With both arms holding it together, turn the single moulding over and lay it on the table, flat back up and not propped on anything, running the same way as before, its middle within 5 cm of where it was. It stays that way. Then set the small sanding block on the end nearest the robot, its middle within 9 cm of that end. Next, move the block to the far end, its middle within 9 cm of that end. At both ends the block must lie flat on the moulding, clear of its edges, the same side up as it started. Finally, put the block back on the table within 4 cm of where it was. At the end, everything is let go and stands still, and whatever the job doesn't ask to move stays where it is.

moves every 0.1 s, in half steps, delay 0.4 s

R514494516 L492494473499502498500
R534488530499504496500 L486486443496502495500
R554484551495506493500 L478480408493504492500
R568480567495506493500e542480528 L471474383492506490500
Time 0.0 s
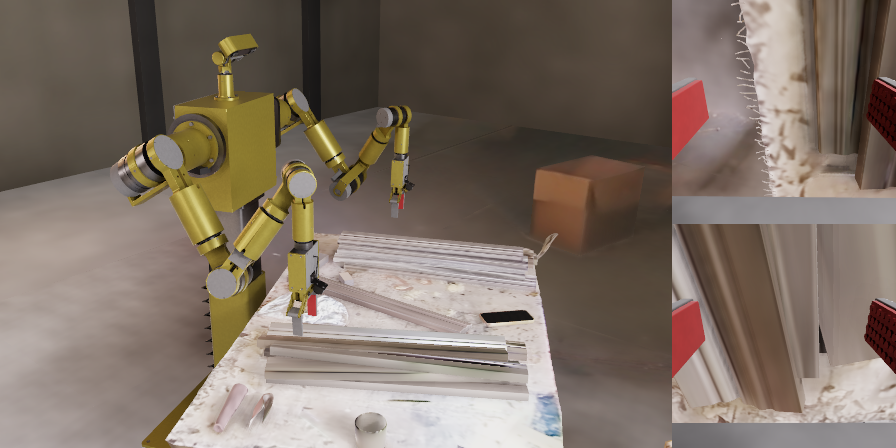C520 R481691588501600502469502405084e436662592 L552691791498600501470500405084e515662814

R576482575495508491500e540478530 L469478371492510488500e494494434
R577486572494510489500 L469482367490512484500e494494447
R578492574494510489500 L467488367490514483500
R578494574493510487500 L467494365490514483500
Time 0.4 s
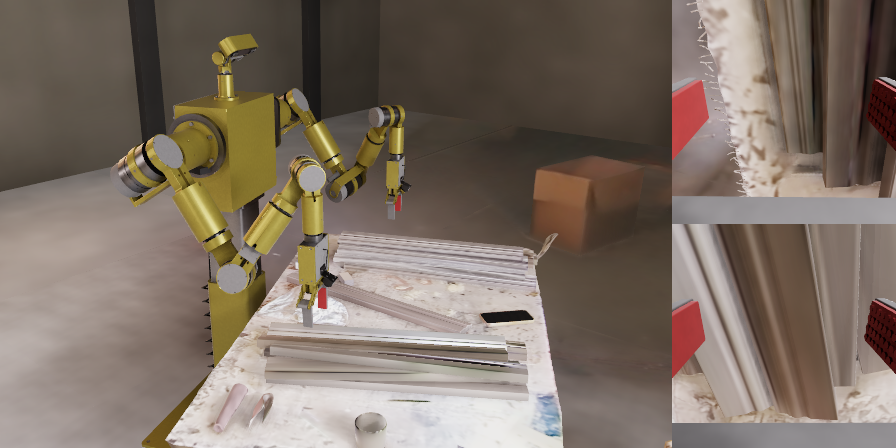C520 R491689600503600501465502406084e442660598 L547688774503600498467499406084e513662804

R578500574493510487500 L469498367490512484500
R579504572494510489500e530474530 L471502366490512484500e499488468
R578508570492510490500e530468523 L474508367490512484500e503484473
R577512566492510490500 L476510373490512484500
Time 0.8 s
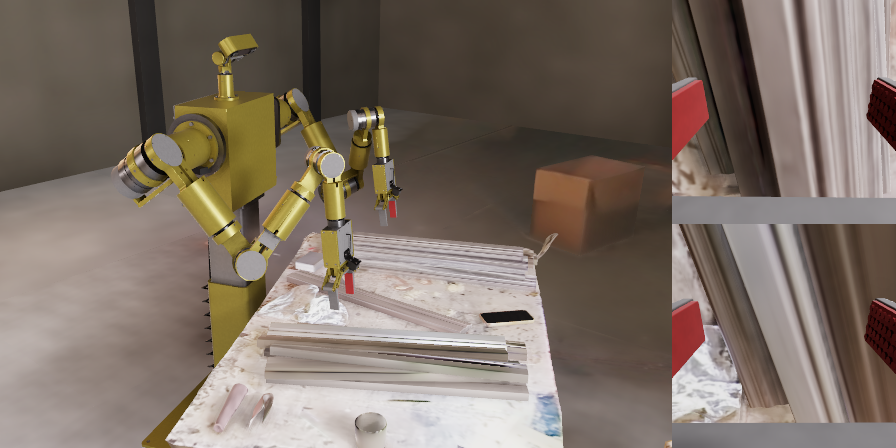C520 R506688614510599496458500409084e449656606 L542686749514599492459498409084e512661793

R576516570494510489500 L471512370490512484500
R575520573494510489500 L468516369490512484500
R571530573492510490500e529460532 L464530375491510486500
R567538574493510492500e529454532 L460542383491510486500
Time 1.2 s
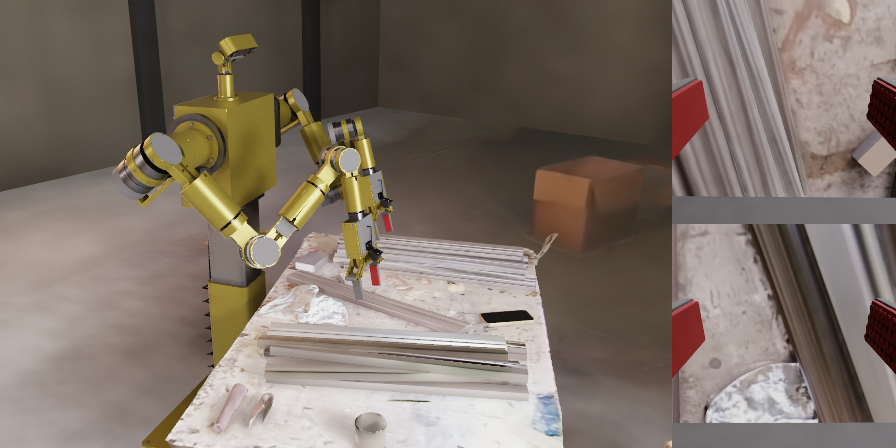C520 R522690631517598490450500413084e456651614 L536688721524596483450497413084e510660785

R556540554494504496500 L464550405495506491500
R545542548499502496500 L469556424
R533534533 L476544445
R523524522e513470508 L480532462
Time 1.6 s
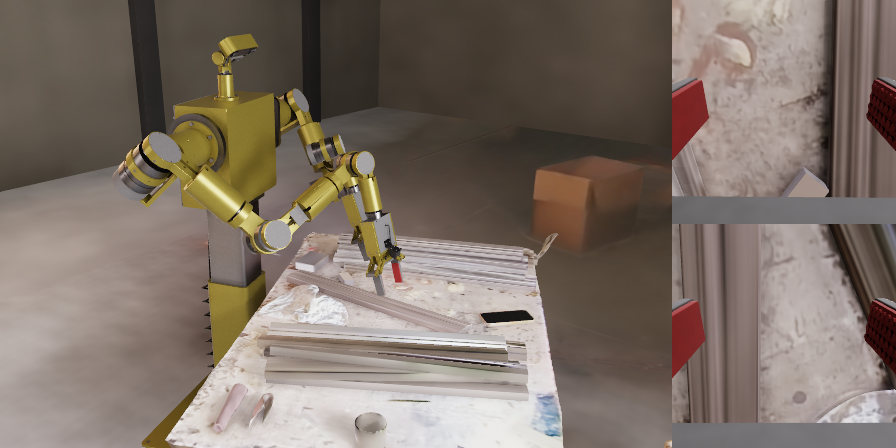C520 R538697648523596484442500418084e461645624 L529694693533591474442498418084e504659776

R515508507 L490512478
R506496494 L497500491
R504496494 L500494494
R505496496 L500494494
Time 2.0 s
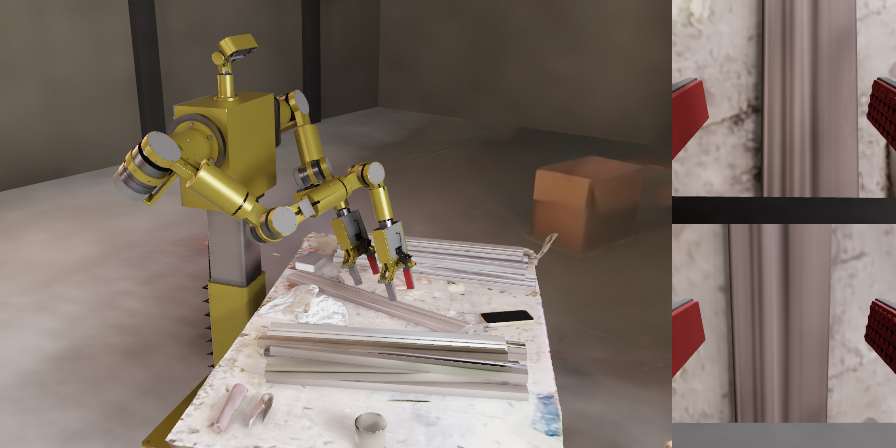C520 R546706658524596483441500420084e464640632 L523705679535590473441499419084e496661770

R505496496 L500494494
R505496496 L500494494
R503496497 L499498496
R502498499
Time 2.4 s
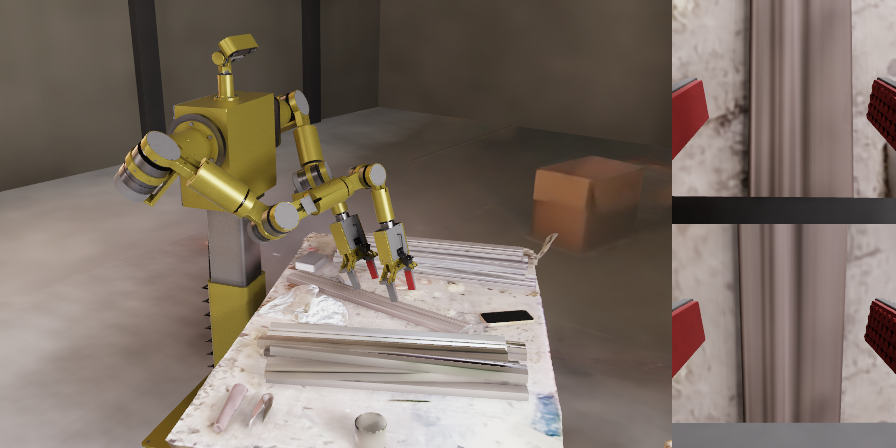C520 R547707659524596483441500419084e465637632 L523707678535590473441499419084e494662769

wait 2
R506502492501500504500 L511500483
R511504483505500509500 L522502467
R509514488505500507500 L517514477
R506526494 L509526490
R501536497 L501536497
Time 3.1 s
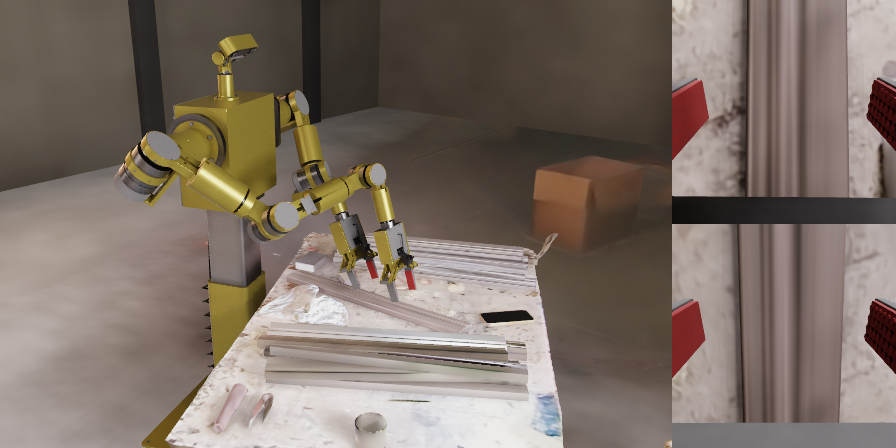C520 R547707658524596482441500419084e465637632 L523707677535590472441498419084e495661769

R497540499 L498538501
R497532499 L498530501
R500522500 L498522501
R500512500 L500512500
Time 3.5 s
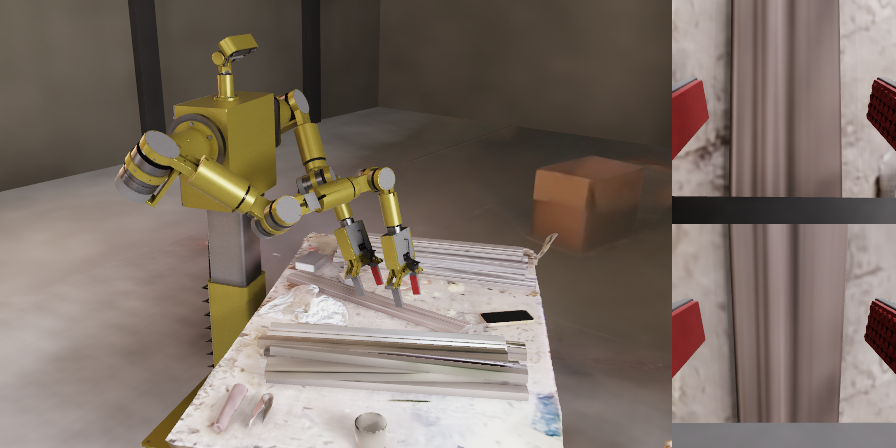C520 R550710656521597485441500419084e466634631 L526710672535589472441497419084e497659768

R498506501 L500506500
R498502501500500500460 L500500500499502498460
R500498500500500500460 L498498501499502498460
R500498500500500500460 L499500503500500500460
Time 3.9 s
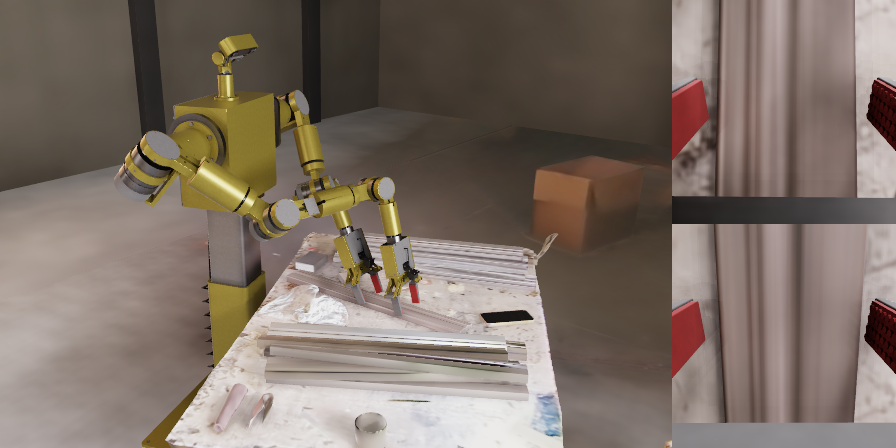C520 R550716656521597485441500419084e466636632 L526716672535590472441498419084e495661768

R500498500500500500460 L500498500500500500460
R500476500500500500460 L500476500500500500460
R500454500500500500460 L499454498500500500460
R503424501 L501422497
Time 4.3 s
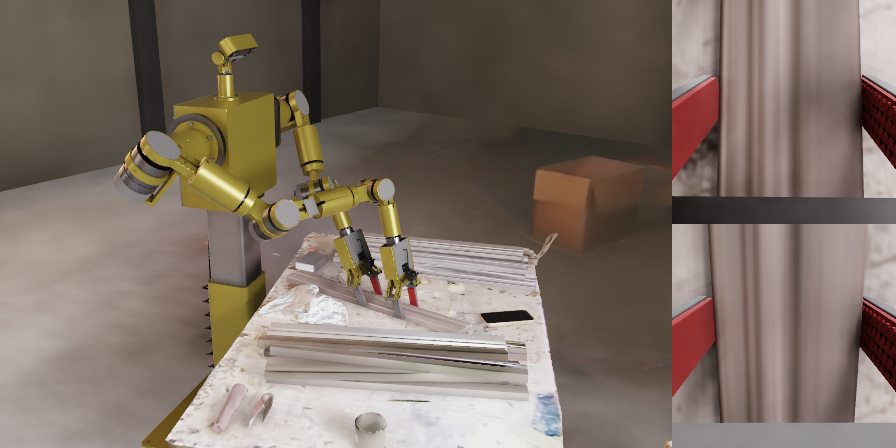C520 R549717655520597485441499419073e466636632 L526716673536589472441499420073e494662769

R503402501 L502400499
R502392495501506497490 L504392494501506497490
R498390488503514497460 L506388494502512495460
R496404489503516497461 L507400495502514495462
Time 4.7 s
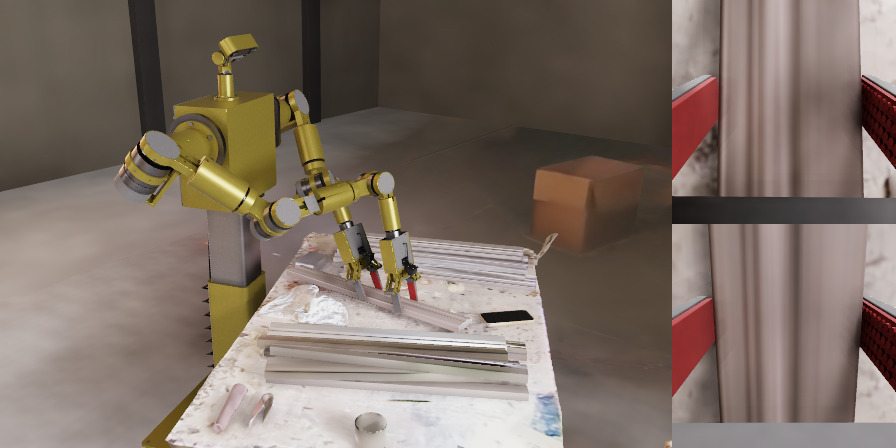C520 R548708655519597484440499420073e467632631 L525707673534589471440498420073e498657767

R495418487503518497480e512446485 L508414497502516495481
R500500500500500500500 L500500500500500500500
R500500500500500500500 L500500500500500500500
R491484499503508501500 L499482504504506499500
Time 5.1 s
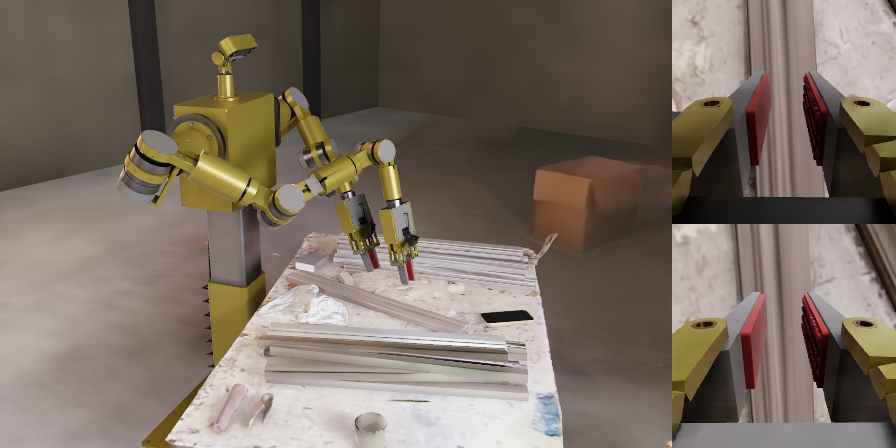C520 R548687653520597484435500424012e469625629 L526687672533589470435499424011e507645764

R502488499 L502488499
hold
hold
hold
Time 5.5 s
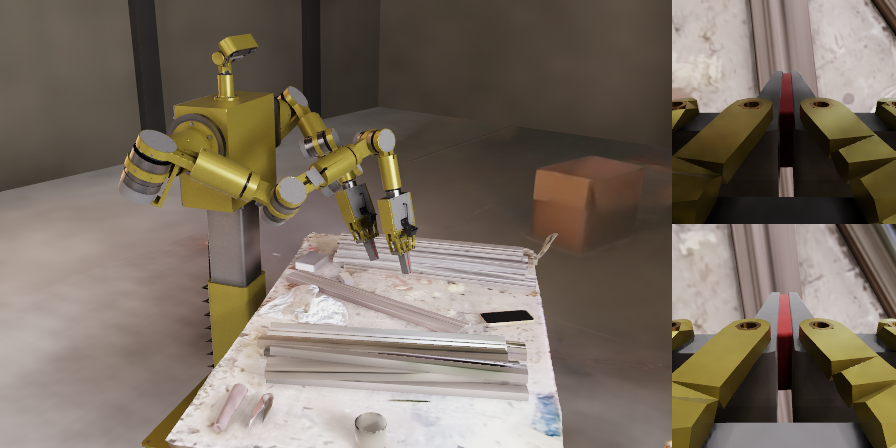C520 R547681652519597484431502427000e470621627 L526681673533590470432501427000e510640763

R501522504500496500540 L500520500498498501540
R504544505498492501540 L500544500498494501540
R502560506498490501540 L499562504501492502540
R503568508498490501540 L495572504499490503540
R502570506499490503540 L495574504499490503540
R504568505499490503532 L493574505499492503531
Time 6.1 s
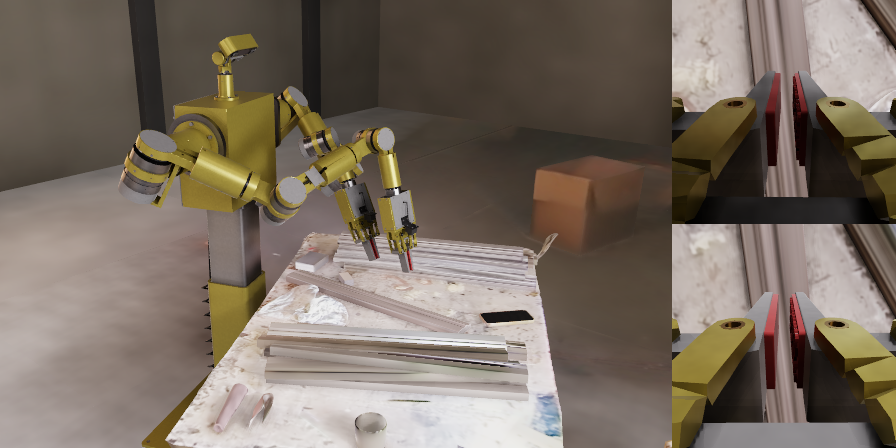C520 R548683654520597485433503426016e470621627 L526683672533589469432500426017e509641764

R502556506498492501517 L498558505500492500515
R499542504498494501506 L495546504501494502500
R501522502 L498522501
R500504500 L498506501
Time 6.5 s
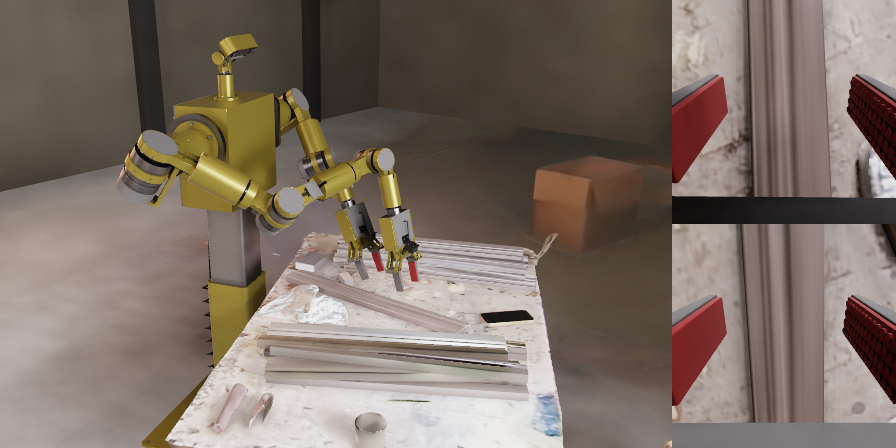C520 R549698655520597486439501421071e469628628 L526698673535589471438498421073e502652766

hold
hold
hold
hold
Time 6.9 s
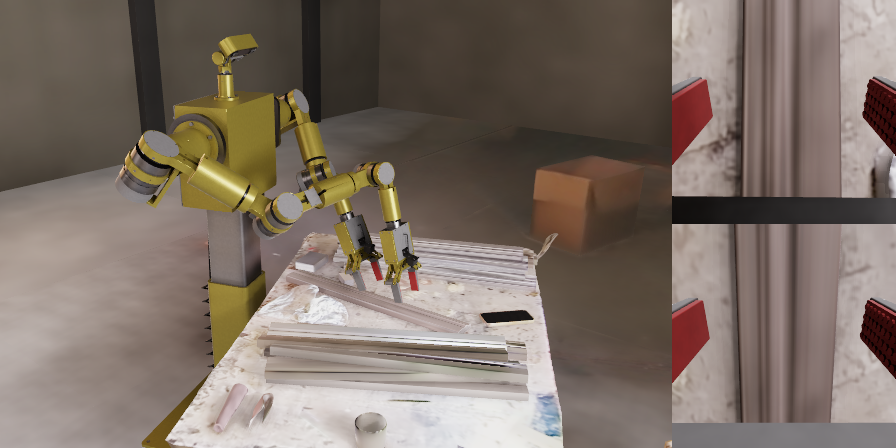C520 R549705656520597486441500419081e468631628 L526706674535589472441498420081e498657767

R500502500
R500504500 L499502498
R500504500 L499504498
R500506500 L499504498
R500506500 L497504499
R500506500 L497504499
R500504500 L497504497
R500504500 L499504496
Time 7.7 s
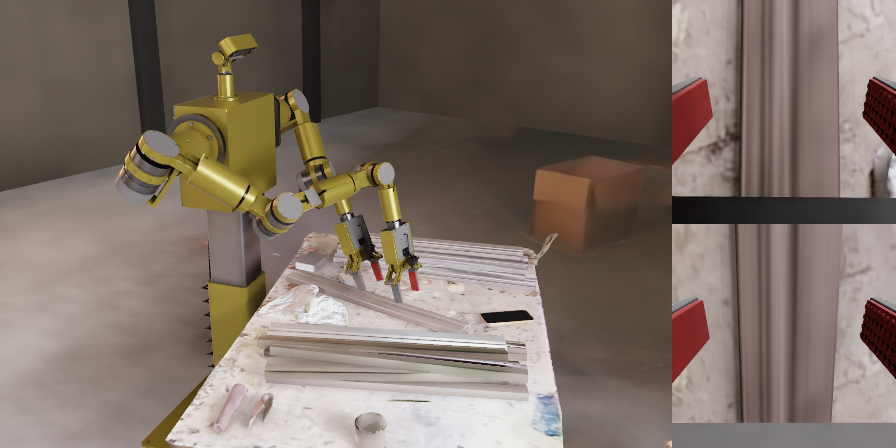C520 R549706656521597485441500419081e468631628 L526706673535589472441498420081e498658767

R500506500 L499504498
R499506498e496510508 L497504499
R498504501e496510508 L497502499
R499504503 L499504498
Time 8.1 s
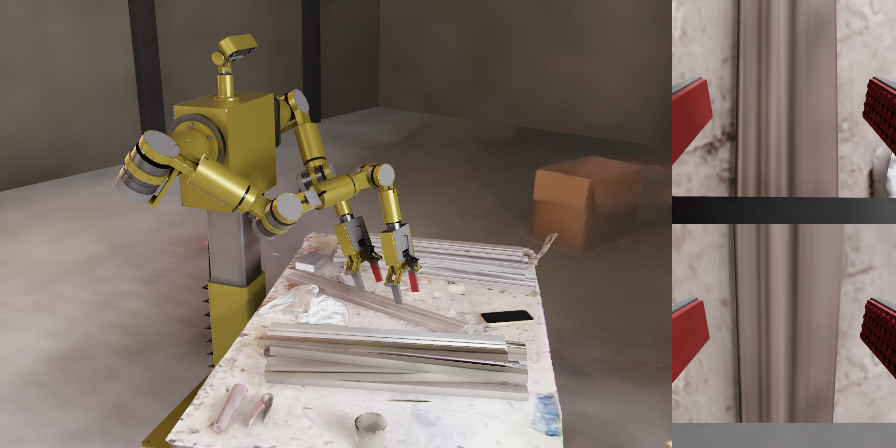C520 R549707656520597485441500419081e467631629 L525706673534589471440497420081e498658767

R500504500 L499504498
R500506500 L500504500
R500506500 L500506500
R500504500 L497506499
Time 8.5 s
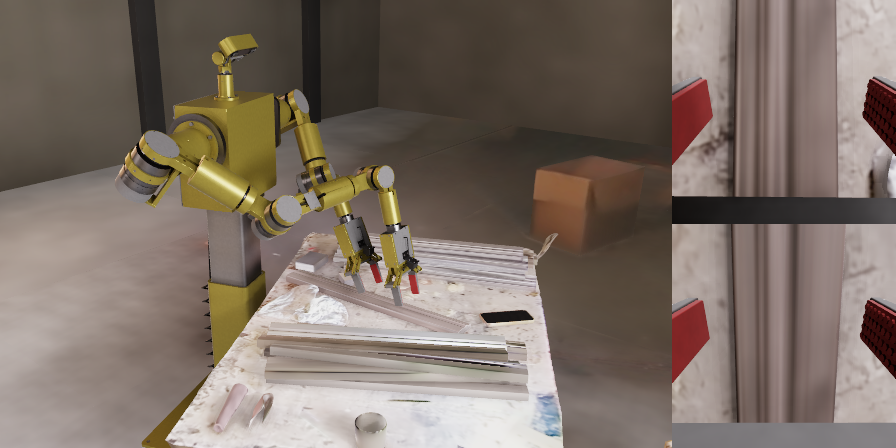C520 R549708655521597485441500419081e467633629 L525707673534589471441497420081e497658768

R500506500 L497506499
R500506500 L500506500
R498506501 L500506500
R500504500 L499504498
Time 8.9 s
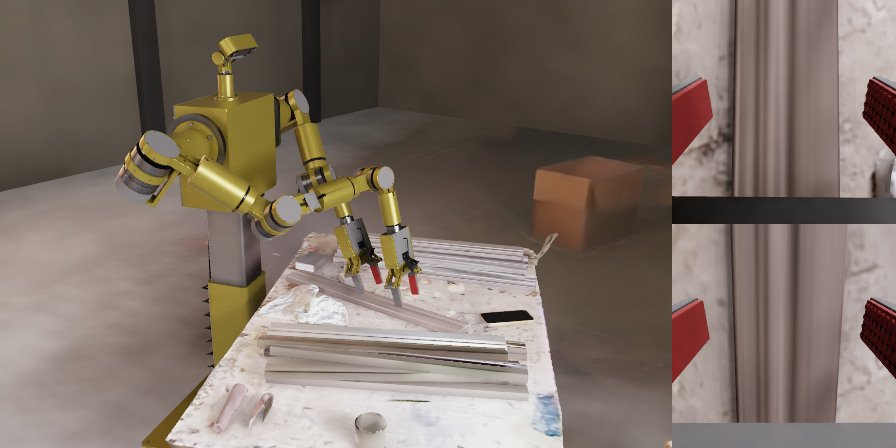C520 R549709656521597485441500419081e467633629 L525708673534589471441497420081e497659768

R500504500 L499504498
R500506500 L499506498
R500506500 L498506501
R500504500 L498504501
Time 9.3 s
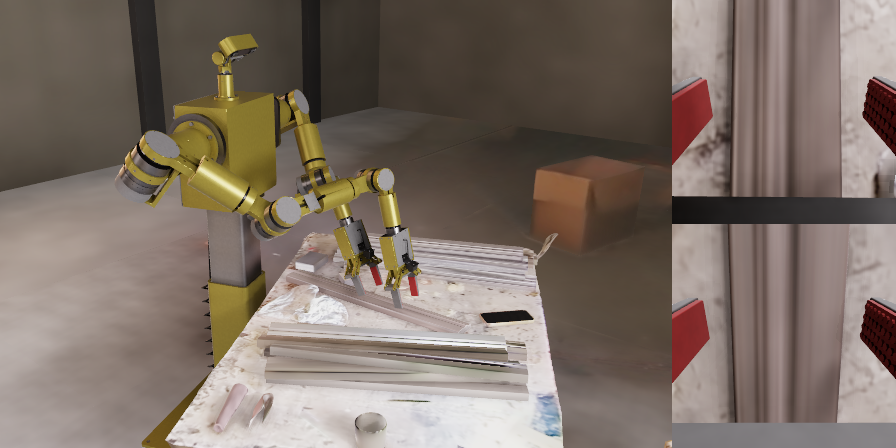C520 R549710656520597485441500419081e467633629 L525709673535589471441497420081e497659768

R500506500 L499504498
R500506500 L499506498
R500504500 L500506500
R500504500 L500506500
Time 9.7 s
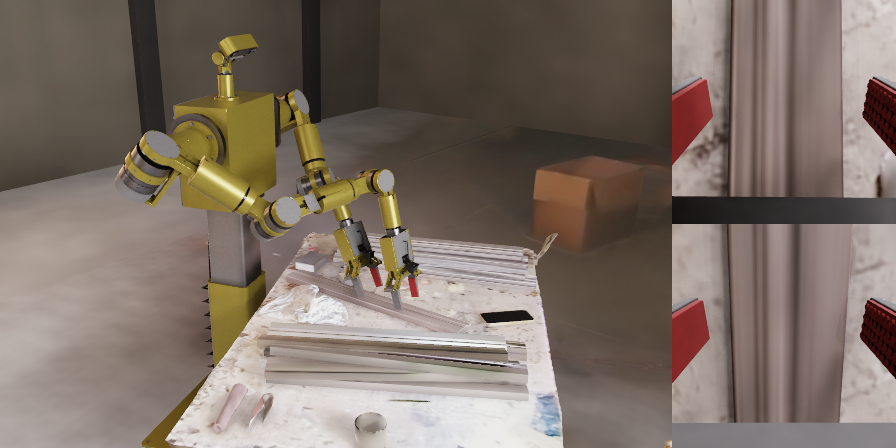C520 R549710656520597485441500419081e467634630 L525710673535589471441497420081e496660768

R500506500 L499506498
R500506500 L500504500
R498506501 L498504501
R500504500 L497506499
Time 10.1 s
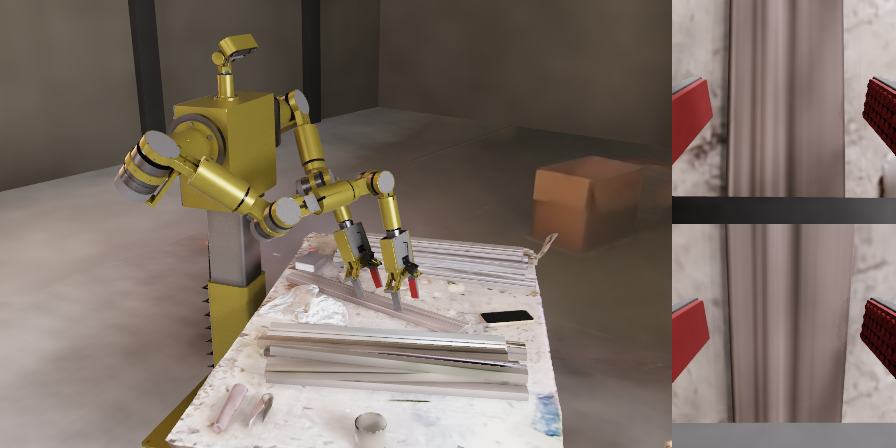C520 R549711656521597485441500419081e466634630 L525711673535589471441497419081e496660768

R500504500 L499506498
R500506500 L500506500
R500506500 L500504500
R500504500 L500504500
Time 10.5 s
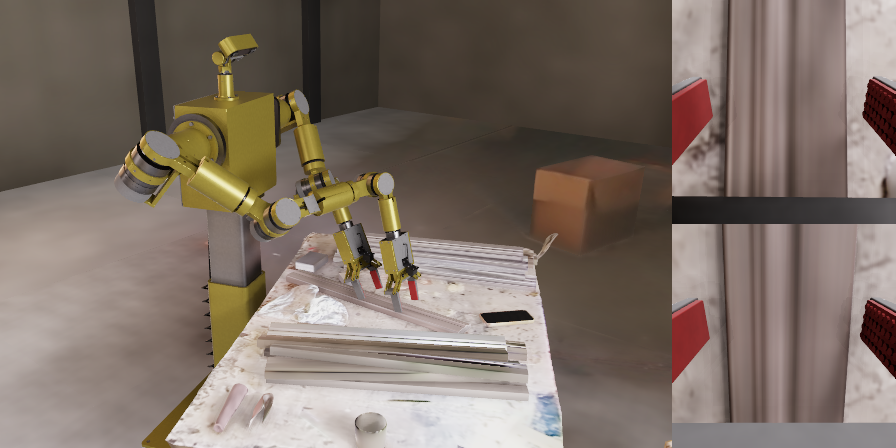C520 R549713656520597485441500419081e466635630 L525712673535589471441497419081e495660768

R500504500 L500506500
R499506498 L499506498
R500506500 L500506500
R500504500 L500504500
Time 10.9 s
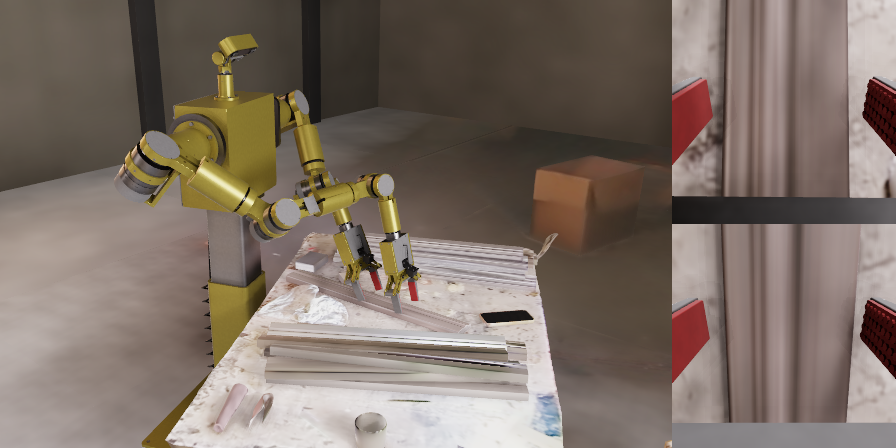C520 R549714656520597485441500419081e466635630 L525713673535589472441497419081e495661768

R500504500 L500506500
R500506500 L498506501
R498506501 L497504499
R500504500 L499504498
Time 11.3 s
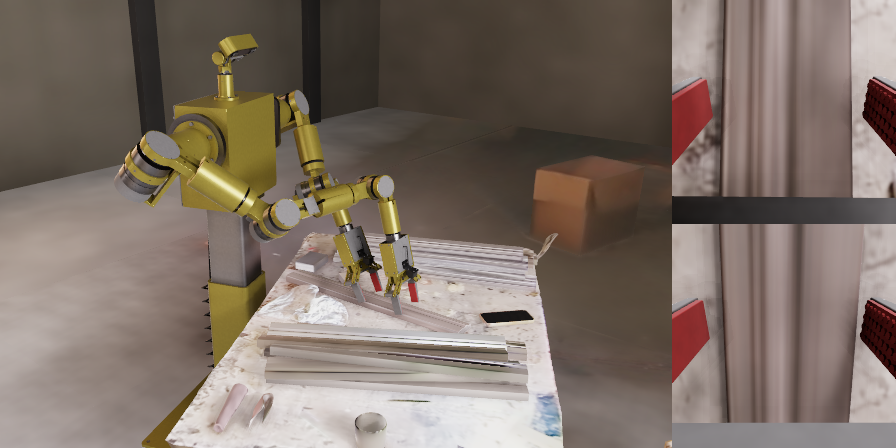C520 R549714656521597485441500419081e466635630 L525714673535589472441498419081e495661768

R500506500 L500506500
R500506500e496508508 L500506500
R500504500 L500506500
R499506503 L500504500
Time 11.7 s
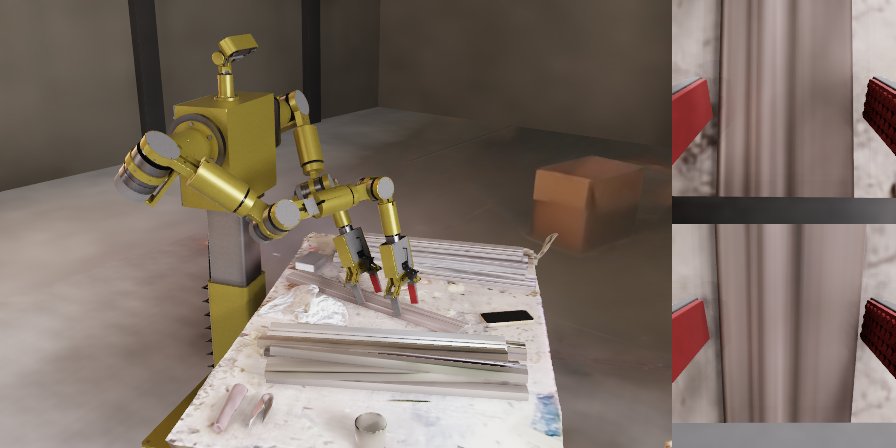C520 R549716656520597485441500419081e466636630 L525715673535589472441498419081e494662769

R500506500 L500504500
R500504500 L500504500
R500504500 L500506500
R500504500 L500506500
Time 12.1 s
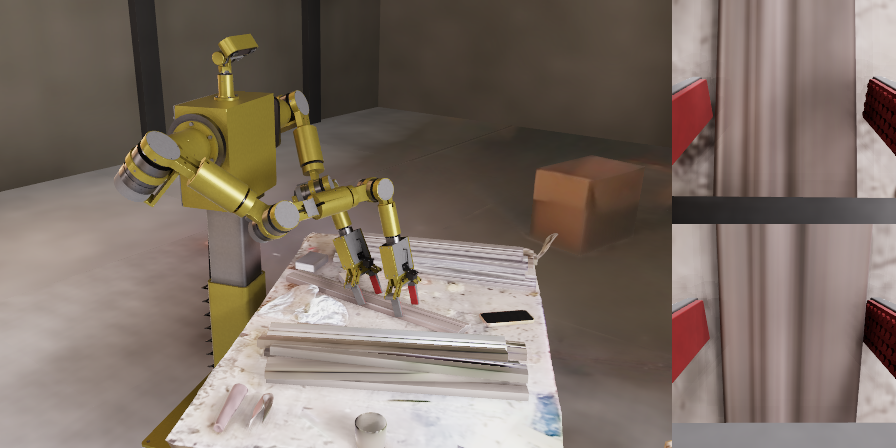C520 R549716656521597485441500419081e465637631 L525716672535589472441498419081e494662769

R500504500 L500504500
R500504500 L500504500
R498504501 L500504500
R500504500 L500504500
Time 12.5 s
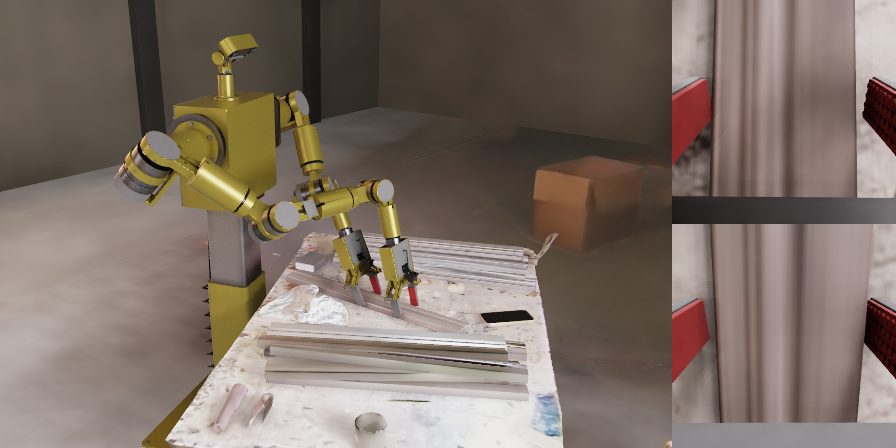C520 R549717656521597485441500419081e465637631 L525717672535589472441497419081e494662769

R500506500 L500504500
R500504500 L500506500
R500504500 L500506500
R500500500 L500500500
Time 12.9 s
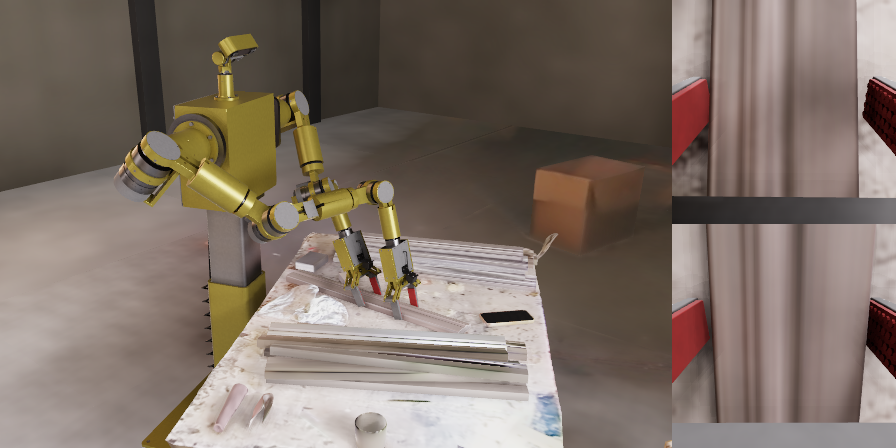C520 R549718656520597485441500419081e465637631 L525717672535589472441497419081e493662769

R500500500
hold
hold
R499494498 L499494503
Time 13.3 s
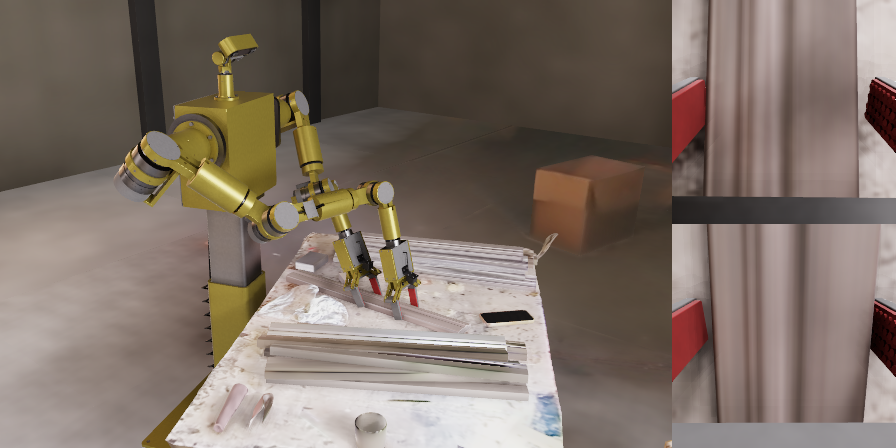C520 R549719656521597485441500419082e465637631 L525718672535589471441497419083e493663769

R497488499 L502488506
R499494498500502500460 L501492504500500500460
R502500499500502500460 L501500502500500500460e491506499
R498500501500500500460 L500500500500500500460e491506499
R500500500500500500500 L500500500500500500460
R500500500 L500500500500500500460
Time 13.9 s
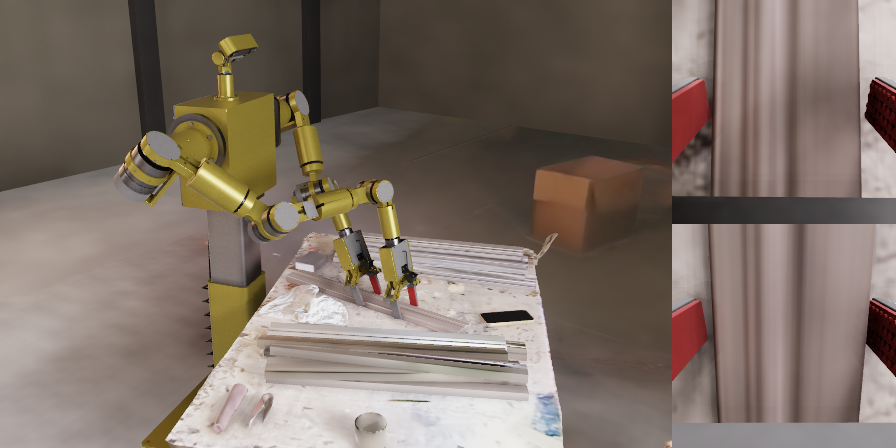C520 R549718656520597485441500419078e465637631 L525717673535589472441498420078e493663769

R506502498501500497514
R500498500
hold
R500502500500500500496
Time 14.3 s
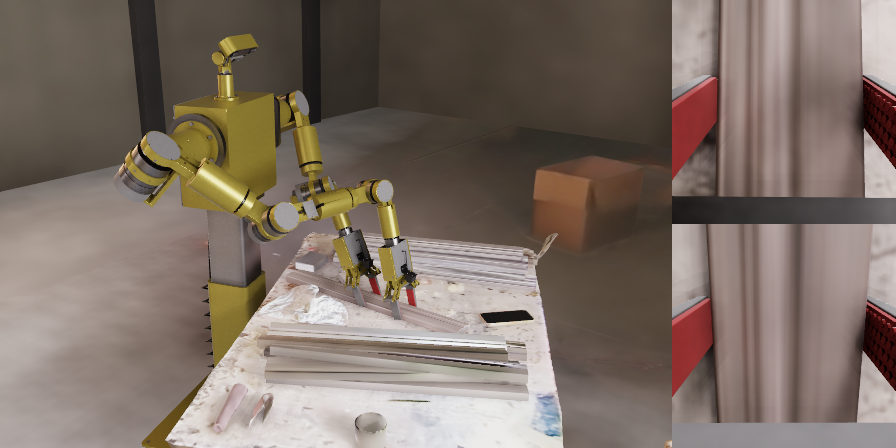C520 R548718655520597485441499419073e465637631 L525717673535589472440498420073e493663769

R500502500498500501493
R500500500500500500493
hold
hold
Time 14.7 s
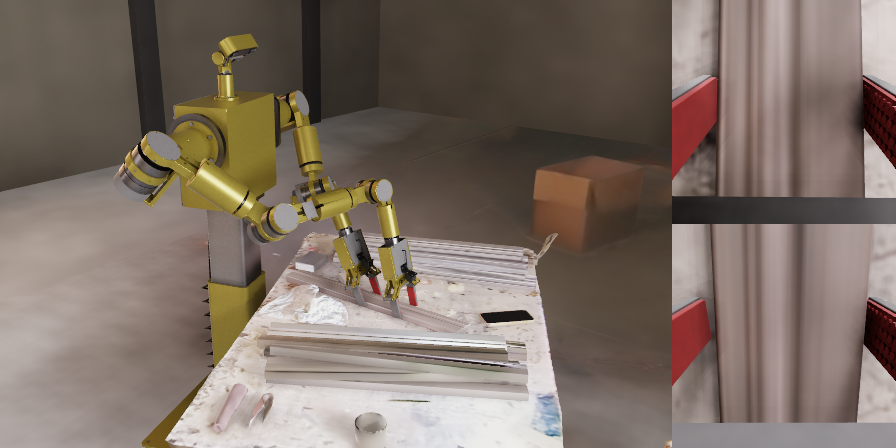C520 R548717656521597486441501419080e465638630 L525717673535589472440498420073e493663769

hold
hold
hold
R500498500 L500498500
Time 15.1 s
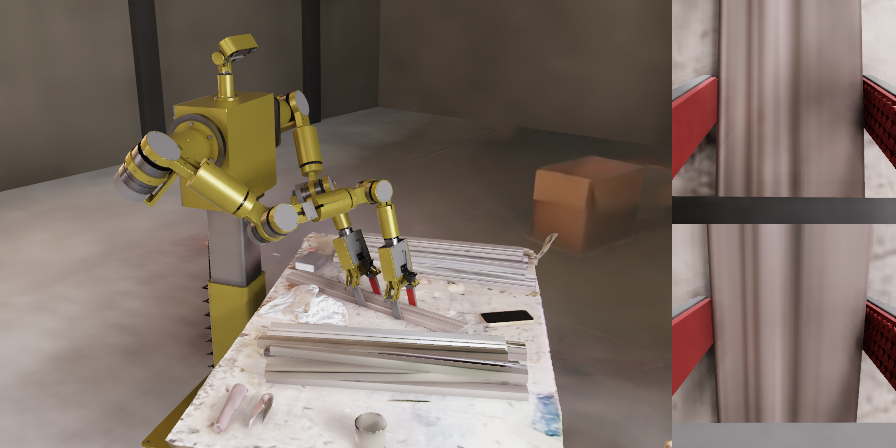C520 R548718656521597485441501419074e465638630 L525717673535589472440498420073e493663769

R500498500500500500490
R500498500500500500490 L500498500
R500494500500500500460 L500494500
R500490500500500500460 L500490500
R500472500500500500460 L502470499
R500454500 L500454500
R502426499 L504424499
R500404500 L504402499
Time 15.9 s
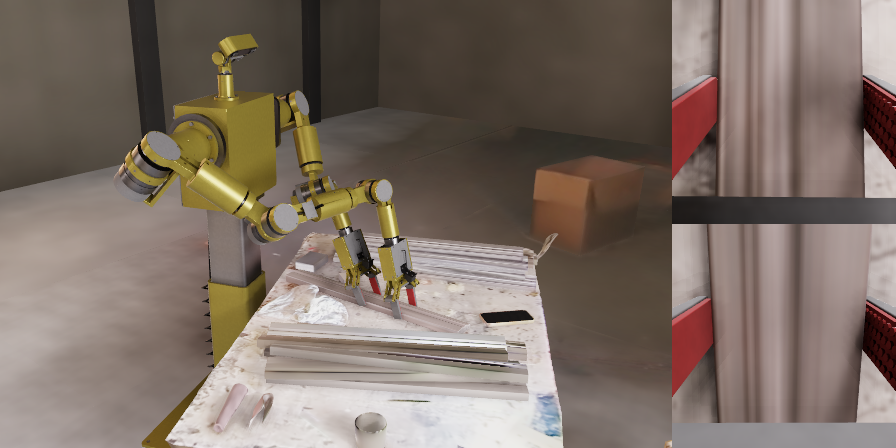C520 R548717656521597485441500419074e465638630 L525716673535589472440498420073e493662769

R500394494500506500490 L505392496501506497490
R500392487502512499490 L506390494501512496490
R497406486503516497490 L508402493502516495490
R496420484501518497490e512450481 L509418497503518497490
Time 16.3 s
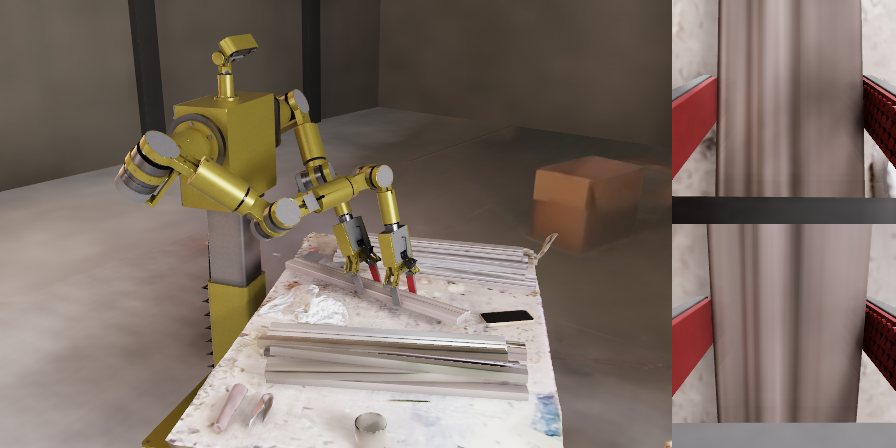C520 R548705656520597485440500420074e467633630 L525704673534590472439498421073e499656767

R498442488501514497490e510452480 L508440497501514497490
R498456488501510497490 L507456495499508498490
R498478494 L504478499
R499494498 L502492499
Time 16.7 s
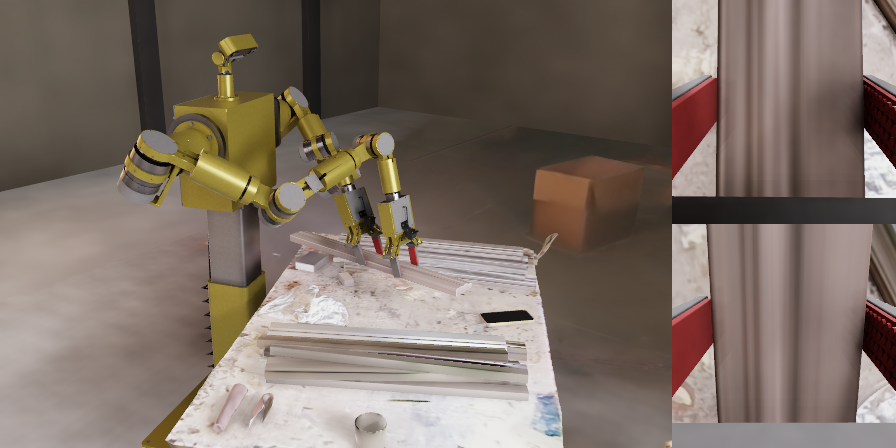C520 R547683653519597485433501426074e470624629 L526683673532590470432500426073e509642763

hold
hold
R500498500500500500514
R500494500500500500510
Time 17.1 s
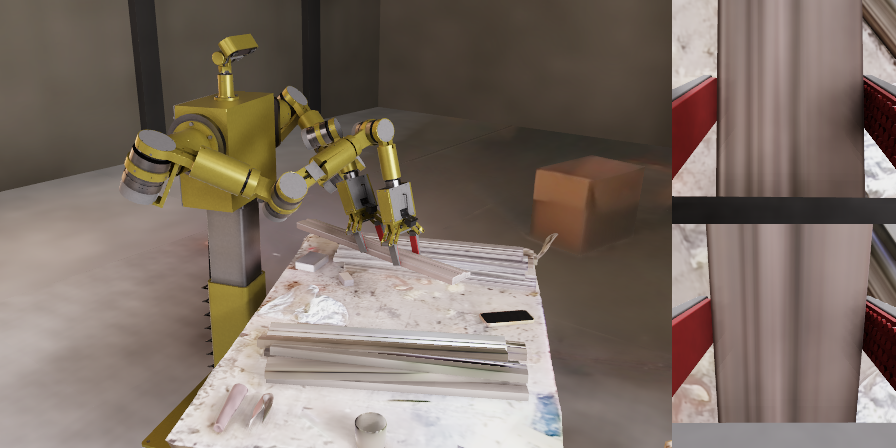C520 R547676651520597484428503430073e471617627 L527676672531590469428501431073e512636763

R499480498501500497510
R497468497505500496507
R493474492515500484500e489526427
R489486487525500474500e472566391
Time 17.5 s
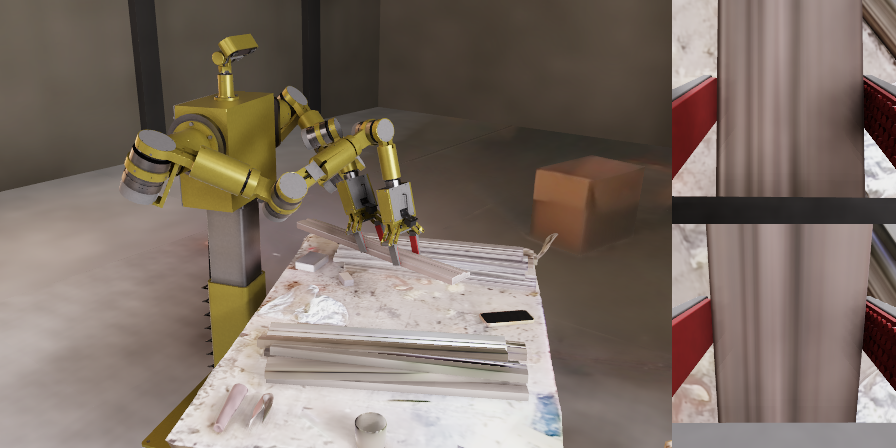C520 R546676651519597484428503430076e471618625 L526675672531590468428500430073e512636763

R485502476536500464500
R484510480549500453500
R484520480555500451500
R485524482554500449500
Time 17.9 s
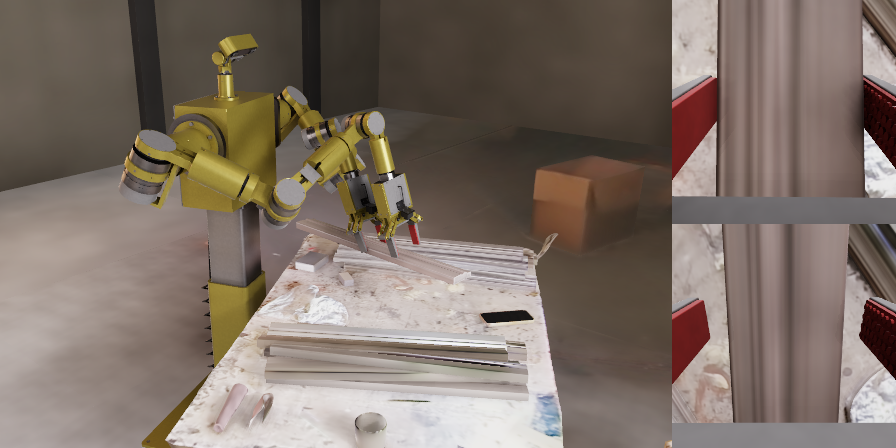C520 R546669651528596493430516431080e468623616 L527676673531590469429501430073e512636763

R488526485554500449496
R488528491556500450495
R492526496555502453483e308594533
R495526498552502454485e351548517
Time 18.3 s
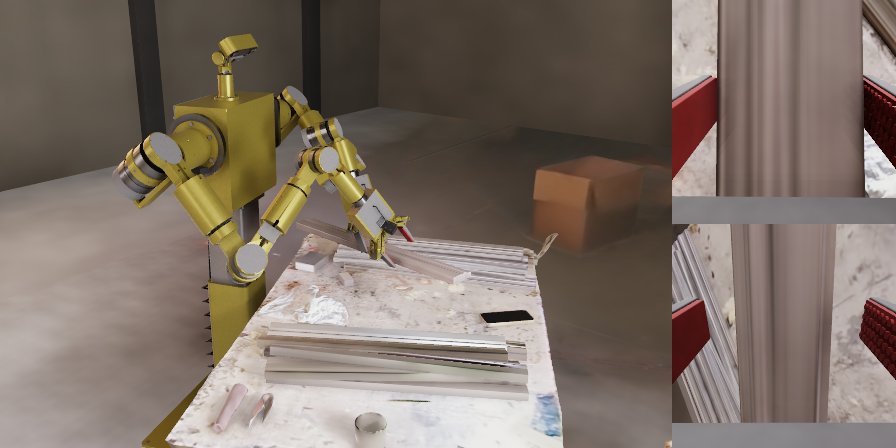C520 R544670649561574527446564446080e444653594 L527676673531590469429501430073e512636763

R499520498540500464479
R499522498530500477489
R502510499517500488460e504454422
R499510498506500498460
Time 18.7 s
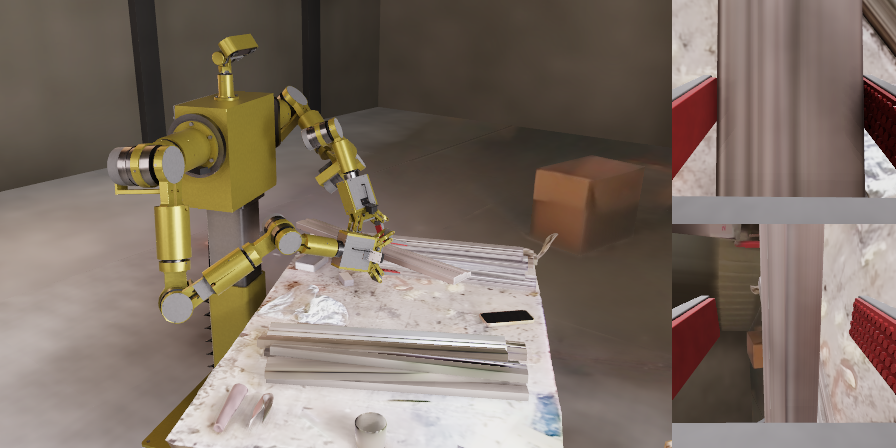C520 R544671649583526550482596481066e405677591 L527676673531590469429501430073e512636763

R501502502503500497463
R501504502501498502480
R501496502491498510480 L500496500492500507490
R502490499485498516480e487570607 L499494498483500517490
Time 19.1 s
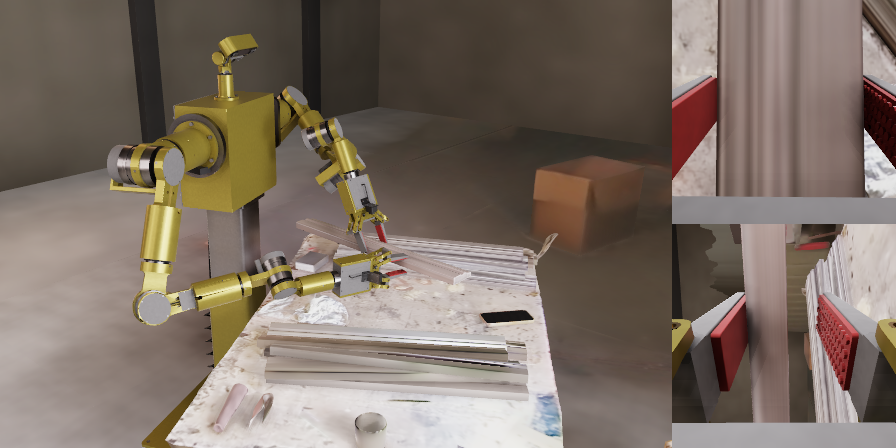C520 R544673648585500552500600500021e396673580 L527676673531590469429501430073e512636763

R506484494471502527490e532544589 L501490497473500527490
R508472497465500534490 L501484496465500534490
R508466499461496533490 L503484497462500537490e519550576
R509464501459496534490 L501484497463498539490e514550582
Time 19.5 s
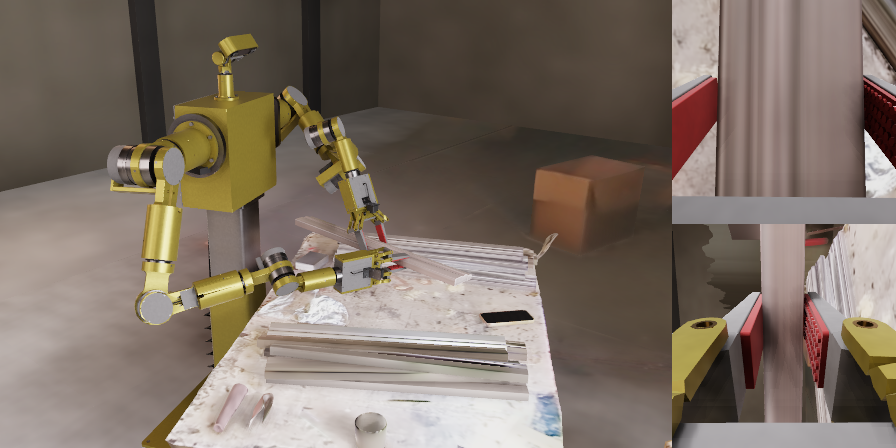C520 R545673649584507553494600496021e399673581 L527675673528590465430494429073e513638766

R510464503458496532490 L504482499462498537490
R510464505458494532490 L503484497460498538490
R510466505457494534490 L501484497460498538490
R512466504457494534490 L499484498460498538490e472554565
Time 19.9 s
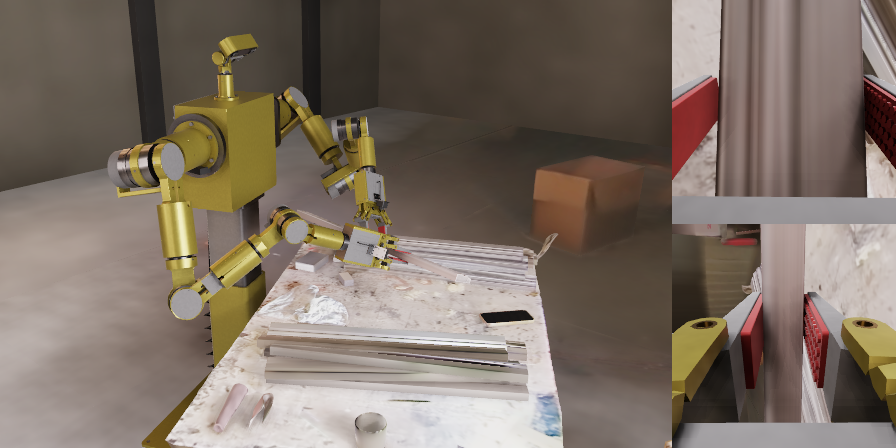C520 R546668648575548546464587468021e421668588 L526671671502579439440453436073e514651781

R513466506459494534490e616364563 L499484498460498538490e469550562
R512470509459494534490e598364584 L503486501462498535490
R510474509462494531490 L501486497465498532490
R509476507468494529490 L501486497468498529490
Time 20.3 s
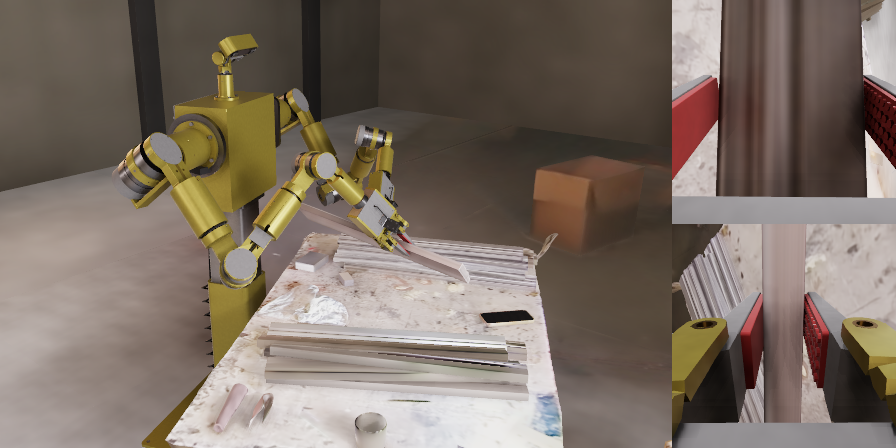C520 R547664648558576530445564446021e448646588 L526668670485558420457424452073e510662792

R506484506476496521490 L499490498476498521490
R504488505481498513490 L499492498483498512490e485514516
R499492504495498504540 L500496500491500505490e500504519
R499492503503498497540
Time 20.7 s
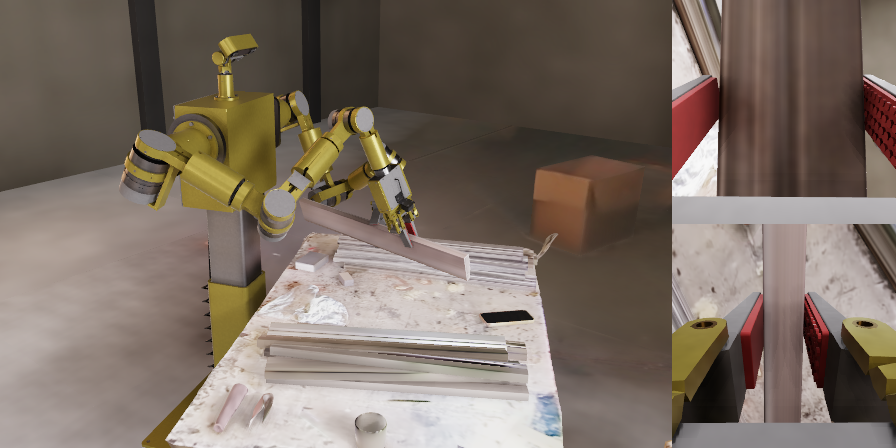C520 R549659649535593506434529430021e467619603 L527664669476528407481405476073e502671801

R494496502517500488540
R493494505530500477539e469570413
R487498500543500466525e439616388
R484498502553500458515 Le510498516
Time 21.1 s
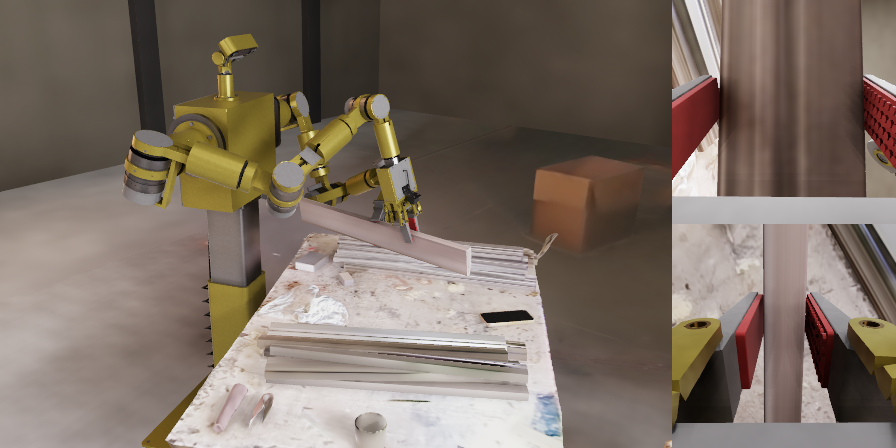C520 R549657649528596497435517426033e470609611 L526662668475515404488402487073e498674803

R478504497558498454505 Le512496517
R475508494561498451500
R469520492562500453500
R468530492560498453500
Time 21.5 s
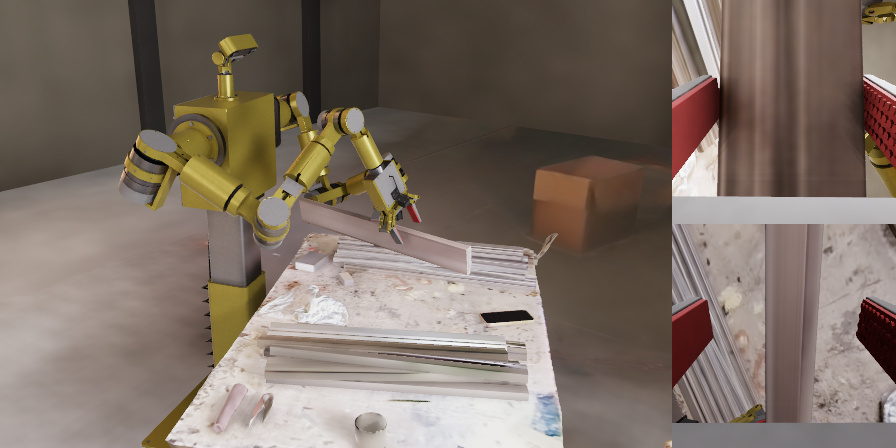C520 R547655652551581528445556438081e455633594 L526661668475515404488401488073e498674803

R471538496559498456500e312614550
R475542496557500458500e351568547
R484536497546500469500
R489532500538500476500
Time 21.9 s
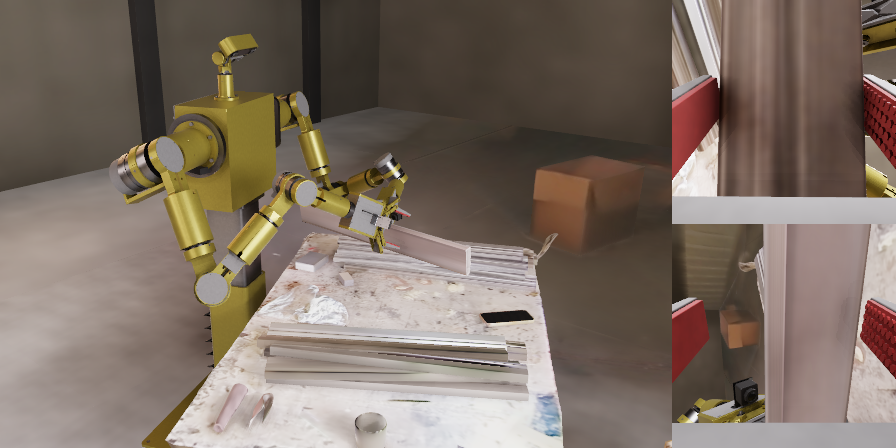C520 R543654653573540556474591468081e425665586 L526662668475515405488402487073e499674804

R497516499523500487500
R503506501512500498500 Le506498511
Re510518569 Le506498511
R504494499e507510538
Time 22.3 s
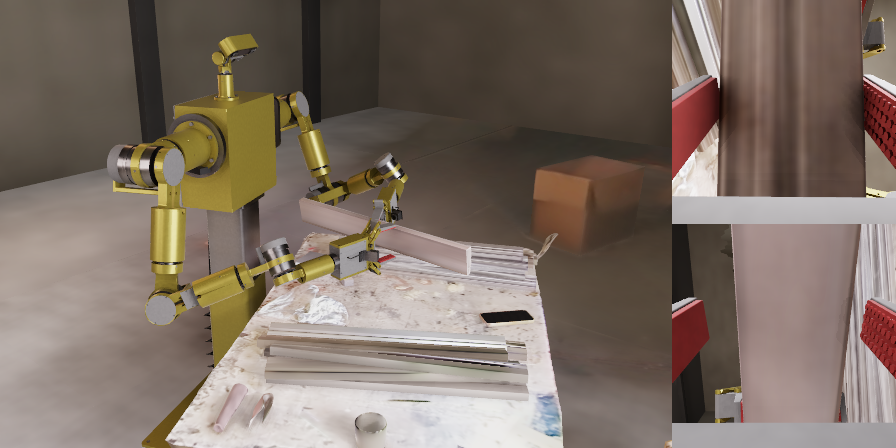C520 R538660653576489564509599507081e397681596 L526662668475515404488401487073e500674805

R502496499
hold
hold
hold
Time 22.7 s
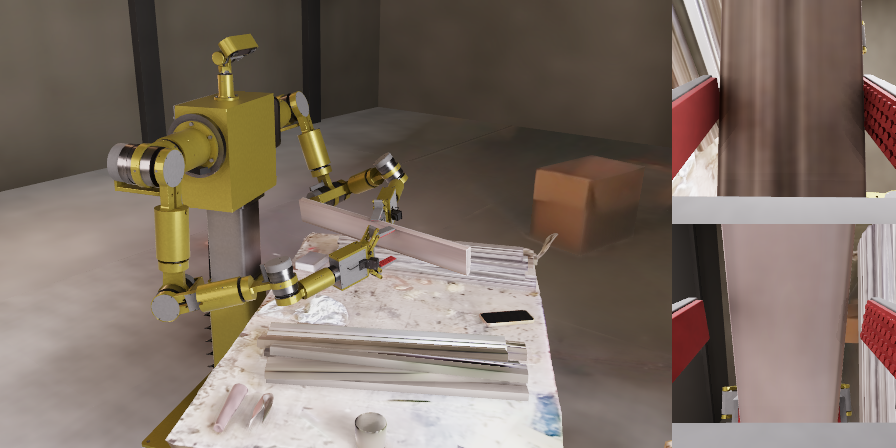C520 R539661654576485563510599512081e397684607 L526662668474515405488402487073e500673806

hold
hold
hold
R511502513
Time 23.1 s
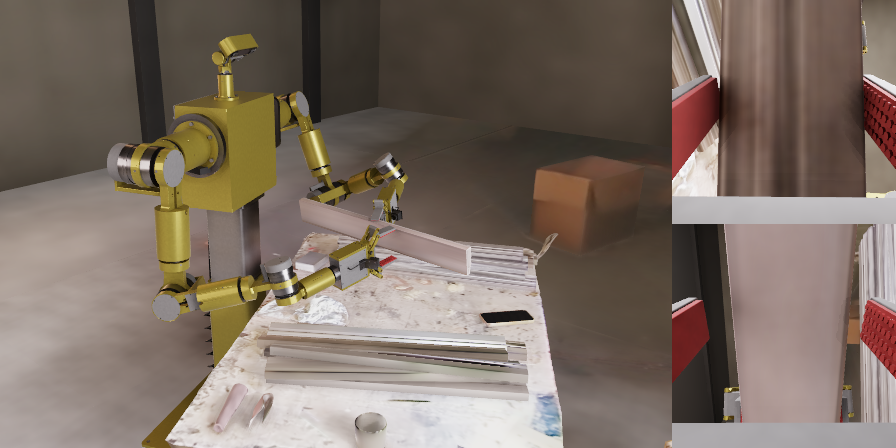C520 R539661653576485563510599512081e398685609 L526662668475515404488401487073e501673806

R525504527
R523500528e526504537
R519494523e522504539
R513494512
R504498505
R500500500500500500460
R499500498500500500460
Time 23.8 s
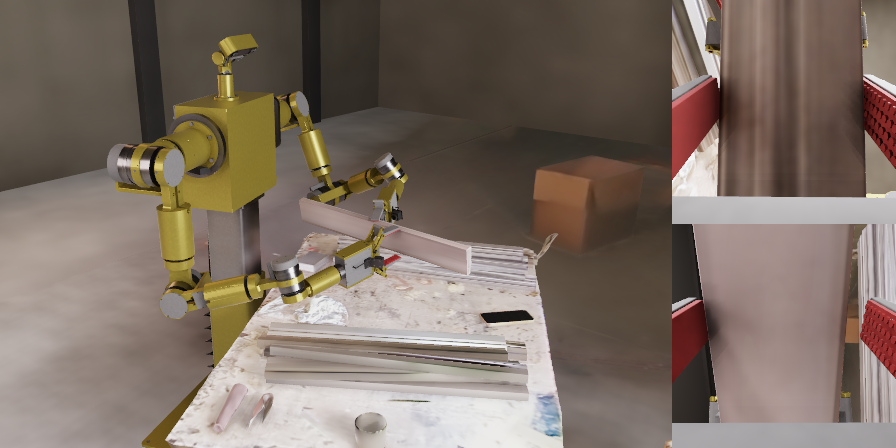C520 R543662658576485563509599512081e401685612 L526662668475515404488401487073e501673806

R499500498498500501460e501502510 L500500500498500501490
R500500500498500501460e501502510 L500500500497500503490
R503504501492502507460 L503504501490500508490
R504510501484502514490 L504504501484500514490
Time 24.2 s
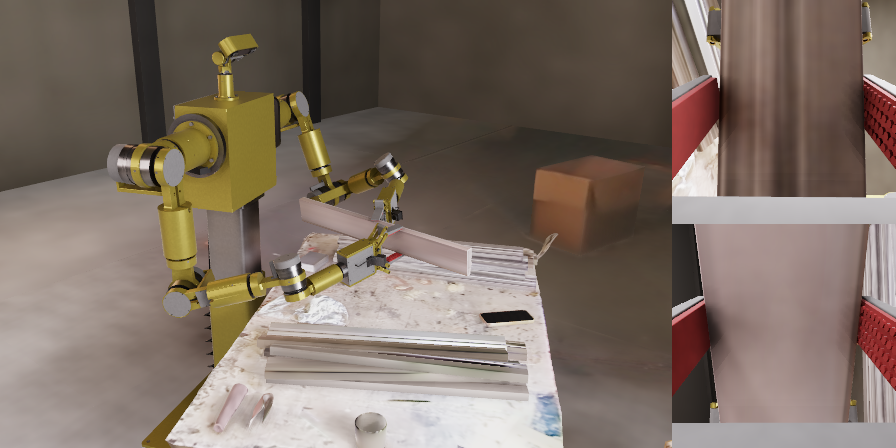C520 R544661659576485563509599512074e402685614 L527662668475515404489401487073e500673806

R505510502479500518490 L507506502480502520490
R507510502476502521490 L510508503476502523490e481508488
R506508500481502517490 L509506501481500519490
R506504500485500512490 L505504502486500514490
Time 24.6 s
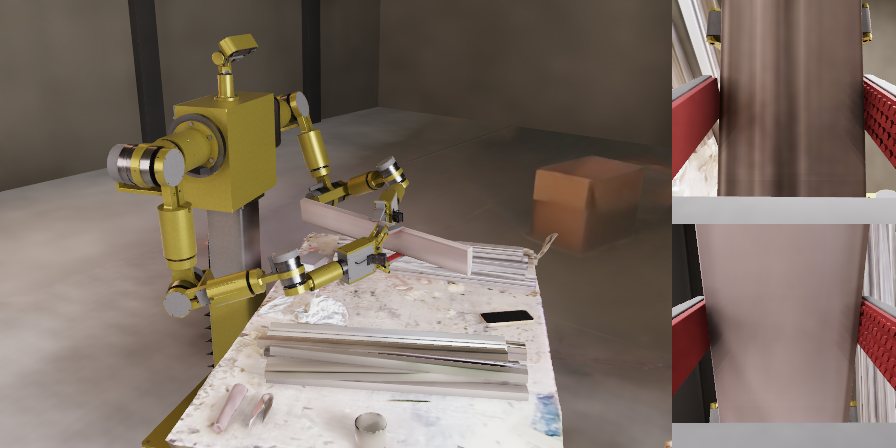C520 R544662659577491563506600507074e403685614 L527663669474509404493401492073e499674805

R504502499491500505490 L503502501492500507490
hold
hold
R501500496
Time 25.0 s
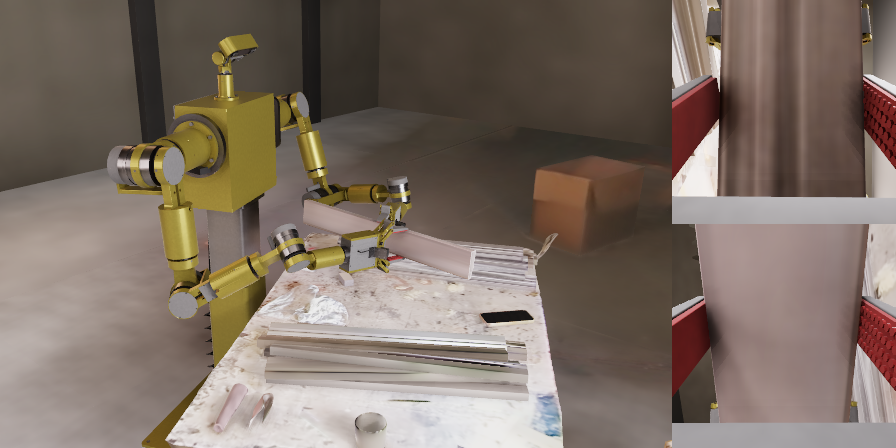C520 R546664659577511562491599493074e406683609 L529664669473491404508401507073e495676803

hold
hold
hold
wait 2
L503500501500500500514
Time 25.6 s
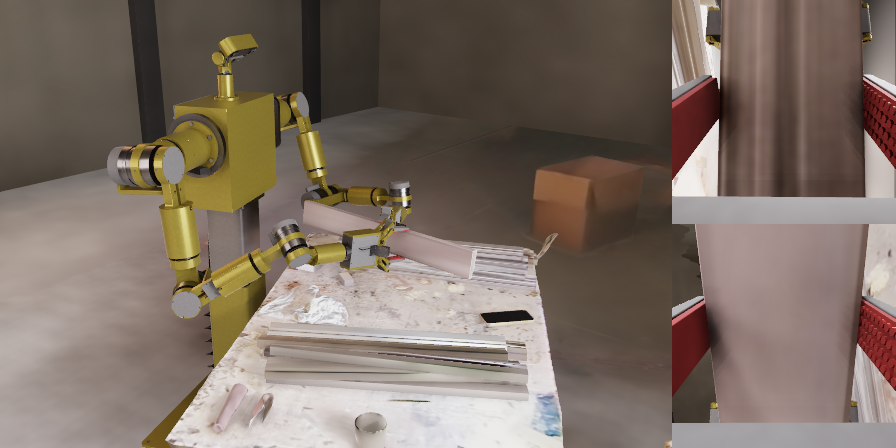C520 R546664659577514562490599490074e408683608 L529664669474489404509401509073e494676802

L504500505500500500511
L512500515501500497510
L521500522505500496506
L516492522516498486500e536486542
L509484518527498473500e549478553
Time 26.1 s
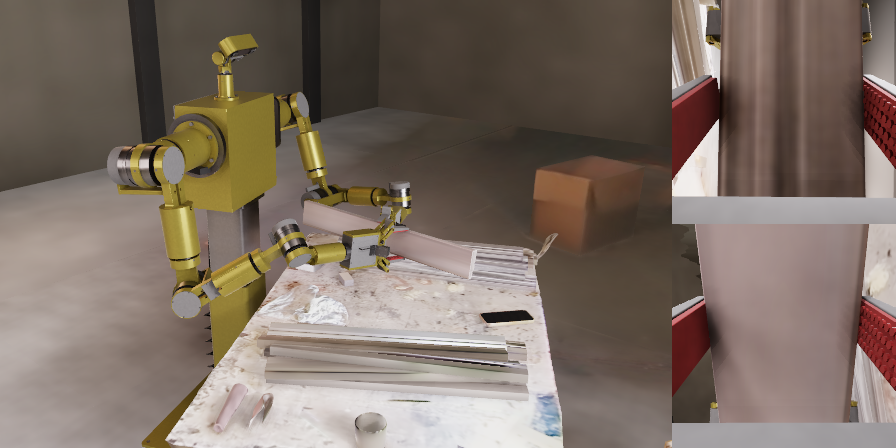C520 R546664660577514562490599490074e408683609 L528663669473488404509401510076e495676803

L495486515541500460500
L489486510550500450500
L482486509554500444500
L480488505558498441500
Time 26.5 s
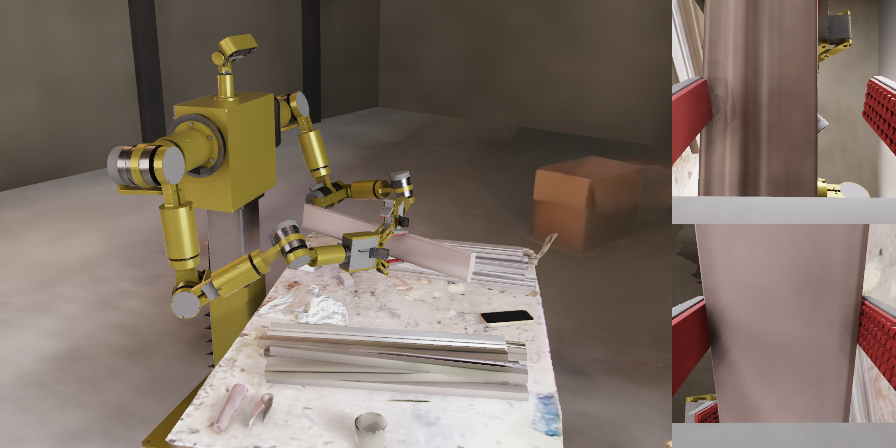C520 R545667660577516562489599489074e408683609 L531662673473499404501400501081e500673808

L482488502557500439495
L481490500556502442495e554386385
L484492502554502444482e522394365
L483494500551500448486
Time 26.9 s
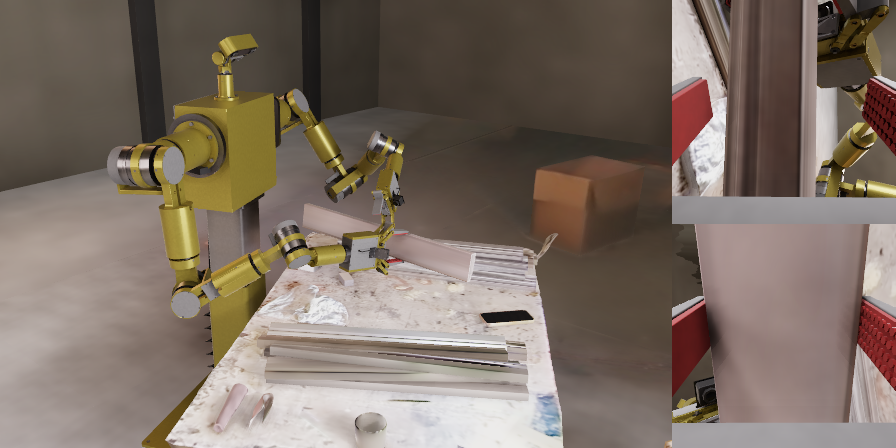C520 R545667660577515562489599489074e408683609 L529660675483546413467414462081e517659811

L485496499538500459480
L489498500529502468490e466462410
L496502501519500481460e463500437
L492502494506500494460
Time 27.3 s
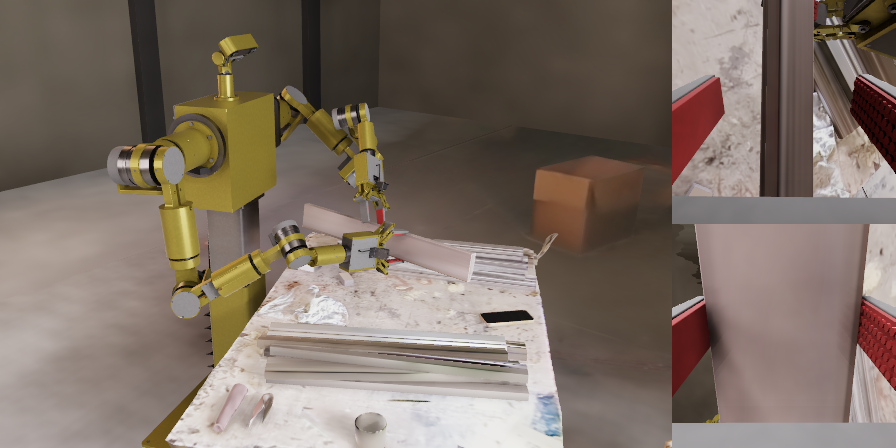C520 R546667660577515562489599489074e408683609 L525660677510581442439459432066e527636789

L500502500504500499463
L500502500502500499481
R505506507492502507490 L508508506492502507481e497542520
R510512511485502516490 L515512514484504514481e502568546
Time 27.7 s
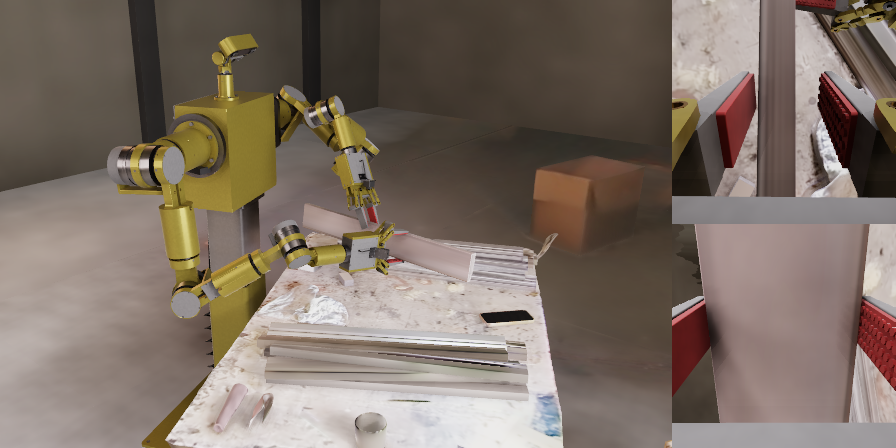C520 R546667660577515562489599489074e408683609 L523660677527586458433485427029e523627772

R519516517475502524490 L522522526475504524490
R524520521467504531490 L530528532467504531490
R526518525465504532490 L534534537465504534490
R527518527463504534490 L535536538464504536490
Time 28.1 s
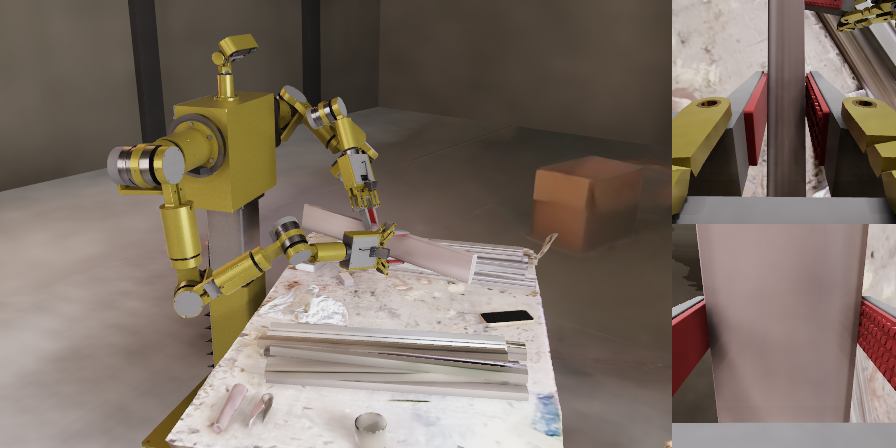C520 R546668660577522561485598485074e411682610 L525661678524586455434480427020e522633775

R527516529463502534490 L536536536465506538490
R529514528463502534490e620392504 L536538536464506536490
R528516526462502535490e616374510 L532538535464504536490e442562563
R527516522462502535490 L532538535464504536490e446548540
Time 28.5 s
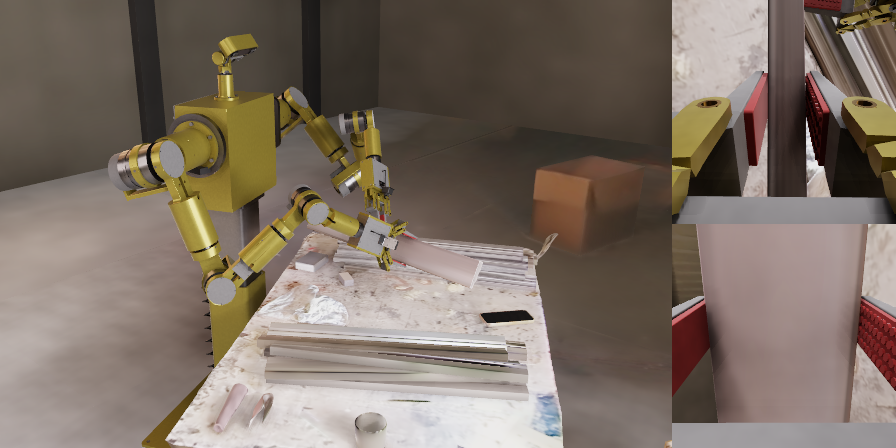C520 R550674664568554549461584462074e431673612 L531667684503574433442447438020e521652797

R524512521468504530490 L529530528469504532490
R523510522473504527490e564370554 L526526525474504528490
R515508518480504522490e546384539 L517520517480502520490
R512502509486504514490 L512512510484502514490
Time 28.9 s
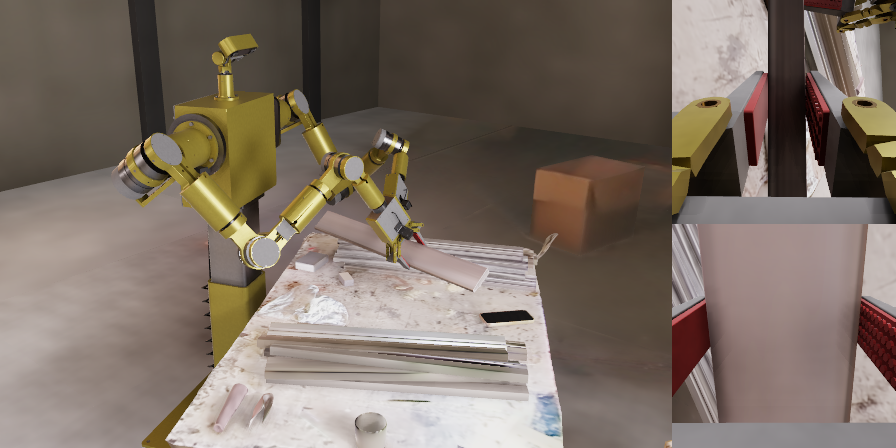C520 R555680668549583527439554442074e456650616 L539674691482550415461417459020e511666815

R508498504494504506490 L506504506494502502540
R503496501 L506498504502500495540
L501496504514502485540
Re503486484 L506498504527504473538
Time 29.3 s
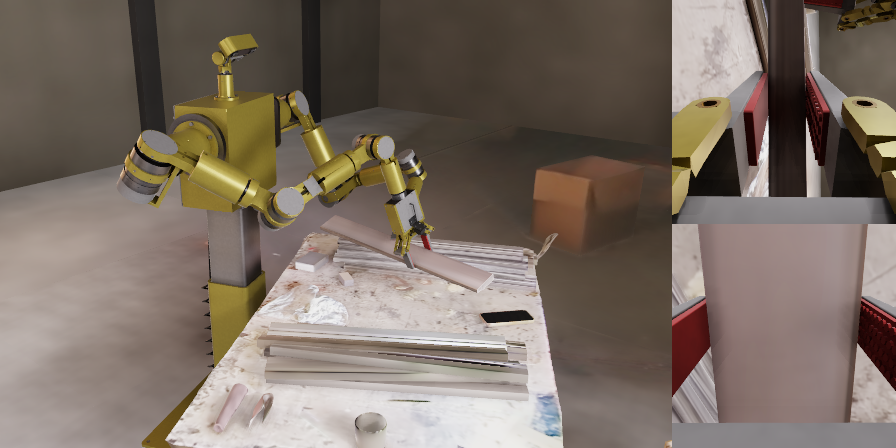C520 R559684672531595509430529434074e469626626 L543679696472529408478405476020e506670818

Re503484484 L506496504538506459524
R502498495 L506496504548506449514
L503488501554506444500
L502482499558506443500e563416422
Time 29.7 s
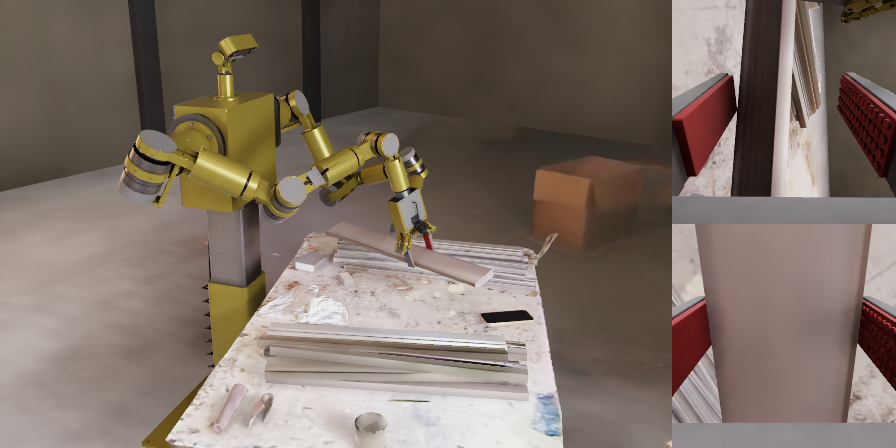C520 R559683673530595508428528436074e470620629 L543679696473536411470409472064e509667817

L495478493556506444500e549408393
L490476484556504444500
L484482480554504444500
L481486477553504447500e467428348
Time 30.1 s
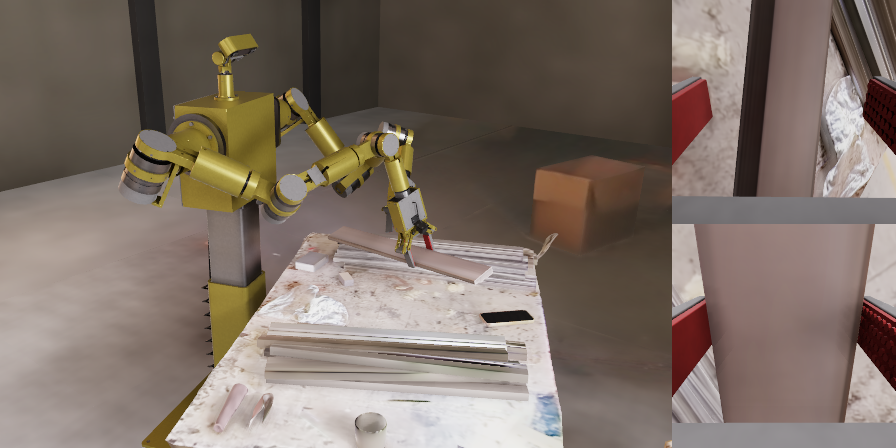C520 R560683672530595507428528436074e471619628 L544678698491575435440444443081e522653811

L484492480543502459500e449460370
L480494480530502470500
L490500491517500483500
L493504492508500493500
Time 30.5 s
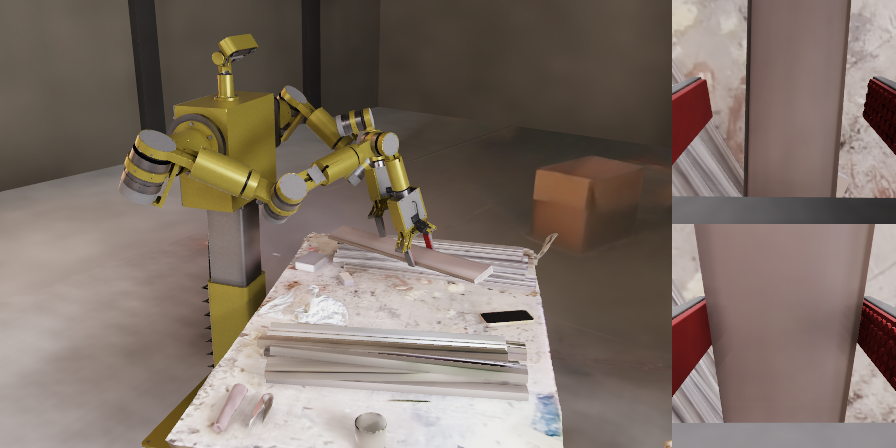C520 R560683673530595508429528436074e471618627 L542675696526593473426501432081e527634785

hold
hold
hold
hold
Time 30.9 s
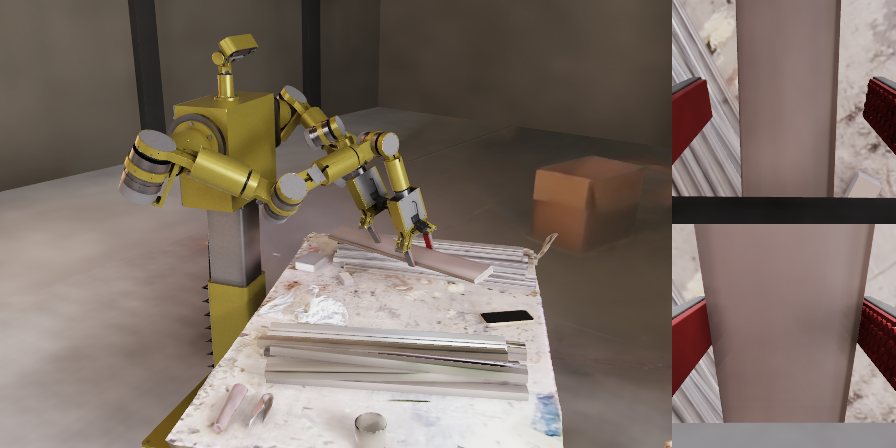C520 R560683673530595508429528436074e471618627 L539675693544589491429529436081e517630766

hold
hold
L504516505
L507532508
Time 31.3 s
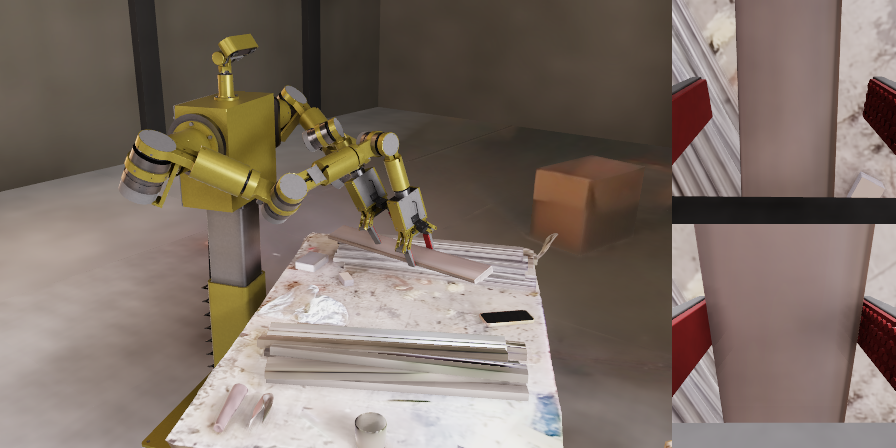C520 R560683673530595508429528436074e471618627 L539675693545589492429530436081e516632764

L508542510
L508546510
L505538509
L505528507
L503516503
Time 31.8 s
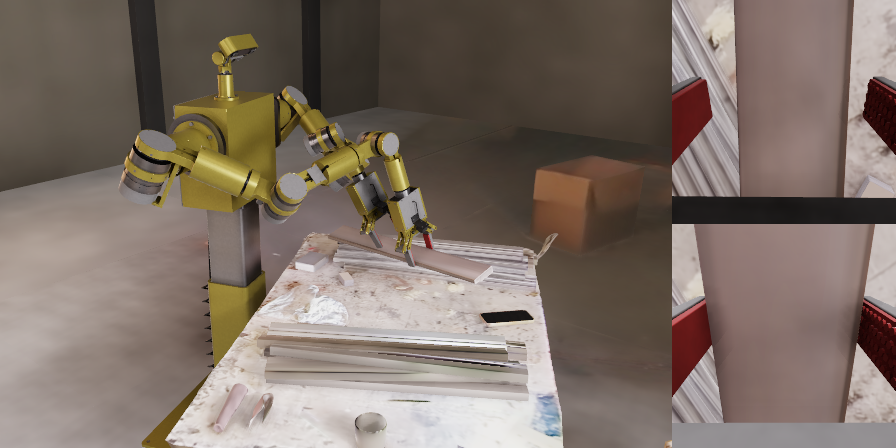C520 R560683673530595508429528436074e471618627 L540679694545589493429530436081e515635766

L501506502
L500500500500500500460e485514495
L500498500500500500460e483516493
R498502501 L497500499499498503460
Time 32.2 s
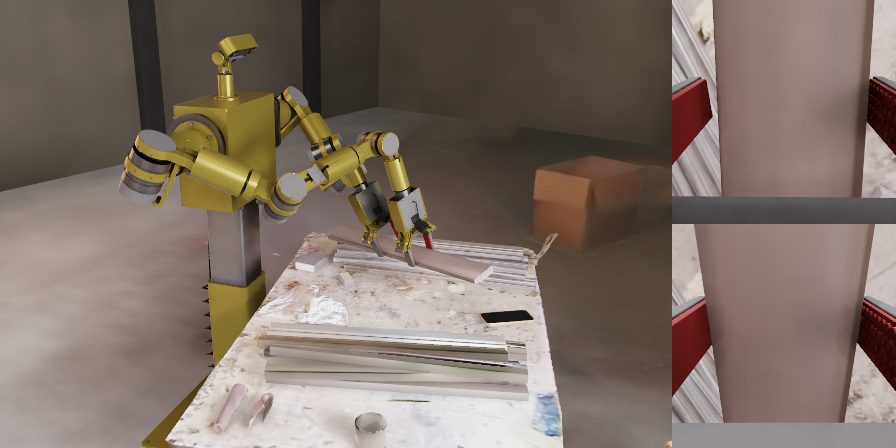C520 R560683673530595508429528436074e471618627 L542686696545589493429530436081e513642768

L497502499499500503460
R482510492494494506490e502494493 L479506488495496504460
R464518483489490510490e501494497 L458512479489490510490
R444526473483486517490 L432518463483488519490
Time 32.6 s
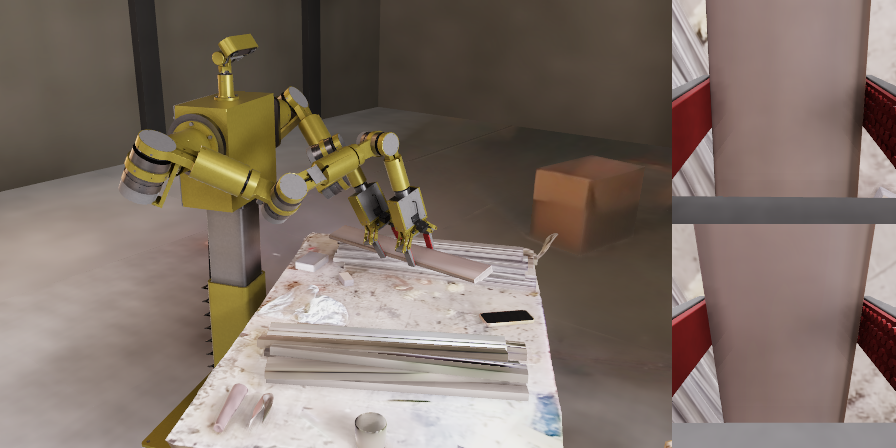C520 R560683673530595508428528436074e471618627 L542687696544589492429530436074e511644768

R427536467478482523490 L410522451476484523490
R424548466476482521490 L405532449475484524490
R424560466475482520490 L410542451476484521490
R450572480483488512490e489552517 L445558471485490512490
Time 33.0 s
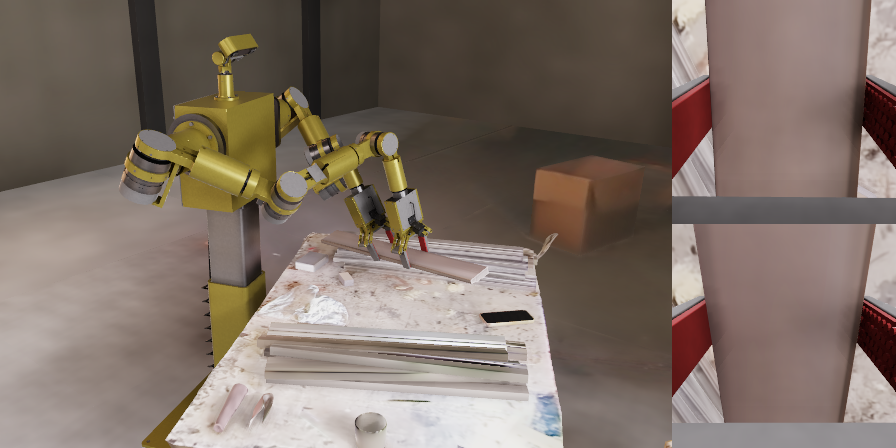C520 R552686670523597502431518430073e471618627 L533690691538592488432519430074e508647767

R478582491492496507490e484560521 L474572488494496506490
R487566500 L486562497
R494546500 L496546501
R497524499 L501522502
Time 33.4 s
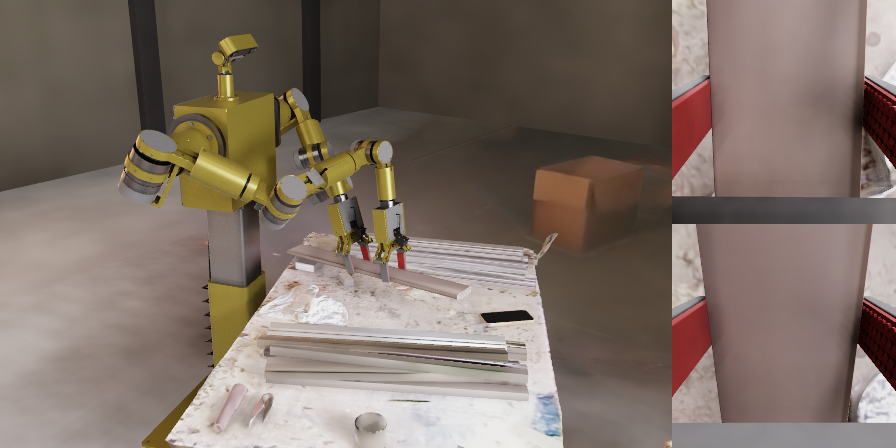C520 R539696664511599489439498421074e470621629 L516697682527593477439498421073e502653766

R497506499 L501504502
hold
hold
R500508500 L503504501
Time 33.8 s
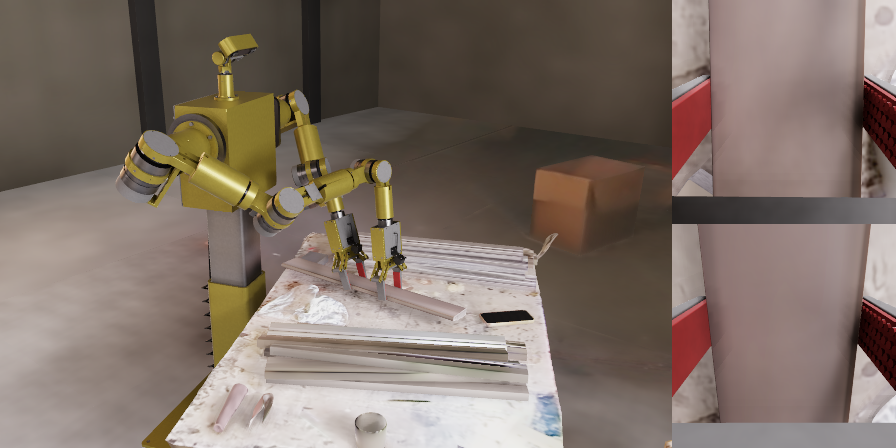C520 R537708663508599487440495420073e468629632 L514709681525594475440495420073e495661769

R500514500 L503512501
R498514501500502500490 L501516502502502499490
R498516501 L501516502
R500518500 L501516502500504500490
R500516500500504500490 L501516502
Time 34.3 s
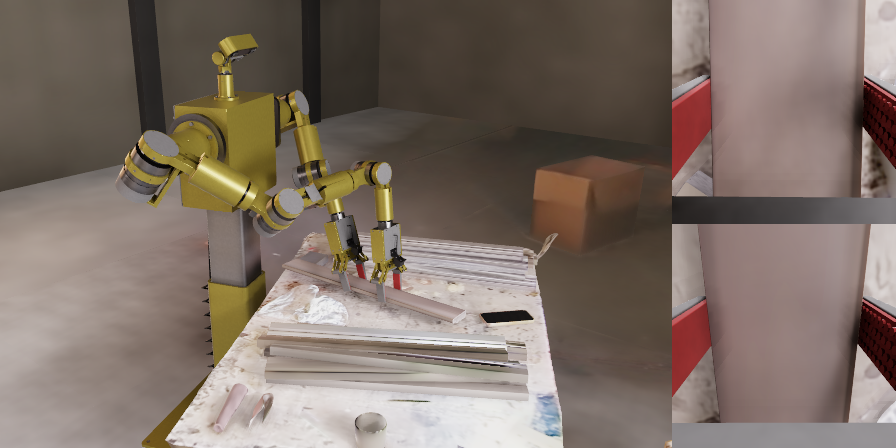C520 R537709663508599487440495420073e468629632 L514710681525594475440495420073e495662770

R500514500 L503514501e482514504
R500512500e496510501 L503512501e482514502
R498510501 L498510501
R499508498e496512499 L499508503
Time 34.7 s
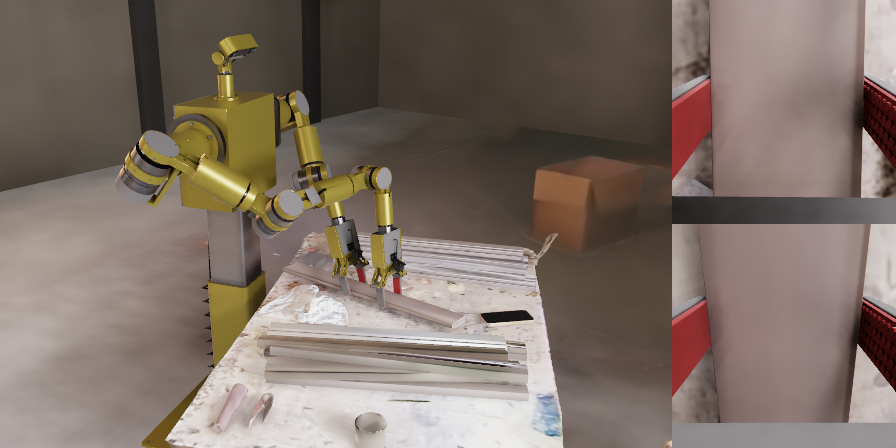C520 R537713663508599487439495421073e468630632 L514713681525594475439495421073e494664771

R500504500 L501504502
hold
Re496510499
Re496510499
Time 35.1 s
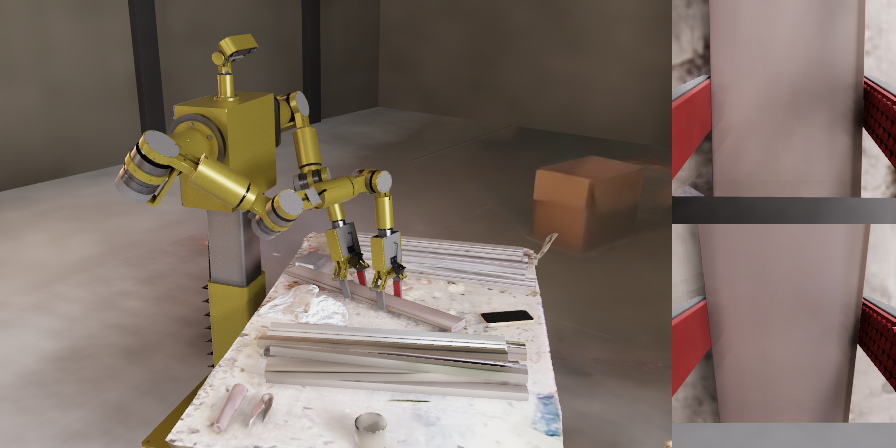C520 R537715663508599487439495421073e468630632 L514716681525594475439495421073e491666771

R497504499 L499502498
R497504499 L499504498
R499502498500500500514 L500502500500500500514
R500502500500500500510e496512501 L500500500500500500511
R500500500500500500510e497512503 L500502500500500500510
R499500503500500500507 L500502500500498500507
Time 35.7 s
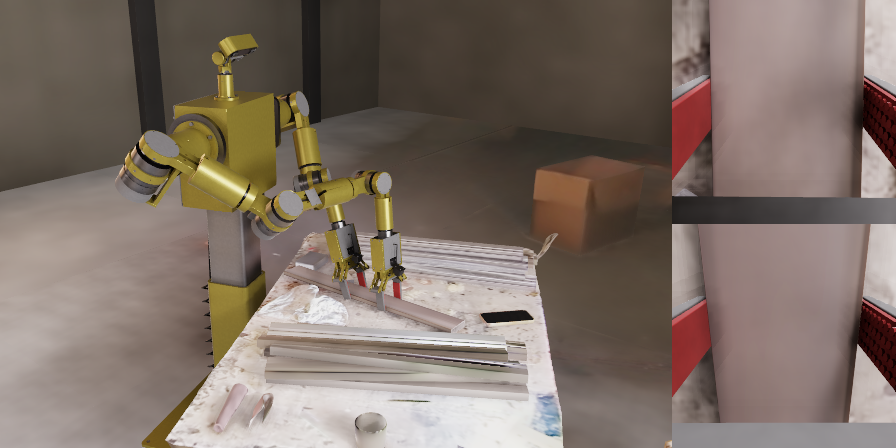C520 R537716663508599487438495422073e468631632 L514716681525594475438495421073e491666772

hold
hold
hold
hold
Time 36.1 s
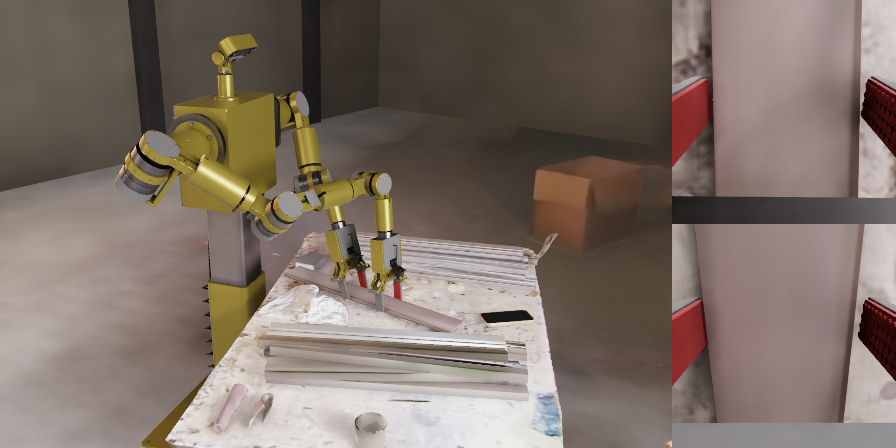C520 R537716662508599486438494422080e467631632 L514716681525593475438496422080e491666772

R500492500 L500492500
R500484500 L500484500
R502462499 L500456500
R502442499 L499430498
R495438510507506502500e507478495 L516416533500500500500
R488442521513512506500e508472493 L531410570503500501500
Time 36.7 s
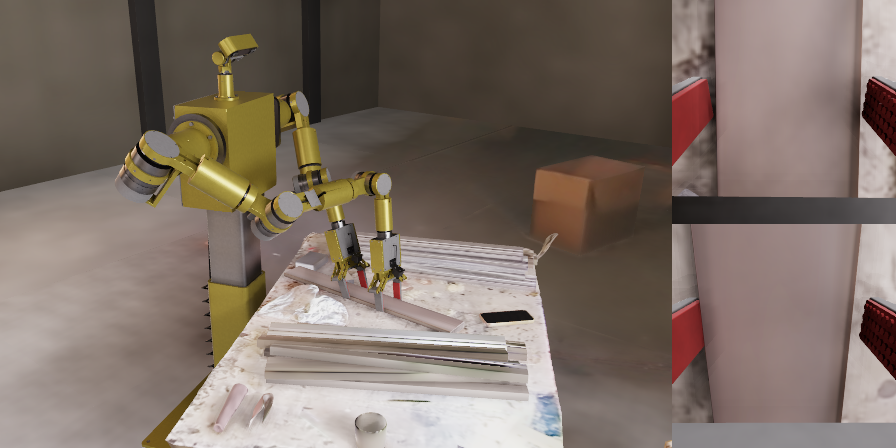C520 R536716662508599486438493422080e468631632 L514715681525593475438496422081e492665771

R477456538518518508500 L544428593506498504500
R468464547520522510500 L552444605506496504500
R460476555524524515500 L564456607506496504500
R460484559527528516500 L574462605506496506500e563480556
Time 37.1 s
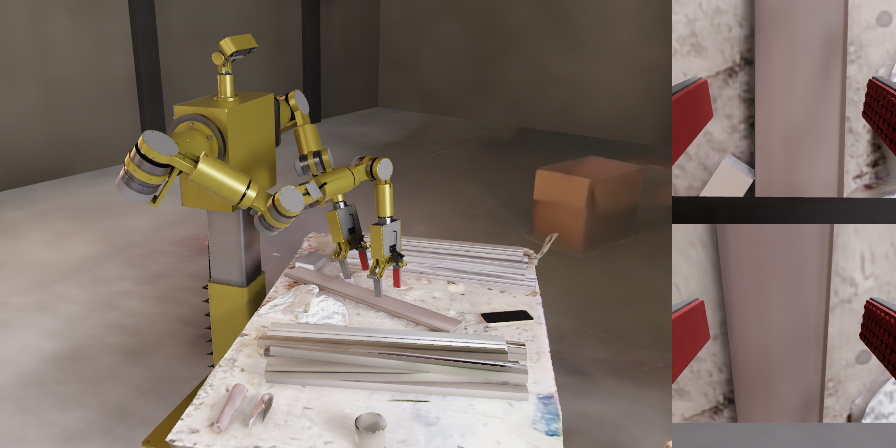C520 R535704664505599489436495424080e469627631 L516700687525594476438496421081e497660770

R458494555524528515500 L580468605506496504500e568476565
R457504553524524513500 L586470605505496502500
R452512555524524513496 L585476606506496504500
R447516559524526515500e480552467 L584478604506496504500
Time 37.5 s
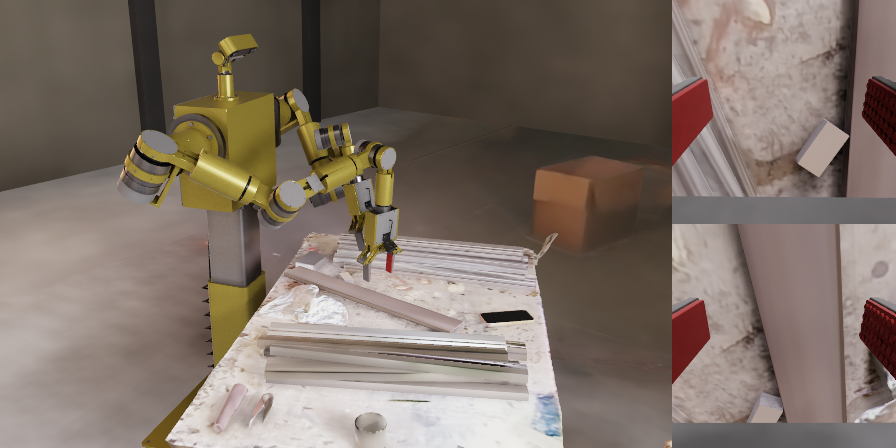C520 R527696677494599509421501439080e469626629 L530687712520596482440498420081e507658779

R448522563526526514491e476554464 L570482590505496502500
R451526558524526515493 L559484575e533478556
R469528549519520512493 L531492538e518486534
R488528538513512506500 L510498509
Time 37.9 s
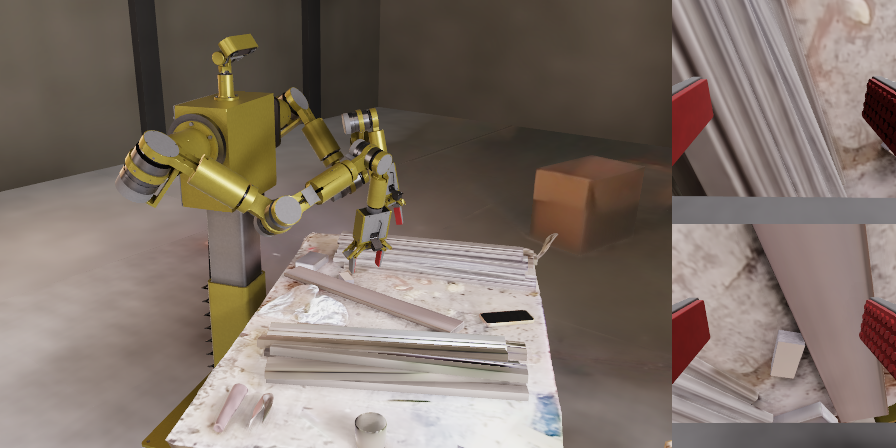C520 R518697688488596526411502454080e466634627 L546682733518597486441499419081e517654791

R494516519505506502500e497506491
R497504503e502494489
R501500496
hold
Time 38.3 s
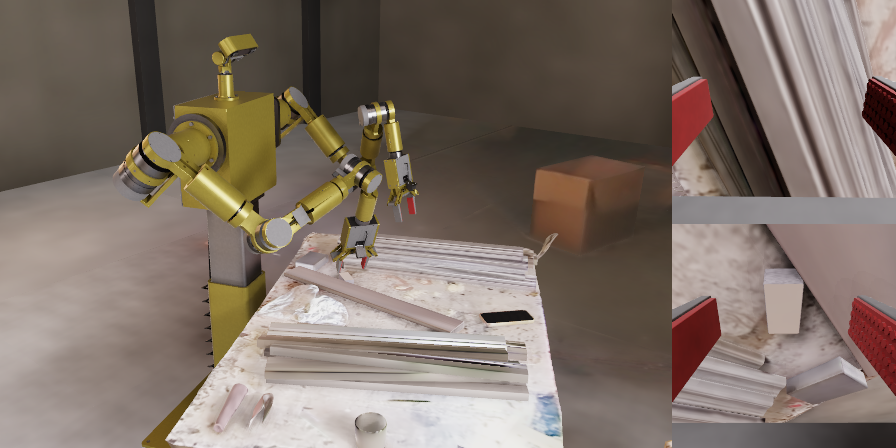C520 R509703701486588545404499471070e461644622 L556680745518598488443501418081e523651801

hold
hold
R495506517500498500471
R491510533500498500471
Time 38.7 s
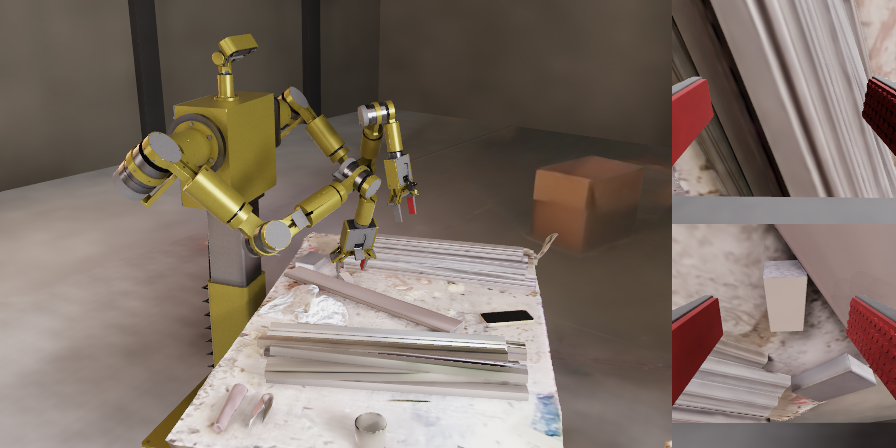C520 R509704702486588546404499472069e461645622 L556680745518598488443501418081e523651801

R487514541500498500481
R485520541
R488520532501500502505
R492520520
R497518510e501500497
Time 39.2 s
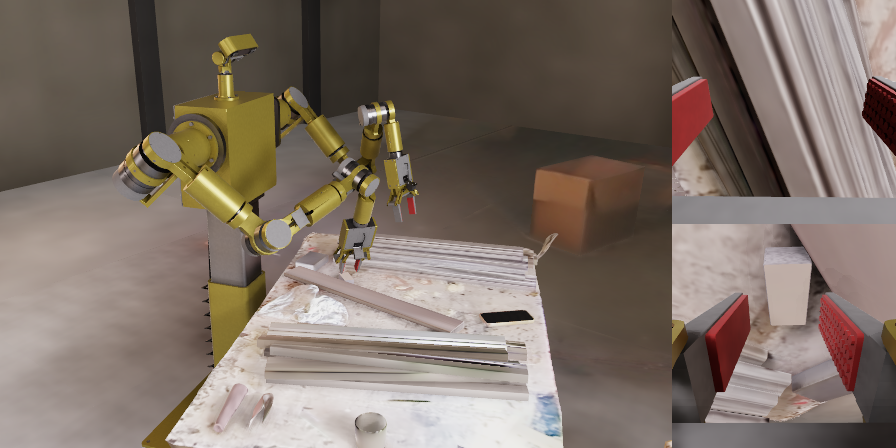C520 R508706707486588545404500471035e461646624 L556680745518598488443501418081e523651801

R499514503e502498493
R499514498
R500514500
R499510498
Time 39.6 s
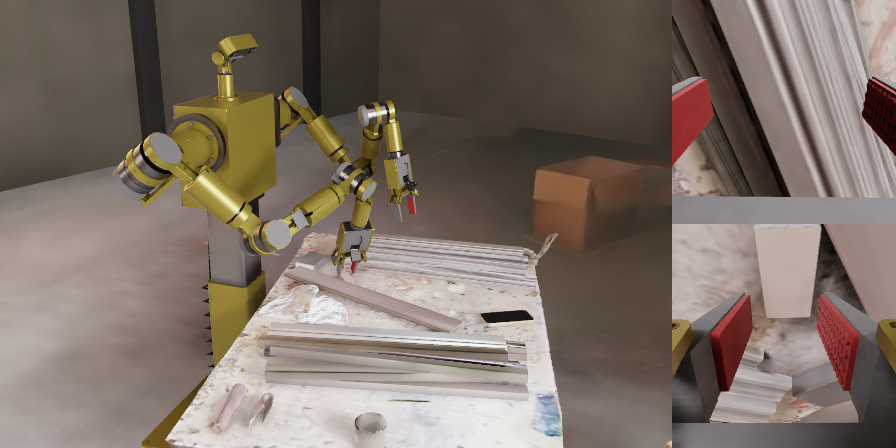C520 R506709712485588546404499471038e460647627 L556680745518598488443501418081e523651801

R500508500
R500504500500498500484
R500500500500498500484
R500494500499500498482
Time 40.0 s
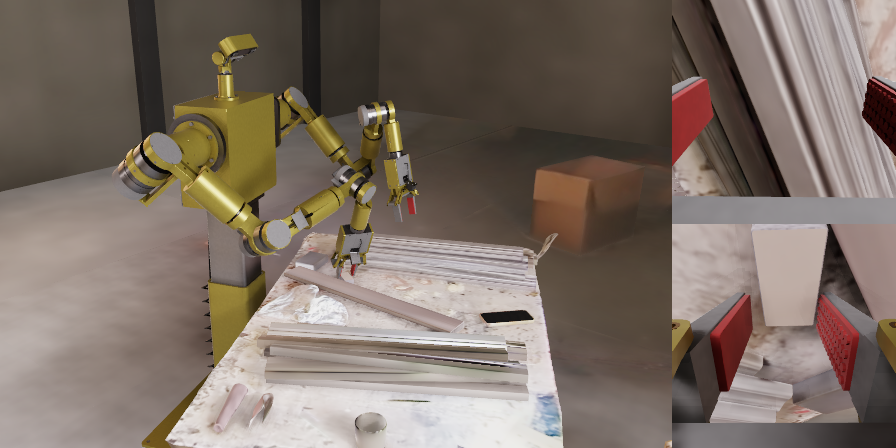C520 R506712712485588546404499471038e460647627 L556680745518598488443501418081e523651801

R500492500499500498488
R500478500500500500489
R500464500500500500489
R494458502500496500490
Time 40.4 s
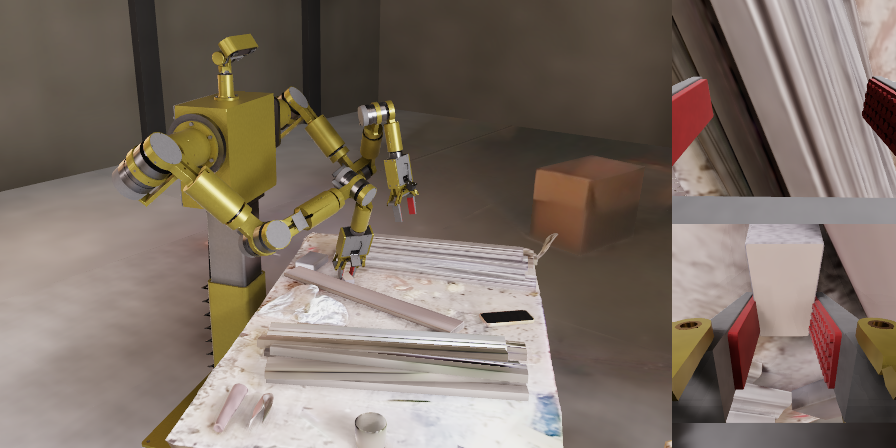C520 R506713712485588545404499470028e460647627 L556680745518598488443501418081e523651801

R490456501500494500490
R463468503502480499507
R435482502502464499500
R410498503500452500500
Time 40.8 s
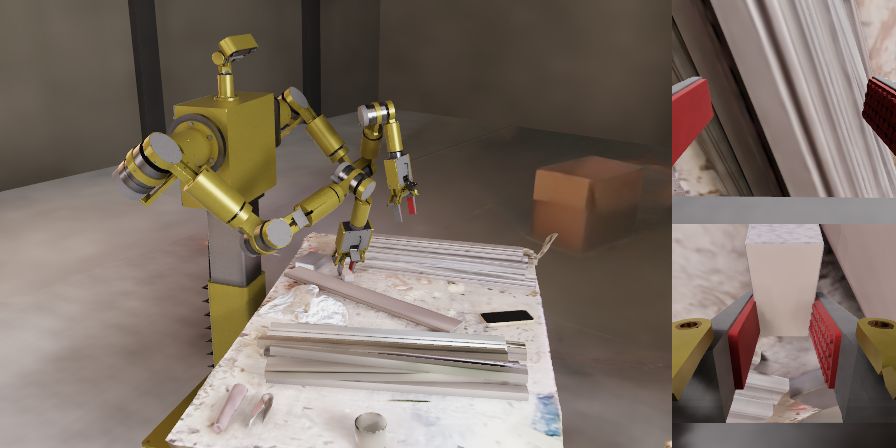C520 R505707711484588544405498469028e461646627 L556680745518598488443501418081e523651801

R389510504500442500500
R403514503500448500500
R425516504500460500500
R455512504500476500500e489518523
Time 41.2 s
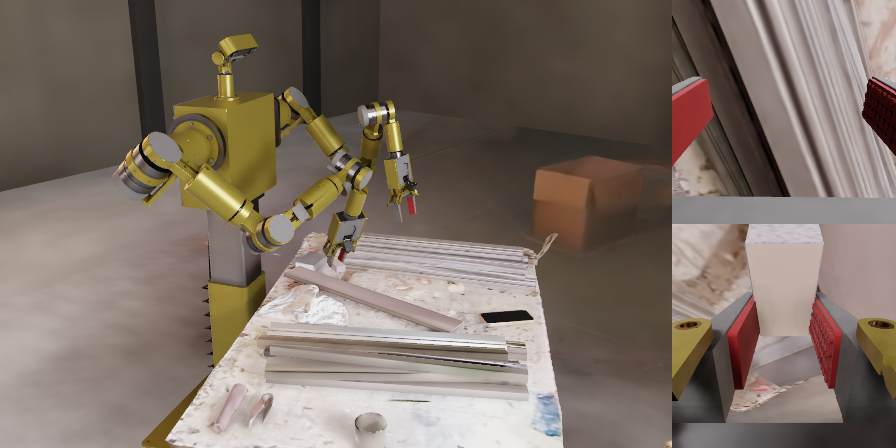C520 R495702712476588541413499451028e462644627 L556680745518598488443501418081e523651801

R479508501500490500500e488518519
R491508503
R498510501
R500510500
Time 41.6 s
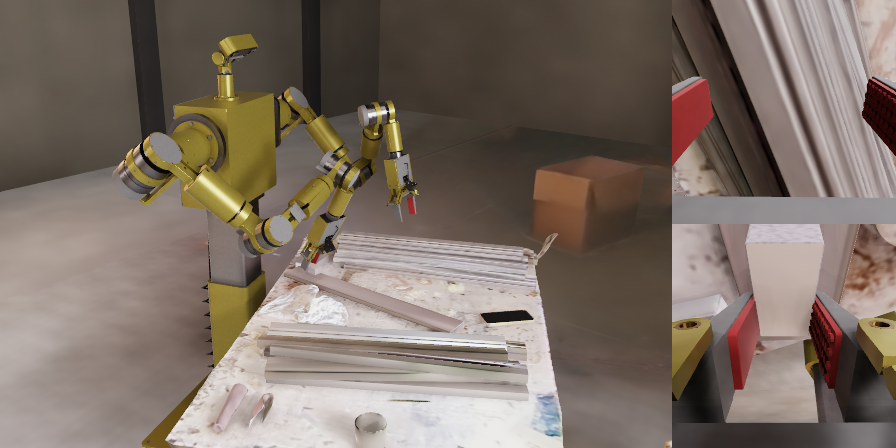C520 R475705712463588529437499423028e460646630 L556680745518598488443501418081e523651801

R500510500
R500506500
Re495506510
Re495506510
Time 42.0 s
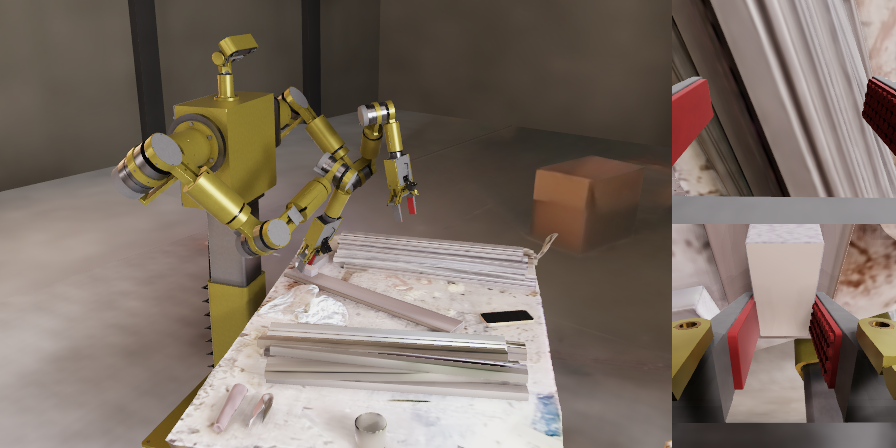C520 R474706712462588529438500422028e459649632 L556680745518598488443501418081e523651801

hold
hold
hold
R500498500500500500524
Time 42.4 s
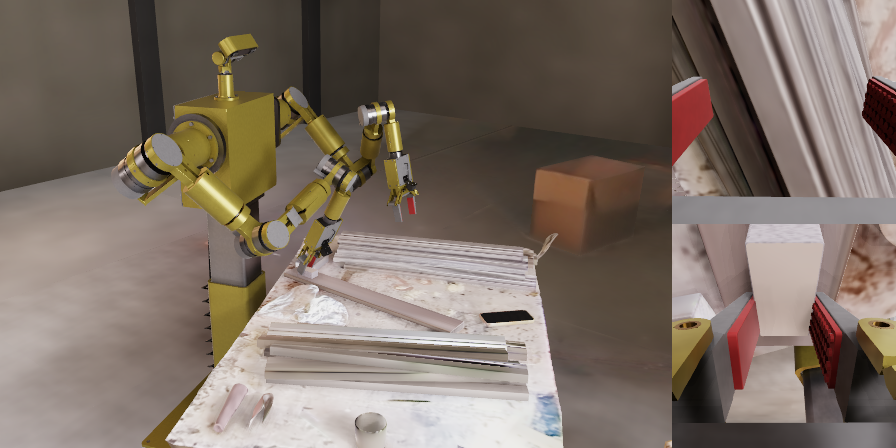C520 R474708712462588529438499422028e458650633 L556680745518598488443501418081e523651801

R500496500500500500524
R500492500500500500518
R500486500500500500505
R512474492
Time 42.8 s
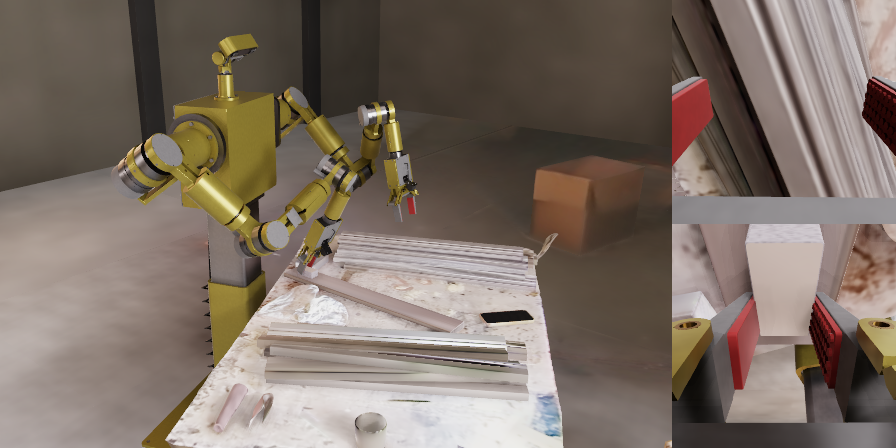C520 R474708712462588529438499422031e458650633 L556680745518598488443501418081e523651801

R524466483
R521472486
R514480491
R507490495
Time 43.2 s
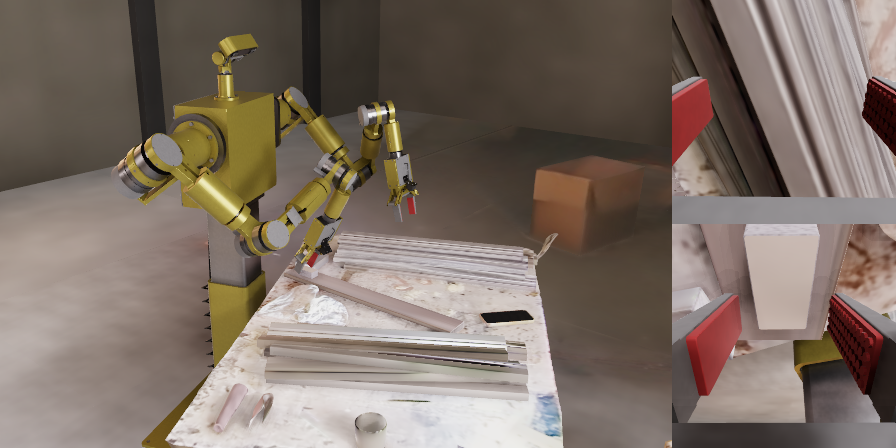C520 R474706712462588529438499422050e459649633 L556680745518598488443501418081e523651801

hold
hold
hold
R496514501
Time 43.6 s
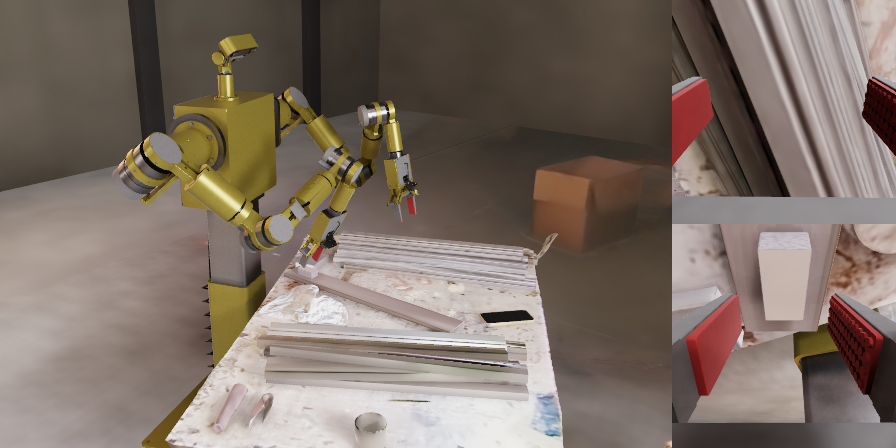C520 R478700709462588529438500422050e461646632 L556680745518598488443501418081e523651801

R493528505
R493528505
R494524502
R496518501
R496516501
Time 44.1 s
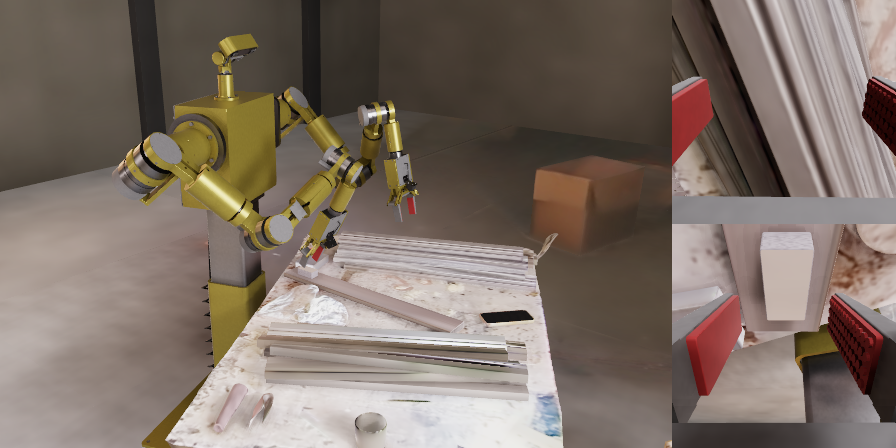C520 R477702710463588530438500421050e461646632 L556680745518598488443501418081e523651801

R498512501500500500492
R498506501500500500492
R498502501500500500473
R500500500500500500480
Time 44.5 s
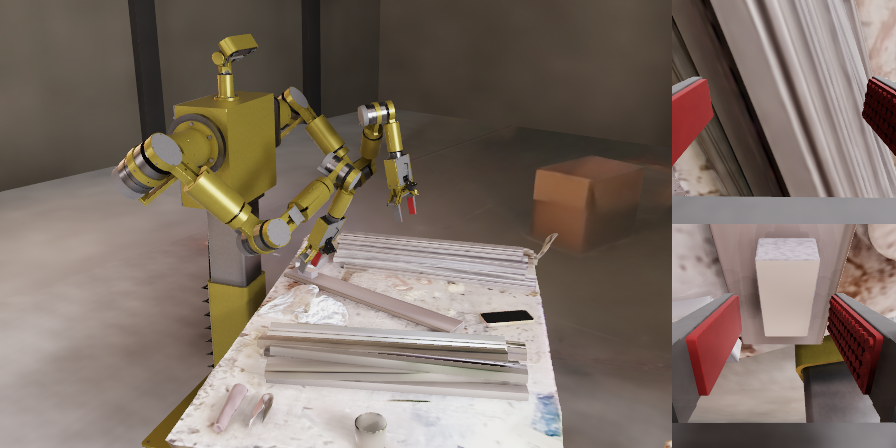C520 R476706711462588530438500421050e459648632 L556680745518598488443501418081e523651800

R500496500500500500483
R500492500500500500488
R504476499500504500489
R507464495500506500489
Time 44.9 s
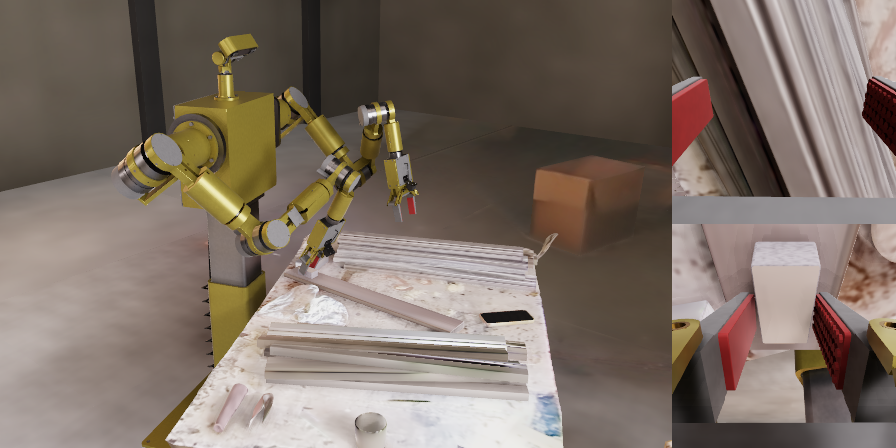C520 R476708711462588529438500421028e459649632 L556680745518598488443501418081e523651800

R524470483500522500507
R539478473500538500500
R557490456500554500500
R572496445500568500500
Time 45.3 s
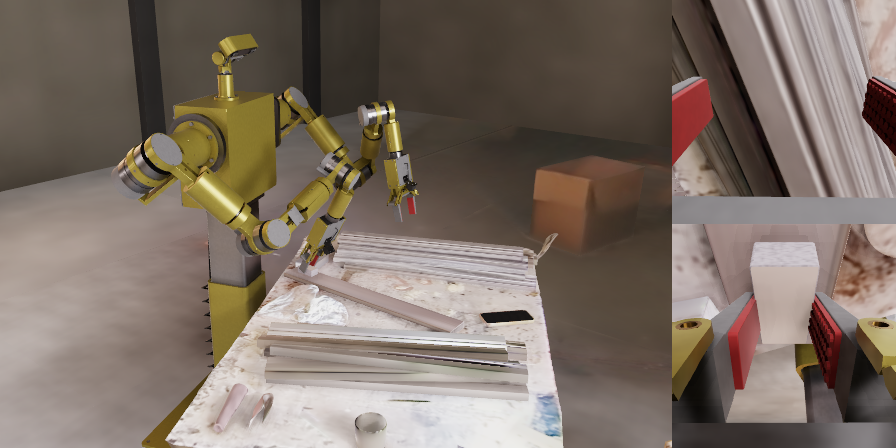C520 R476704710463588530436499423028e459649630 L556680745518598488443501418081e523651800

R577500436500574500500
R581502435500578500500
R581502435500578500500
R581502435499578498500
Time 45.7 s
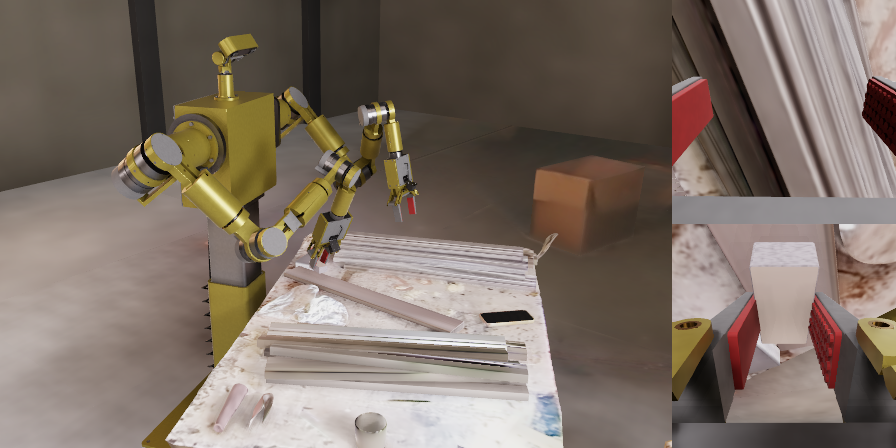C520 R489700702478588542411499455028e456653621 L556680745518598488443501418081e523651800

R581502435499578498500
R579502436500578500500
R579502436502578499500
R577500436502578499500e490512508
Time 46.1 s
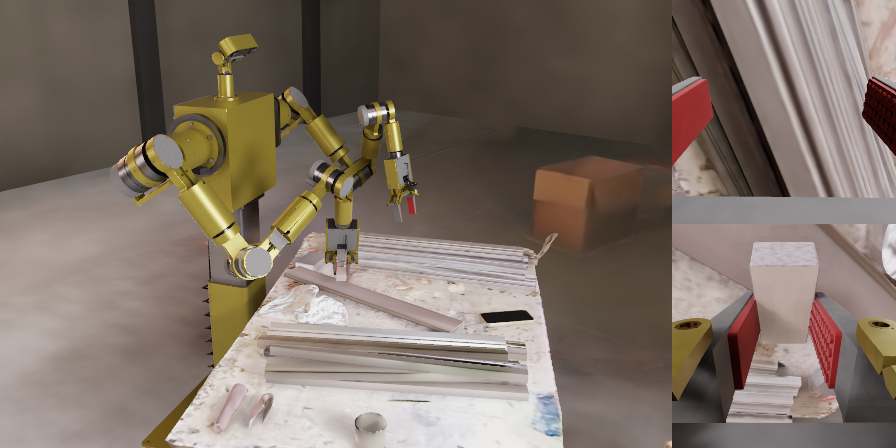C520 R505700689503588547400499508028e449659612 L556680745518598488443501418081e523651800

R578500438500578500500e502502516
R580502438498576501500
R578500438500576500500
R580498438499578498500
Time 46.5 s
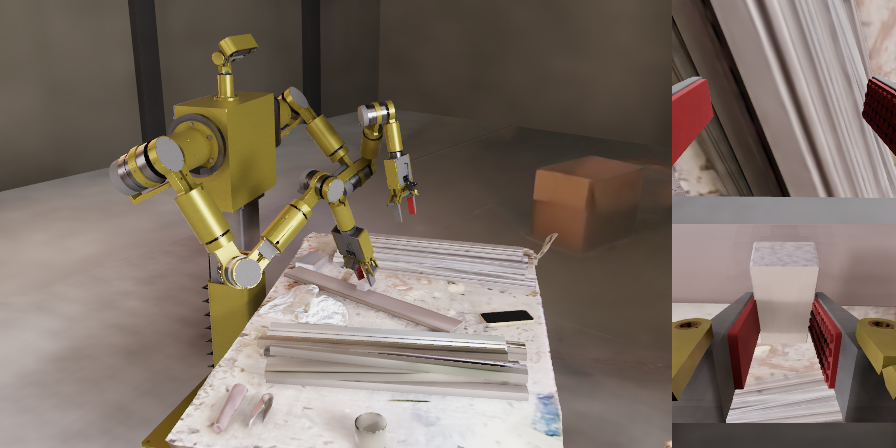C520 R523701674530588536425498566028e443665612 L556680745518598488443501418081e523651800

R580502439500578500500e543462536
R578504440500576500500e553444534
R577506436497574499500
R572512445500572500500
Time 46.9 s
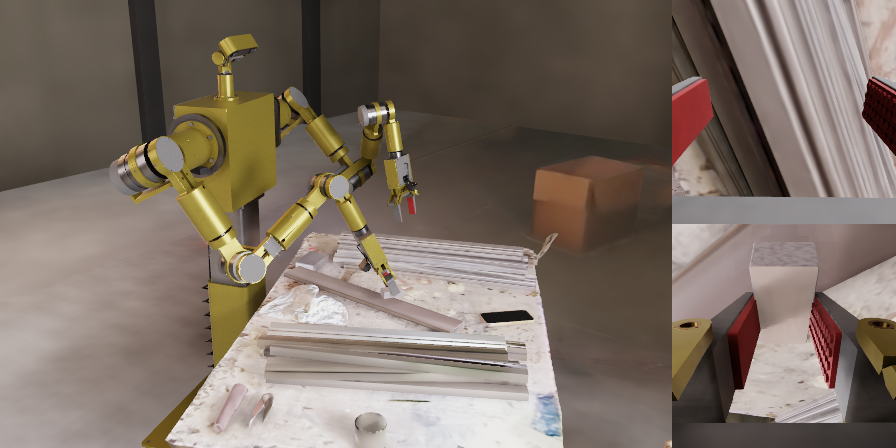C520 R543701658546588507486499599028e447662620 L556680745518598488443501418081e523651800

R557514456500556500500e559406522
R544510469498540501500e557394494
R529504473496522501500
R513498483497510499500
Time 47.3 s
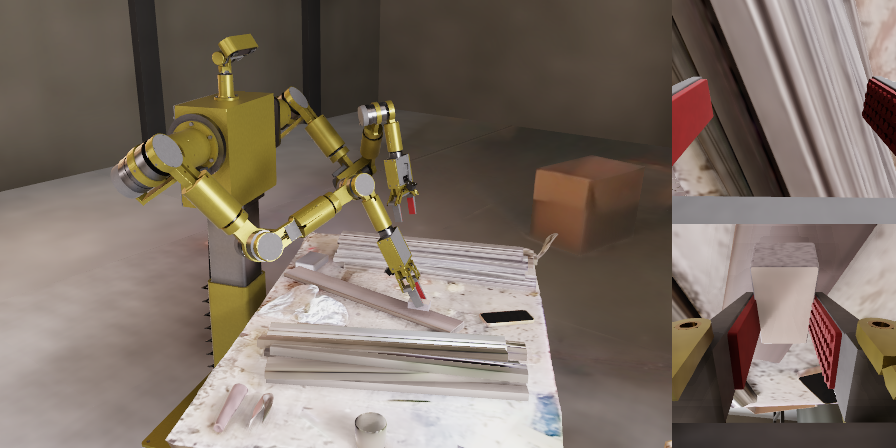C520 R560704644542589480544499590028e458649628 L556680745518598488443501418081e523651800

R503506497
R502510499
R500512500
R500510500
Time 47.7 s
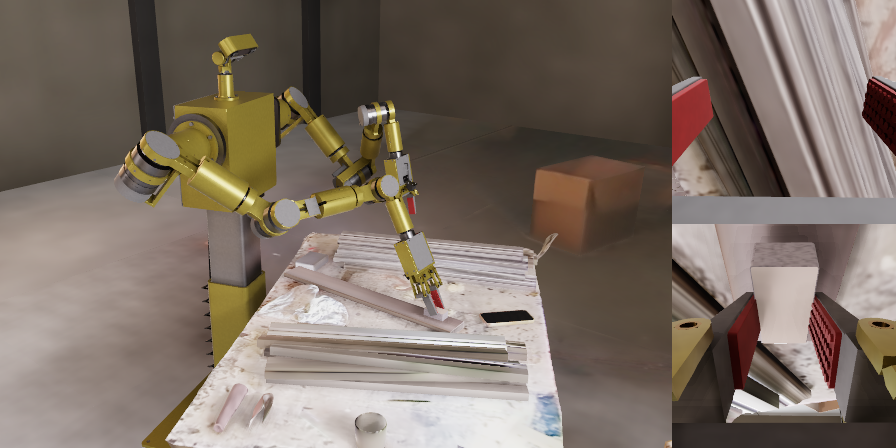C520 R567705639537588472561500579028e466635631 L556680745518598488443501418081e523651800

R500506500
hold
hold
hold
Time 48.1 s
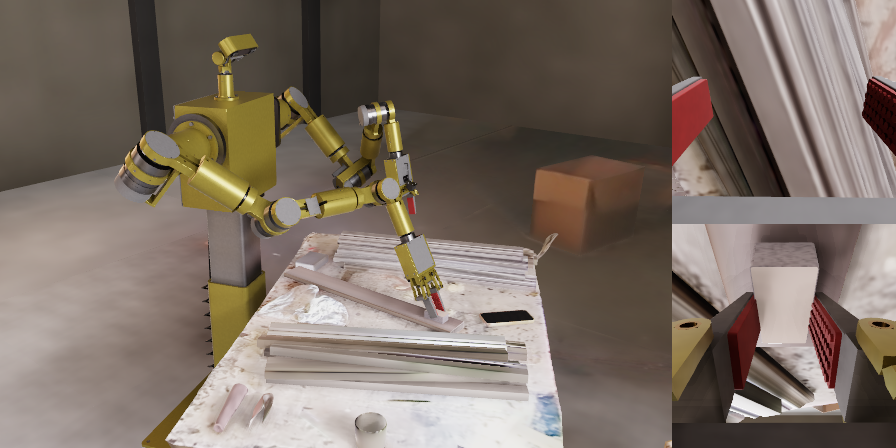C520 R567707639537588471562499578028e466634631 L556680745518598488443501418081e523651800

R498498501500500500524
R498498501500500500524
R500494500501500502518
R500486500500500500505
R495474504
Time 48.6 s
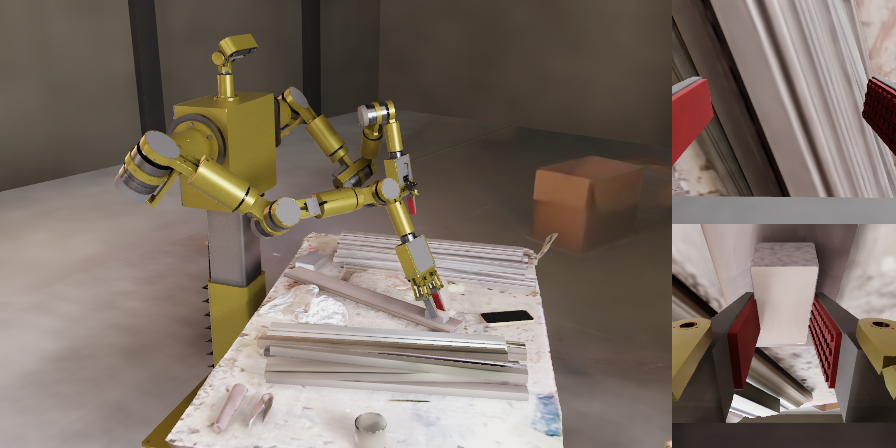C520 R567708639538588471562499578031e466634631 L556680745518598488443501418081e523651800

R491466512
R492474507
R495482504
R499492503
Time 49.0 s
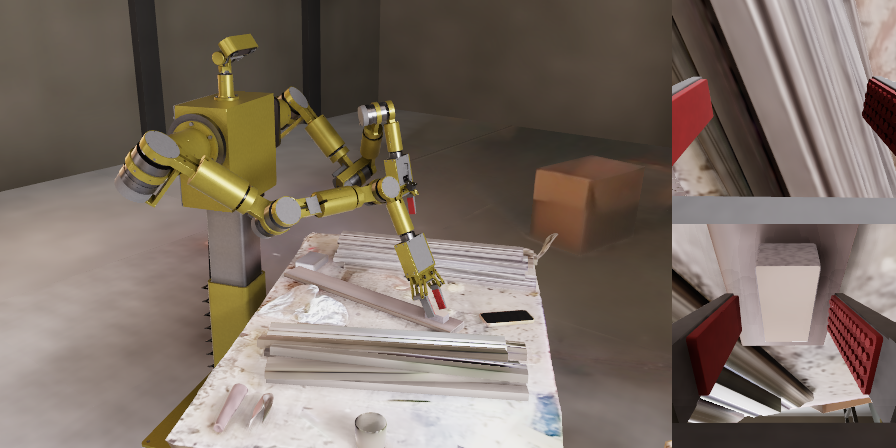C520 R566706639537588471562499578050e466634631 L556680745518598488443501418081e523651800

hold
hold
hold
R504512499
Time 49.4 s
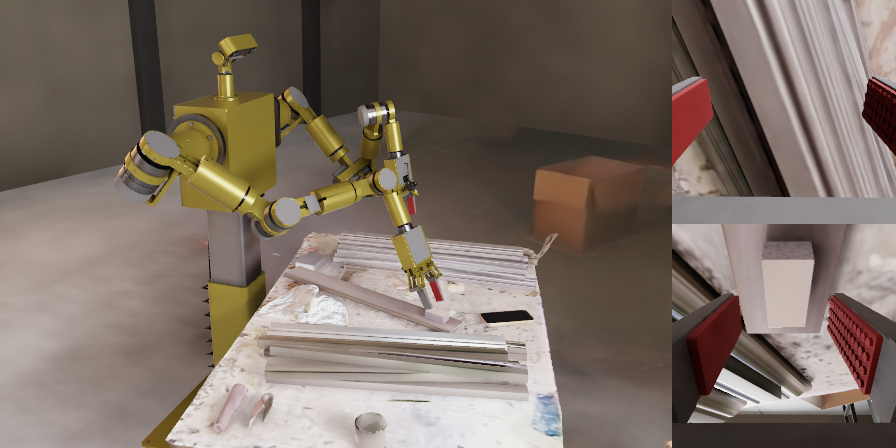C520 R565701640537588471562500578050e466634630 L556680745518598488443501418081e523651800

R509524495
R508526493
R507522495
R505518496501502502500
R503514497e505488502
R503506497497500499492
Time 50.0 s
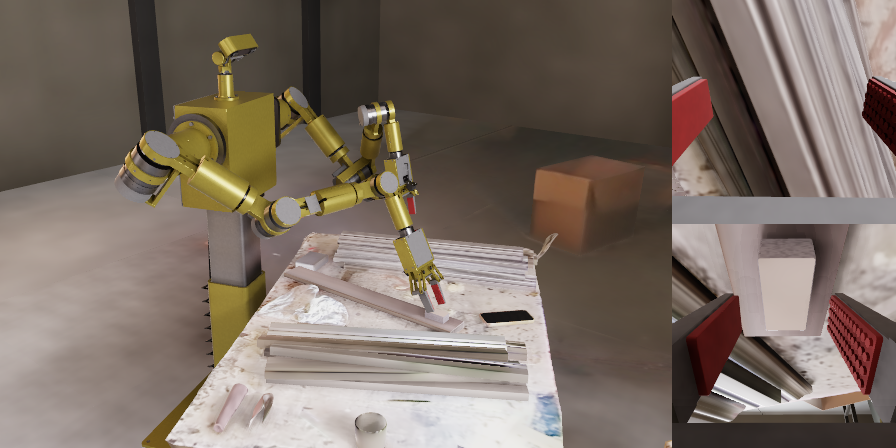C520 R566705639537588471562499578050e467633630 L556680745518598488443501418081e523651800

R502506499500500500492
R500502500500500500473
R499498498500500500480
R500496500500500500483
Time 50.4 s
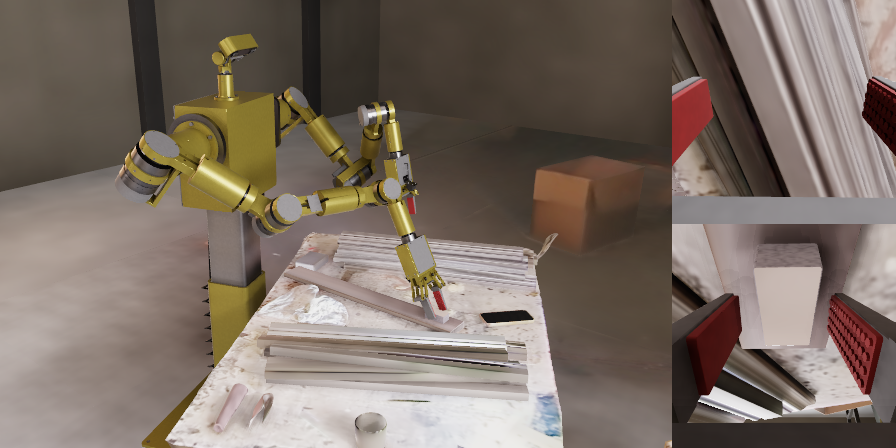C520 R567708639537588471563500578049e467632631 L556680745518598488443501418081e523651800

R502492499500500500488
R498478505500496500489
R494464508500494500489
R482472526500478500507
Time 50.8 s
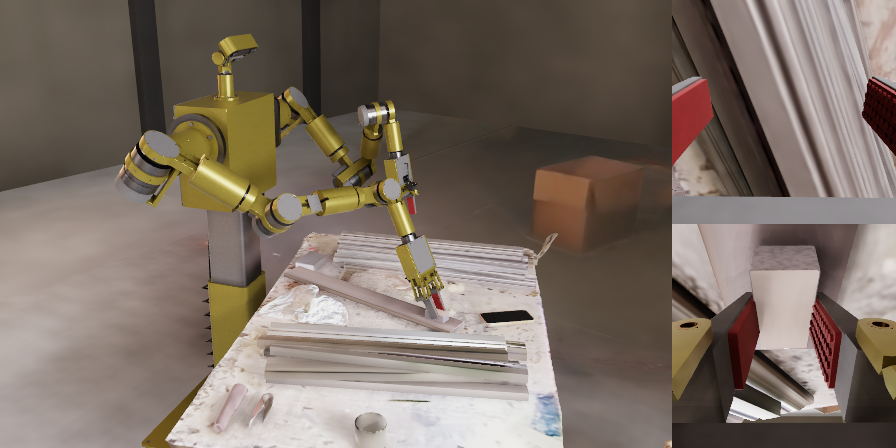C520 R567708639537588471563500578028e467632631 L556680745518598488443501418081e523651800

R468480541500462500500
R449494561500446500500
R437498578500432500500e453582451
R427504586501424502500e450578461
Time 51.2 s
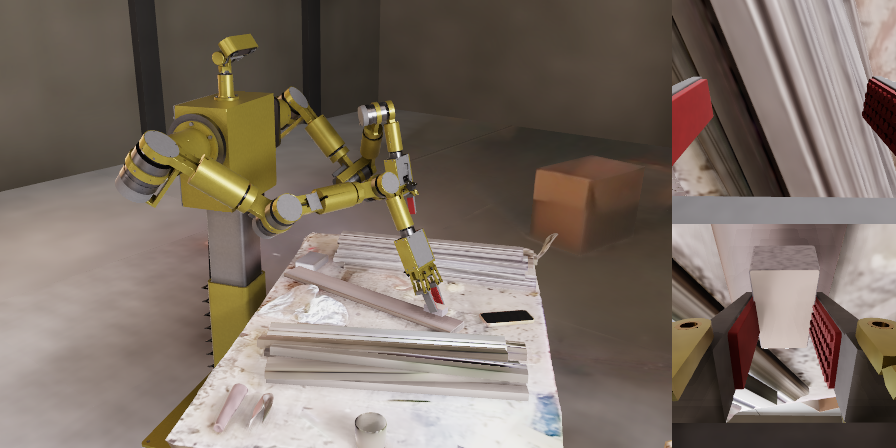C520 R566702641538588473558500581028e466633628 L556680745518598488443501418081e523651800

R425506593503422501500
R424504591502422499500
R423502589500422500500e469536484
R425502588501422502500e476532504
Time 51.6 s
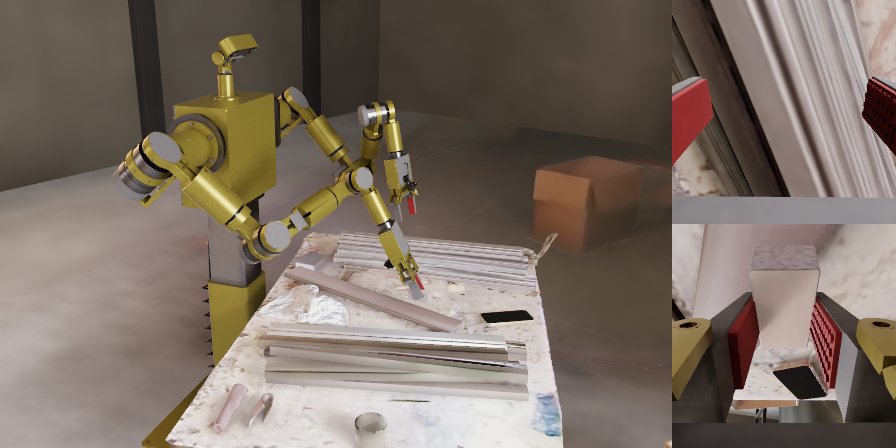C520 R553700659547588496507500600028e459648616 L556680745518598488443501418081e523651800

R424502595503422501500
R425508593502422499500
R425514588501422502500e504502522
R428522585501426502500e507504542
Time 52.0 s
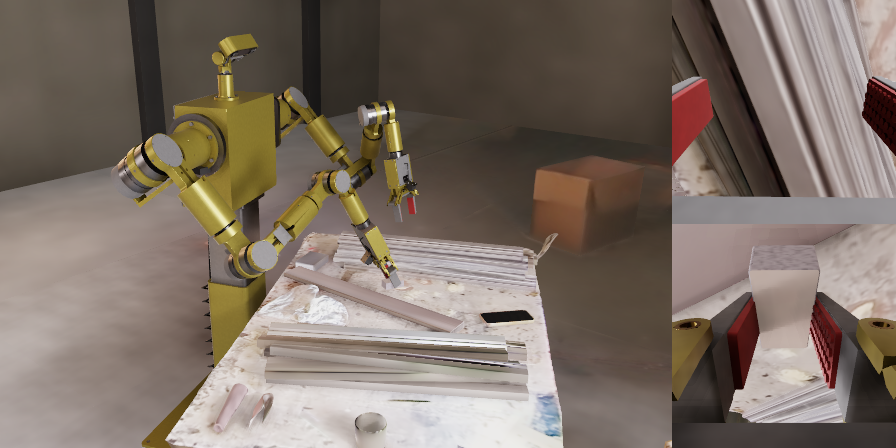C520 R538701676541589521454501589028e453655611 L556680745518598488443501418081e523651800

R430528589503430501500
R443532567500444500500
R459532551500458500500
R477524530501476502500e499506534
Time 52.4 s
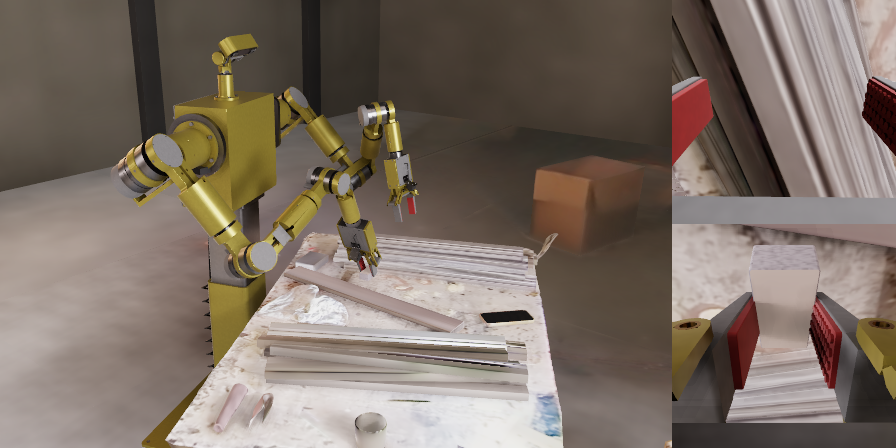C520 R521703697521588542410500544028e453656613 L556680745518598488443501418081e523651800

R490516512501490502500e494512525
R494512508
R499512503
R498510501
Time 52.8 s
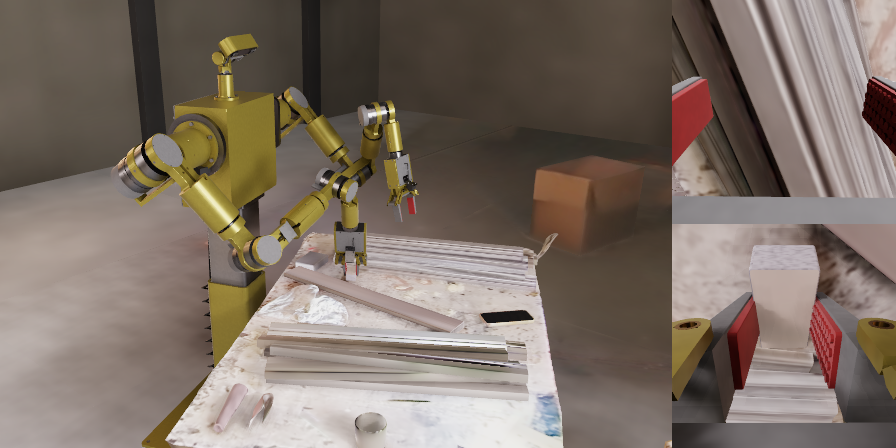C520 R510709710503588547400499507028e454655620 L556680745518598488443501418081e523651800

R497510499
R500506500
hold
hold
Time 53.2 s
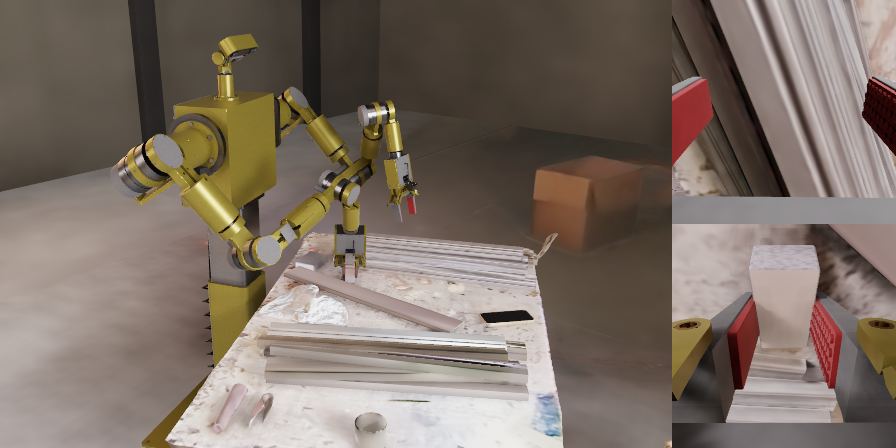C520 R509712712501588548400499504028e454656622 L556680745518598488443501418081e523651800

hold
hold
R498498501500500500524
R500496500500500500524
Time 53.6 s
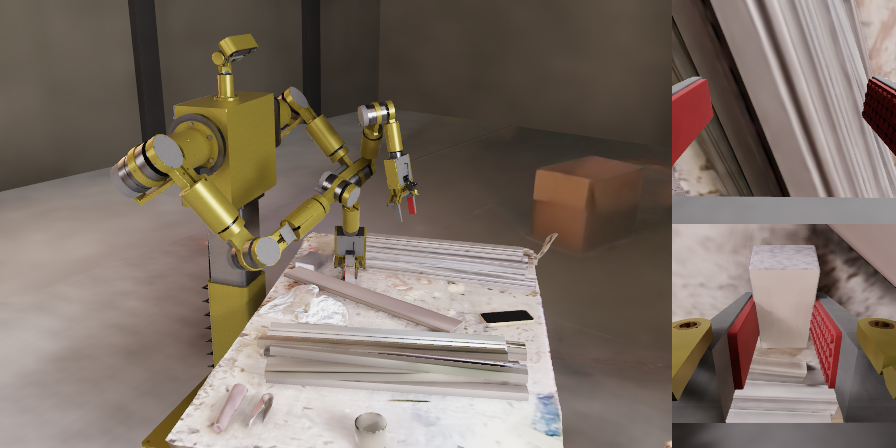C520 R509713712501588548400499504028e453656623 L556680745518598488443501418081e523651800

R500492500500500500518
R500486500500500500505
R499460490
R500436481
R502422476e514478493
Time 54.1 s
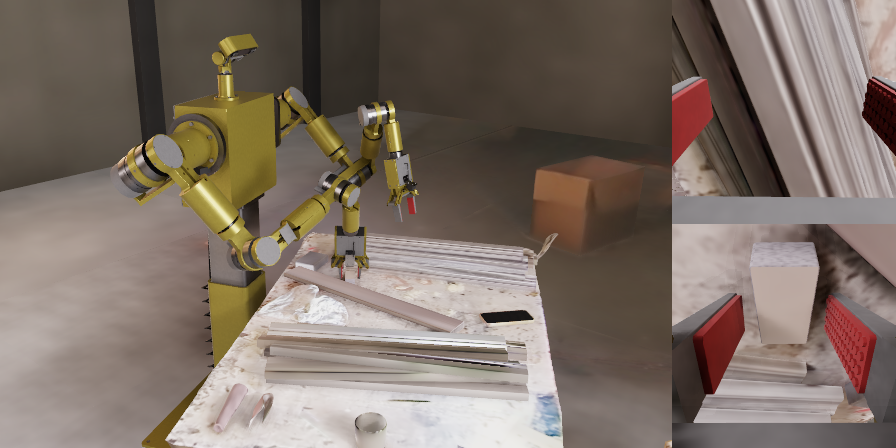C520 R509713712501588548400499504049e454656622 L556680745518598488443501418081e523651800

R502416470e517474488
R500432477
R501452480
R501476491
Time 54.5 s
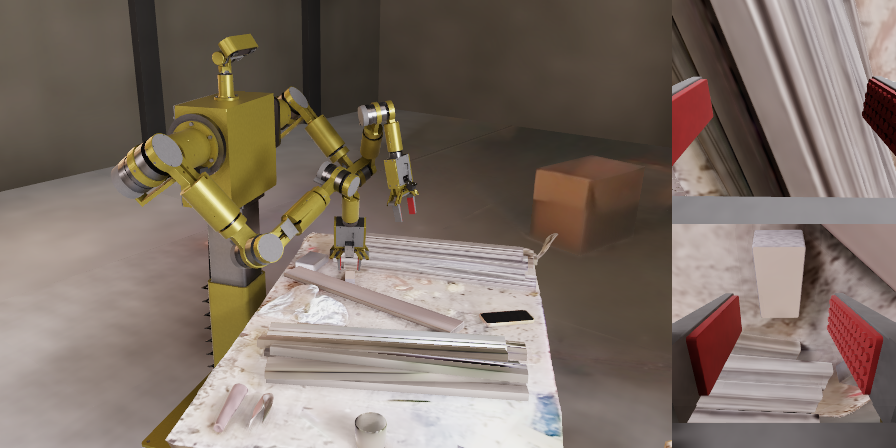C520 R509703709500588547400498503050e456653621 L556680745518598488443501418081e523651800

R501494497
hold
hold
hold
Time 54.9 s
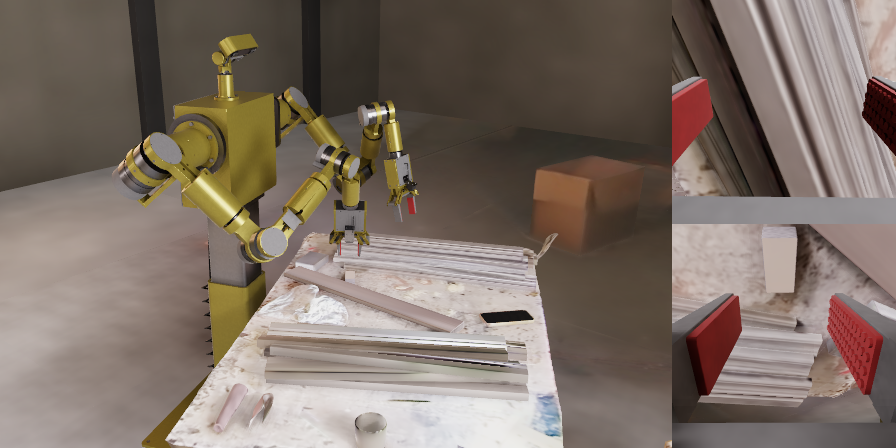C520 R509690704500588547400499503050e458649619 L556680745518598488443501418081e523651800

hold
hold
hold
hold
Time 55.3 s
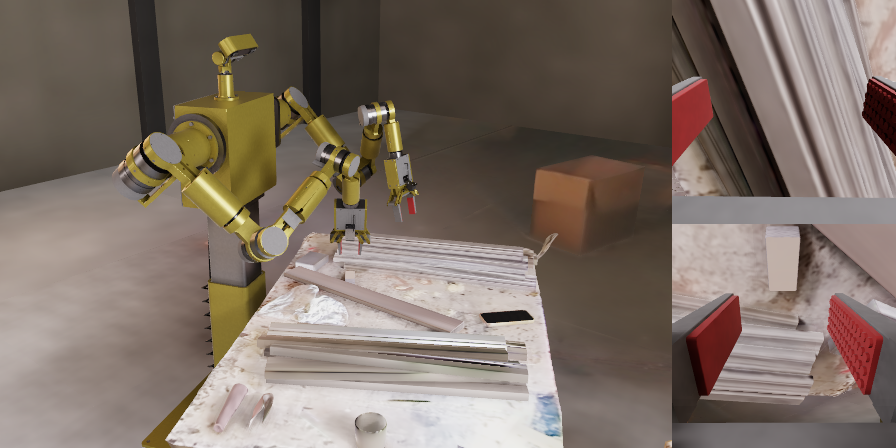C520 R509690704501588547400499503050e459648619 L556680745518598488443501418081e523651800

hold
hold
hold
hold
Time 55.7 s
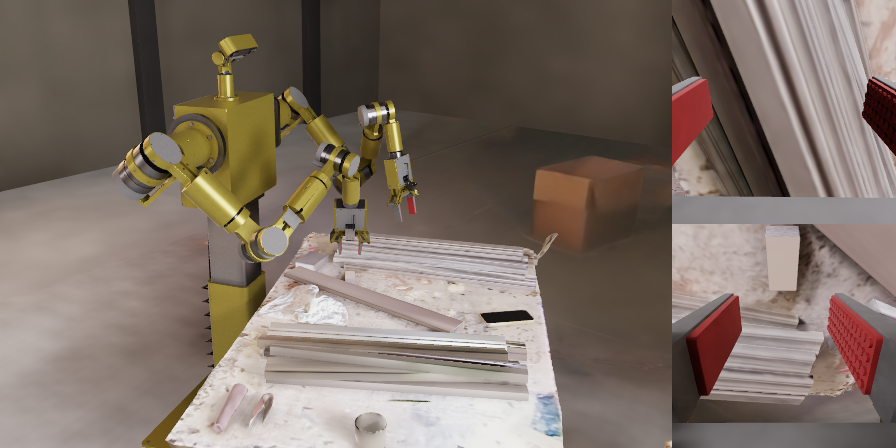C520 R509690704501588547400499503050e459648619 L556680745518598488443501418081e523651800

hold
hold
hold
hold
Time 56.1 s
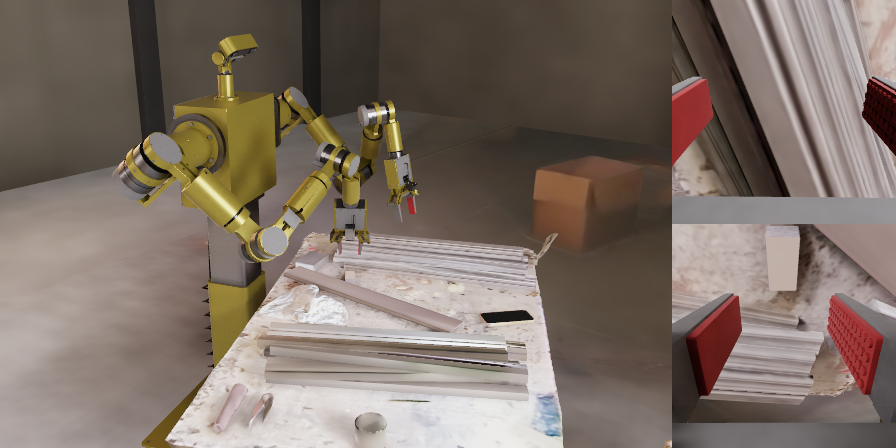C520 R509690704501588547400499503050e459648619 L556680745518598488443501418081e523651800

done
